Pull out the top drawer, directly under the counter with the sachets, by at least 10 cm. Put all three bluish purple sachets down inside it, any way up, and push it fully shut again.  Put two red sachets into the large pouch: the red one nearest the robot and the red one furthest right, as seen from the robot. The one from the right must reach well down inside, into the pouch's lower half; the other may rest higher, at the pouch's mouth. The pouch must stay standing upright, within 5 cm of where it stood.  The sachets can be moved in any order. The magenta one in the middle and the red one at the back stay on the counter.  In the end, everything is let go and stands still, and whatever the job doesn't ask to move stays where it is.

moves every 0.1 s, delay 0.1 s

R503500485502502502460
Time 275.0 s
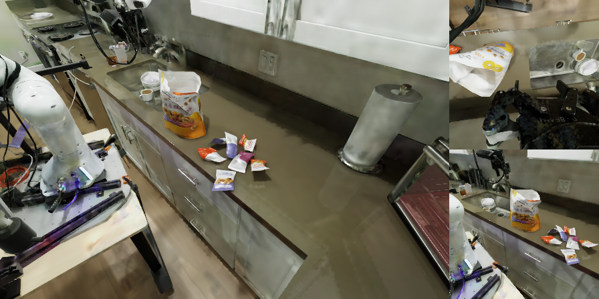C543 R423586493513597519438493578089e341508385

R506500471503504504460
R506499466504505505460
R505498457505505506460
R503497452506505506461
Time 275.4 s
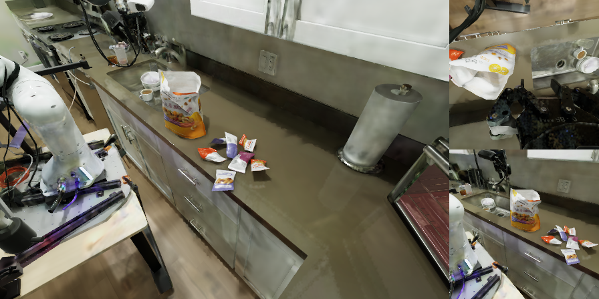C543 R426587486511597521442489581057e339509383

R502497447506505507471
R499497458505504505480
R499499459506504506490
R499501458506504506500
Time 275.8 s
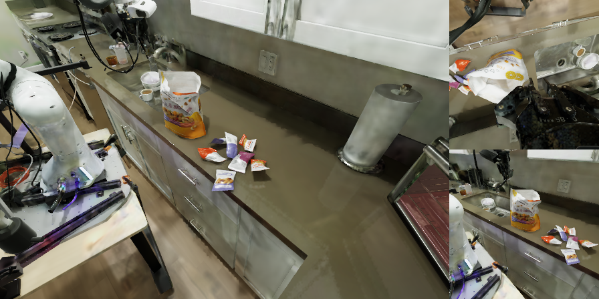C543 R429587474507596525448482584028e335511377

R502503453507505507500
R501502462505504506500
R501503462506504506500
R501505461506504507500
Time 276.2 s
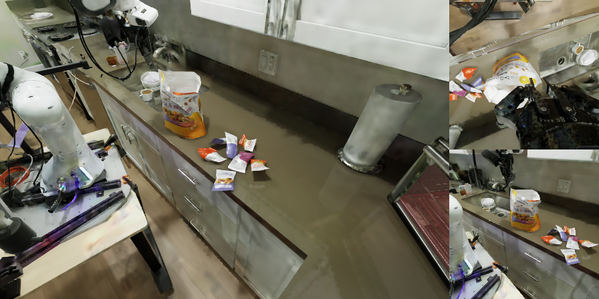C543 R431589462503596529455475586028e331514373

R503508456507505508500
R502506465506504506500
R503508465507504506500
R503510465507505507500
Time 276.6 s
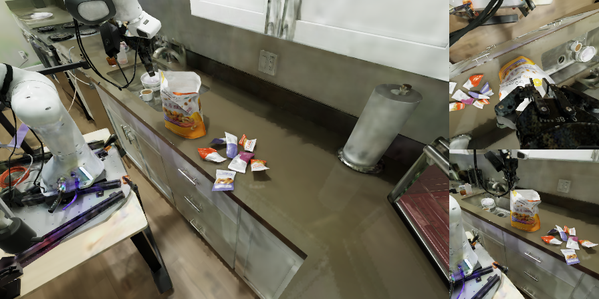C543 R434592451500594534462468587028e329516371

R505514461508506508500
R503510469507504506500
R504512470507504506500
R505515470507504507500
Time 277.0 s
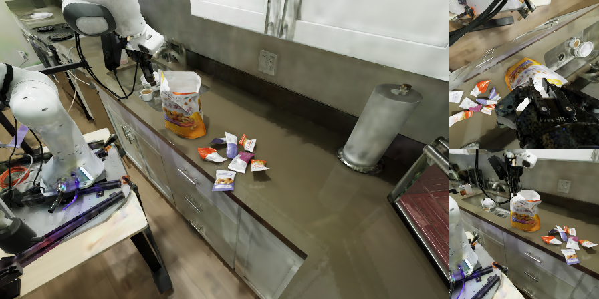C543 R437596441497592539470462587028e328516370

R508519465508505508500
R506516472506504507500
R508519473506504507500
R510521474506505508500
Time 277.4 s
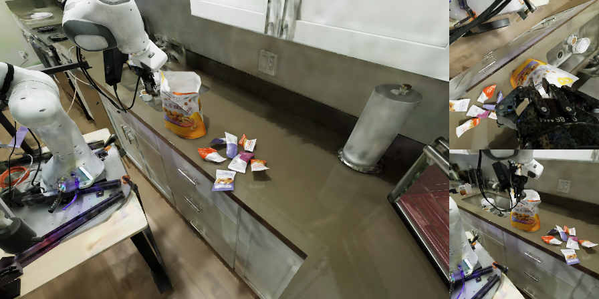C543 R439602431494589545478455587028e330515370

R513525470507506508500
R511520476506505507500
R515523475506505506500
R518524475506505506500
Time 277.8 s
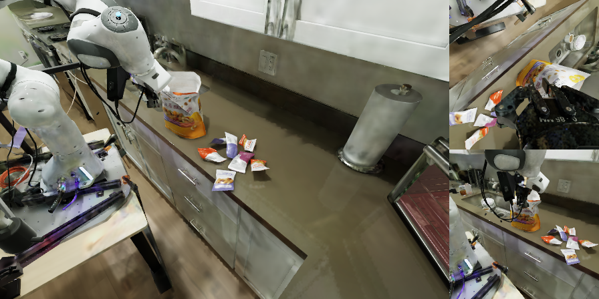C543 R441609424490586550487449585028e335513372

R523528472507506506500
R521523477505505505500
R522526478504505505500
R524528479504505505500
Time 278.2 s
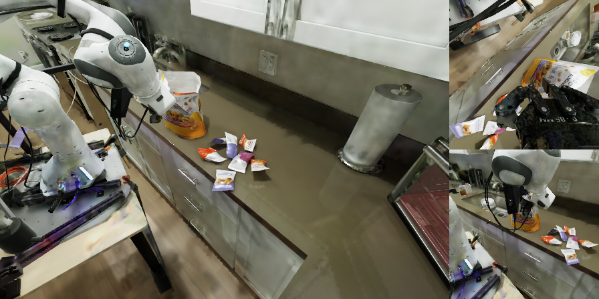C543 R444617416488582556495443582028e344510374

R526532476505506506500
R523526480504505504500
R523529477503505505500
R524531476503505505500
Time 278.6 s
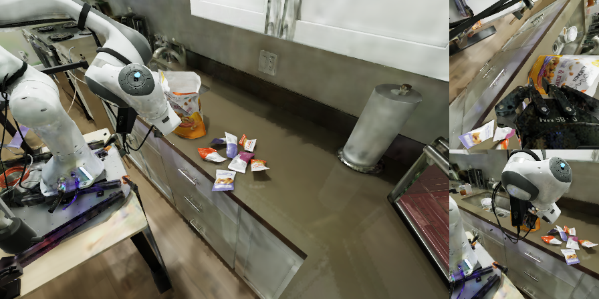C543 R448625410487578561504439579028e357507378

R526534474504506506500
R521528478503504505500
R520530476503503506500
R521531476504503507500
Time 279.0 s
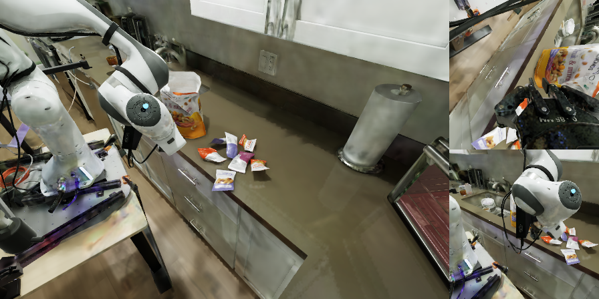C543 R453633404489574566512435575028e373507386

R522536473505504508500
R519531476502502506500
R518537476502502507500
R517539479503503507500
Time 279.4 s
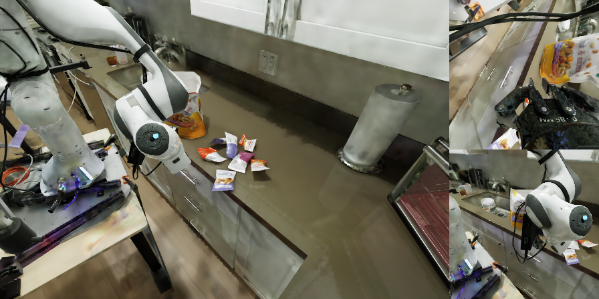C543 R457642399488571570520433571028e393511398

R518542480506505508500
R515534483505504506500
R513537486506504506500
R513539490506505507500
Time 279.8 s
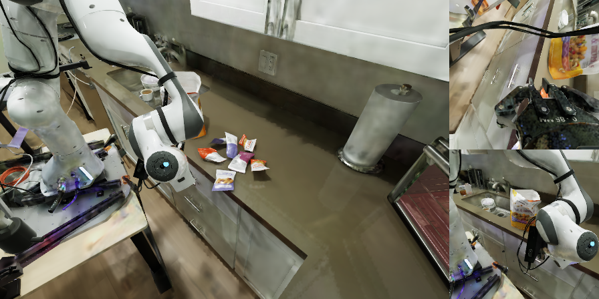C543 R459653394488567573529432567028e410521404

R514543492508506507500
R512534493506504505500
R509537497507504505500
R507539501507505505500
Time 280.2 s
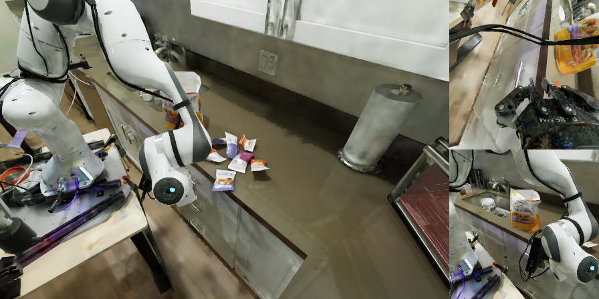C543 R461665392488563577538431562028e422532403

R507540505507506506500
R506534504506505504500
R505530505506504504500
R505524506506503503500
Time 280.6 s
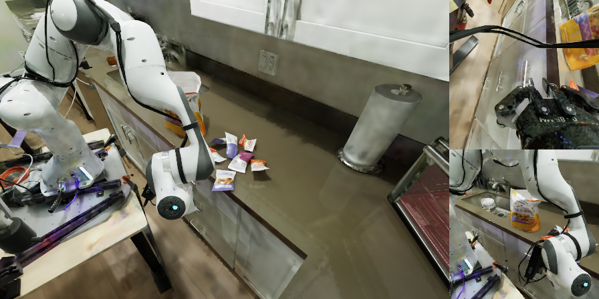C543 R460676394488559580545431557028e429540402

R506519507505503502500
R506516506505503501500
R506513505504503501500
R505510504504503501500
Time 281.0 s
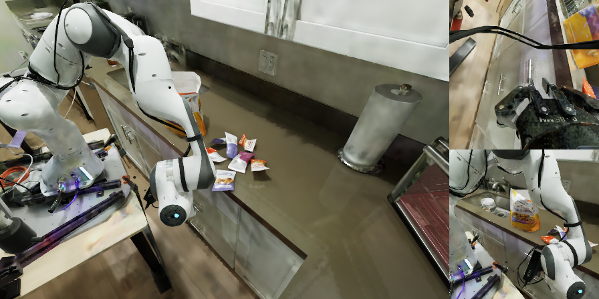C543 R460682396489556582548431554028e432546401

R506508503504503500500
R506507503504502500500
R506506503504502500500
R506507504504502500500
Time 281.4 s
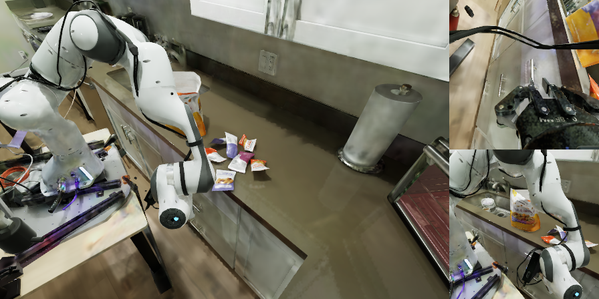C543 R459685397489555583550431553028e434549400

R506504503504502500500
R506502502503502500500
R507499501503501499500
R507498500503501499500
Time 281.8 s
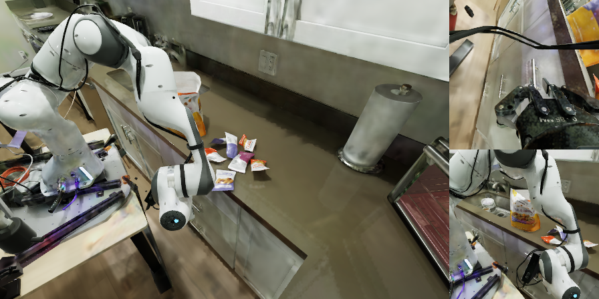C543 R459687397489554583551431552028e435550400

R507497500503501499500
R507497500503501499500
R506498500
R504499500
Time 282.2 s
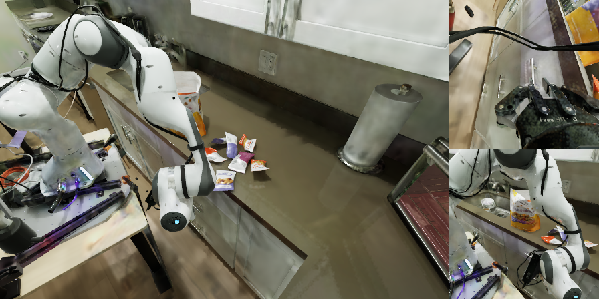C543 R460686397490553584551430550028e435550399

hold
hold
hold
hold
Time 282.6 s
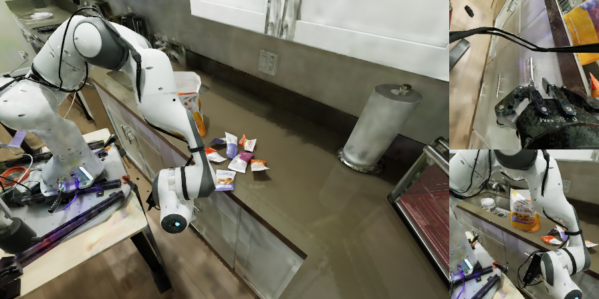C543 R461686398490552585551429549028e435551398

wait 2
R497508509
R495514517
R494516519
R492518519
R493518516497500500500
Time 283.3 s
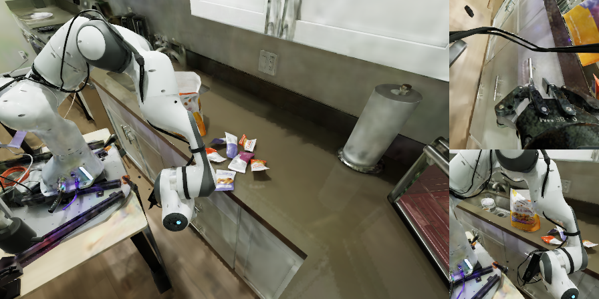C543 R460689403491550586551428547028e436553399

R493517513496500500500
R494514511496500500500
R493512509496500499500
R494511507496500499500
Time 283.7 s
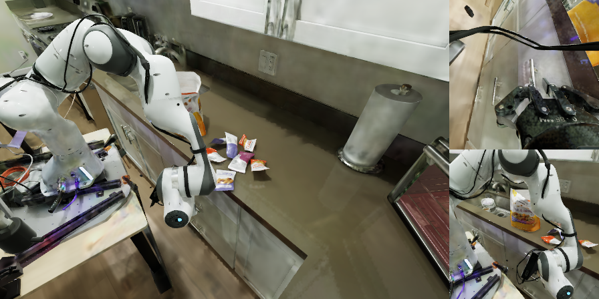C543 R460692407491550586551428547028e437555401

R494510506496500499500
R493510506496500500500
R493510507496499500500
R494508505496499500500
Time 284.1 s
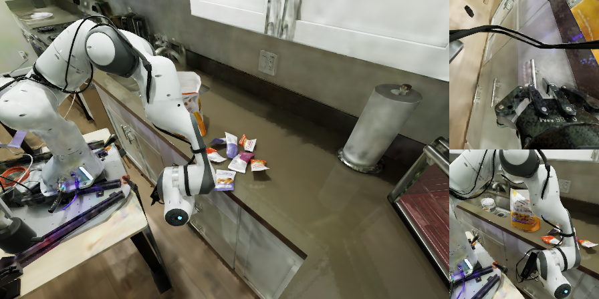C543 R460694409491550586551428547028e437555401

R494507502496499499500
R495506500496500499500
R495505498496500499500
R495505498496500500500
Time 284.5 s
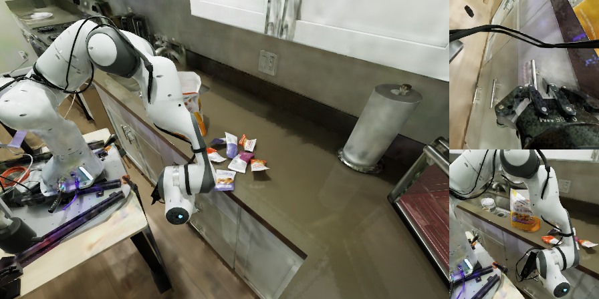C543 R460695410491550586551428547028e437556402

R495504498496500500500
R496503499497500500500
R497501501
R499499501
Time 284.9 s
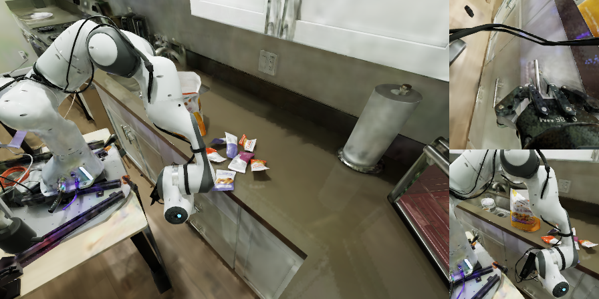C543 R458696410490552585551429549028e437556403

R500497501
R501496500
R501496500
R501496500
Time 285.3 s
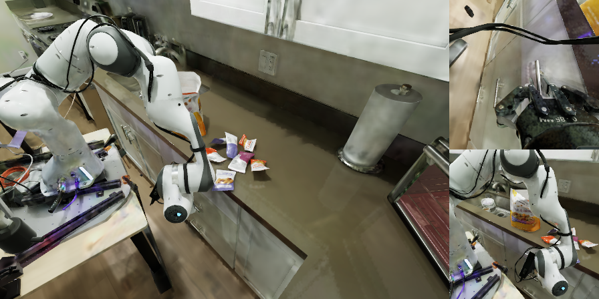C543 R458696410490553584551430550028e437555403

R501498499
hold
hold
hold
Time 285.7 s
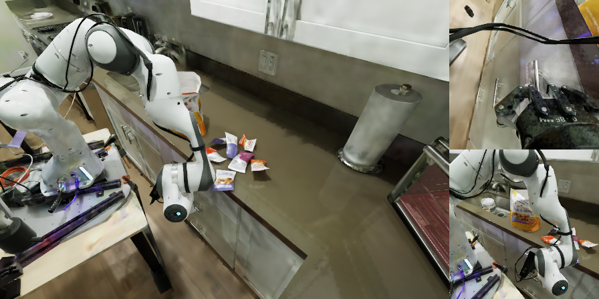C543 R458696410491553585551429549028e436555403

R500500499500500500472
R500500499500500500472
R500500499500500500475
R500500499500500500484
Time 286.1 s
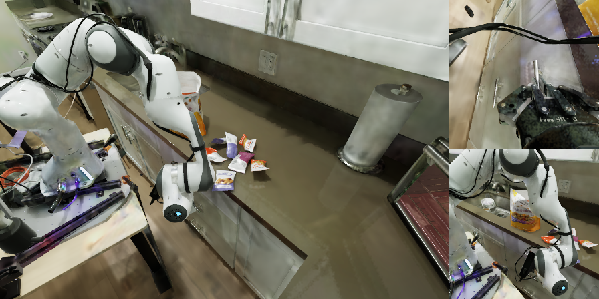C543 R458696410491553585551429549011e436554403

R499500499500500500489
R499500499500500500489
R500500499500500500489
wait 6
R490500490496500504490
R481500480493500507490
R470501470491500509490
R462501462490500511490
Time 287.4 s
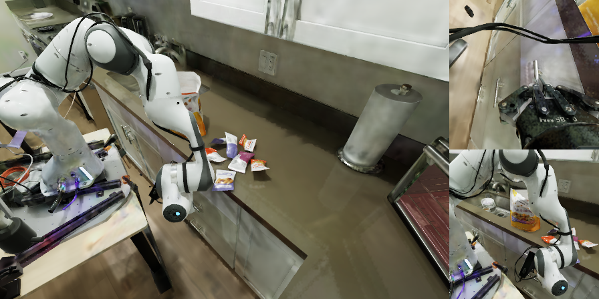C543 R456696408490554583552431551011e436554403

R460501460490500511490
R468501468492500509490
R474501473494500507490
R480501479495500505490
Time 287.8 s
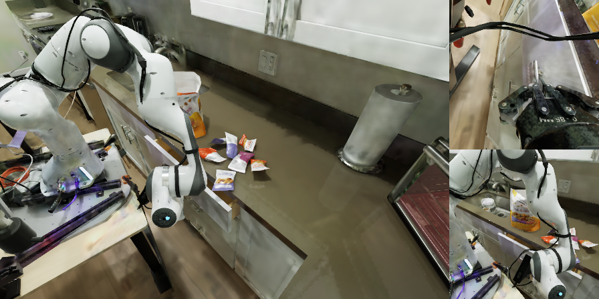C543 R447696399486558580556438555011e436552401

R484501483497499503490
R485501485497499502490
R486501486497499502490
R487501486498499502490
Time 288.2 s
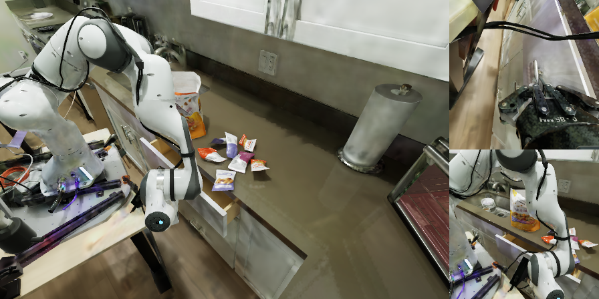C543 R443696396486559580558439555011e435552400

R487501486498499502490
R487501486
R487501486
R488501488
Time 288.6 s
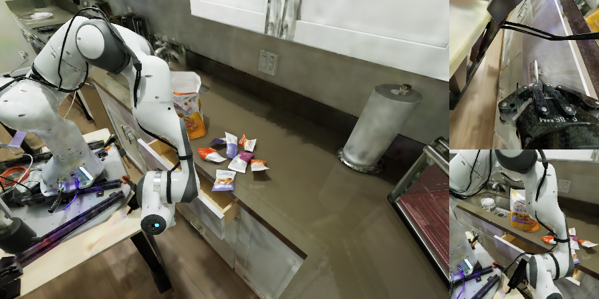C543 R441696394486559580558440555011e435552398

R491501490
R493501492
R494501494
R495501494
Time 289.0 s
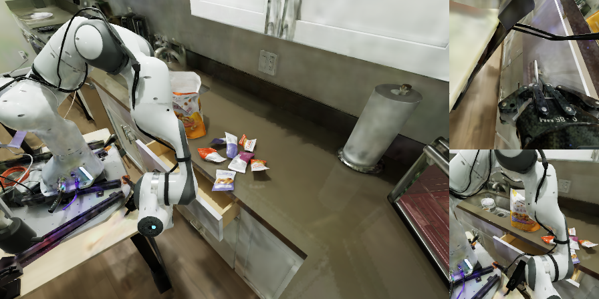C543 R440696392486559580558440555011e435552398

R495501494
R495501494
R496501495
R497501496
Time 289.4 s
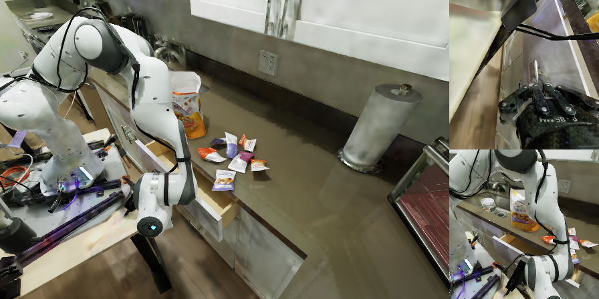C543 R439696391485559579558441555011e435552398

R499501498
hold
R502501501
R503501502
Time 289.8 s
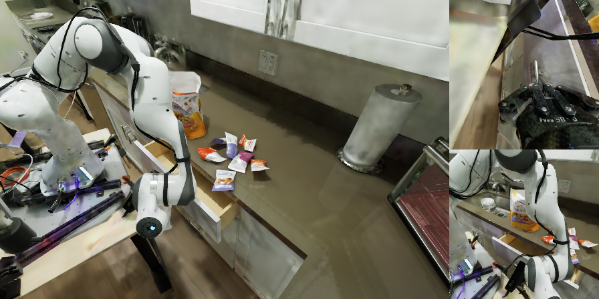C543 R438696391484560579558441556011e435552398

R503501502
R503501502
R503501502
R503501502
R503501502
R503501502
R503501502
R503501502
R503501502
R503501502
R503501502
R503501502
R503501502500500500516
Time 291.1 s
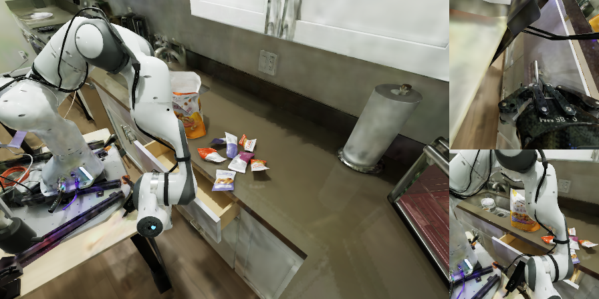C543 R438696391484560578558442557011e435552398

R503501502500500500516
R503501501500500500516
R500500502500500500508
R498500502
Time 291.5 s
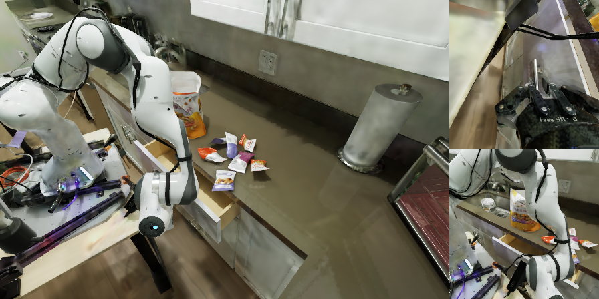C543 R440696390484561578558442557027e436552399

R497499502
R497499502
R498498502
R498498501
R498498501
R499498501
R498480494499500498500
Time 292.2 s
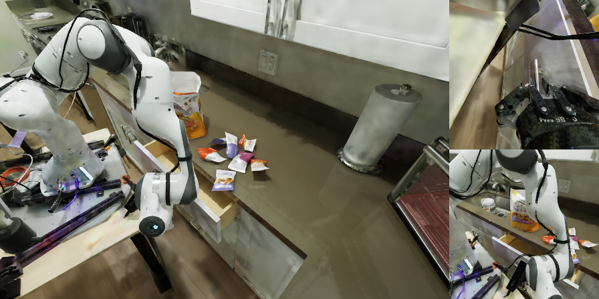C543 R439696391483560578558442557027e435552399

R497463488498498496500
R501446487493494491500
R506433489489489487500
R511432496486486483500
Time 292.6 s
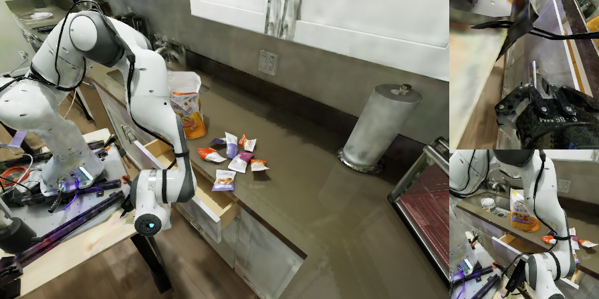C543 R439688386484565574554443562027e430544401

R512434503485484481500
R511445509484483480500
R510455511484483480500
R510465512485483481500
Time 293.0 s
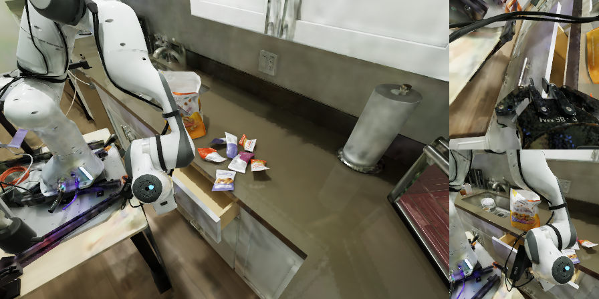C543 R445673386486579559534448578027e415525406

R511471512485484481500
R513477512485484481500
R514481512485483481500
R516484513485483481500
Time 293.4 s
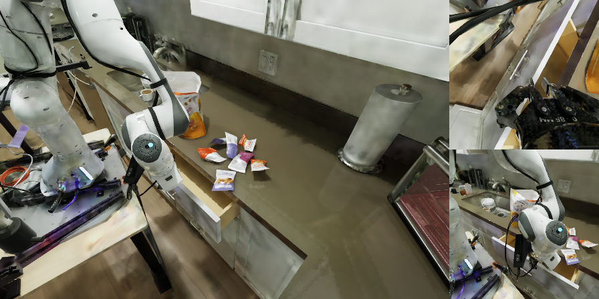C543 R450667389492590543514458590027e400515407

R517487513485482480500
R517490513486482480500
R517493513486482481500
R518497512486483482500
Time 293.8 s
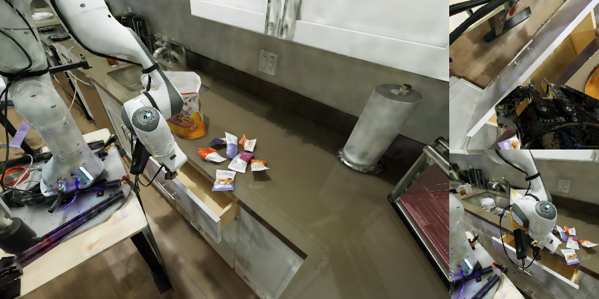C543 R456665393503596528494472596027e391511406

R518501510485483482500
R517511508485484483500
R515521505485484484500
R510535499486486488500
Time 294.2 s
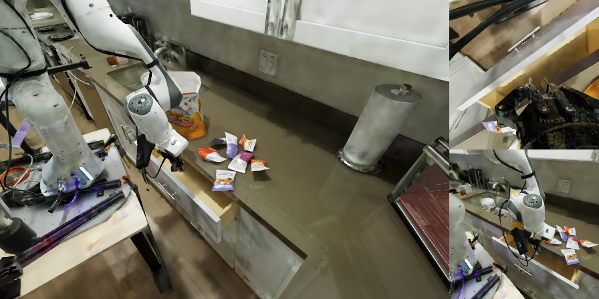C543 R460667398518597518479486597027e392512411

R510545493487488491500
R512540489489490495500
R508532481491492497500
R503524479494494497500
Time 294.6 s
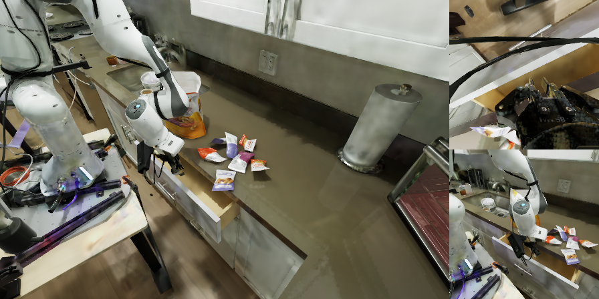C543 R458677397522597510471497596027e399517420

R497514477496490499500
R493507475497486500500
R486503469496482503500
R479503464494478505500
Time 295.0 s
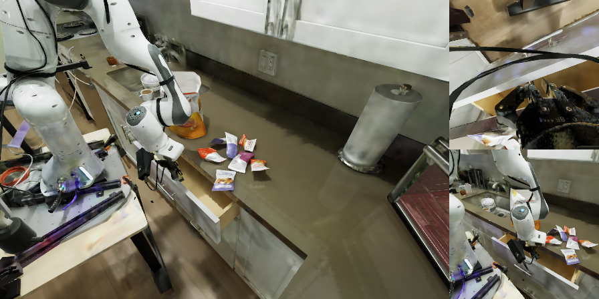C543 R457680394522597510463499593027e403520422

R474503462494477507500
R472502464494478507500
R474501468495481506500
R481500476497486504500
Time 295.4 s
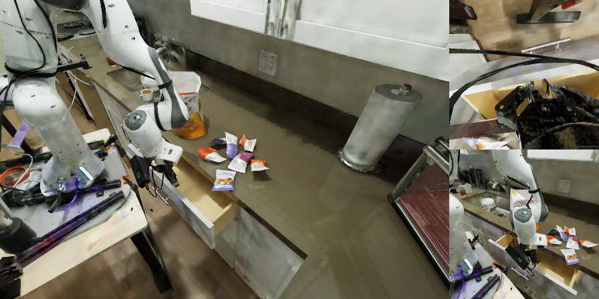C543 R451681387514599508446501584027e404520421

R485499481498487503500
R489499484498488503500
R491498486499488502500
R491498486499489502500
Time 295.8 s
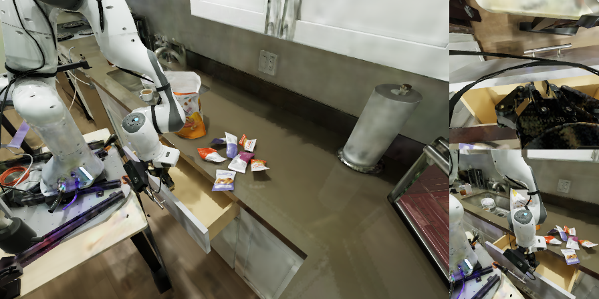C543 R447681383509599506439501579027e404520420

R491498485499489502500
R490498484499490502500
R490498484499491502500
R492498486499493501500
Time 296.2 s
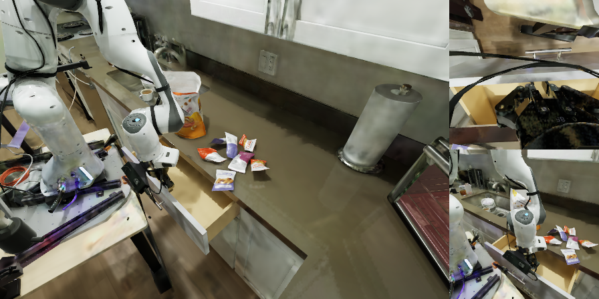C543 R446682382507600506434500575027e404520420

R494498488500494501500
R496498490500495500500
R497498491500496500500
R497498491500496500500
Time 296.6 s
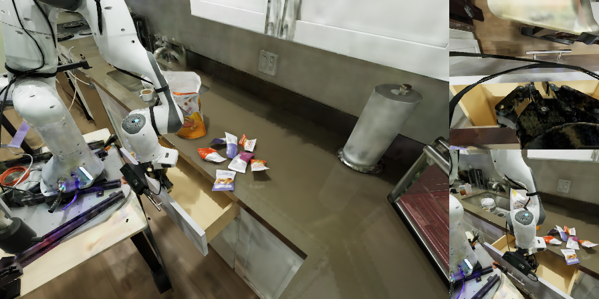C543 R445682381506600506432500573027e404520419

R497498491
R498498492
R498497493
R499498494
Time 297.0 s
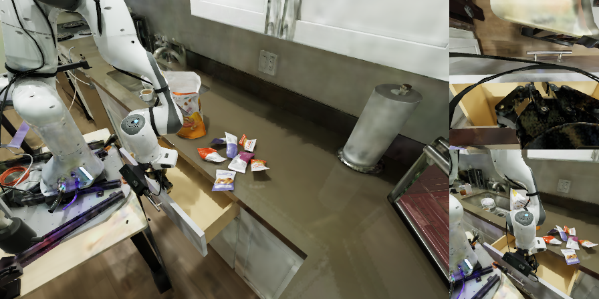C543 R444682380506600505431500572027e404520419

R499498496
R500498499
R501498501
hold
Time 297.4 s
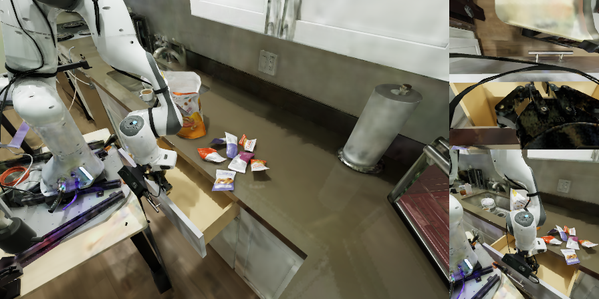C543 R444681378506600506430500572027e404520418

hold
hold
hold
R513487501499496500540
R526473501499492500540
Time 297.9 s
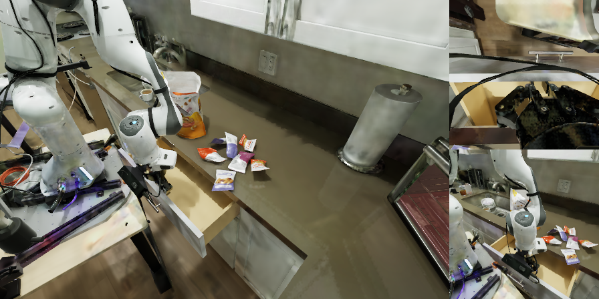C543 R444681378505600506429500570030e403519417

R543459501498488500540
R556450505499487499540
R567449512500485499540
R572451515501484499532
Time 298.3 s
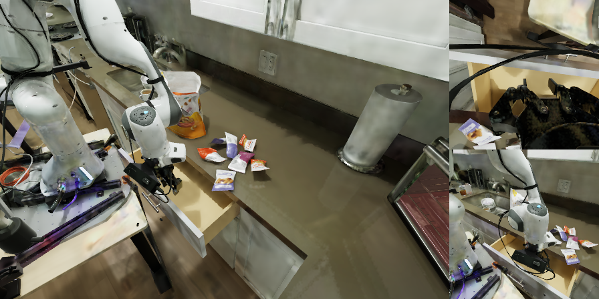C543 R456669375503600503418501557065e397514413

R568460513500485500523
R563469510499486501514
R558476509498487502505
R544485507498490503500
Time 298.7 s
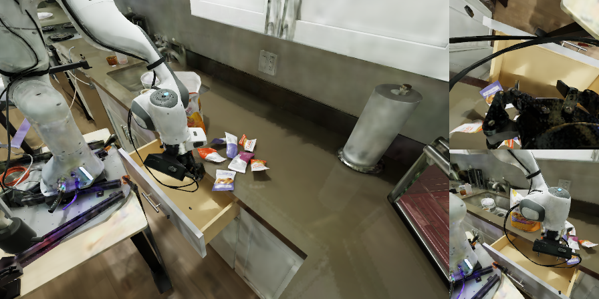C543 R473657377505600505410502543088e394513410

R544489504497489503500
R546492504496488503500
R551493504496486503500
R545495506496488504500
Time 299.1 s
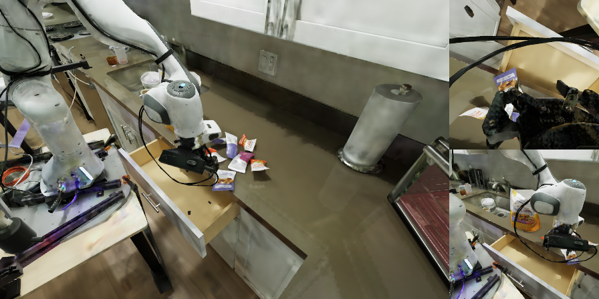C543 R484653376504600504406503533088e398514412

R542498507497489504500
R538501508497490504500
R535503509498490503500
R531504509498491503500
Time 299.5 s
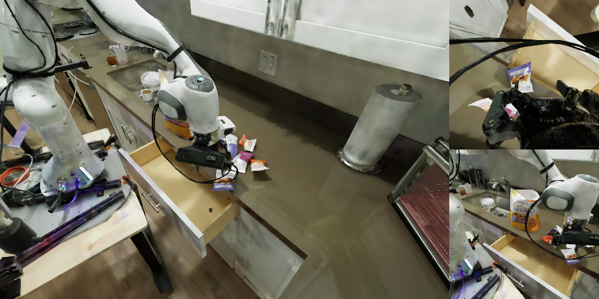C543 R493650375503600502403503524088e402517414

R527504510498492503500
R524505511498494504500
R522505512499494503500
R521505513499495503500
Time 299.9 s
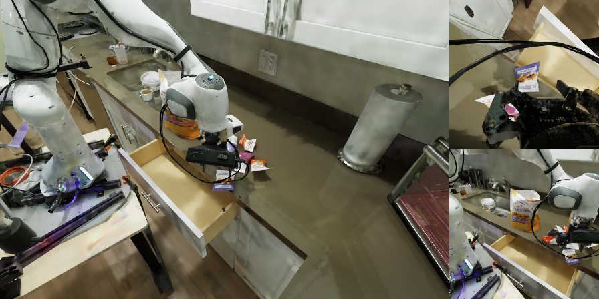C543 R498649374503600500402503519088e405520415

R520506513499495503500
R519506513500495503500
R517506514500496503500
R514507514500497503500
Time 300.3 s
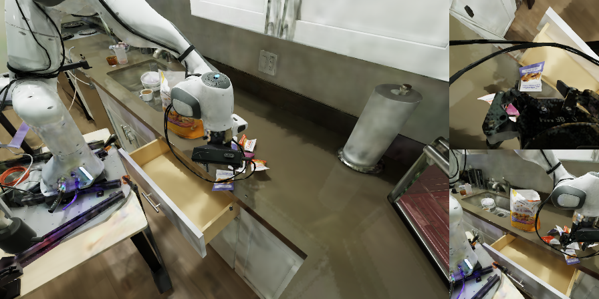C543 R501649374503600500401503516088e407521415

R511507514500498503500
R510507515500498503500
R509507515500498503500
R509507515500498503500
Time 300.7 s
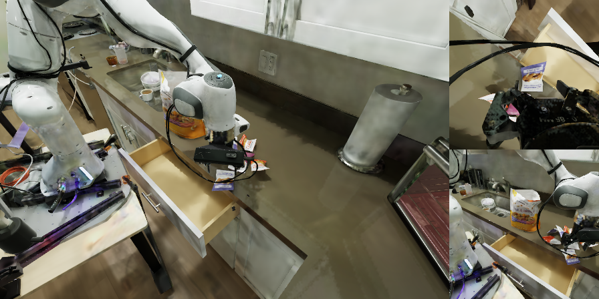C543 R502649374502600500401502515088e408522416

R508507513
R506506508
R504504503
R502501501
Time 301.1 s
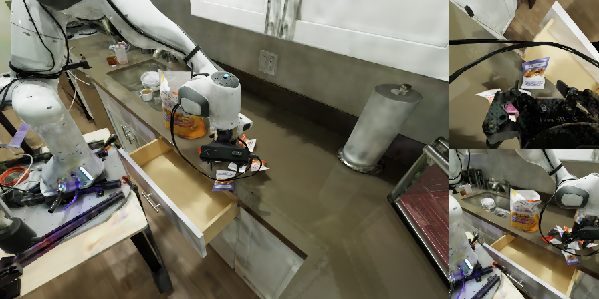C543 R504651377499600499401500512088e410524417

hold
R500497501
R499498502
R499498502
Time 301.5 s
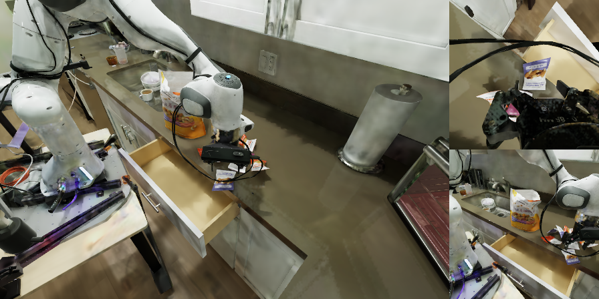C543 R504651376499600499401499513088e411524418

R499498503
R498498503
R498498502
R498498502
R498498502
R498499502
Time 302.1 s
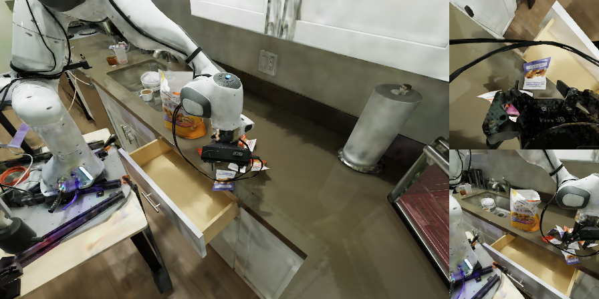C543 R504651377500600499401500514088e411524418

R497500501
R497501501
R497501501
hold
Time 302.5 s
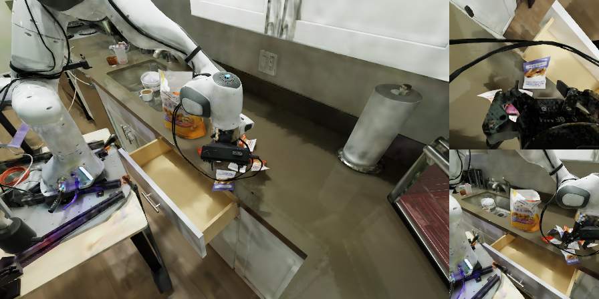C543 R504650377500600500401500514088e410524417

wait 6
R501500498
R501512498
R501522497499501500500
R501525497
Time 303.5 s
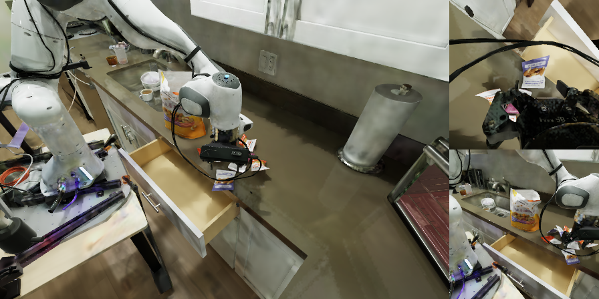C543 R503652378499600501401499514088e411524417

R503528495
R505528493
R506526493
R506524492
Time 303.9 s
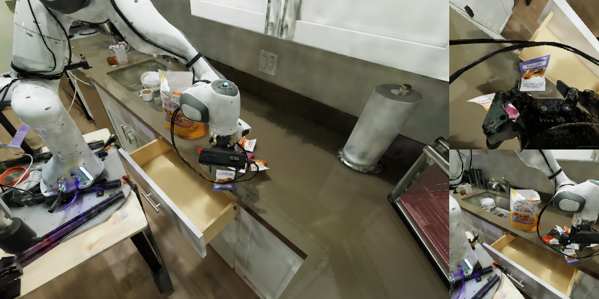C543 R502658379499600501401499516088e413526418

R507521493
R507519493
R508518493
R508517493
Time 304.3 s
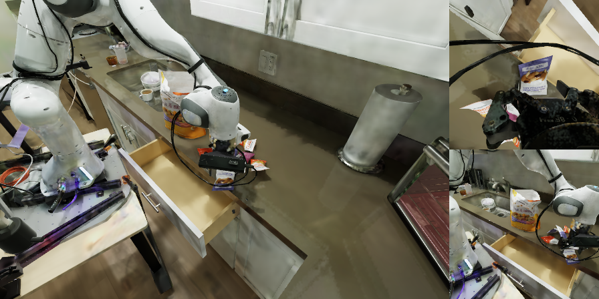C543 R502661379499600500401499516088e414528418

R508517493
R508514493
R508511493
R509509493
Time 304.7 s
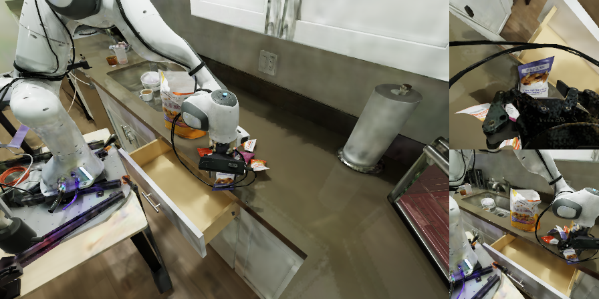C543 R501664379499600500401499516088e415529418

R509508493
R509508493
R509508493
R508507494
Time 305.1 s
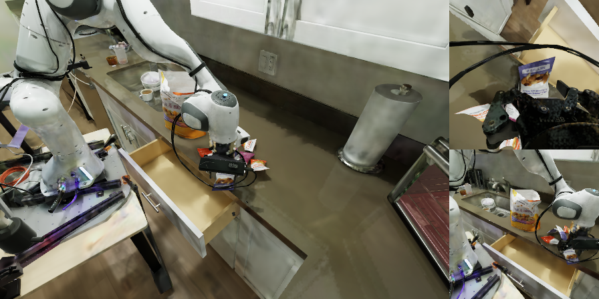C543 R502664378499600500401499515088e416529418

R506506496
R504503498
R502501500
hold
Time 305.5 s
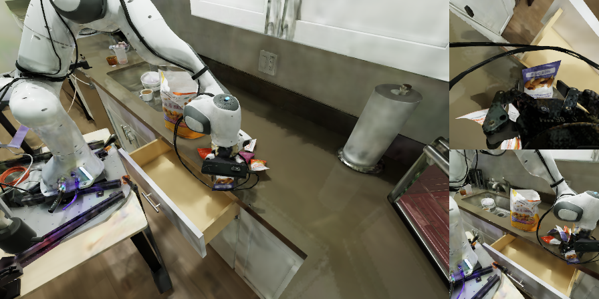C543 R504666377499600499401499514088e418531418

R500498501
R499498501
R498498501
R498498501
R498498501
R498498501
R498498501
R498498501
R498498501
R498498501
R498498501
R498499500
R497499500
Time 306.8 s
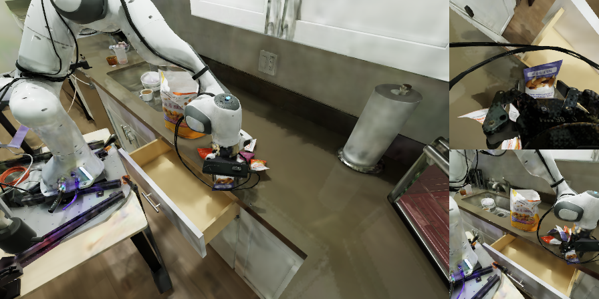C543 R504666377500600499401500514088e418531418

R497500500
R498500500
hold
hold
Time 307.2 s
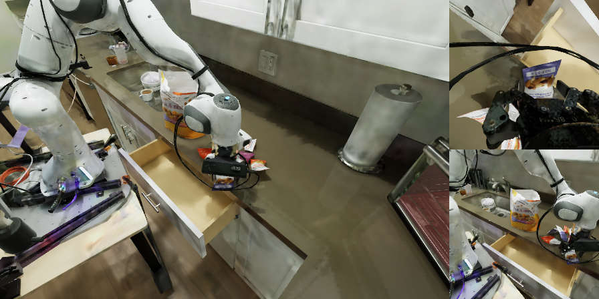C543 R504666377500600500401500515088e418531418

hold
R500500500500501500460
R500500500500501500460
R500500500500501500460
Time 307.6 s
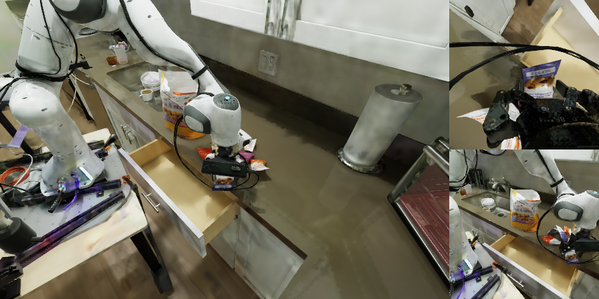C543 R504666377500600500401500515076e418531418

R500500500500501500460
R500500500500501500460
R500501500500501500460
R500501500500501500460
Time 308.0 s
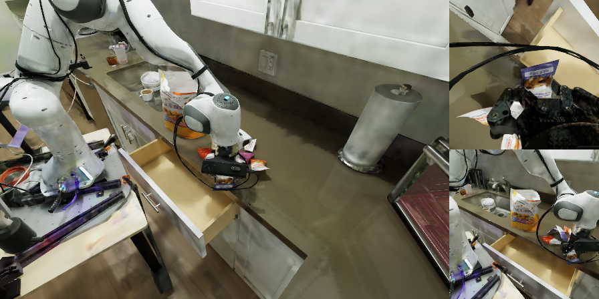C543 R503665377500600500401500515066e417530418

R501501500500500500460
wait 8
R495484496500501500490
R489467493500502500490
R476468487500510500490
R462474486501518500490
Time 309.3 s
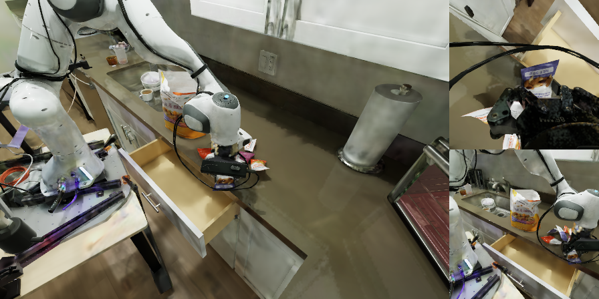C543 R503661374501600499402501518066e415528417

R451488487501523501490
R447500487501525501490
R449509488500526501490
R452515488500527500490
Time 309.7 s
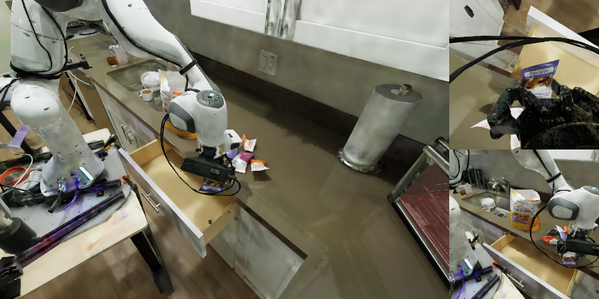C543 R491660369499600500409499541066e411523415

R459523491500525499490
R466530492499523499490
R473532494499519499490
R483539496499514500490
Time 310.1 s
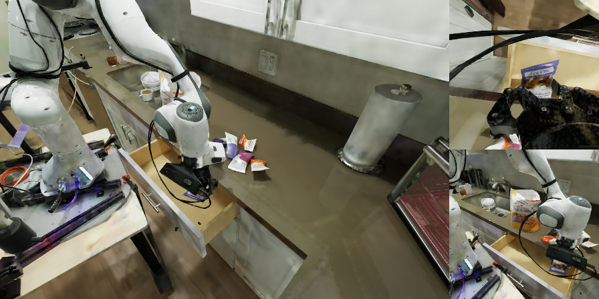C543 R479668367500600501422499562066e411523415

R491545496498510500490
R497549495498507500490
R501540494497504500490
R505541494
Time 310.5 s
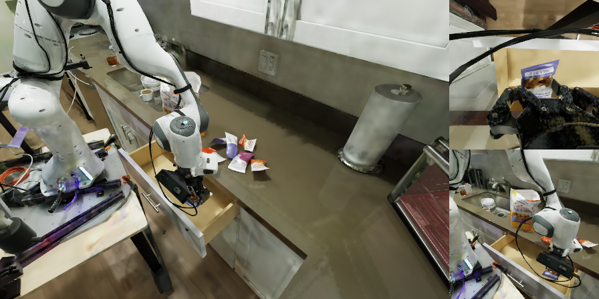C543 R475680368500600502429499570066e416528414

R509543495
R511546496499499499490
R510540495
R509538493
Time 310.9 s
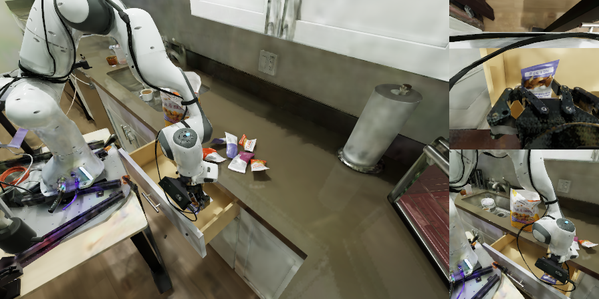C543 R476692369499600501430499572066e423535414

R510533493
R510530494498498499490
R509526495
R508522495
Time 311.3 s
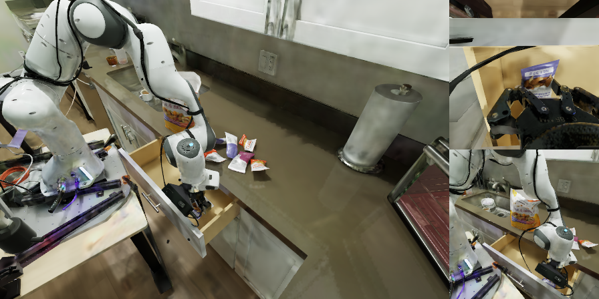C543 R477700369499600501431499572066e428542413

R507519495
R507516494
R506515494
R506514494499498499490
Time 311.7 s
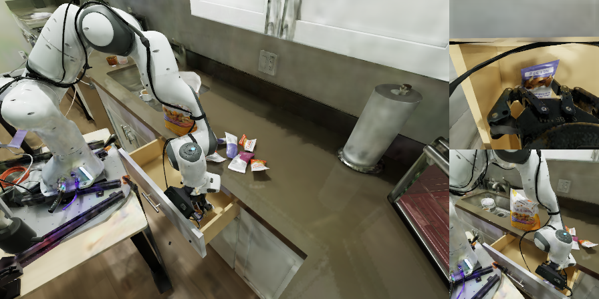C543 R477704369499600501431499572066e430545412

R506514494
R506512494
R505509494
R505507494498498499490
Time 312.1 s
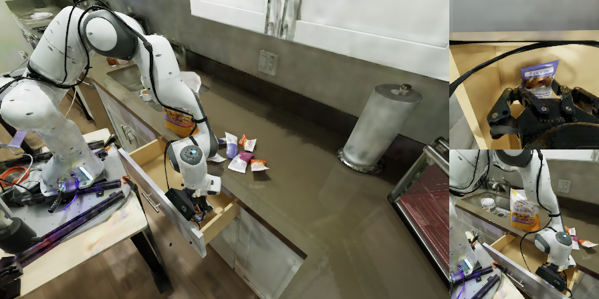C543 R478706369499600501432498573066e432547412

R504505494498498499490
R504504494498498499490
R504504494498498499490
R503504495
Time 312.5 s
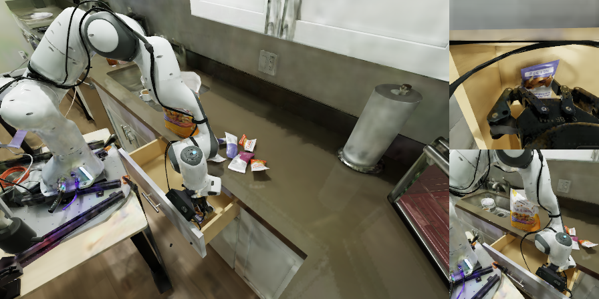C543 R478707369500600501431499573066e432548412

R502503496
R501502498
hold
hold
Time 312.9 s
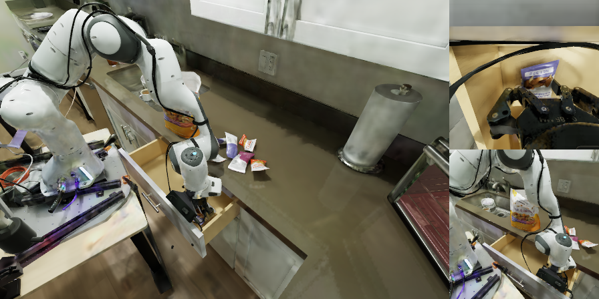C543 R479708368500600499430500572066e433549412

hold
hold
R500499500500500500517
R500499500500500500517
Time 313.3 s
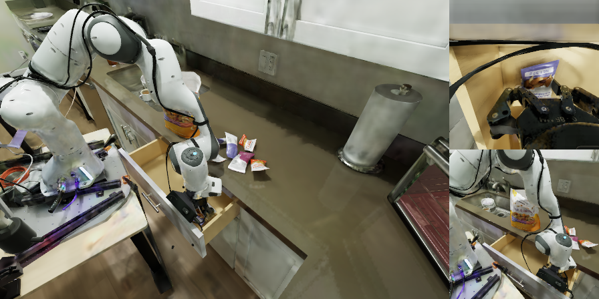C543 R479708368500600499430500572066e433549412

R500499500500500500517
R500499500500500500511
hold
hold
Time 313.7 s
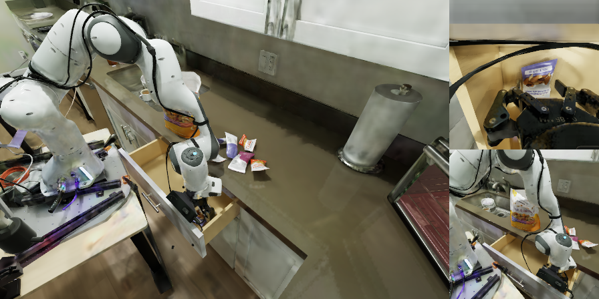C543 R479708368500600499430501572083e433549412

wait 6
R502480504501498501500
R504461508501497501500
R506439514501496501500
R504423523502496502500
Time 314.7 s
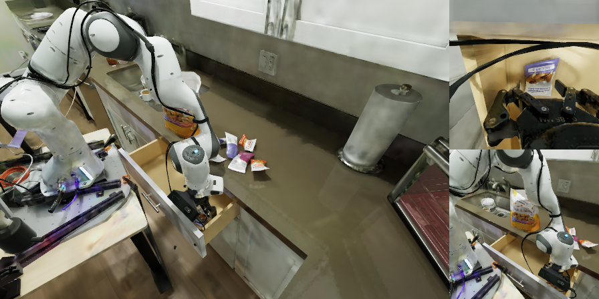C543 R482702367501600497427503569083e429545414

R500415528503496503500
R495412530504497504500
R494415532504495505500
R494418533504494505500
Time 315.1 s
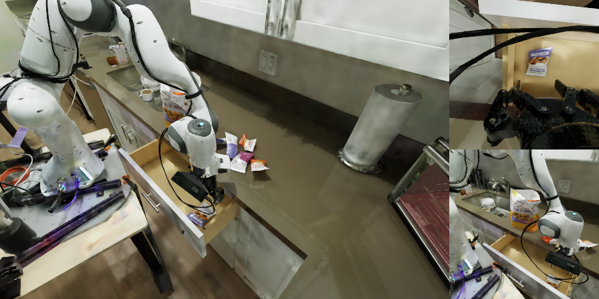C543 R488677372501600497423503563083e418531417

R499426539504488506500
R504433545504484507500
R507448546503481507500
R511461544502480507500
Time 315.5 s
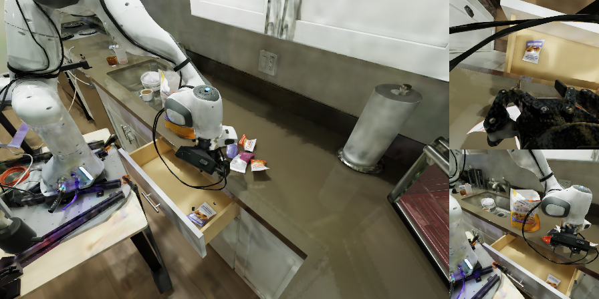C543 R492657384498600500413498550083e406520416

R509475533501484507500
R511484531500482508500
R514490533500478508500
R511494525499482507500
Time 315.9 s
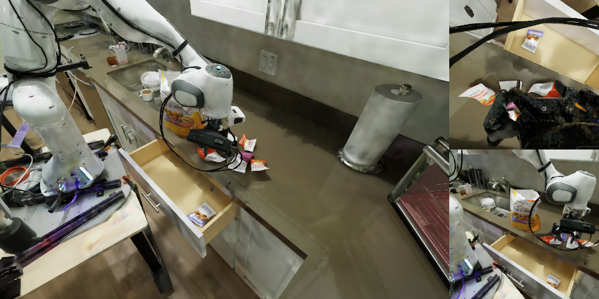C543 R497649395495600502406494533083e403519416

R515498526499480507500
R518502526498478508500
R514504518498483507500
R516505519498483507500
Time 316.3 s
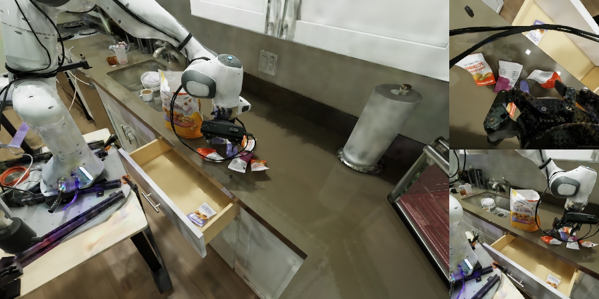C543 R502648405492600502401492513083e406521418

R514506518498483507500
R514506518498482507500
R510505512498487506500
R509505510497489506500
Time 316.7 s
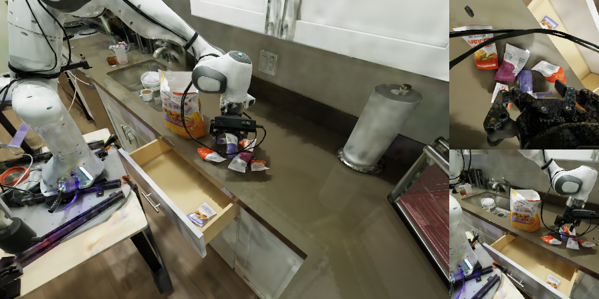C543 R506648411489599501401489498083e409524420

R507504507497490506500
R506504507498490506500
R506504506498491505500
R505504505498493505500
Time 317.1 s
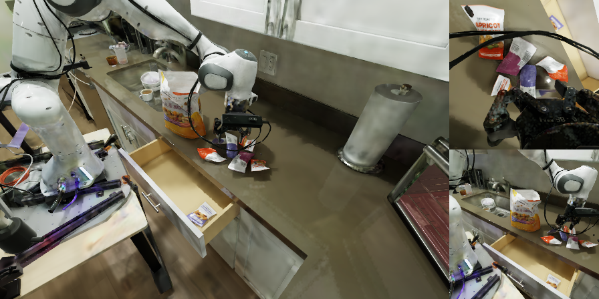C543 R509648415488599499401488489083e411526422

R504504504498493505500
R503503504498494505500
R503503504498493505500
R501503502497495505500
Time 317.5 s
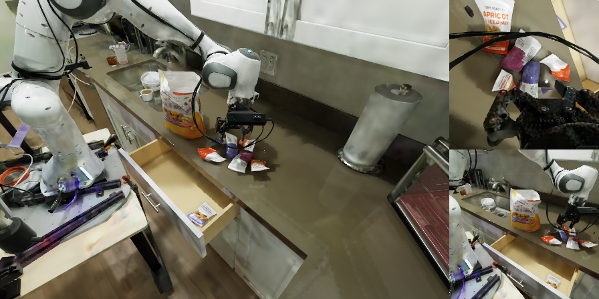C543 R511649417487599499402487483083e413528422

R500504500497497505500
R498504498497498504500
R498504497497499504500
R497503496498499504500
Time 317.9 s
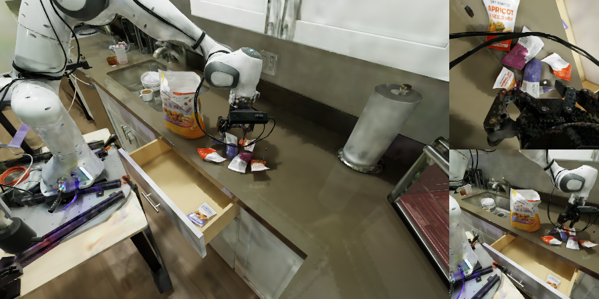C543 R512649418486599498403486481083e414529423

R497503496498499504500
R498503497498499503500
R499502498
hold
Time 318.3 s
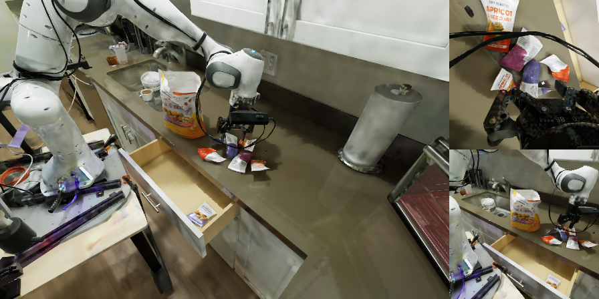C543 R511649417483599497403483480083e415530423

hold
hold
hold
hold
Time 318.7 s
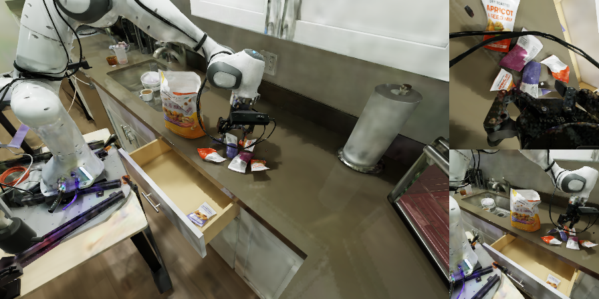C543 R511650417483598496404483480083e415530423

hold
R499501502500505503494
R498504504499509506494
R499510507499513509495
R501518509499515511500
R504525508499512509500
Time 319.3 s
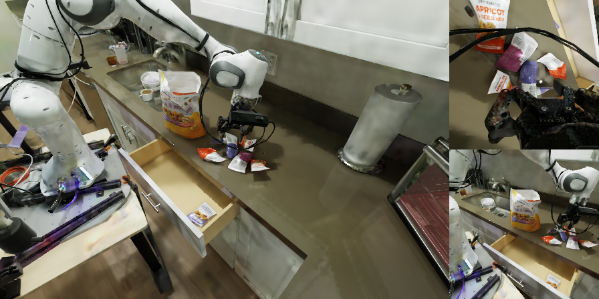C543 R509650418475597497404475489076e418533423

R506528507500509505500
R506526506500505503500
R505521506501504501500
R505516506502503501500
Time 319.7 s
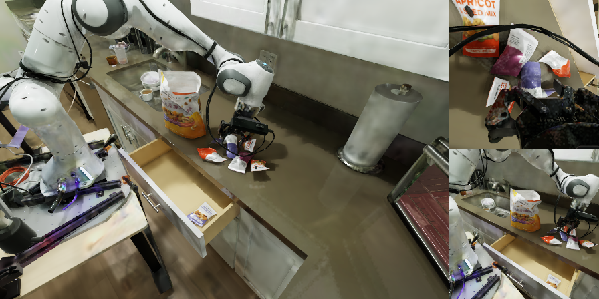C543 R509658418470595496405469496076e422539424

R505512506502503500500
R504511506502503500500
R504511506502503500500
R503511506
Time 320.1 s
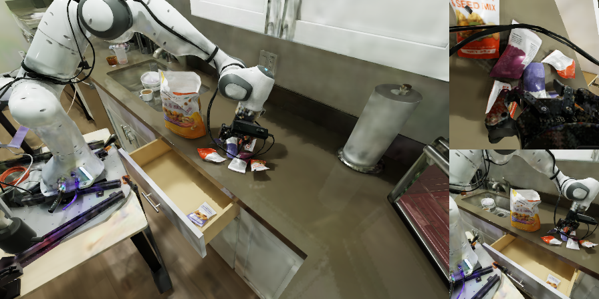C543 R509661418469595497405468497076e424541424

R504509505
R504507505
R504504505
R504503505
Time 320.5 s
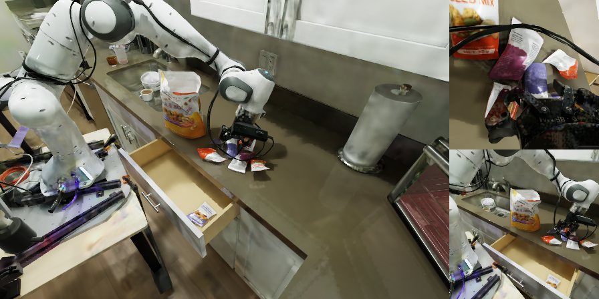C543 R509663418468595497405468497076e425542424

R504502505
R504502504
R503502502
R502502501
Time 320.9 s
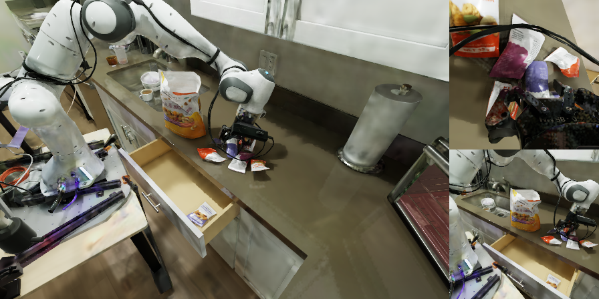C543 R510663420468595499405468498076e425543424

R501502500
hold
hold
hold
hold
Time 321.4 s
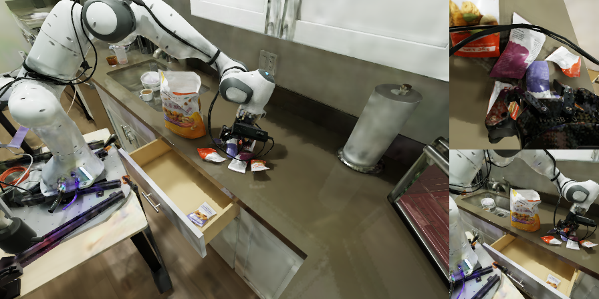C543 R510663420469595499405469498076e425543424

hold
hold
hold
R499500500500500500460
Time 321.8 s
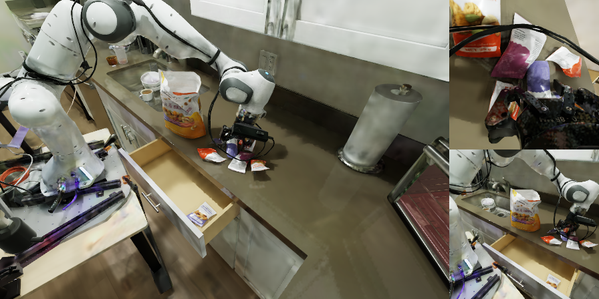C543 R510663420469595499405469498076e425543424

R499500500500500500460
R499500500500500500460
R499500500500500500460
R499500500500500500460
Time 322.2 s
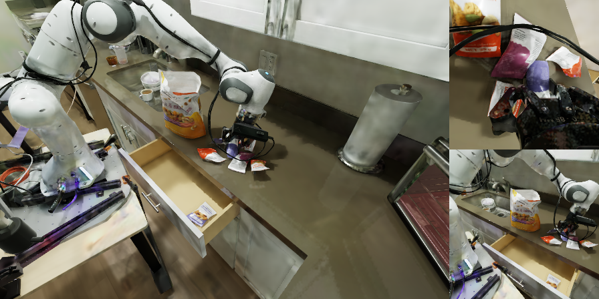C543 R510663420469595499405469498047e425543424

R499500500500500500460
R499500500500499500460
R499500500500499500460
hold
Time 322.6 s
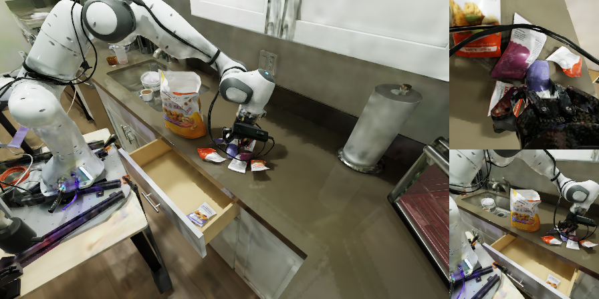C543 R510663420469595499405469498047e425542424

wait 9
R489485492499503499490
R479470485499507497490
R467452475498512496490
R457437469498517495490
R446434465498521493490
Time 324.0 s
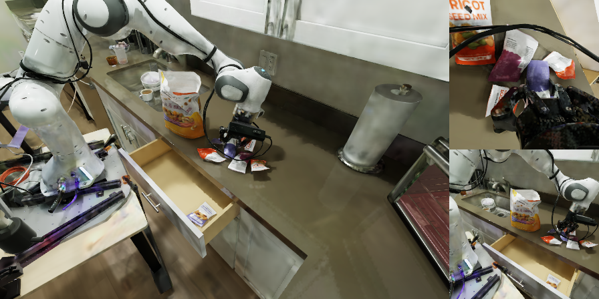C543 R506656414472596499404472505047e419535422

R455450476499517495490
R448456475499519494490
R449472476499519494490
R449482473498520494490
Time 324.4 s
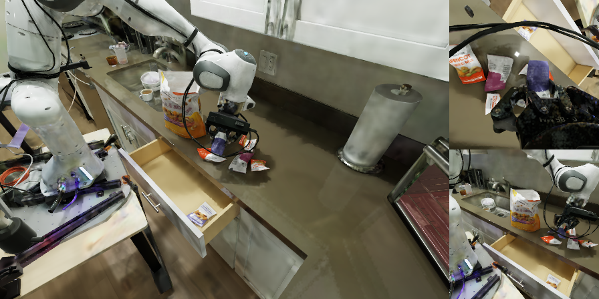C543 R495643405478598500405479521047e405520416

R449487473499520494490
R460490481500516495490
R463496482500516494490
R464502481499516494490
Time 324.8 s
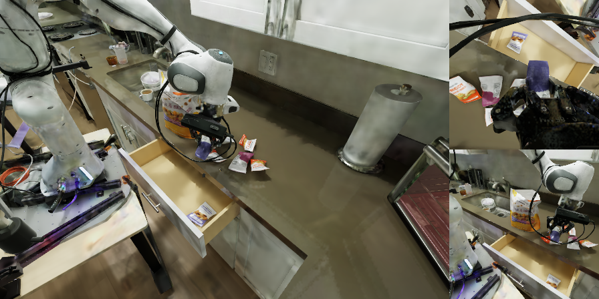C543 R483642398483599502408484535048e394512408

R462508477499518494490
R468506482499515495490
R469509482500515495490
R470511482500516494490
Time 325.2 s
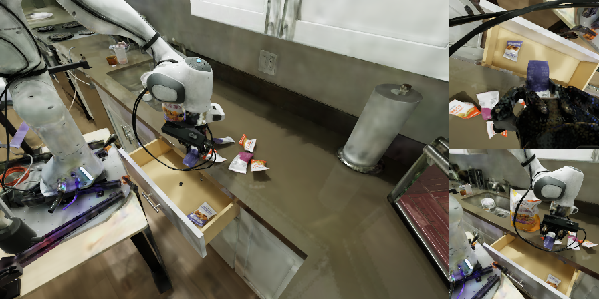C543 R473647392488599501412489546048e388509402

R468515479499517494490
R474512482500515495490
R475516484500514495490
R477521486500514495490
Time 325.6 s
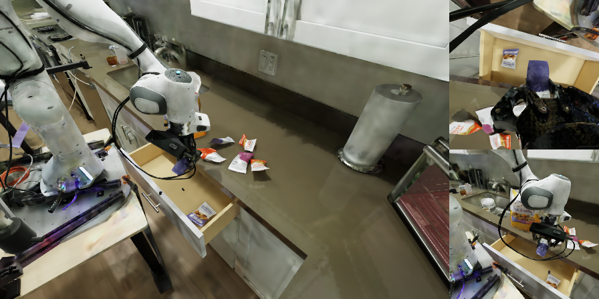C543 R464653387493600501418494556048e384508399

R476528486500515495490
R481523488500513496490
R486529491500511497490
R490534494499508498490
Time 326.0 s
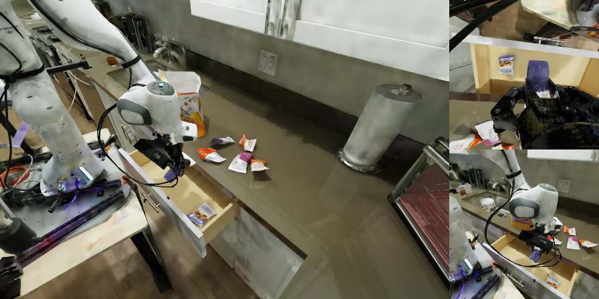C543 R456661385497600502424497565048e386508400

R492542496498507498490
R495537494497505499490
R496541496497504500490
R499543499498503500490
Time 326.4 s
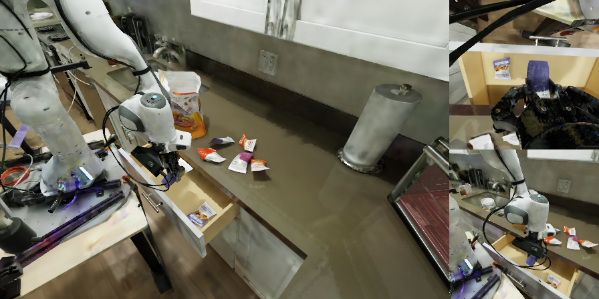C543 R452672387499600501427499568048e394512406

R502546502499503500490
R506539501
R507541503
R508544505
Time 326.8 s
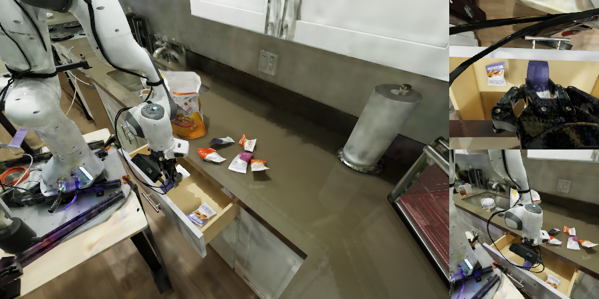C543 R449683389499600499427500569048e406519410

R508547507501503499490
R508542506501503499490
R508541505501504499490
R510537504501504499490
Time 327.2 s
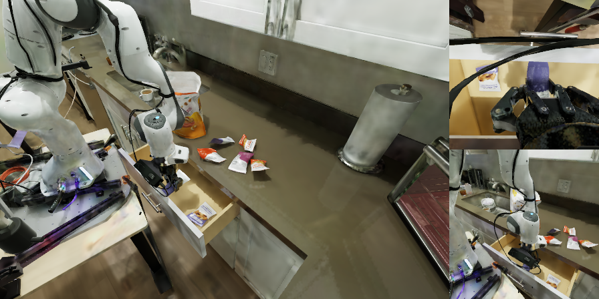C543 R447693391499600499428500569048e416527407

R510533505501503499490
R511529504502503499490
R511525504502503499490
R511522503502504499490e521526476
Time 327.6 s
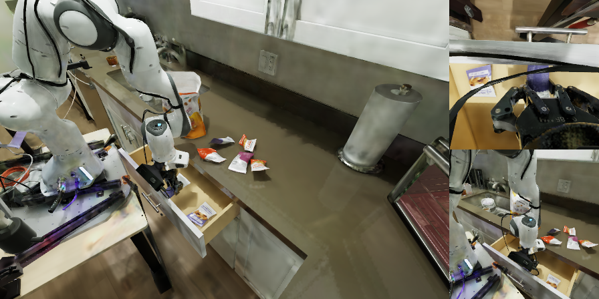C543 R447700393499600498428500569048e424534401

R511519502502504499490
R511518503501503499490
R511517503501503498490
R510516504501503498490
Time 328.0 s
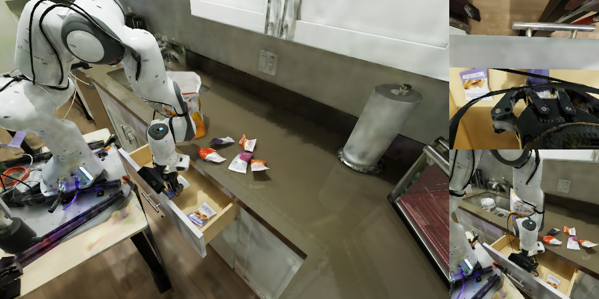C543 R447704393498600499428499569048e428538398

R510514503501503498490e507513531
R511511501501503497490e505509532
R514508503501503497490
R518506506502502496490
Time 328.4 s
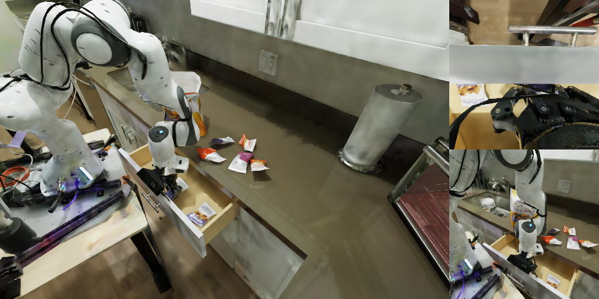C543 R445706393497600497429500570048e429541401

R518506505503502497490e502504507
R515506501503503497490
R514506501503503498490
R513506502503503498490e502504500
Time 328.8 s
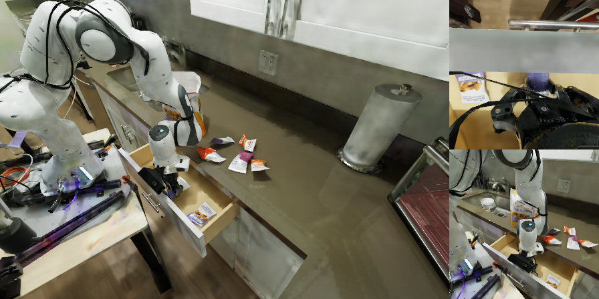C543 R446706393498600498428500570048e429541404

R511505503503503498490
R508504502502503499490
R504503500
hold
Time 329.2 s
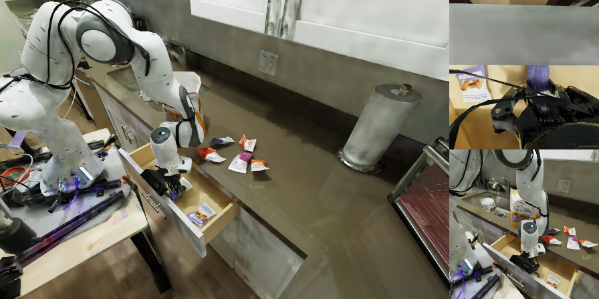C543 R449707394500600500430500571048e429542404

hold
hold
R499499501
R499498501
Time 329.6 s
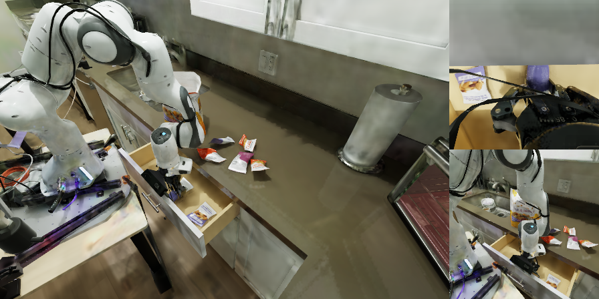C543 R449708394500600500431500572048e430542404

R499498501
R499498500
R498498498
R498498497
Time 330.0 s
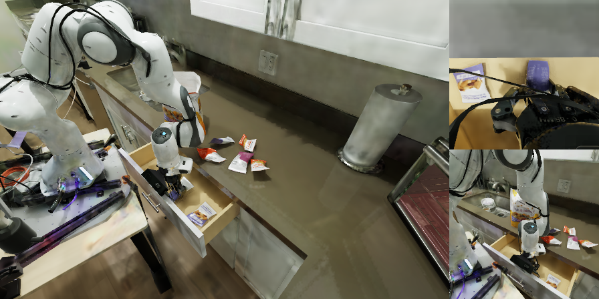C543 R450708394500600501430499572048e430542404

R498498498
R498498498
R498498499
R498498499
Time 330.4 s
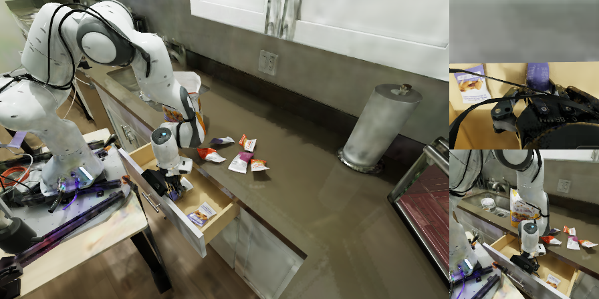C543 R449708394500600500431500572048e430542403

hold
hold
hold
hold
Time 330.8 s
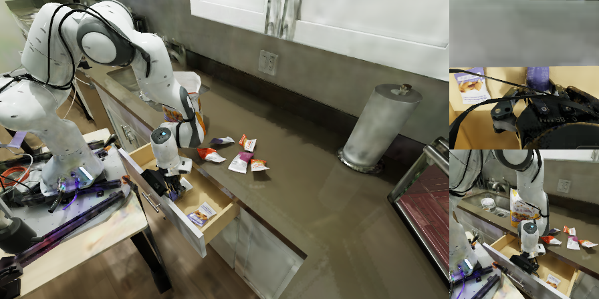C543 R449708394499600500431500572047e430542403

hold
R501499501500499499517
R501499501500499499517
R501499501500499499517
R501499502501500499511
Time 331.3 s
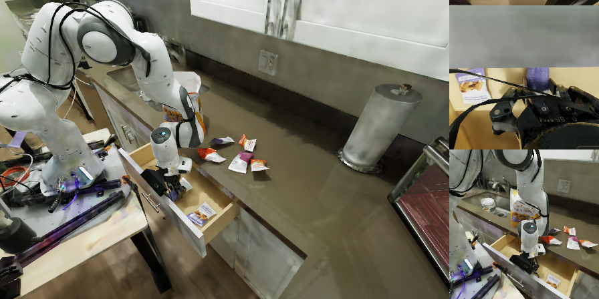C543 R449707393499600499430500572062e430542404

R502500501
R501501501
hold
hold
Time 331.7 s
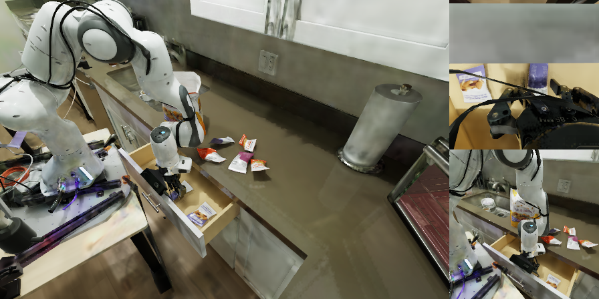C543 R449707394500600500430500572065e429542405

hold
hold
hold
hold
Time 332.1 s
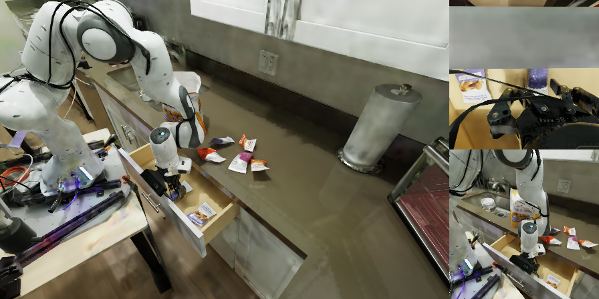C543 R449707394500600500430500572065e429541404

R499487500501501501500
R500481500
R502468498502503502500
R500466496502504502500e468461512
R496448499503505504500e447445531
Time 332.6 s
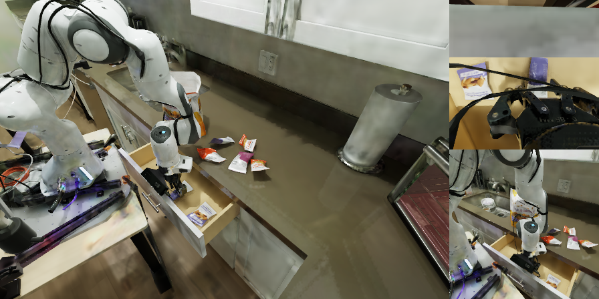C543 R451704392500600502430498571065e425536402

R491430506505506505500
R489416511506508506500
R488409512508509506500
R493409513509510506500
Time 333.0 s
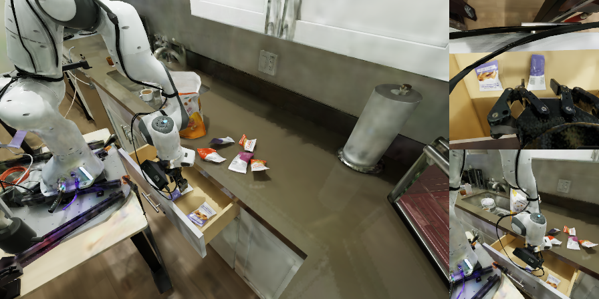C543 R453685393495600507433492574065e409521407

R498412513510510506500
R512420518511511507500
R525428522511512507500
R535446523509511507500
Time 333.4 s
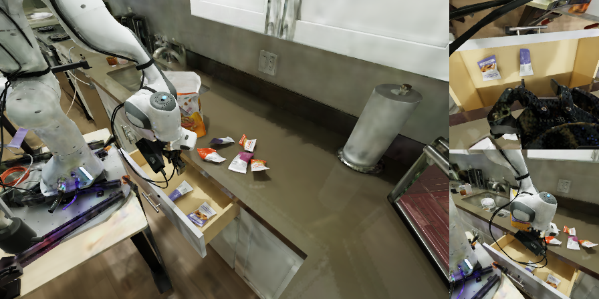C543 R455661398490597520441478578065e389509401

R542463520506509507500
R544477517504508508500
R535490510501506507500
R538498510501506507500
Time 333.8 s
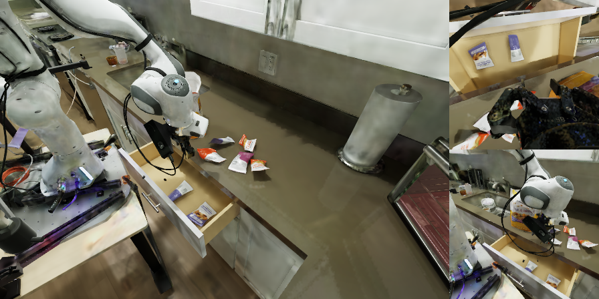C543 R465648405488594531448467579065e385508399

R542503512501506507500
R548504516501507507500
R541506512500506507500
R542507512500506507500
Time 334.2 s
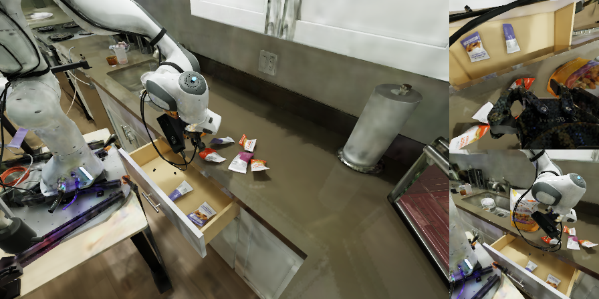C543 R475646411486592537452461579065e392510402

R544507512501506508500
R547506513502506508500
R542507509501506507500
R538509508500506506500
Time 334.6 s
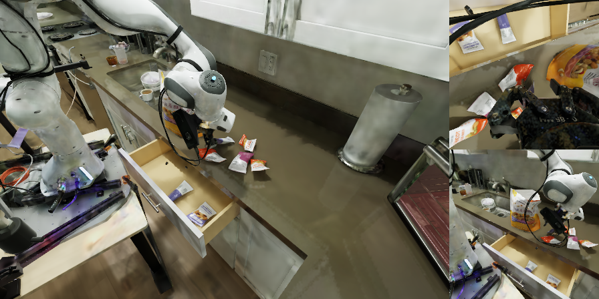C543 R485644416484589542457456578065e399514406

R533510506500505506500
R530509506500505506500
R527509504499505506500
R524509502499504506500
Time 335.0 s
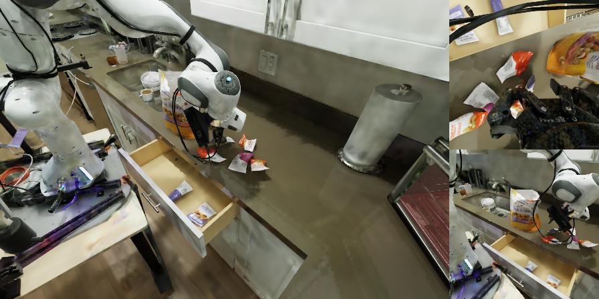C543 R493643420483588545460453578065e405518407

R520510501499504506500
R518510500499504505500
R516511500498504505500
R516511500498504505500
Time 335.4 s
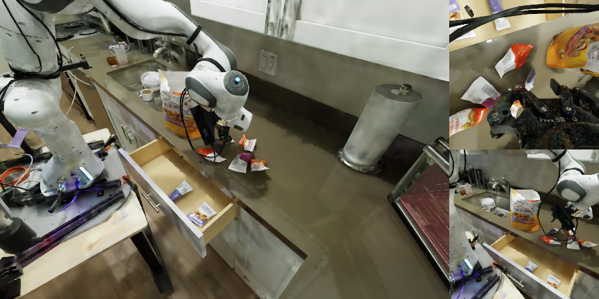C543 R496643421482587546461451578065e408520408

R515510500499504505500
R513510499498503505500
R510511497498503504500
R508511496498503504500
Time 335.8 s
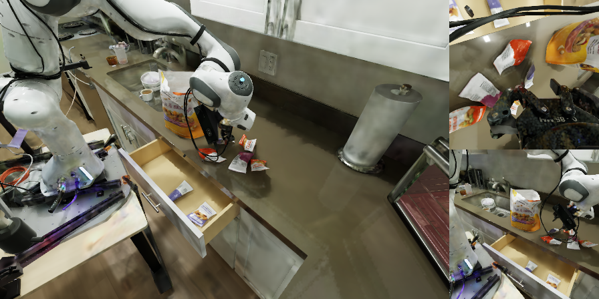C543 R499643422482586547462450578065e410521409

R506511496498503504500
R506511495497503504500
R506511495497503504500
R505510495497502503500
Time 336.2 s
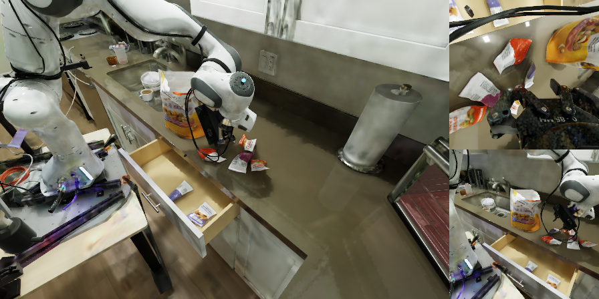C543 R500644422482586547465449579065e411522409

R503508496498501503500
R501505497
R500501498
R499498498
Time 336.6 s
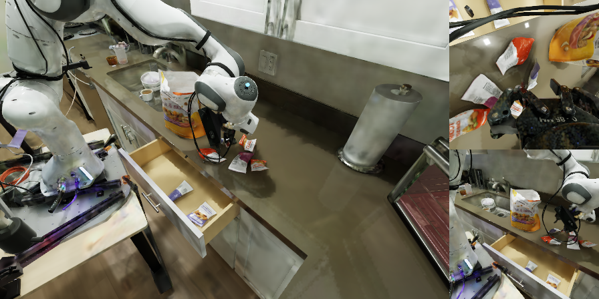C543 R501646421480586546467449580065e414524409

R498497499
R498497500
R498498500
R498498500
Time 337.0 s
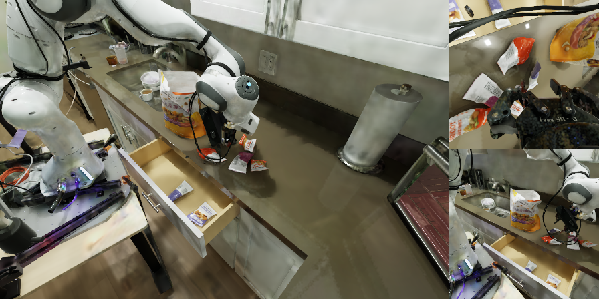C543 R501646421480587546467450580065e414524409

R498498500
R498498500
R498498500
R498498500
R498498500
R498499500
R497500500
R497500500
R498501500
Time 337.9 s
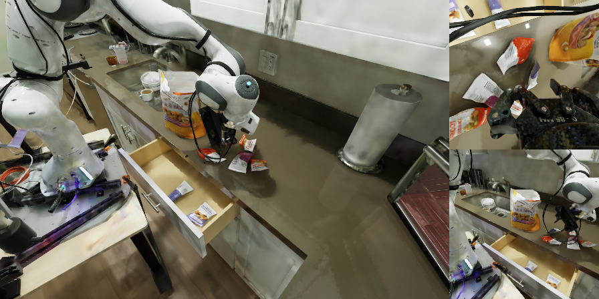C543 R501646421480586546467450580065e414524408

hold
hold
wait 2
R495510505500502499494
R491518509500505499494
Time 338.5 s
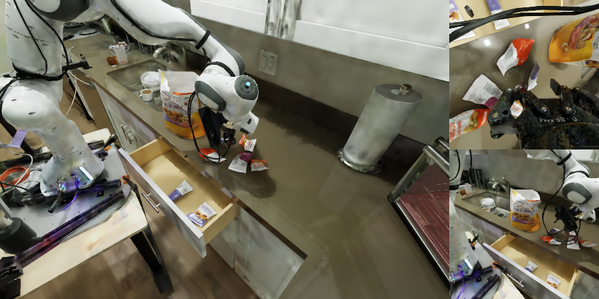C543 R500646421479586546467449580063e413524409

R491520510499505499495
R494522513500505498500
R498520513500504498500
R501518512500503498500
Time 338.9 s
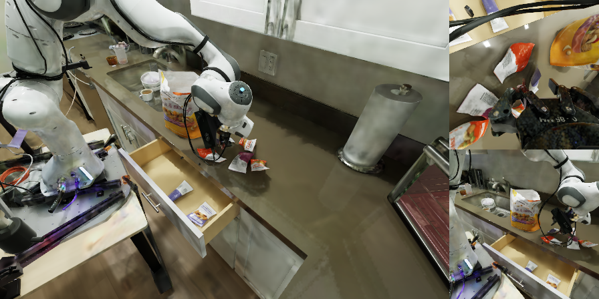C543 R496651424480586546470449581058e413524409

R503517510500503498500
R505516509500502497500
R506516508500502497500
R506517507500502497500
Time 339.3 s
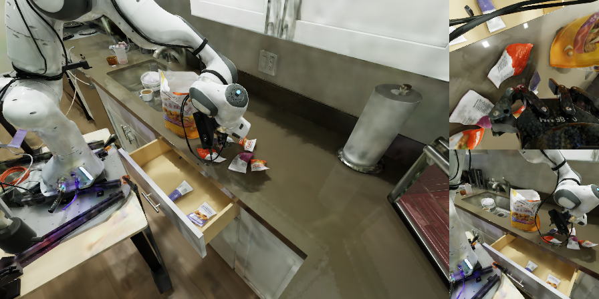C543 R495654426480586547471449581058e413524410

R506517506
R506518506
R507516504
R508513503
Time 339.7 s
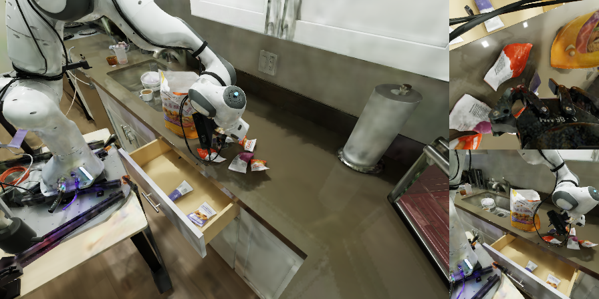C543 R494656427481586547471449581058e413524410

R508511502
R509510502
R509509502
R509509502
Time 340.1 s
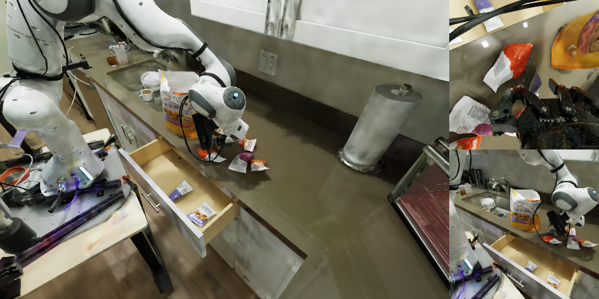C543 R494656428481586547471449581058e414525411

R507509502
R505507501
R504504500
R503500500
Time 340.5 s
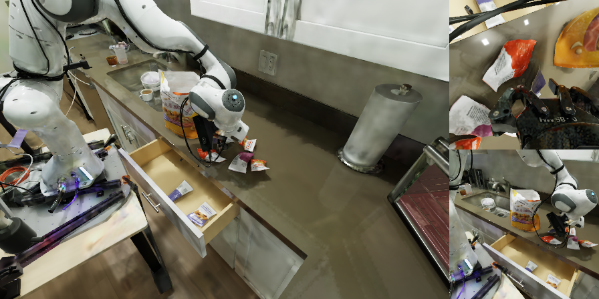C543 R495659428483587547471450581058e414526411

R503498500
R503497500
R502498500
hold
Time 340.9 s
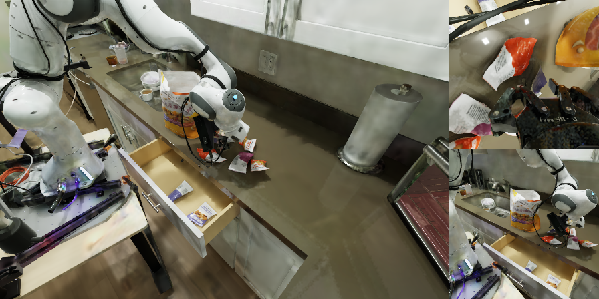C543 R496659428484587547470450581058e415526412

hold
hold
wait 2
R499500499500500501460
R499500499500500501460
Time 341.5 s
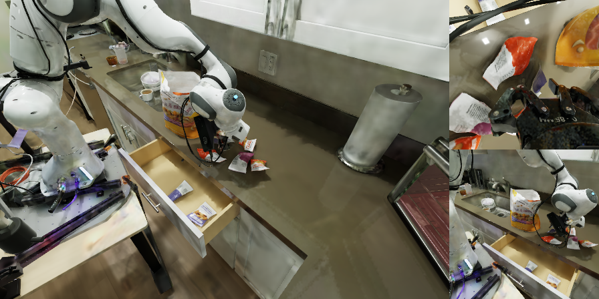C543 R496659428484587547470450581056e415526412

R499499500500500501460
R499499500500500501460
R499499500500500501464
R499499500500500501473
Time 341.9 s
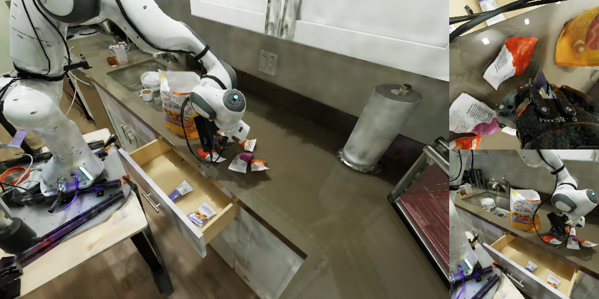C543 R496659428483587547470450581019e415526412

R499500499499500501482
R499500499500500501482
R499500499500500501482
hold
hold
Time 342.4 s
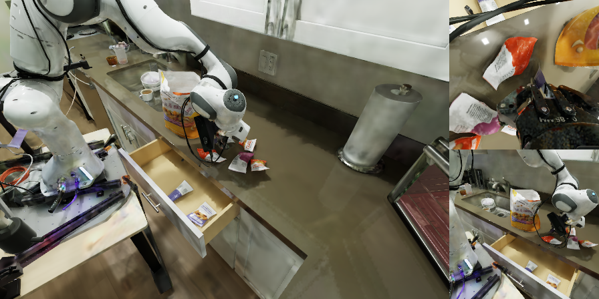C543 R496659428483586547470450581019e415526412

hold
hold
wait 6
R497482495
R494465489
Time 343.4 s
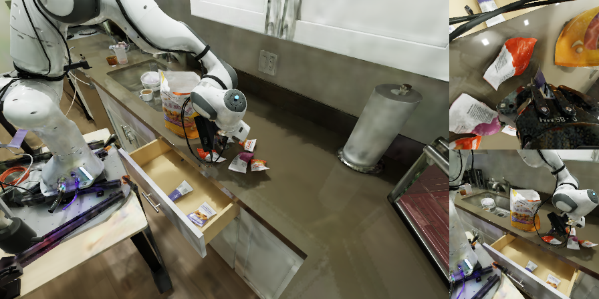C543 R496659428482587547471450581018e414525411

R487459479499498499490
R481458472499496497490
R473463467498495496490
R474474478500496497490
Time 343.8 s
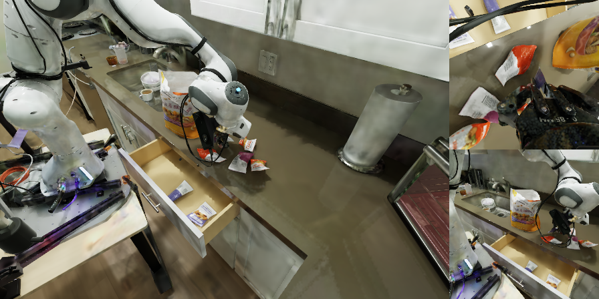C543 R494650419481588543468453582018e411522409

R470484478500494497490
R468492475500492496490
R465496469499490495490
R471497474499491495490
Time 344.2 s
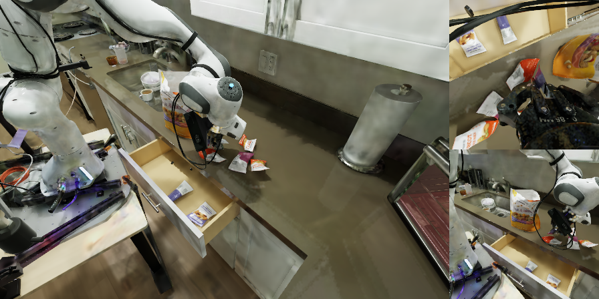C543 R487648410479589539464455582018e406518406

R471496473499491494490
R472496472499490493490
R470497468498489493490
R475497474499491493490
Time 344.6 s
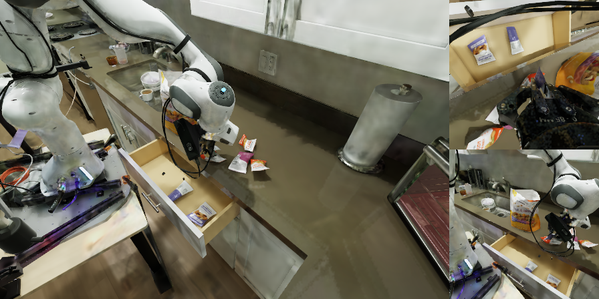C543 R479648400476591535457458580018e403516403

R475497474499491492490
R474498472499490492490
R471499468498489492490
R476499475499491492490
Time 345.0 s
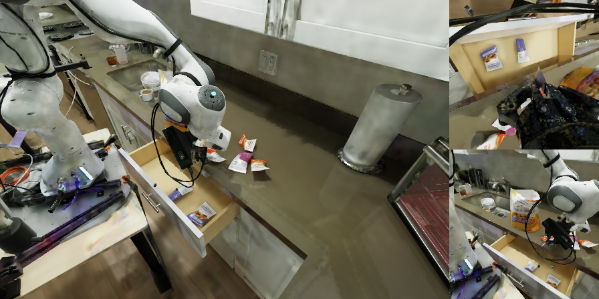C543 R472649390475592530450461577018e399514400

R477505477499491492490
R477512477499490492490
R475518474498489492490
R480515480499491493490
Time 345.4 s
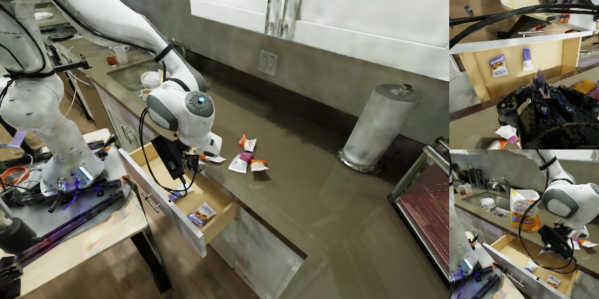C543 R466652381475593526443465574018e397513398

R486523487499493493490
R492532493499493493490
R495542495499493494490
R497538498500495495490
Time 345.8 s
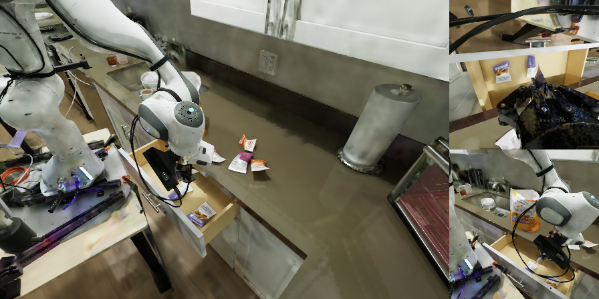C543 R461659376476594523438467572018e399514398

R500543501500496496490
R504545502500497495490
R507549504501497495490
R507541503500497495490
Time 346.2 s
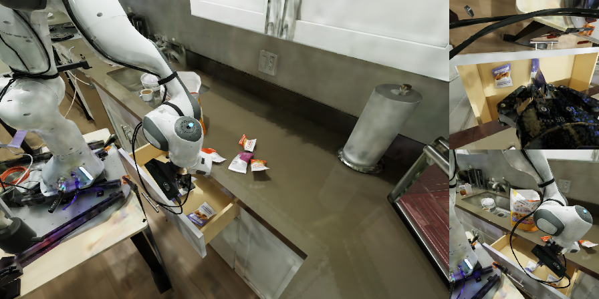C543 R460671376476595522437468571018e407519400

R509543502500497496490
R510544501500498496490
R511546502500498495490
R510540500500498495490
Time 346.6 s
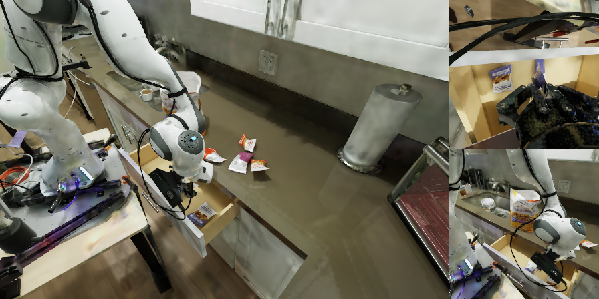C543 R461683378476595522436468570018e416526401

R509537500500498496490
R509532499500498496490
R510528499500498495490
R510524499500498495490
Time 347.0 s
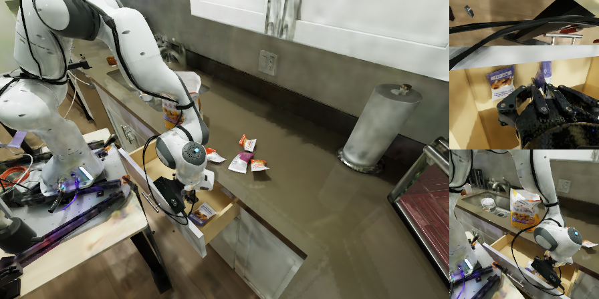C543 R461692378475594522436467569018e423532401

R509521499499498495490
R508517499499498495490
R508514499499499495490e506508494
R507512499500499495490e505506493
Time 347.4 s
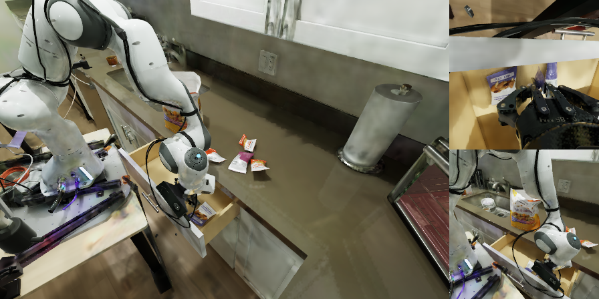C543 R462698378476595521435468569018e426536400

R507511499500499495490
R506511498500499495490
R506509498499499495490
R506506499499499496490
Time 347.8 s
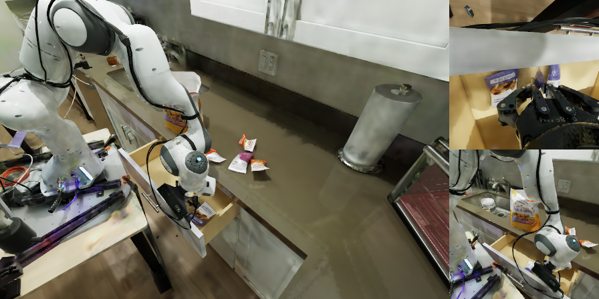C543 R462701378476595522435468569018e428538399

R506504499499498496490
R506502499499498495490
R506501499500499495490
R505500499500499496490
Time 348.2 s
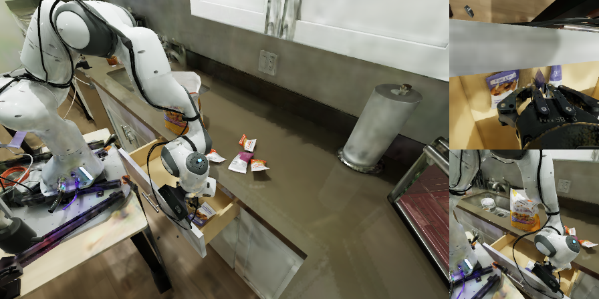C543 R463702378477595521435469569018e428539399

R503500499500499497490
hold
hold
R498500500
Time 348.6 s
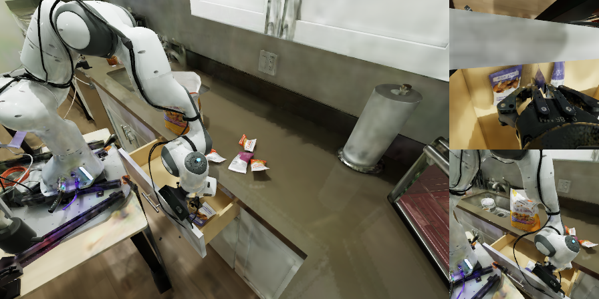C543 R464702378479596521433470568018e428539399

R497500501
R497499501
R498499501
R498499501
R498499501
R498499501
R498499501
R499499501
hold
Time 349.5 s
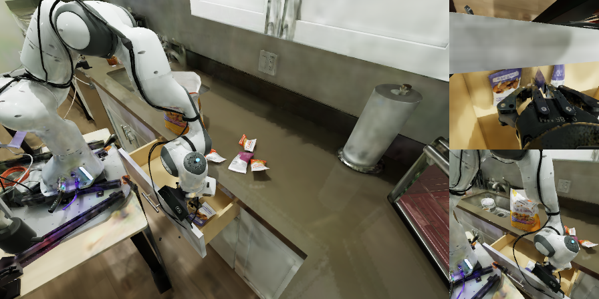C543 R463702378479596521433470568018e428539399

hold
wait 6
R501498500500500500519
R500498499500500500519
R500499499500500500519
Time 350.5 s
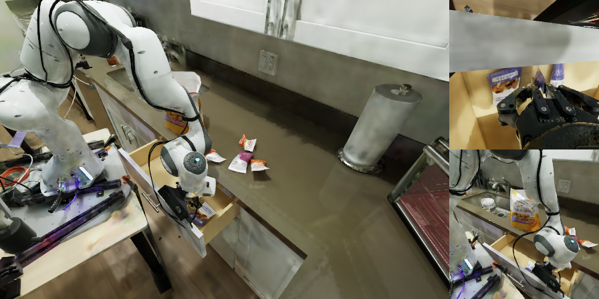C543 R464702378479596521433470568025e428539399

R499499499500500500511
hold
hold
hold
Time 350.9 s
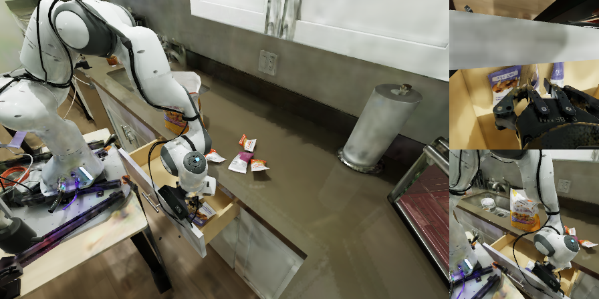C543 R463701378479596521433470568036e427538399

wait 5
R500482499499500498500
R499464498498500495500
R498441498498500492500
R497425499497500491500
R493416498497500489500
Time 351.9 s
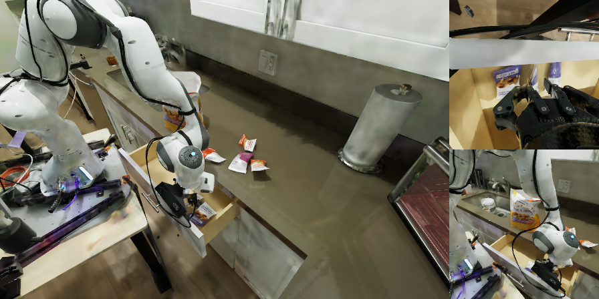C543 R464691376484597519432475569036e420530399

R489414495497501488500
R481431487498502489500
R476448479498503489500
R473463472498503490500
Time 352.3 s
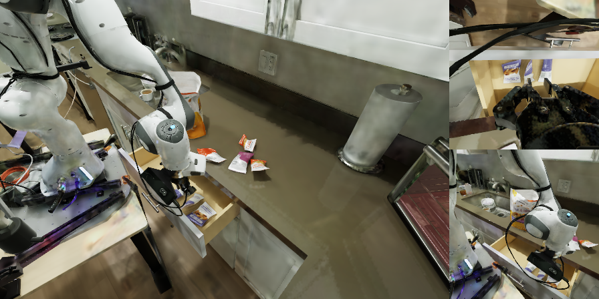C543 R462669371496599517430485570036e402516397

R480478478498502493500
R481488474498500494500
R483494469498499493500
R481498461497499493500
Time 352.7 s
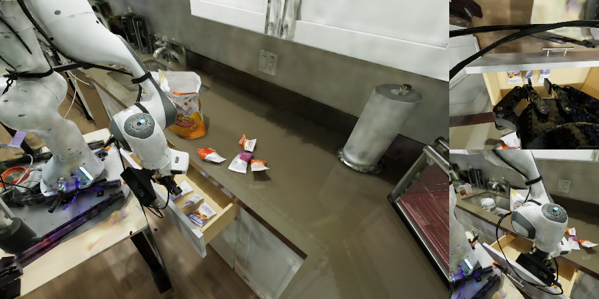C543 R454664364503599515430491571036e392510393

R485498468498500494500
R487507470498500494500
R490516471498500493500
R491522471498500493500
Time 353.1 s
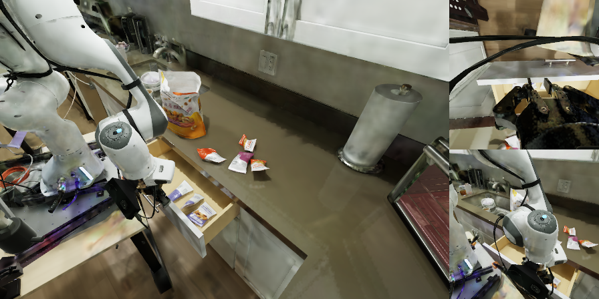C543 R449665355509599514431496572036e391510390

R494535476498500496500
R498546483497499499500
R504548488497499500500
R513551495497498501500
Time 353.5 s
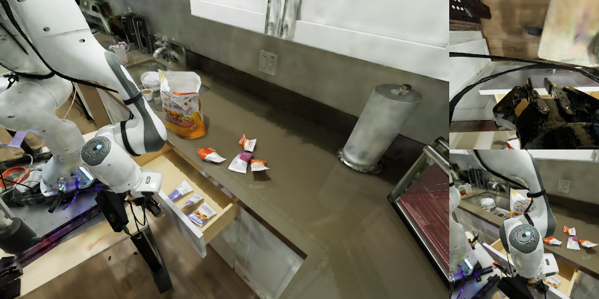C543 R444673351514598514431500573036e398514389

R518552499498498502500
R523541503
R526529505
R527518507
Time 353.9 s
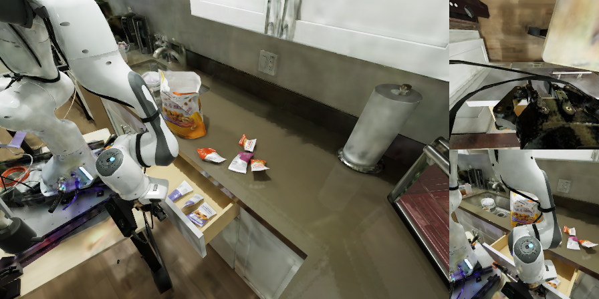C543 R447684353511598514430498571036e408520388

R527511508
R527507510
R527506513498502499500
R531507518500503498500
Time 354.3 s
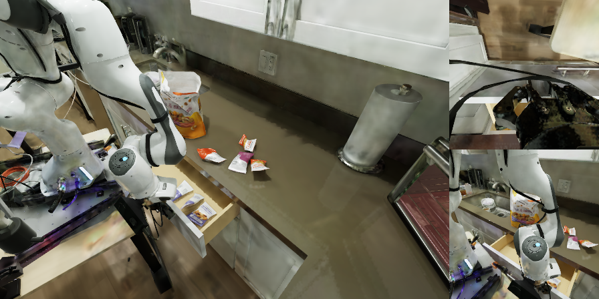C543 R451685356512598513429499570036e411522389

R537507525503503496500
R546507534507502493500e513511499
R553507541509501490500
R550507538510500490500
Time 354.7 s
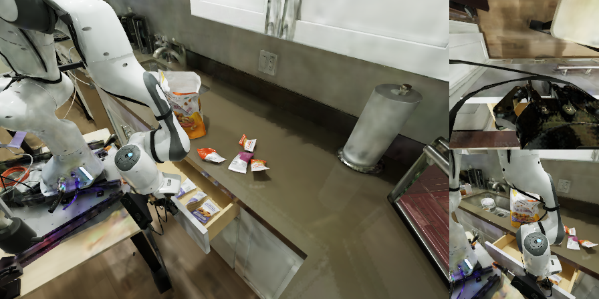C543 R457685362516598515430500572036e412523390

R551508539511500489500
R551508539513500488500
R548508536513500488500
R549508537513500488500
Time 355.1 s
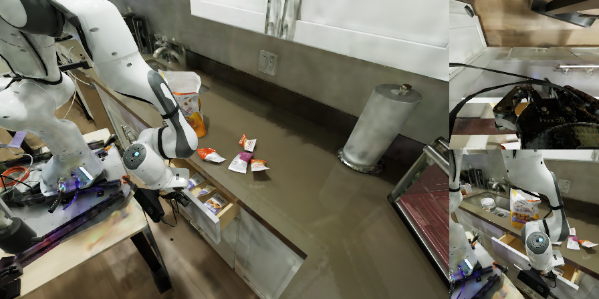C543 R467685371525594523430501572036e414524389

R550508538513499488500
R549508537513499488500
R547507535511500490500
R543507531508500492500
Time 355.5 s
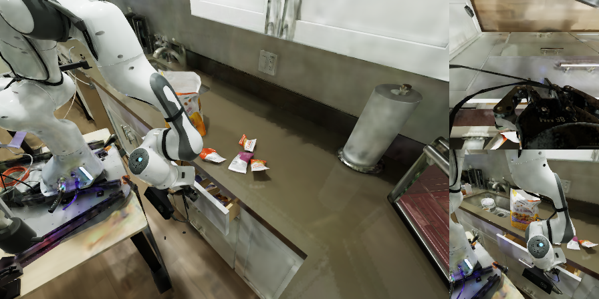C543 R476685380533589532430500572036e416526389

R538507527506500494500
R534507523505500495500
R531507520504500496500
R528507517504500496500
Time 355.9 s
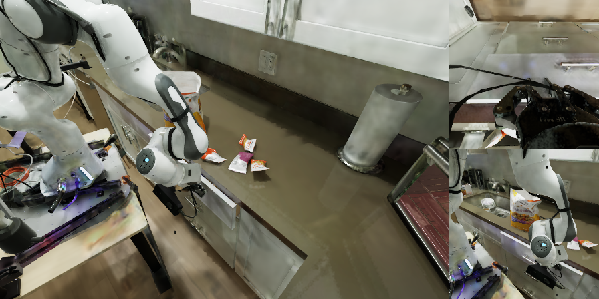C543 R481686385536587535430500572036e417527389

R526507516504500497500
R525507516503500497500e513512509
R525507517503500497500e513512510
R525506517503500497500
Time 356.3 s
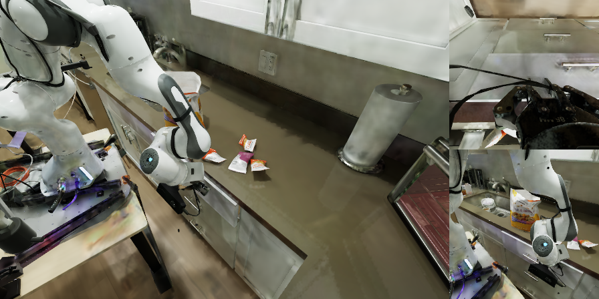C543 R484686386537586535430500572036e418528389

R523506516503500497500
R521506514504500497500
R518506511504500498500
R517506510503500498500
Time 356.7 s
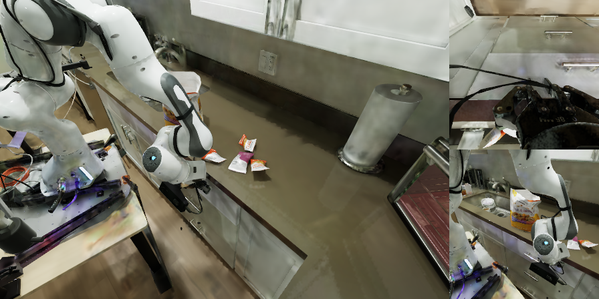C543 R485686388537586536430501572036e419529391

R516506509503500498500
R516506509503500498500
R515506508503500498500
R512505507
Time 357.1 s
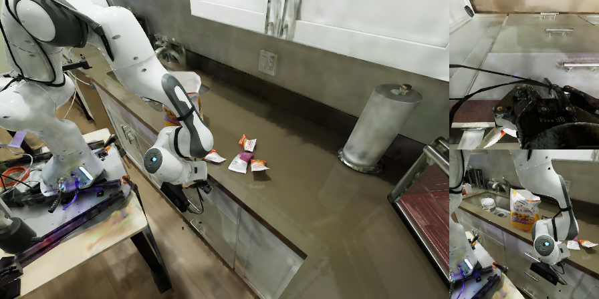C543 R487687388538585537430500572036e420529391

R511503507
R510502507
R510500508
R509499508
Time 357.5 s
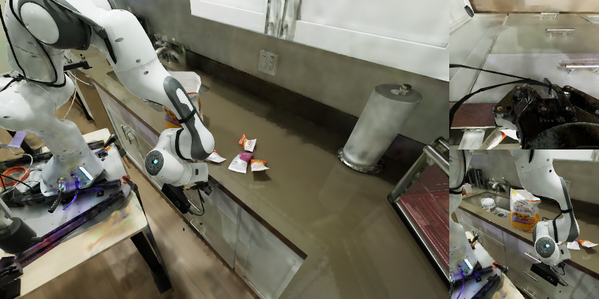C543 R487688388538585537430500572036e421530391

R509499508
R509499508
R499494498501498499540
R489489488501497498540
R485487485501496499540
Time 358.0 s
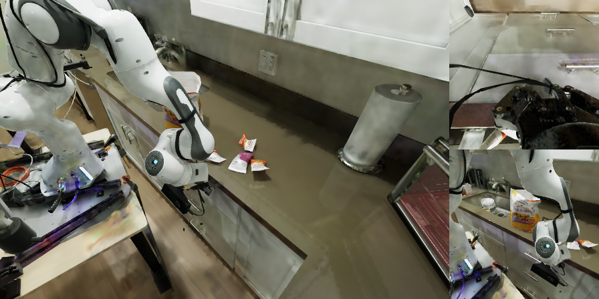C543 R488687388538584538430500571048e420530390

R475470478501494499540
R466453473501491500532
R467433479501491500523
R472419487502491500514
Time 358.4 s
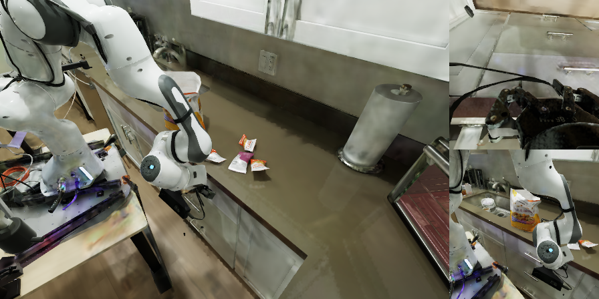C543 R485680381536584541424501565084e415526389

R477434497502495501505
R487434504502492501500
R494436507502489502500
R512442508502484502500
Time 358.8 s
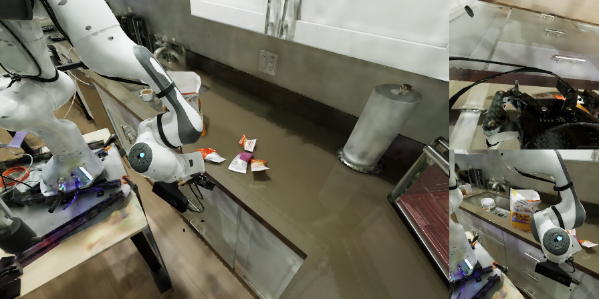C543 R485661381533582546418501557089e403516389

R529447507502481501500
R539463506501482501500
R543479504500483502500
R542493502500484503500
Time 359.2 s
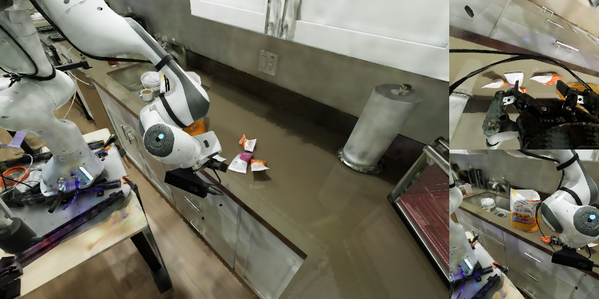C543 R496645385525580554408502540089e400515389

R529504499500489504500
R531508498500489504500
R534508498500488504500
R541505500500486503500
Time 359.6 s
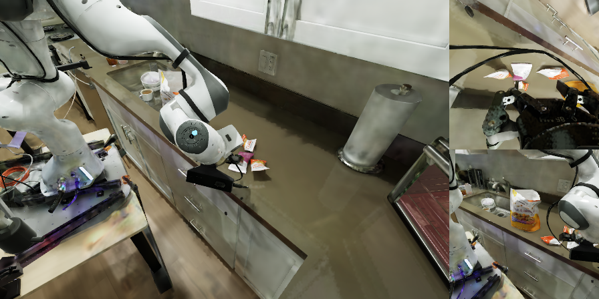C543 R506644387518580558404501528089e408520388

R533505498499490503500
R536505498499490503500
R537505498499489503500
R541503498500488503500
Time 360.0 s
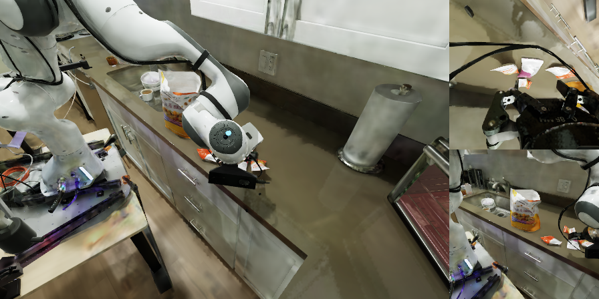C543 R517643389511579560401501515089e416527387

R534504496500490502500
R531506495500491503500
R527506493499493503500
R524504492499494503500
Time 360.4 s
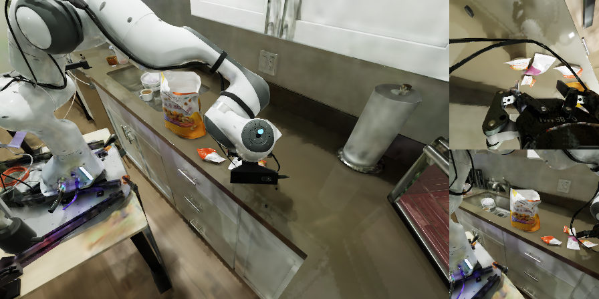C543 R526643391504579562400502504089e424535386

R522503492499495502500
R518503491499496502500
R515503491499497503500
R512503490499497503500
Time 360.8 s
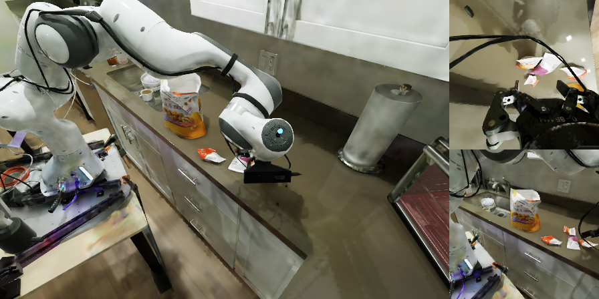C543 R532643392501579562400502498089e428541385

R511502490499498503500
R511502490499498503500
R510502490499498503500
R507502490
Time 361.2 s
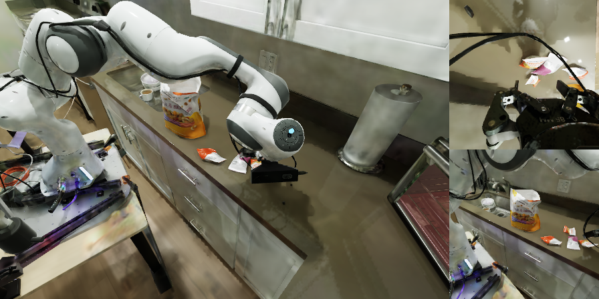C543 R535643392498578562400502494089e431545384

R505503489
R502502489
R500502489499502502500
R499501489499502502500
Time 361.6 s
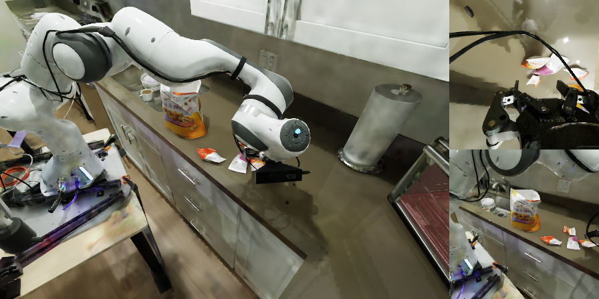C543 R537643392497578562400502493089e432547383

R499501489499502502500
R499501491
R500501494
R500501498
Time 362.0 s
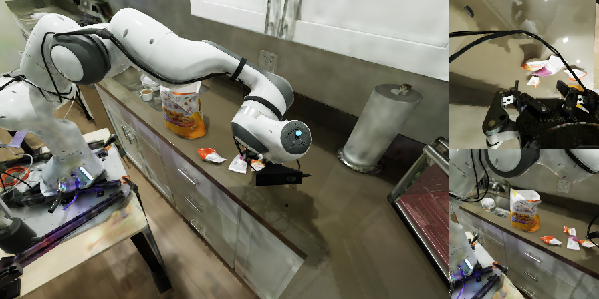C543 R536644389497579561400500495089e432548382

hold
hold
hold
hold
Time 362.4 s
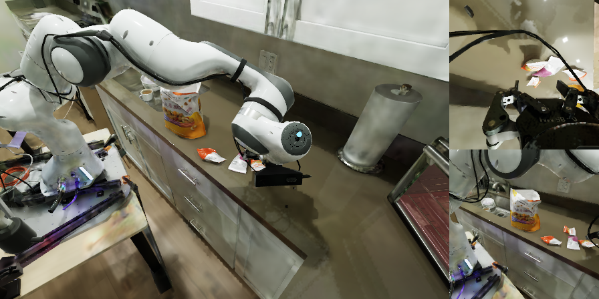C543 R537644390497579562400500495089e432549382

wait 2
R500512499500501500500
R500521499500502500500
R500524498
R502526498
R504524498499503498500
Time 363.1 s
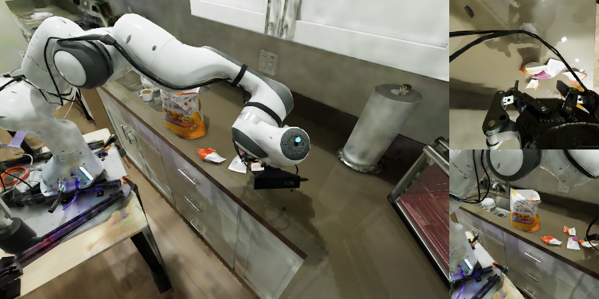C543 R535649390495578562400497495089e433550382

R506521498499502497500
R507517499500502497500
R507514500500502496500
R508513500500501496500
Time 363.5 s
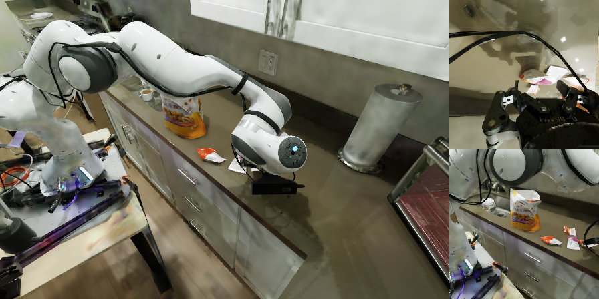C543 R535654389495579561400496496089e434553381

R508512501500501496500
R508512501500501496500
R508512501500501495500
R508509501500501495500
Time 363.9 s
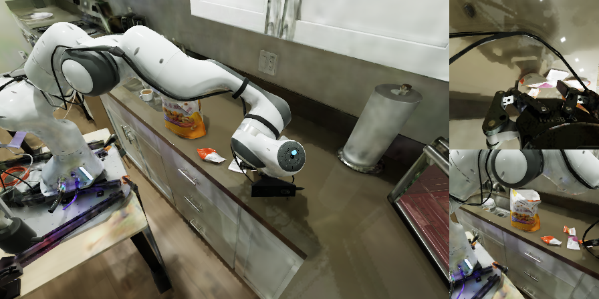C543 R534657389494579561400495497089e435554381

R508506501501501495500
R508503501501501495500
R508502501501501495500
R508502500500501495500
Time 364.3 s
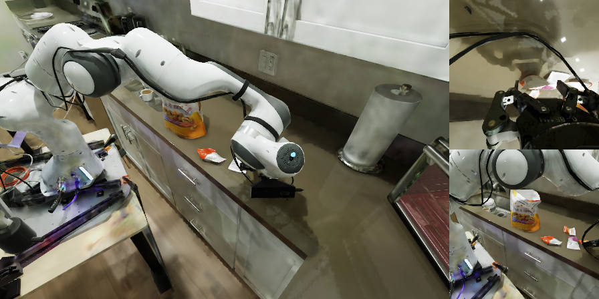C543 R535658389495579561400496497089e435554381

R508502500500500495500
R505502501500500496500
R502502501
R500502501
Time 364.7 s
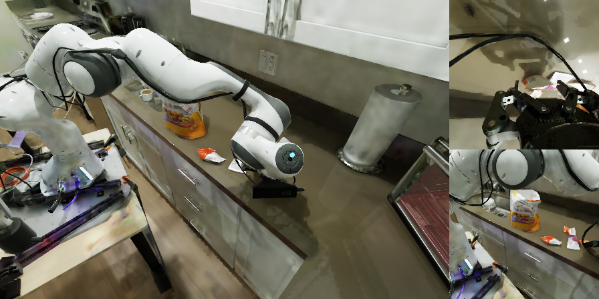C543 R537658389498579561400500497089e435555381

R498502500
R497501500
R497500500
R498499500
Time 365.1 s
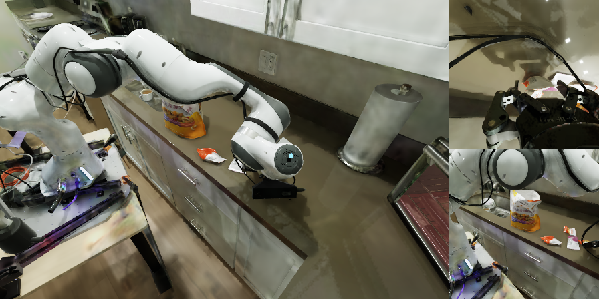C543 R537659389499579561400500497089e435555382

R498498500
R499498499
R499498499
R499498499
R499498500
R499498500
R499498501
R499498501
hold
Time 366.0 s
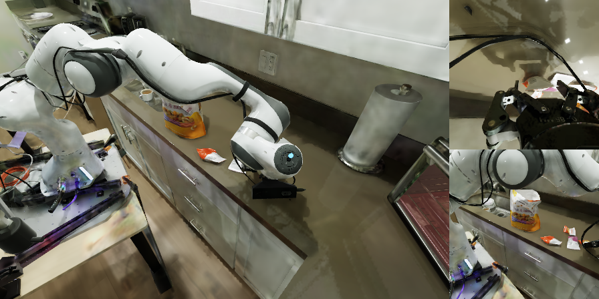C543 R537659389499579561400500497089e435554382

hold
hold
hold
hold
R500500500500500500460
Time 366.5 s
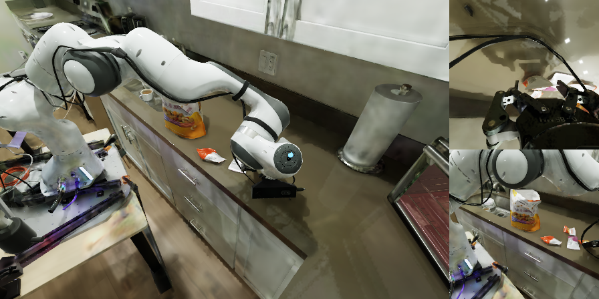C543 R537659389498579561400500497089e435554382

R500500500500500500460
R500500500500500500460
R500500500500500500460
R500500500500500500460
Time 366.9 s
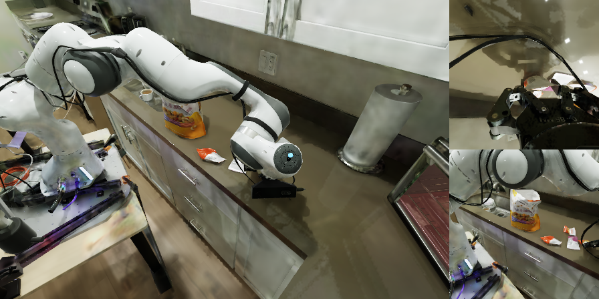C543 R537659389499579561400500497059e435554382

R500501500500500501460
R500501500500500501460
R500501500500500500460
hold
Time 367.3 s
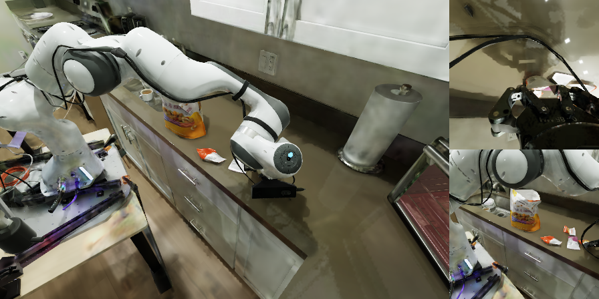C543 R537658389499579561400500497059e434553382

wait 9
R500481500
R499462501
R492441507498502501490
R482425514496504503490
R466424525492507505490
R465444522493506505490
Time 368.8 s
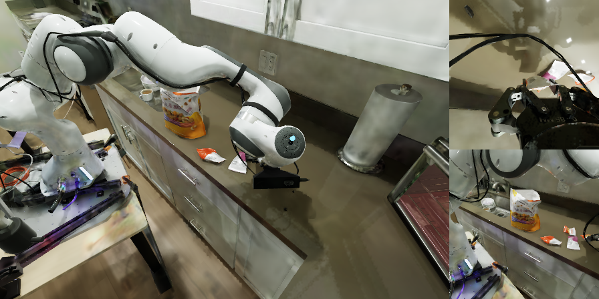C543 R537643392501581559400501501059e430544385

R455452528491508506490
R450458530488511506490
R444457534486513506490
R440452539485514506490
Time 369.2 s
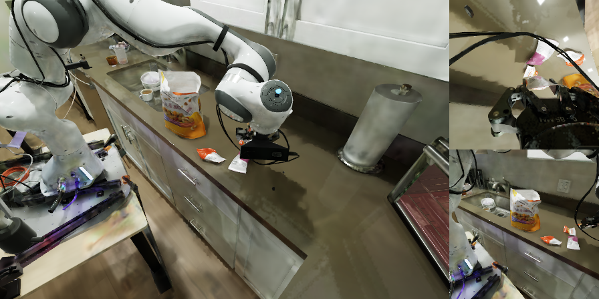C543 R527630401501586552400496509059e417528393

R437447541484514505490
R436446539484515505490
R437446538484515504490
R438447536485515504490
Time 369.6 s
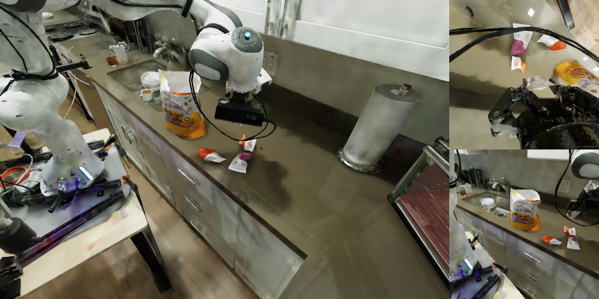C543 R511615415500592538403491522059e399514400

R441448536485515504490
R443449536485515503490
R445449536484515503490
R445450537484515503490
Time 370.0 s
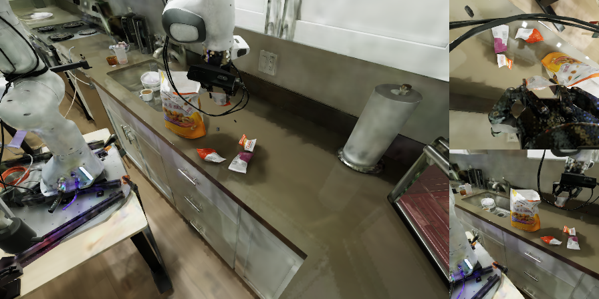C543 R496601428500597525407491536059e380507400

R444450536484515504490
R449457531485514504490
R456464525486513504490
R462470521487512503490
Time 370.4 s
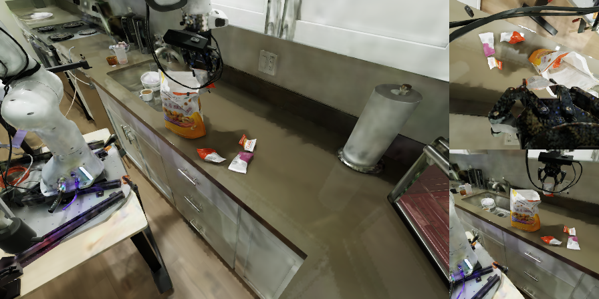C543 R480588441498599512412493548059e368505400

R473478513490509503490
R474481514490509502490
R473482517489509503490
R470482520489510503490
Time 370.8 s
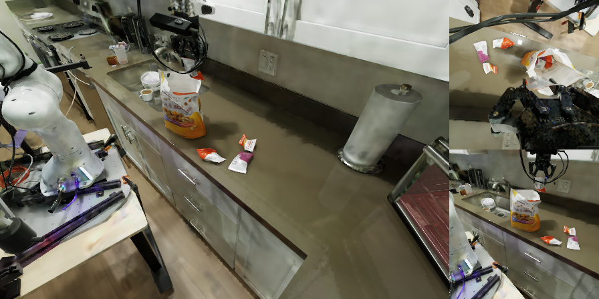C543 R471585447495600505417494555059e363504400

R475482518490508502490
R479485516491508501490
R483488512491507501490
R485491510492506501490
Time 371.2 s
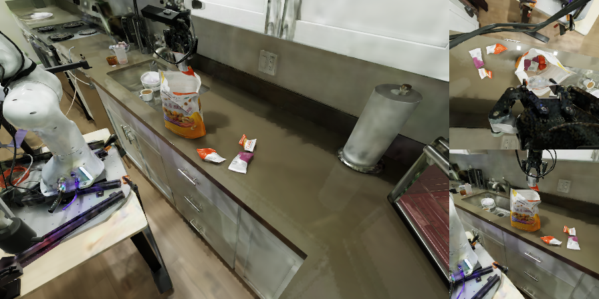C543 R463583455493600499420495560059e361504401

R488492509492506500490
R490492507493505500490
R493491505494504500490
R494491503494504500490
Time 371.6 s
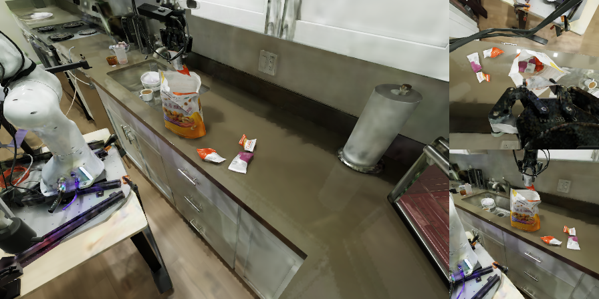C543 R458584458491600495422496563059e360504402

R495491502494504500490
R496491503494504500490
R496491503495504500490
R498491502495503499490
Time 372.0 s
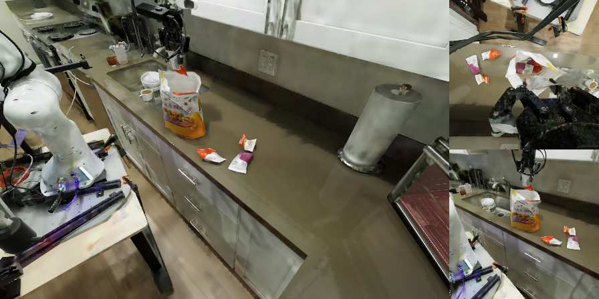C543 R456584460490599493424497565059e360504402

R500490501495503499490
R502490499496502499490
R503490498496502499490
R503490497496502499490
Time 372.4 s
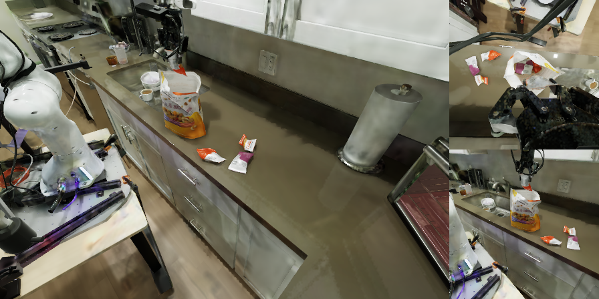C543 R455584461490599493424497565059e360504402

R503490497496502499490
R503491499497501500490
R503494500
R503498501
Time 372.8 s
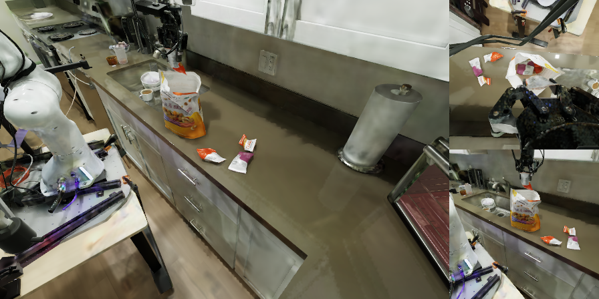C543 R455581460491599490425500566059e360504402

R503501501
R502502500
R501502500
hold
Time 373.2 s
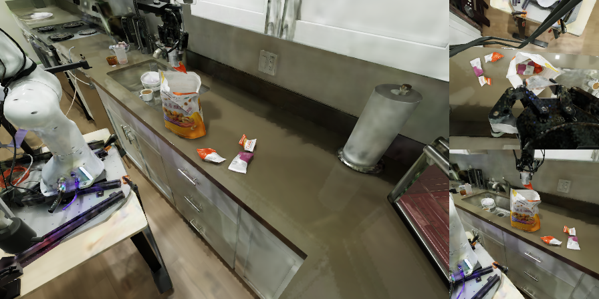C543 R456582460490599489425500566059e361504403

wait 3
R499512497501501499490
R498525496
R497540496
R498551498502501498490
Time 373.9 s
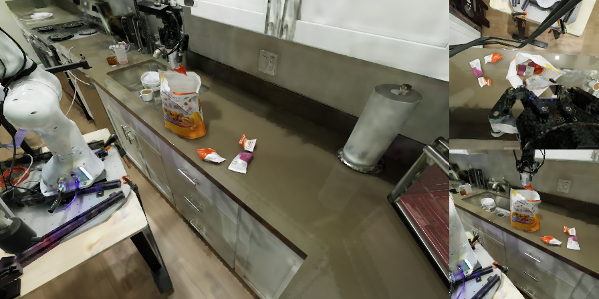C543 R456585459489599489425500567059e361504403

R499542500502501497490
R499543500503501497490
R499544500503501497490
R499536500503501497490
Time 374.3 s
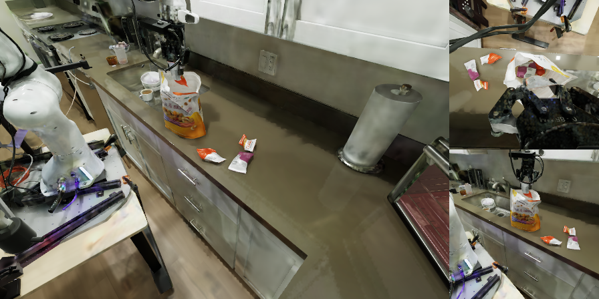C543 R455597459490599489425500567059e362505404

R499541500503501497490
R499545501504501497490
R499541501504501497490
R498546501504501497490
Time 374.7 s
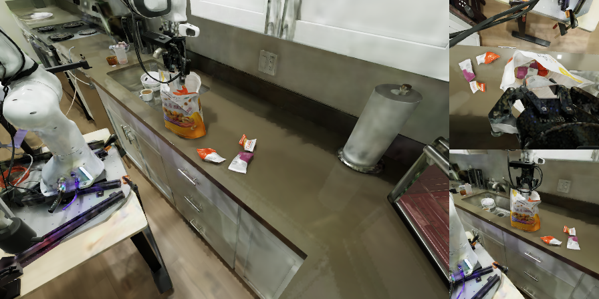C543 R455608458491599490425500567059e364505404

R497546501504501496490
R497545501505501496490
R497534501504501497490
R497528500504501497490
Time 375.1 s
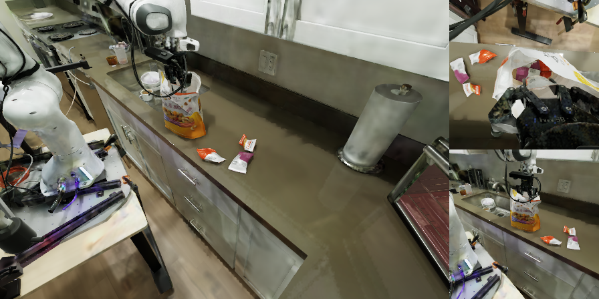C543 R455620458493599491425500566059e366505405

R498524501504501497490
R498523501504501497490
R498522501504501498490
R498520501503501498490
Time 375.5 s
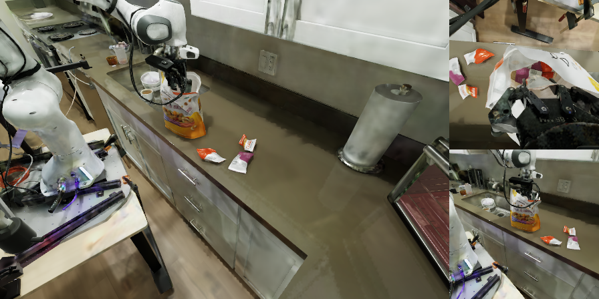C543 R455625458494600492425500566059e368505406

R498517501503501498490
R498516501503501498490
R498515500503501498490
R498515500503502498490
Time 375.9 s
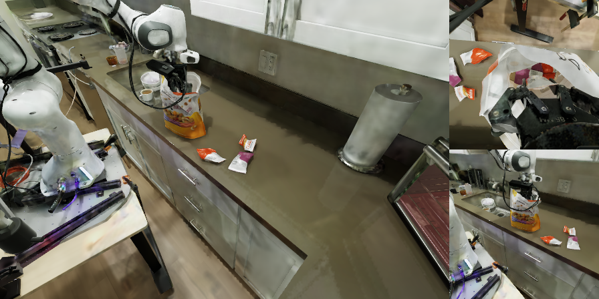C543 R455629458494600493425500566059e370505407

R498513500503502498490
R498510500503501498490
R498507501503501498490
R498505501503501498490
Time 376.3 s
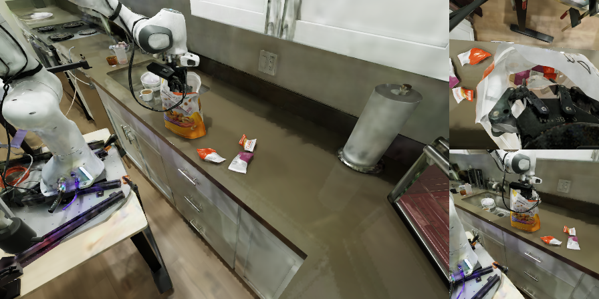C543 R455631458494600493425500566059e371505407

R498505501503501498490
R498505501503501498490
R497504500502501498490
R497502499
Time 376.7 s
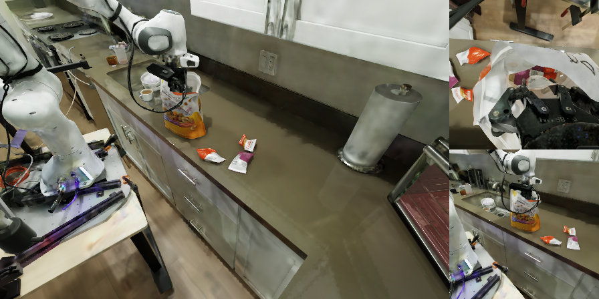C543 R455632459495600495426500567058e370505407

R497500499
R497499498
R498499498
R499499499
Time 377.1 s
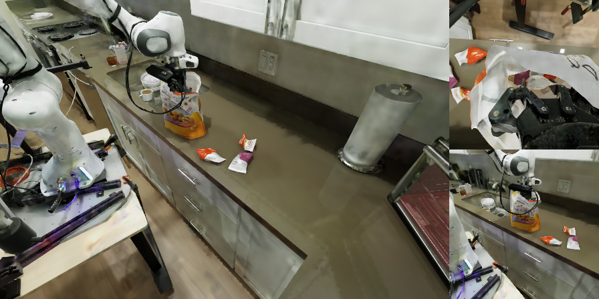C543 R455632458496600496426500567058e370505407

hold
hold
hold
hold
R501499500500500500514
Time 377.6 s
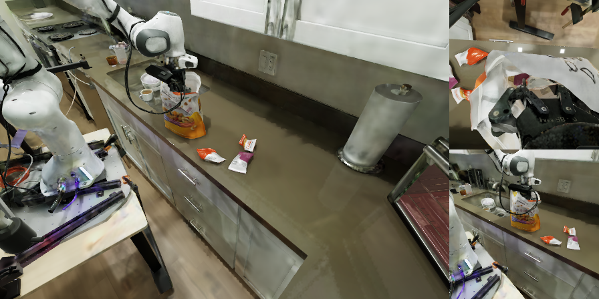C543 R454632458496600496426500567058e369505407

R501499500500500500510
R501499500500500500510
hold
hold
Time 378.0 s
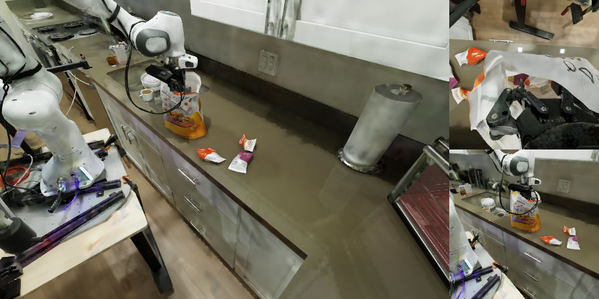C543 R454632458496600496426500567069e369505407

hold
hold
hold
hold
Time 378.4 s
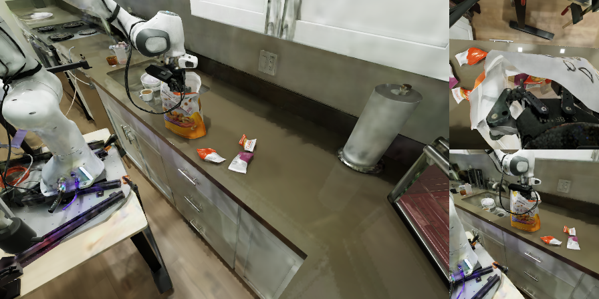C543 R454632458496600496426500567069e369505406

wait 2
R501481501499500501500
R501461501498500502500
R501439501497500503500
R500424501497500504500
R499417501499500502500
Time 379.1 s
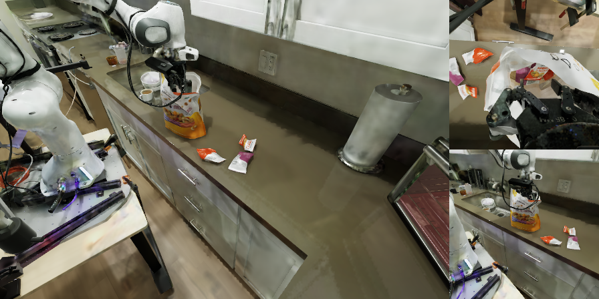C543 R456619459495600494426500568069e365505405

R498416501501500500500
R507431487502506502500
R516445473502511506500
R525469463500516510500
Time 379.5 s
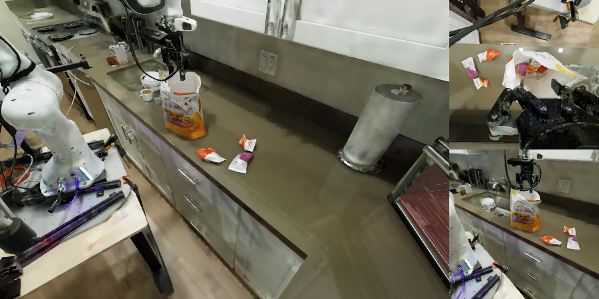C543 R457596457496600495430500571069e358504402

R531487460499519514500
R527499470498516513500
R529506474498517514500
R529508475497518515500
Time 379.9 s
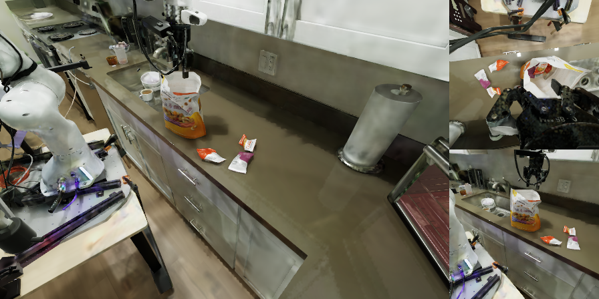C543 R464592444486599497443495582069e363505402

R526507478497516513500
R528509475497517514500
R530510473497519514500
R526510478497516513500
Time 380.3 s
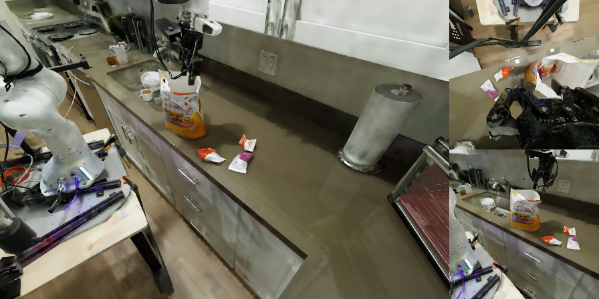C543 R471593435475597498457491590069e374506403

R527514477497517513500
R527519476497519514500
R523518480497517513500
R524524479497517513500
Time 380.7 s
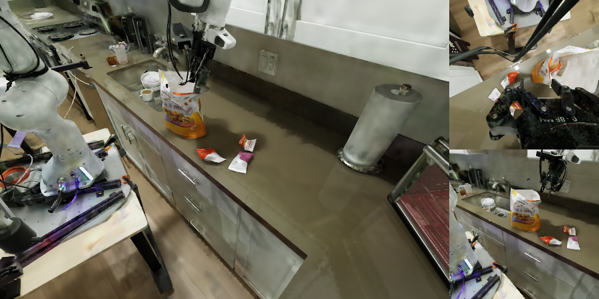C543 R477597427465594501474489596069e385508403

R525528479497518513500
R522527482497516512500
R521533483497516513500
R520537483497517513500
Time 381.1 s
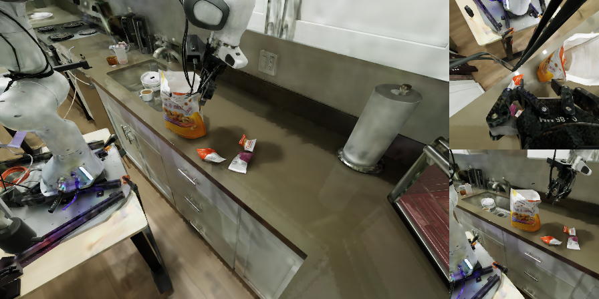C543 R482605420457590506490489599069e397513402

R520540484497517513500
R519544484497517513500
R517546485497516512500
R516548487497516512500
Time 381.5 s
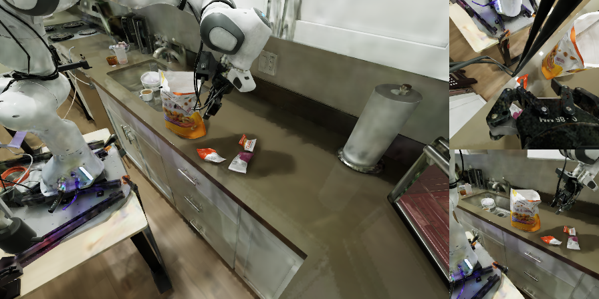C543 R487616415450586512506490599069e407519401

R512538491497512510500
R512539491497512510500
R513540491496512510500
R513543490496513510500
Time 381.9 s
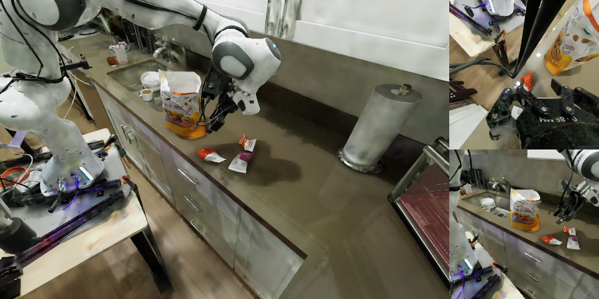C543 R489627411445582517519492598069e416526399

R511538491497512509500
R510536491497511509500
R509531492497510508500
R509527493497508508500
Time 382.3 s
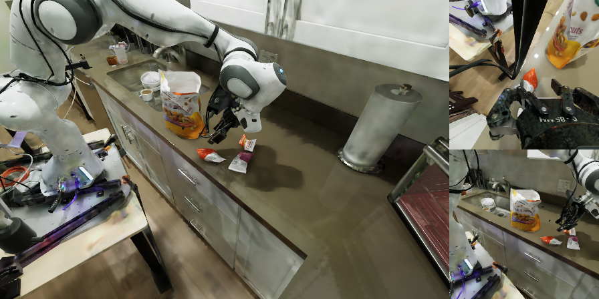C543 R491638408443579522529494595069e422532398

R507524495497507507500
R506521496497506507500
R505518496497505506500
R504515497497505506500
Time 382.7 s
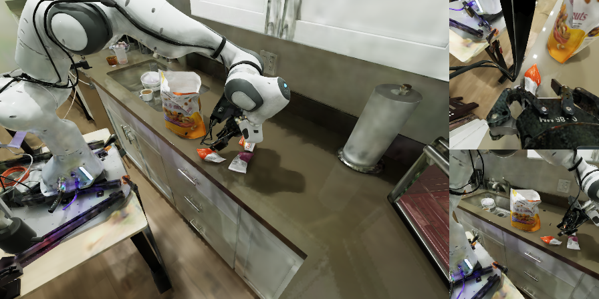C543 R493643407441577525534496594069e426537397

R504514497498505505500
R503514497498504505500
R502514496498504505500
R502512497498503505500
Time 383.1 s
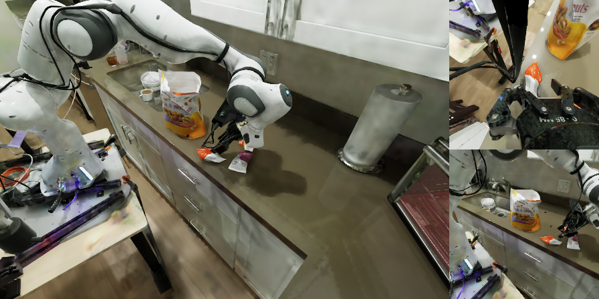C543 R494646406441576527537497593069e428539396

R501510498498503505500
R501507499498502504500
R500506499497502504500
R499505500497501504500
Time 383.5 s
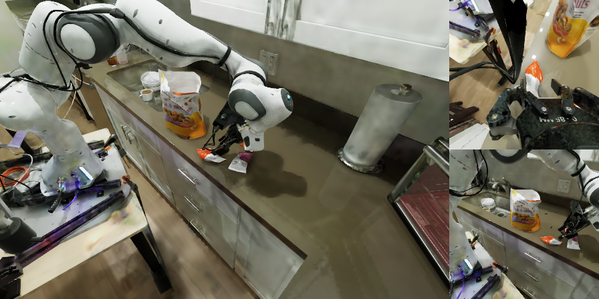C543 R495647406440575527539497592069e429541396

R499505500498501504500
R500506500498501503500
R500505500
R501503500
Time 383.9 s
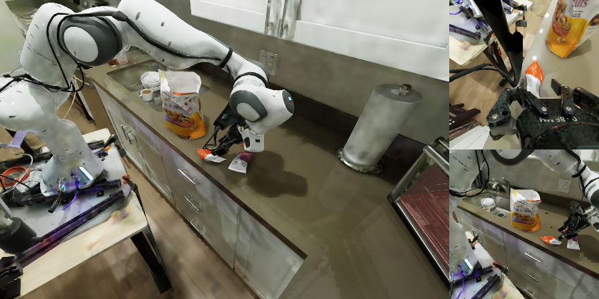C543 R494648406438574527540499592069e430542396

hold
hold
R500498500
hold
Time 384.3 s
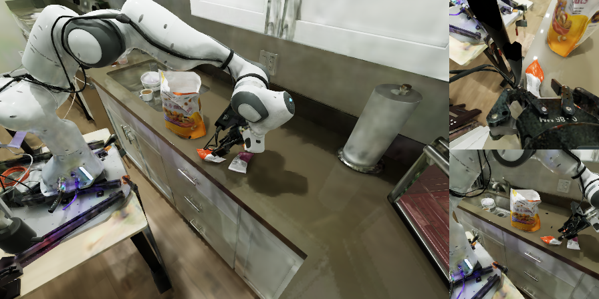C543 R495648406438574526540500592069e431543397

hold
R498499500
R498499500
R498499500
R498499500
R498499500
R498499500
R498499500
R498499500
R498499500
R498499500
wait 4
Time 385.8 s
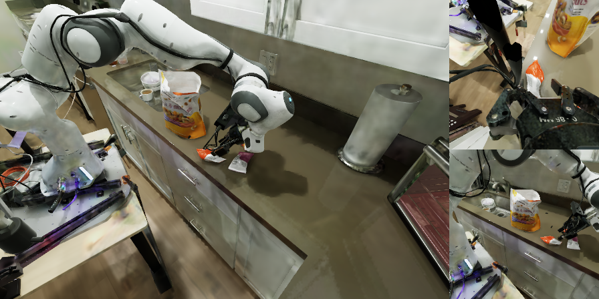C543 R494648406438574527540500592069e431543397

hold
hold
hold
R501513501500499500510
R500523501500498499510
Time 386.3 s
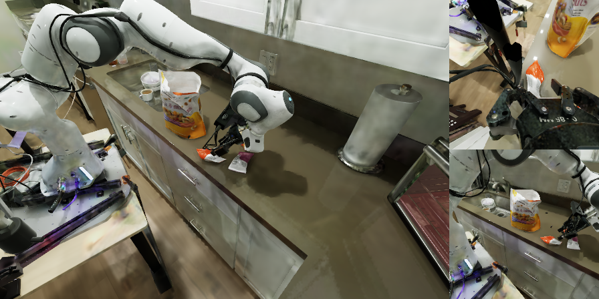C543 R494648406438574527540501592070e431543397

R500526501500498499508
R502530502
R503530502
R505528502
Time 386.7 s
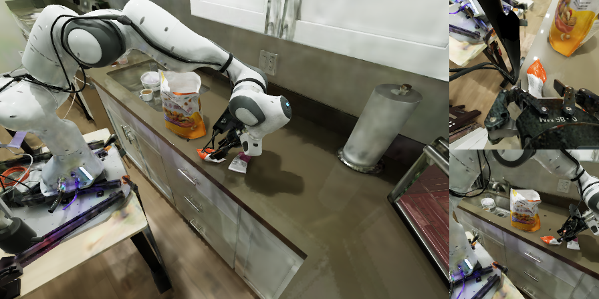C543 R492653406438574526540501592079e431544397

R505525502
R505522502
R506519501
R506518501
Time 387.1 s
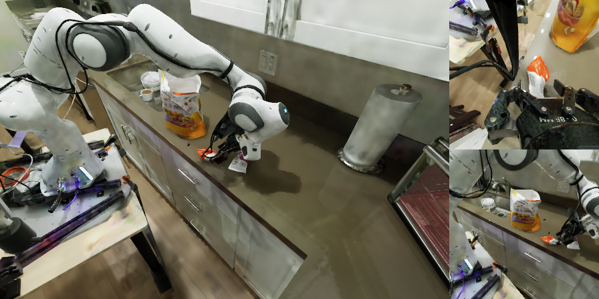C543 R492658406437573526540501592079e432546397

R506518501
R506518502
R506516502
R506513501
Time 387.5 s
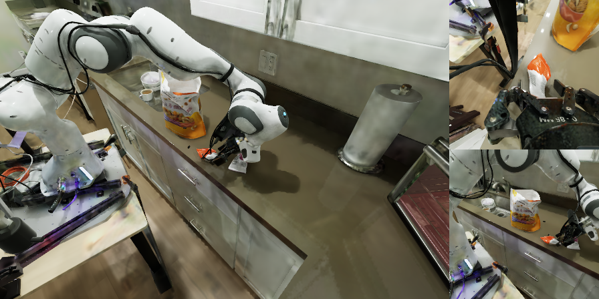C543 R492660406438573526540501592079e433547397

R506511501
R507509501
R506508501
R505506501
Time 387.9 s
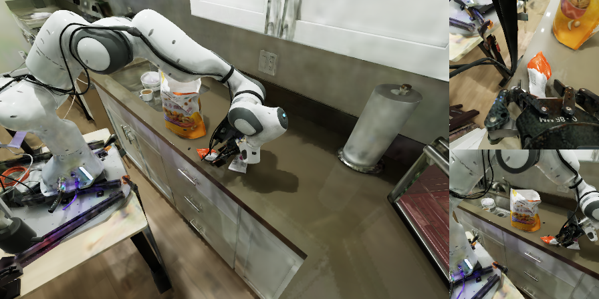C543 R493662406438574526539500592079e434548397

R505503500
R503501499
R502500498
R500499498
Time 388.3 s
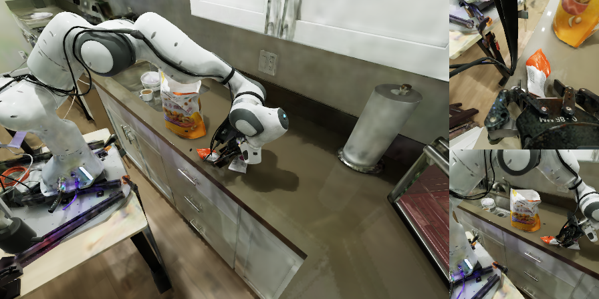C543 R494663406438574526538500592079e434549398

R499498499
R499498500
R498498501
R498499501
R498499500
R498499500
R498499500
R498499500
R498499500
R498499500
hold
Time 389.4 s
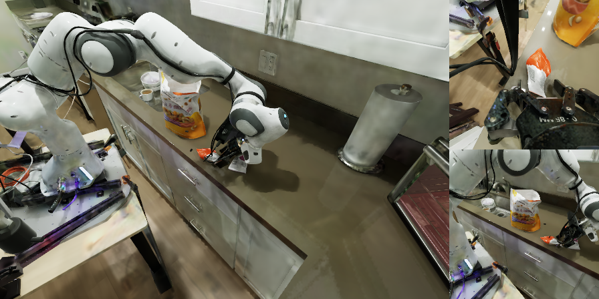C543 R494663406438574525538500592079e434549398

hold
hold
R500499500500500500460
R500499500500500500460
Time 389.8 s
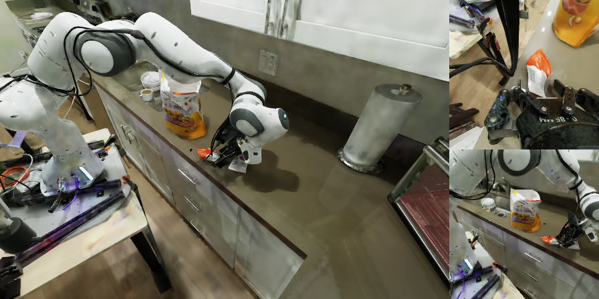C543 R494663406438574525538500592076e434549398

R500499500500500500460
R500500500500500500460
R500500500500500500460
R500500500500500500460
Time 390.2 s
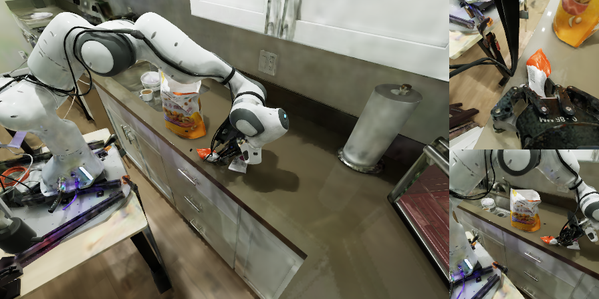C543 R494663406438574526538500592038e434549398

R500500500500500500462
R500500500500500500462
R500500500500500500462
hold
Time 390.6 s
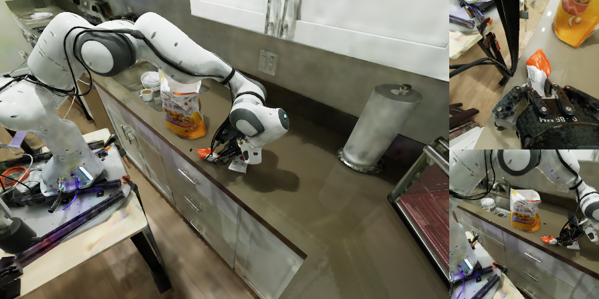C543 R494663406438574526538500592038e434549398

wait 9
R497482505501497497490
R494463509501495494490
R490441514501492489490
R485424518501490486490
R480415518501488483490
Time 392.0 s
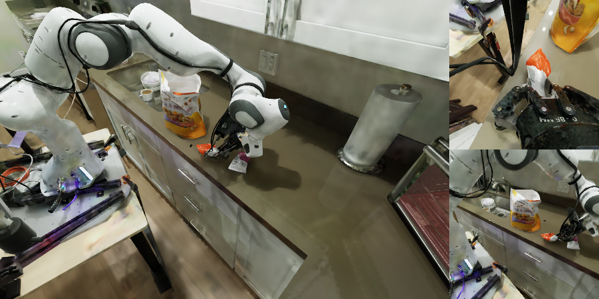C543 R494652410441577524533496594038e429541400

R477415517500487481490
R475419515500486479490
R475424515500485478490
R475429514501484476490
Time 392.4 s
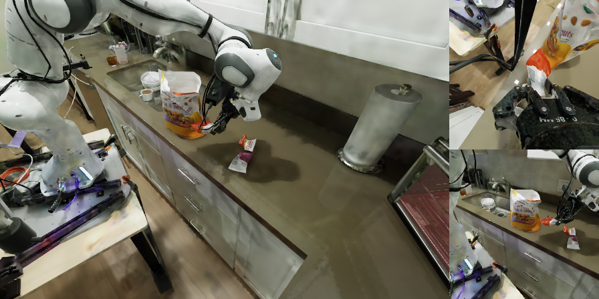C543 R491626417452586519519489597038e412523402

R476432514501483475490
R478438514501483474490
R480442514501483474490
R482449514501482474490
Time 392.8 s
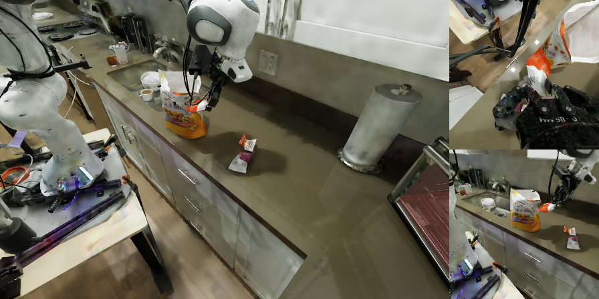C543 R488605423470594516501484599038e392511402

R483454514501482473490
R484459514501482473490
R484462515501482473490
R483464519501482473490
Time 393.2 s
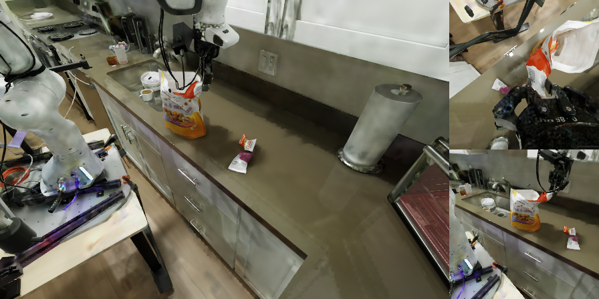C543 R485590429490598516480482596038e374506400

R482465523501482473490
R479470527500483475490
R477474531500485476490
R480481526500487479490
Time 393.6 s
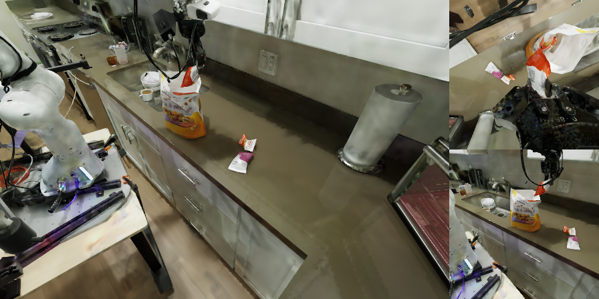C543 R480579438509598519461486591038e358505397

R479487529500489481490
R479490531500490482490
R478492534500490483490
R482494528500492486490
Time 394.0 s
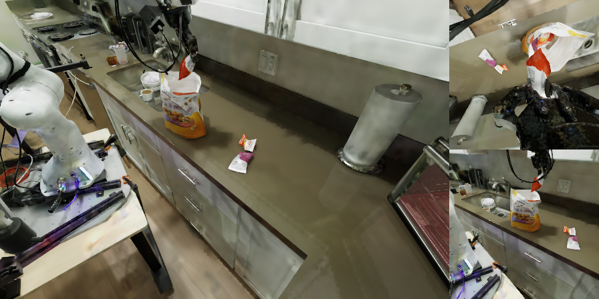C543 R475575448521596521451492587038e347506395

R483496525501493488490
R487498521501495490490
R489499520501496491490
R490500518501496492490
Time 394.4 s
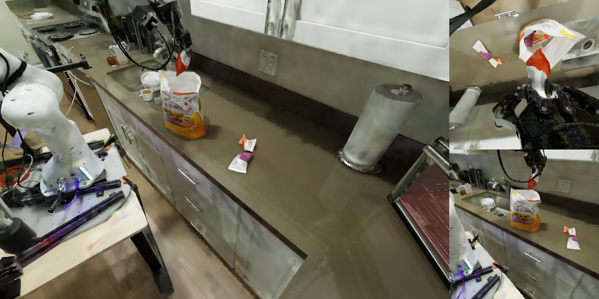C543 R470574456527594522445496584038e342507394

R492500516501497493490
R493500513501498493490
R494499511501498493490
R495499510501499494490
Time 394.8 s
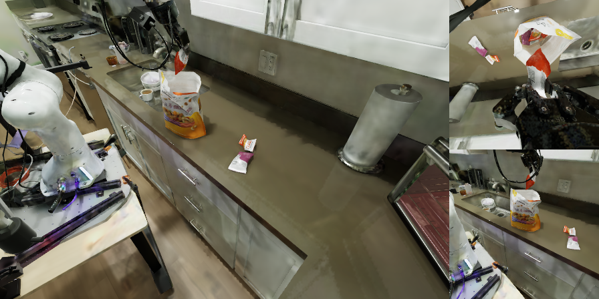C543 R468574460529593523443497582038e340507394

R495499510501499494490
R495499510501499494490
R496499509501499495490
R497499506501500495490
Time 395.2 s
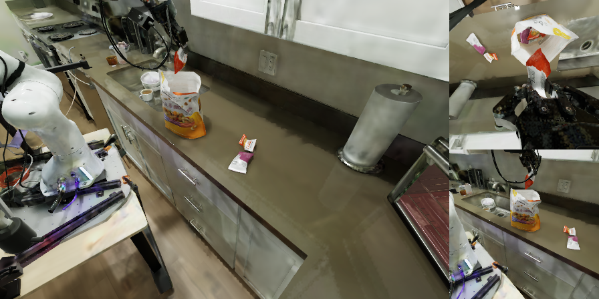C543 R466574462531592524441498581038e339508394

R499499504501500496490
R500499502501501496490
R500500502501501496490
R500500502501501496490
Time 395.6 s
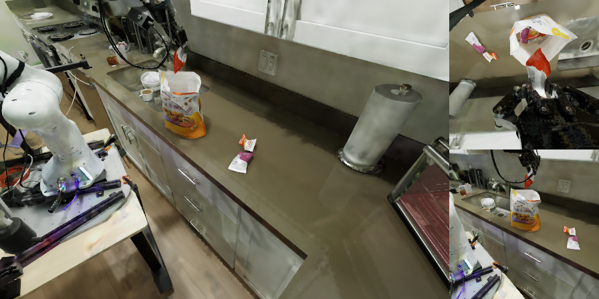C543 R466574463531592524441499581038e338508394

R499500501501501497490
hold
hold
hold
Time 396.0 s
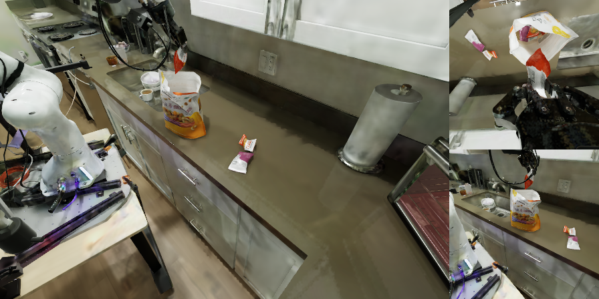C543 R466574463534591525441500581038e337508394

hold
hold
hold
hold
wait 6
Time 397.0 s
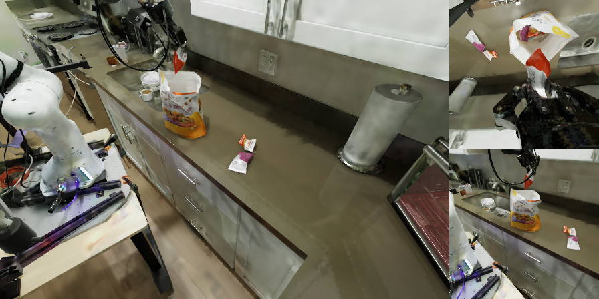C543 R466574463534591525442500581037e337508394

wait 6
R501498501
R501511501499499501490
R501525500499498502490
R500539499498498503490
R499549497497498503490
R499539497497498502490
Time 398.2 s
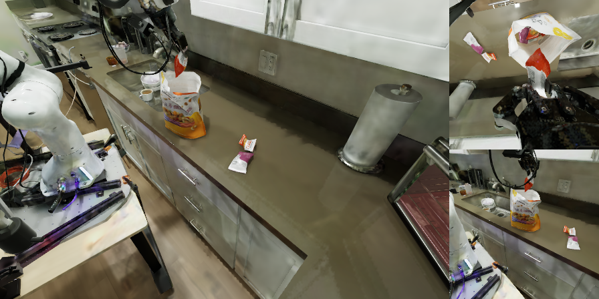C543 R466582464531592523442499581037e339507395

R497540496498498501490
R496540496498498501490
R496532496498498501490
R495537495497498501490
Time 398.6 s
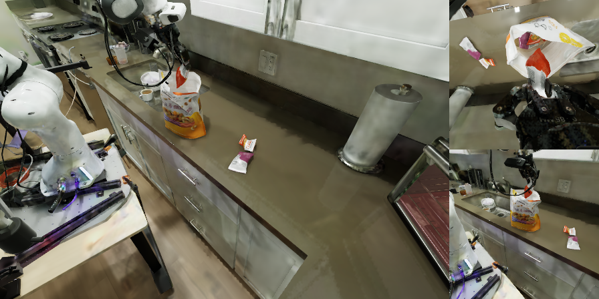C543 R466593463528593522442499582037e343506397

R496541495497498501490
R496538496498498501490e514497501
R495543495498498502490e518497502
R495543496498497502490
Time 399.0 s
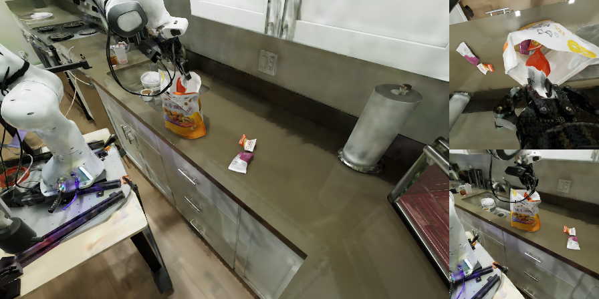C543 R465603463526594520442499582037e348505399

R494542497497497502490
R495531497498497501490
R495526497498497501490
R496522498498497500490
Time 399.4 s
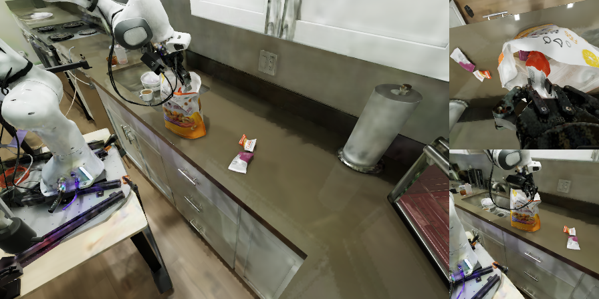C543 R465614463523595518443498582037e353505401

R495521498498497500490
R495519498498497500490
R495517497498497500490
R495515497498497499490
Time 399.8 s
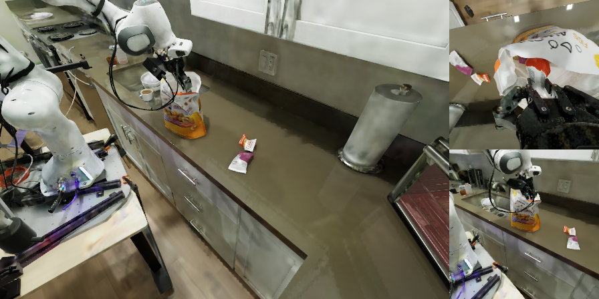C543 R464618462522596518443498582037e356505402

R495514497498497499490
R495514498498497499490
R494514498498497499490
R495512497498497499490
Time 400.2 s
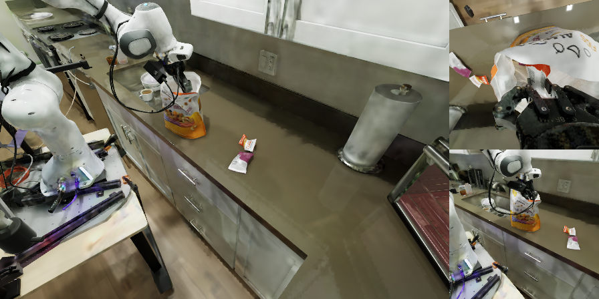C543 R464621463522596518443498582037e358504403

R495509497498497499490
R495507496498497499490
R495506496498497499490
R495505496498497499490
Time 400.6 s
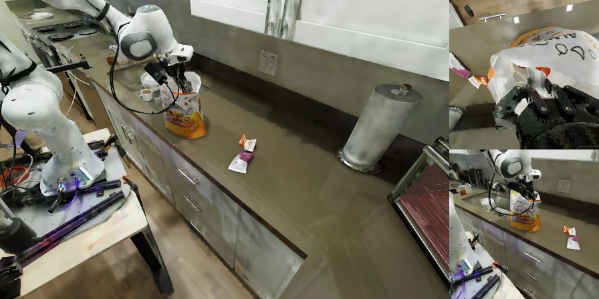C543 R464622463521596517443498582037e359504403

R495505496498497499490
R495505496498497499490
R496504495
R496503495
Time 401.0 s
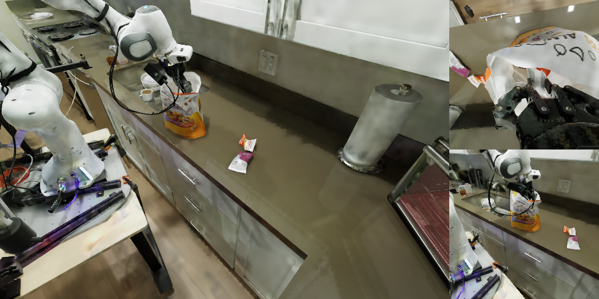C543 R464623463522596517441500581037e359504403

R497502495
R497502496
R498501496
R498501497
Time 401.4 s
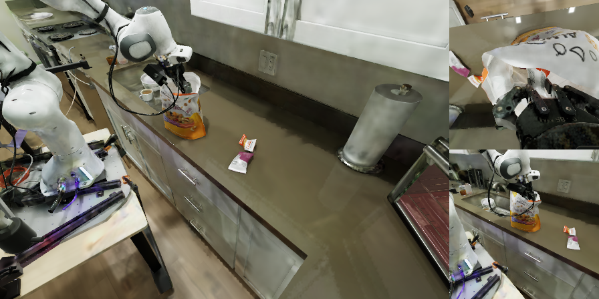C543 R463623462522596517440500580037e359504403

R498501498
R498500499
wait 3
R499500500500500500517
R499500500500500500517
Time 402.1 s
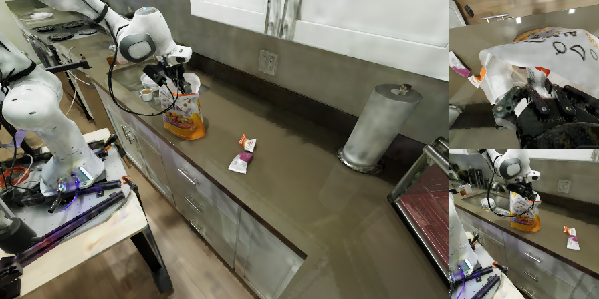C543 R463624462522596516440500580037e359504403

R499500500500500500517
R501498501500501500511
R504494503
R505493504
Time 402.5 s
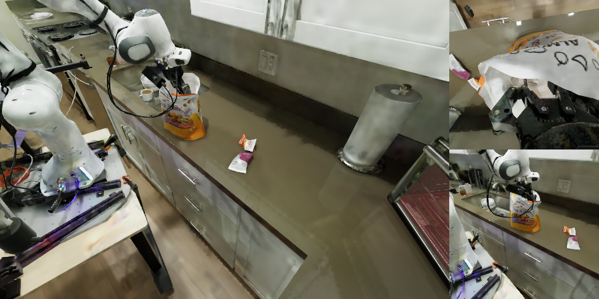C543 R462625461521597515440500580054e359504403

R505493504
R504494504
R503497503
R502499502
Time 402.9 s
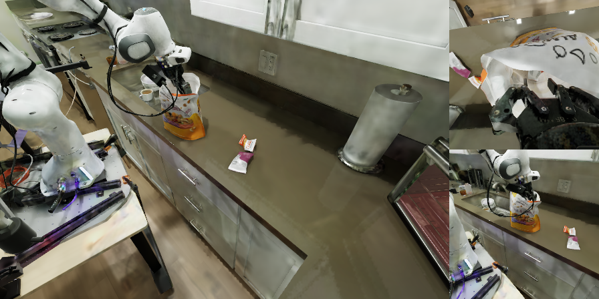C543 R463623461522596516440501580054e358504402

hold
hold
R500487501501500500500
R501473501502500499500
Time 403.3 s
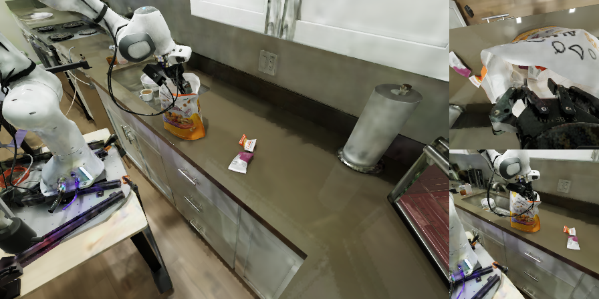C543 R463623462523596516440500580054e357505402

R502455501502500498500
R501441500503500497500
R499433498502500499500
R498431497500500501500
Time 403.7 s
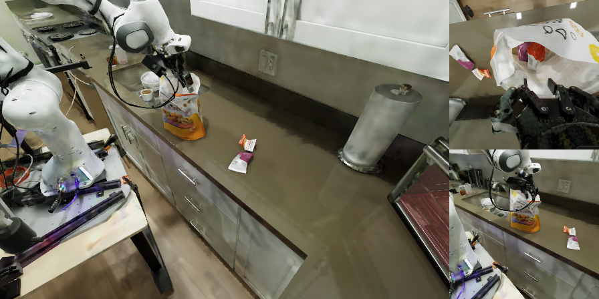C543 R466609463526595519440501580054e352505400

R496433496496500507500
R497436496492500512500
R499456497493500511500
R502476498495500507500
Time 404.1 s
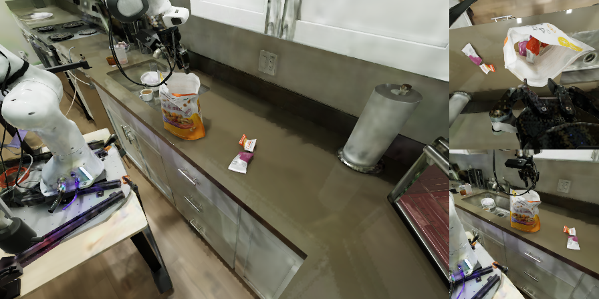C543 R464589462520597514440501580054e346506398

R503495500498500505500
R502505500498500504500
R501506500499500504500
R501504500499500503500
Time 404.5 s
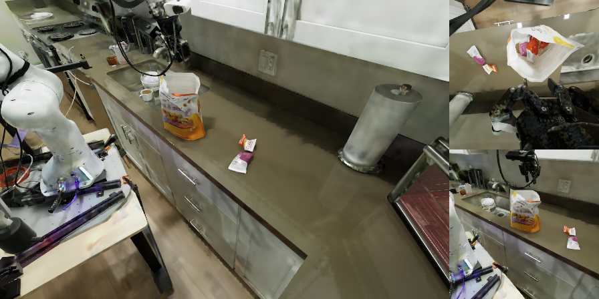C543 R464588462518598512441501581054e347505398

hold
hold
hold
hold
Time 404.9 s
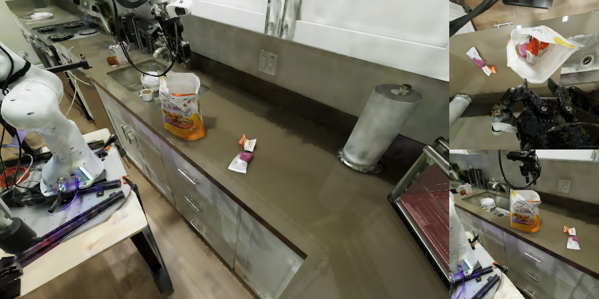C543 R465588462516598512441500581054e349505399

hold
hold
hold
hold
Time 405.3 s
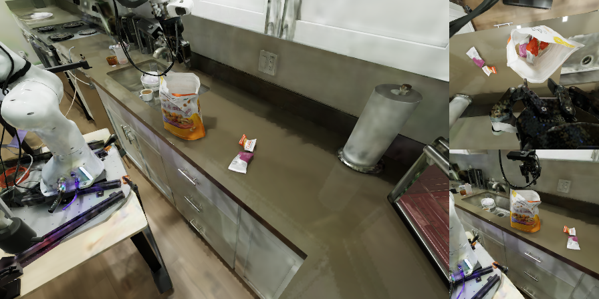C543 R465588462516598512441500581054e349505399

hold
hold
hold
hold
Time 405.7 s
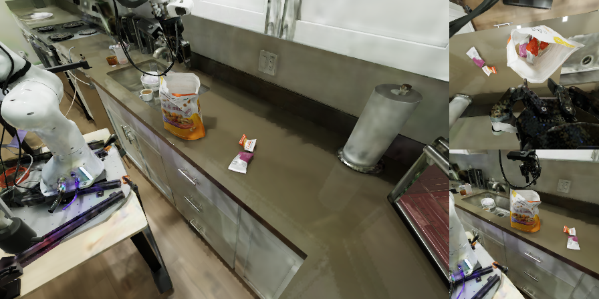C543 R465588462516598512441500581054e349505399

hold
hold
hold
hold
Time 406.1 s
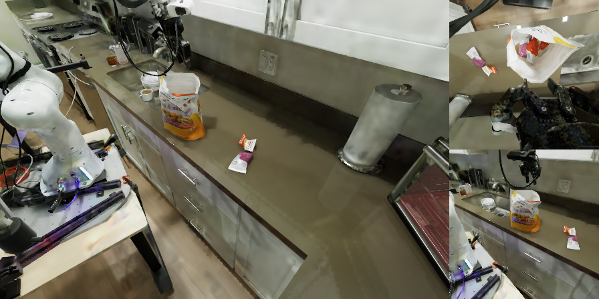C543 R465588462516598512441500581054e349505399

done
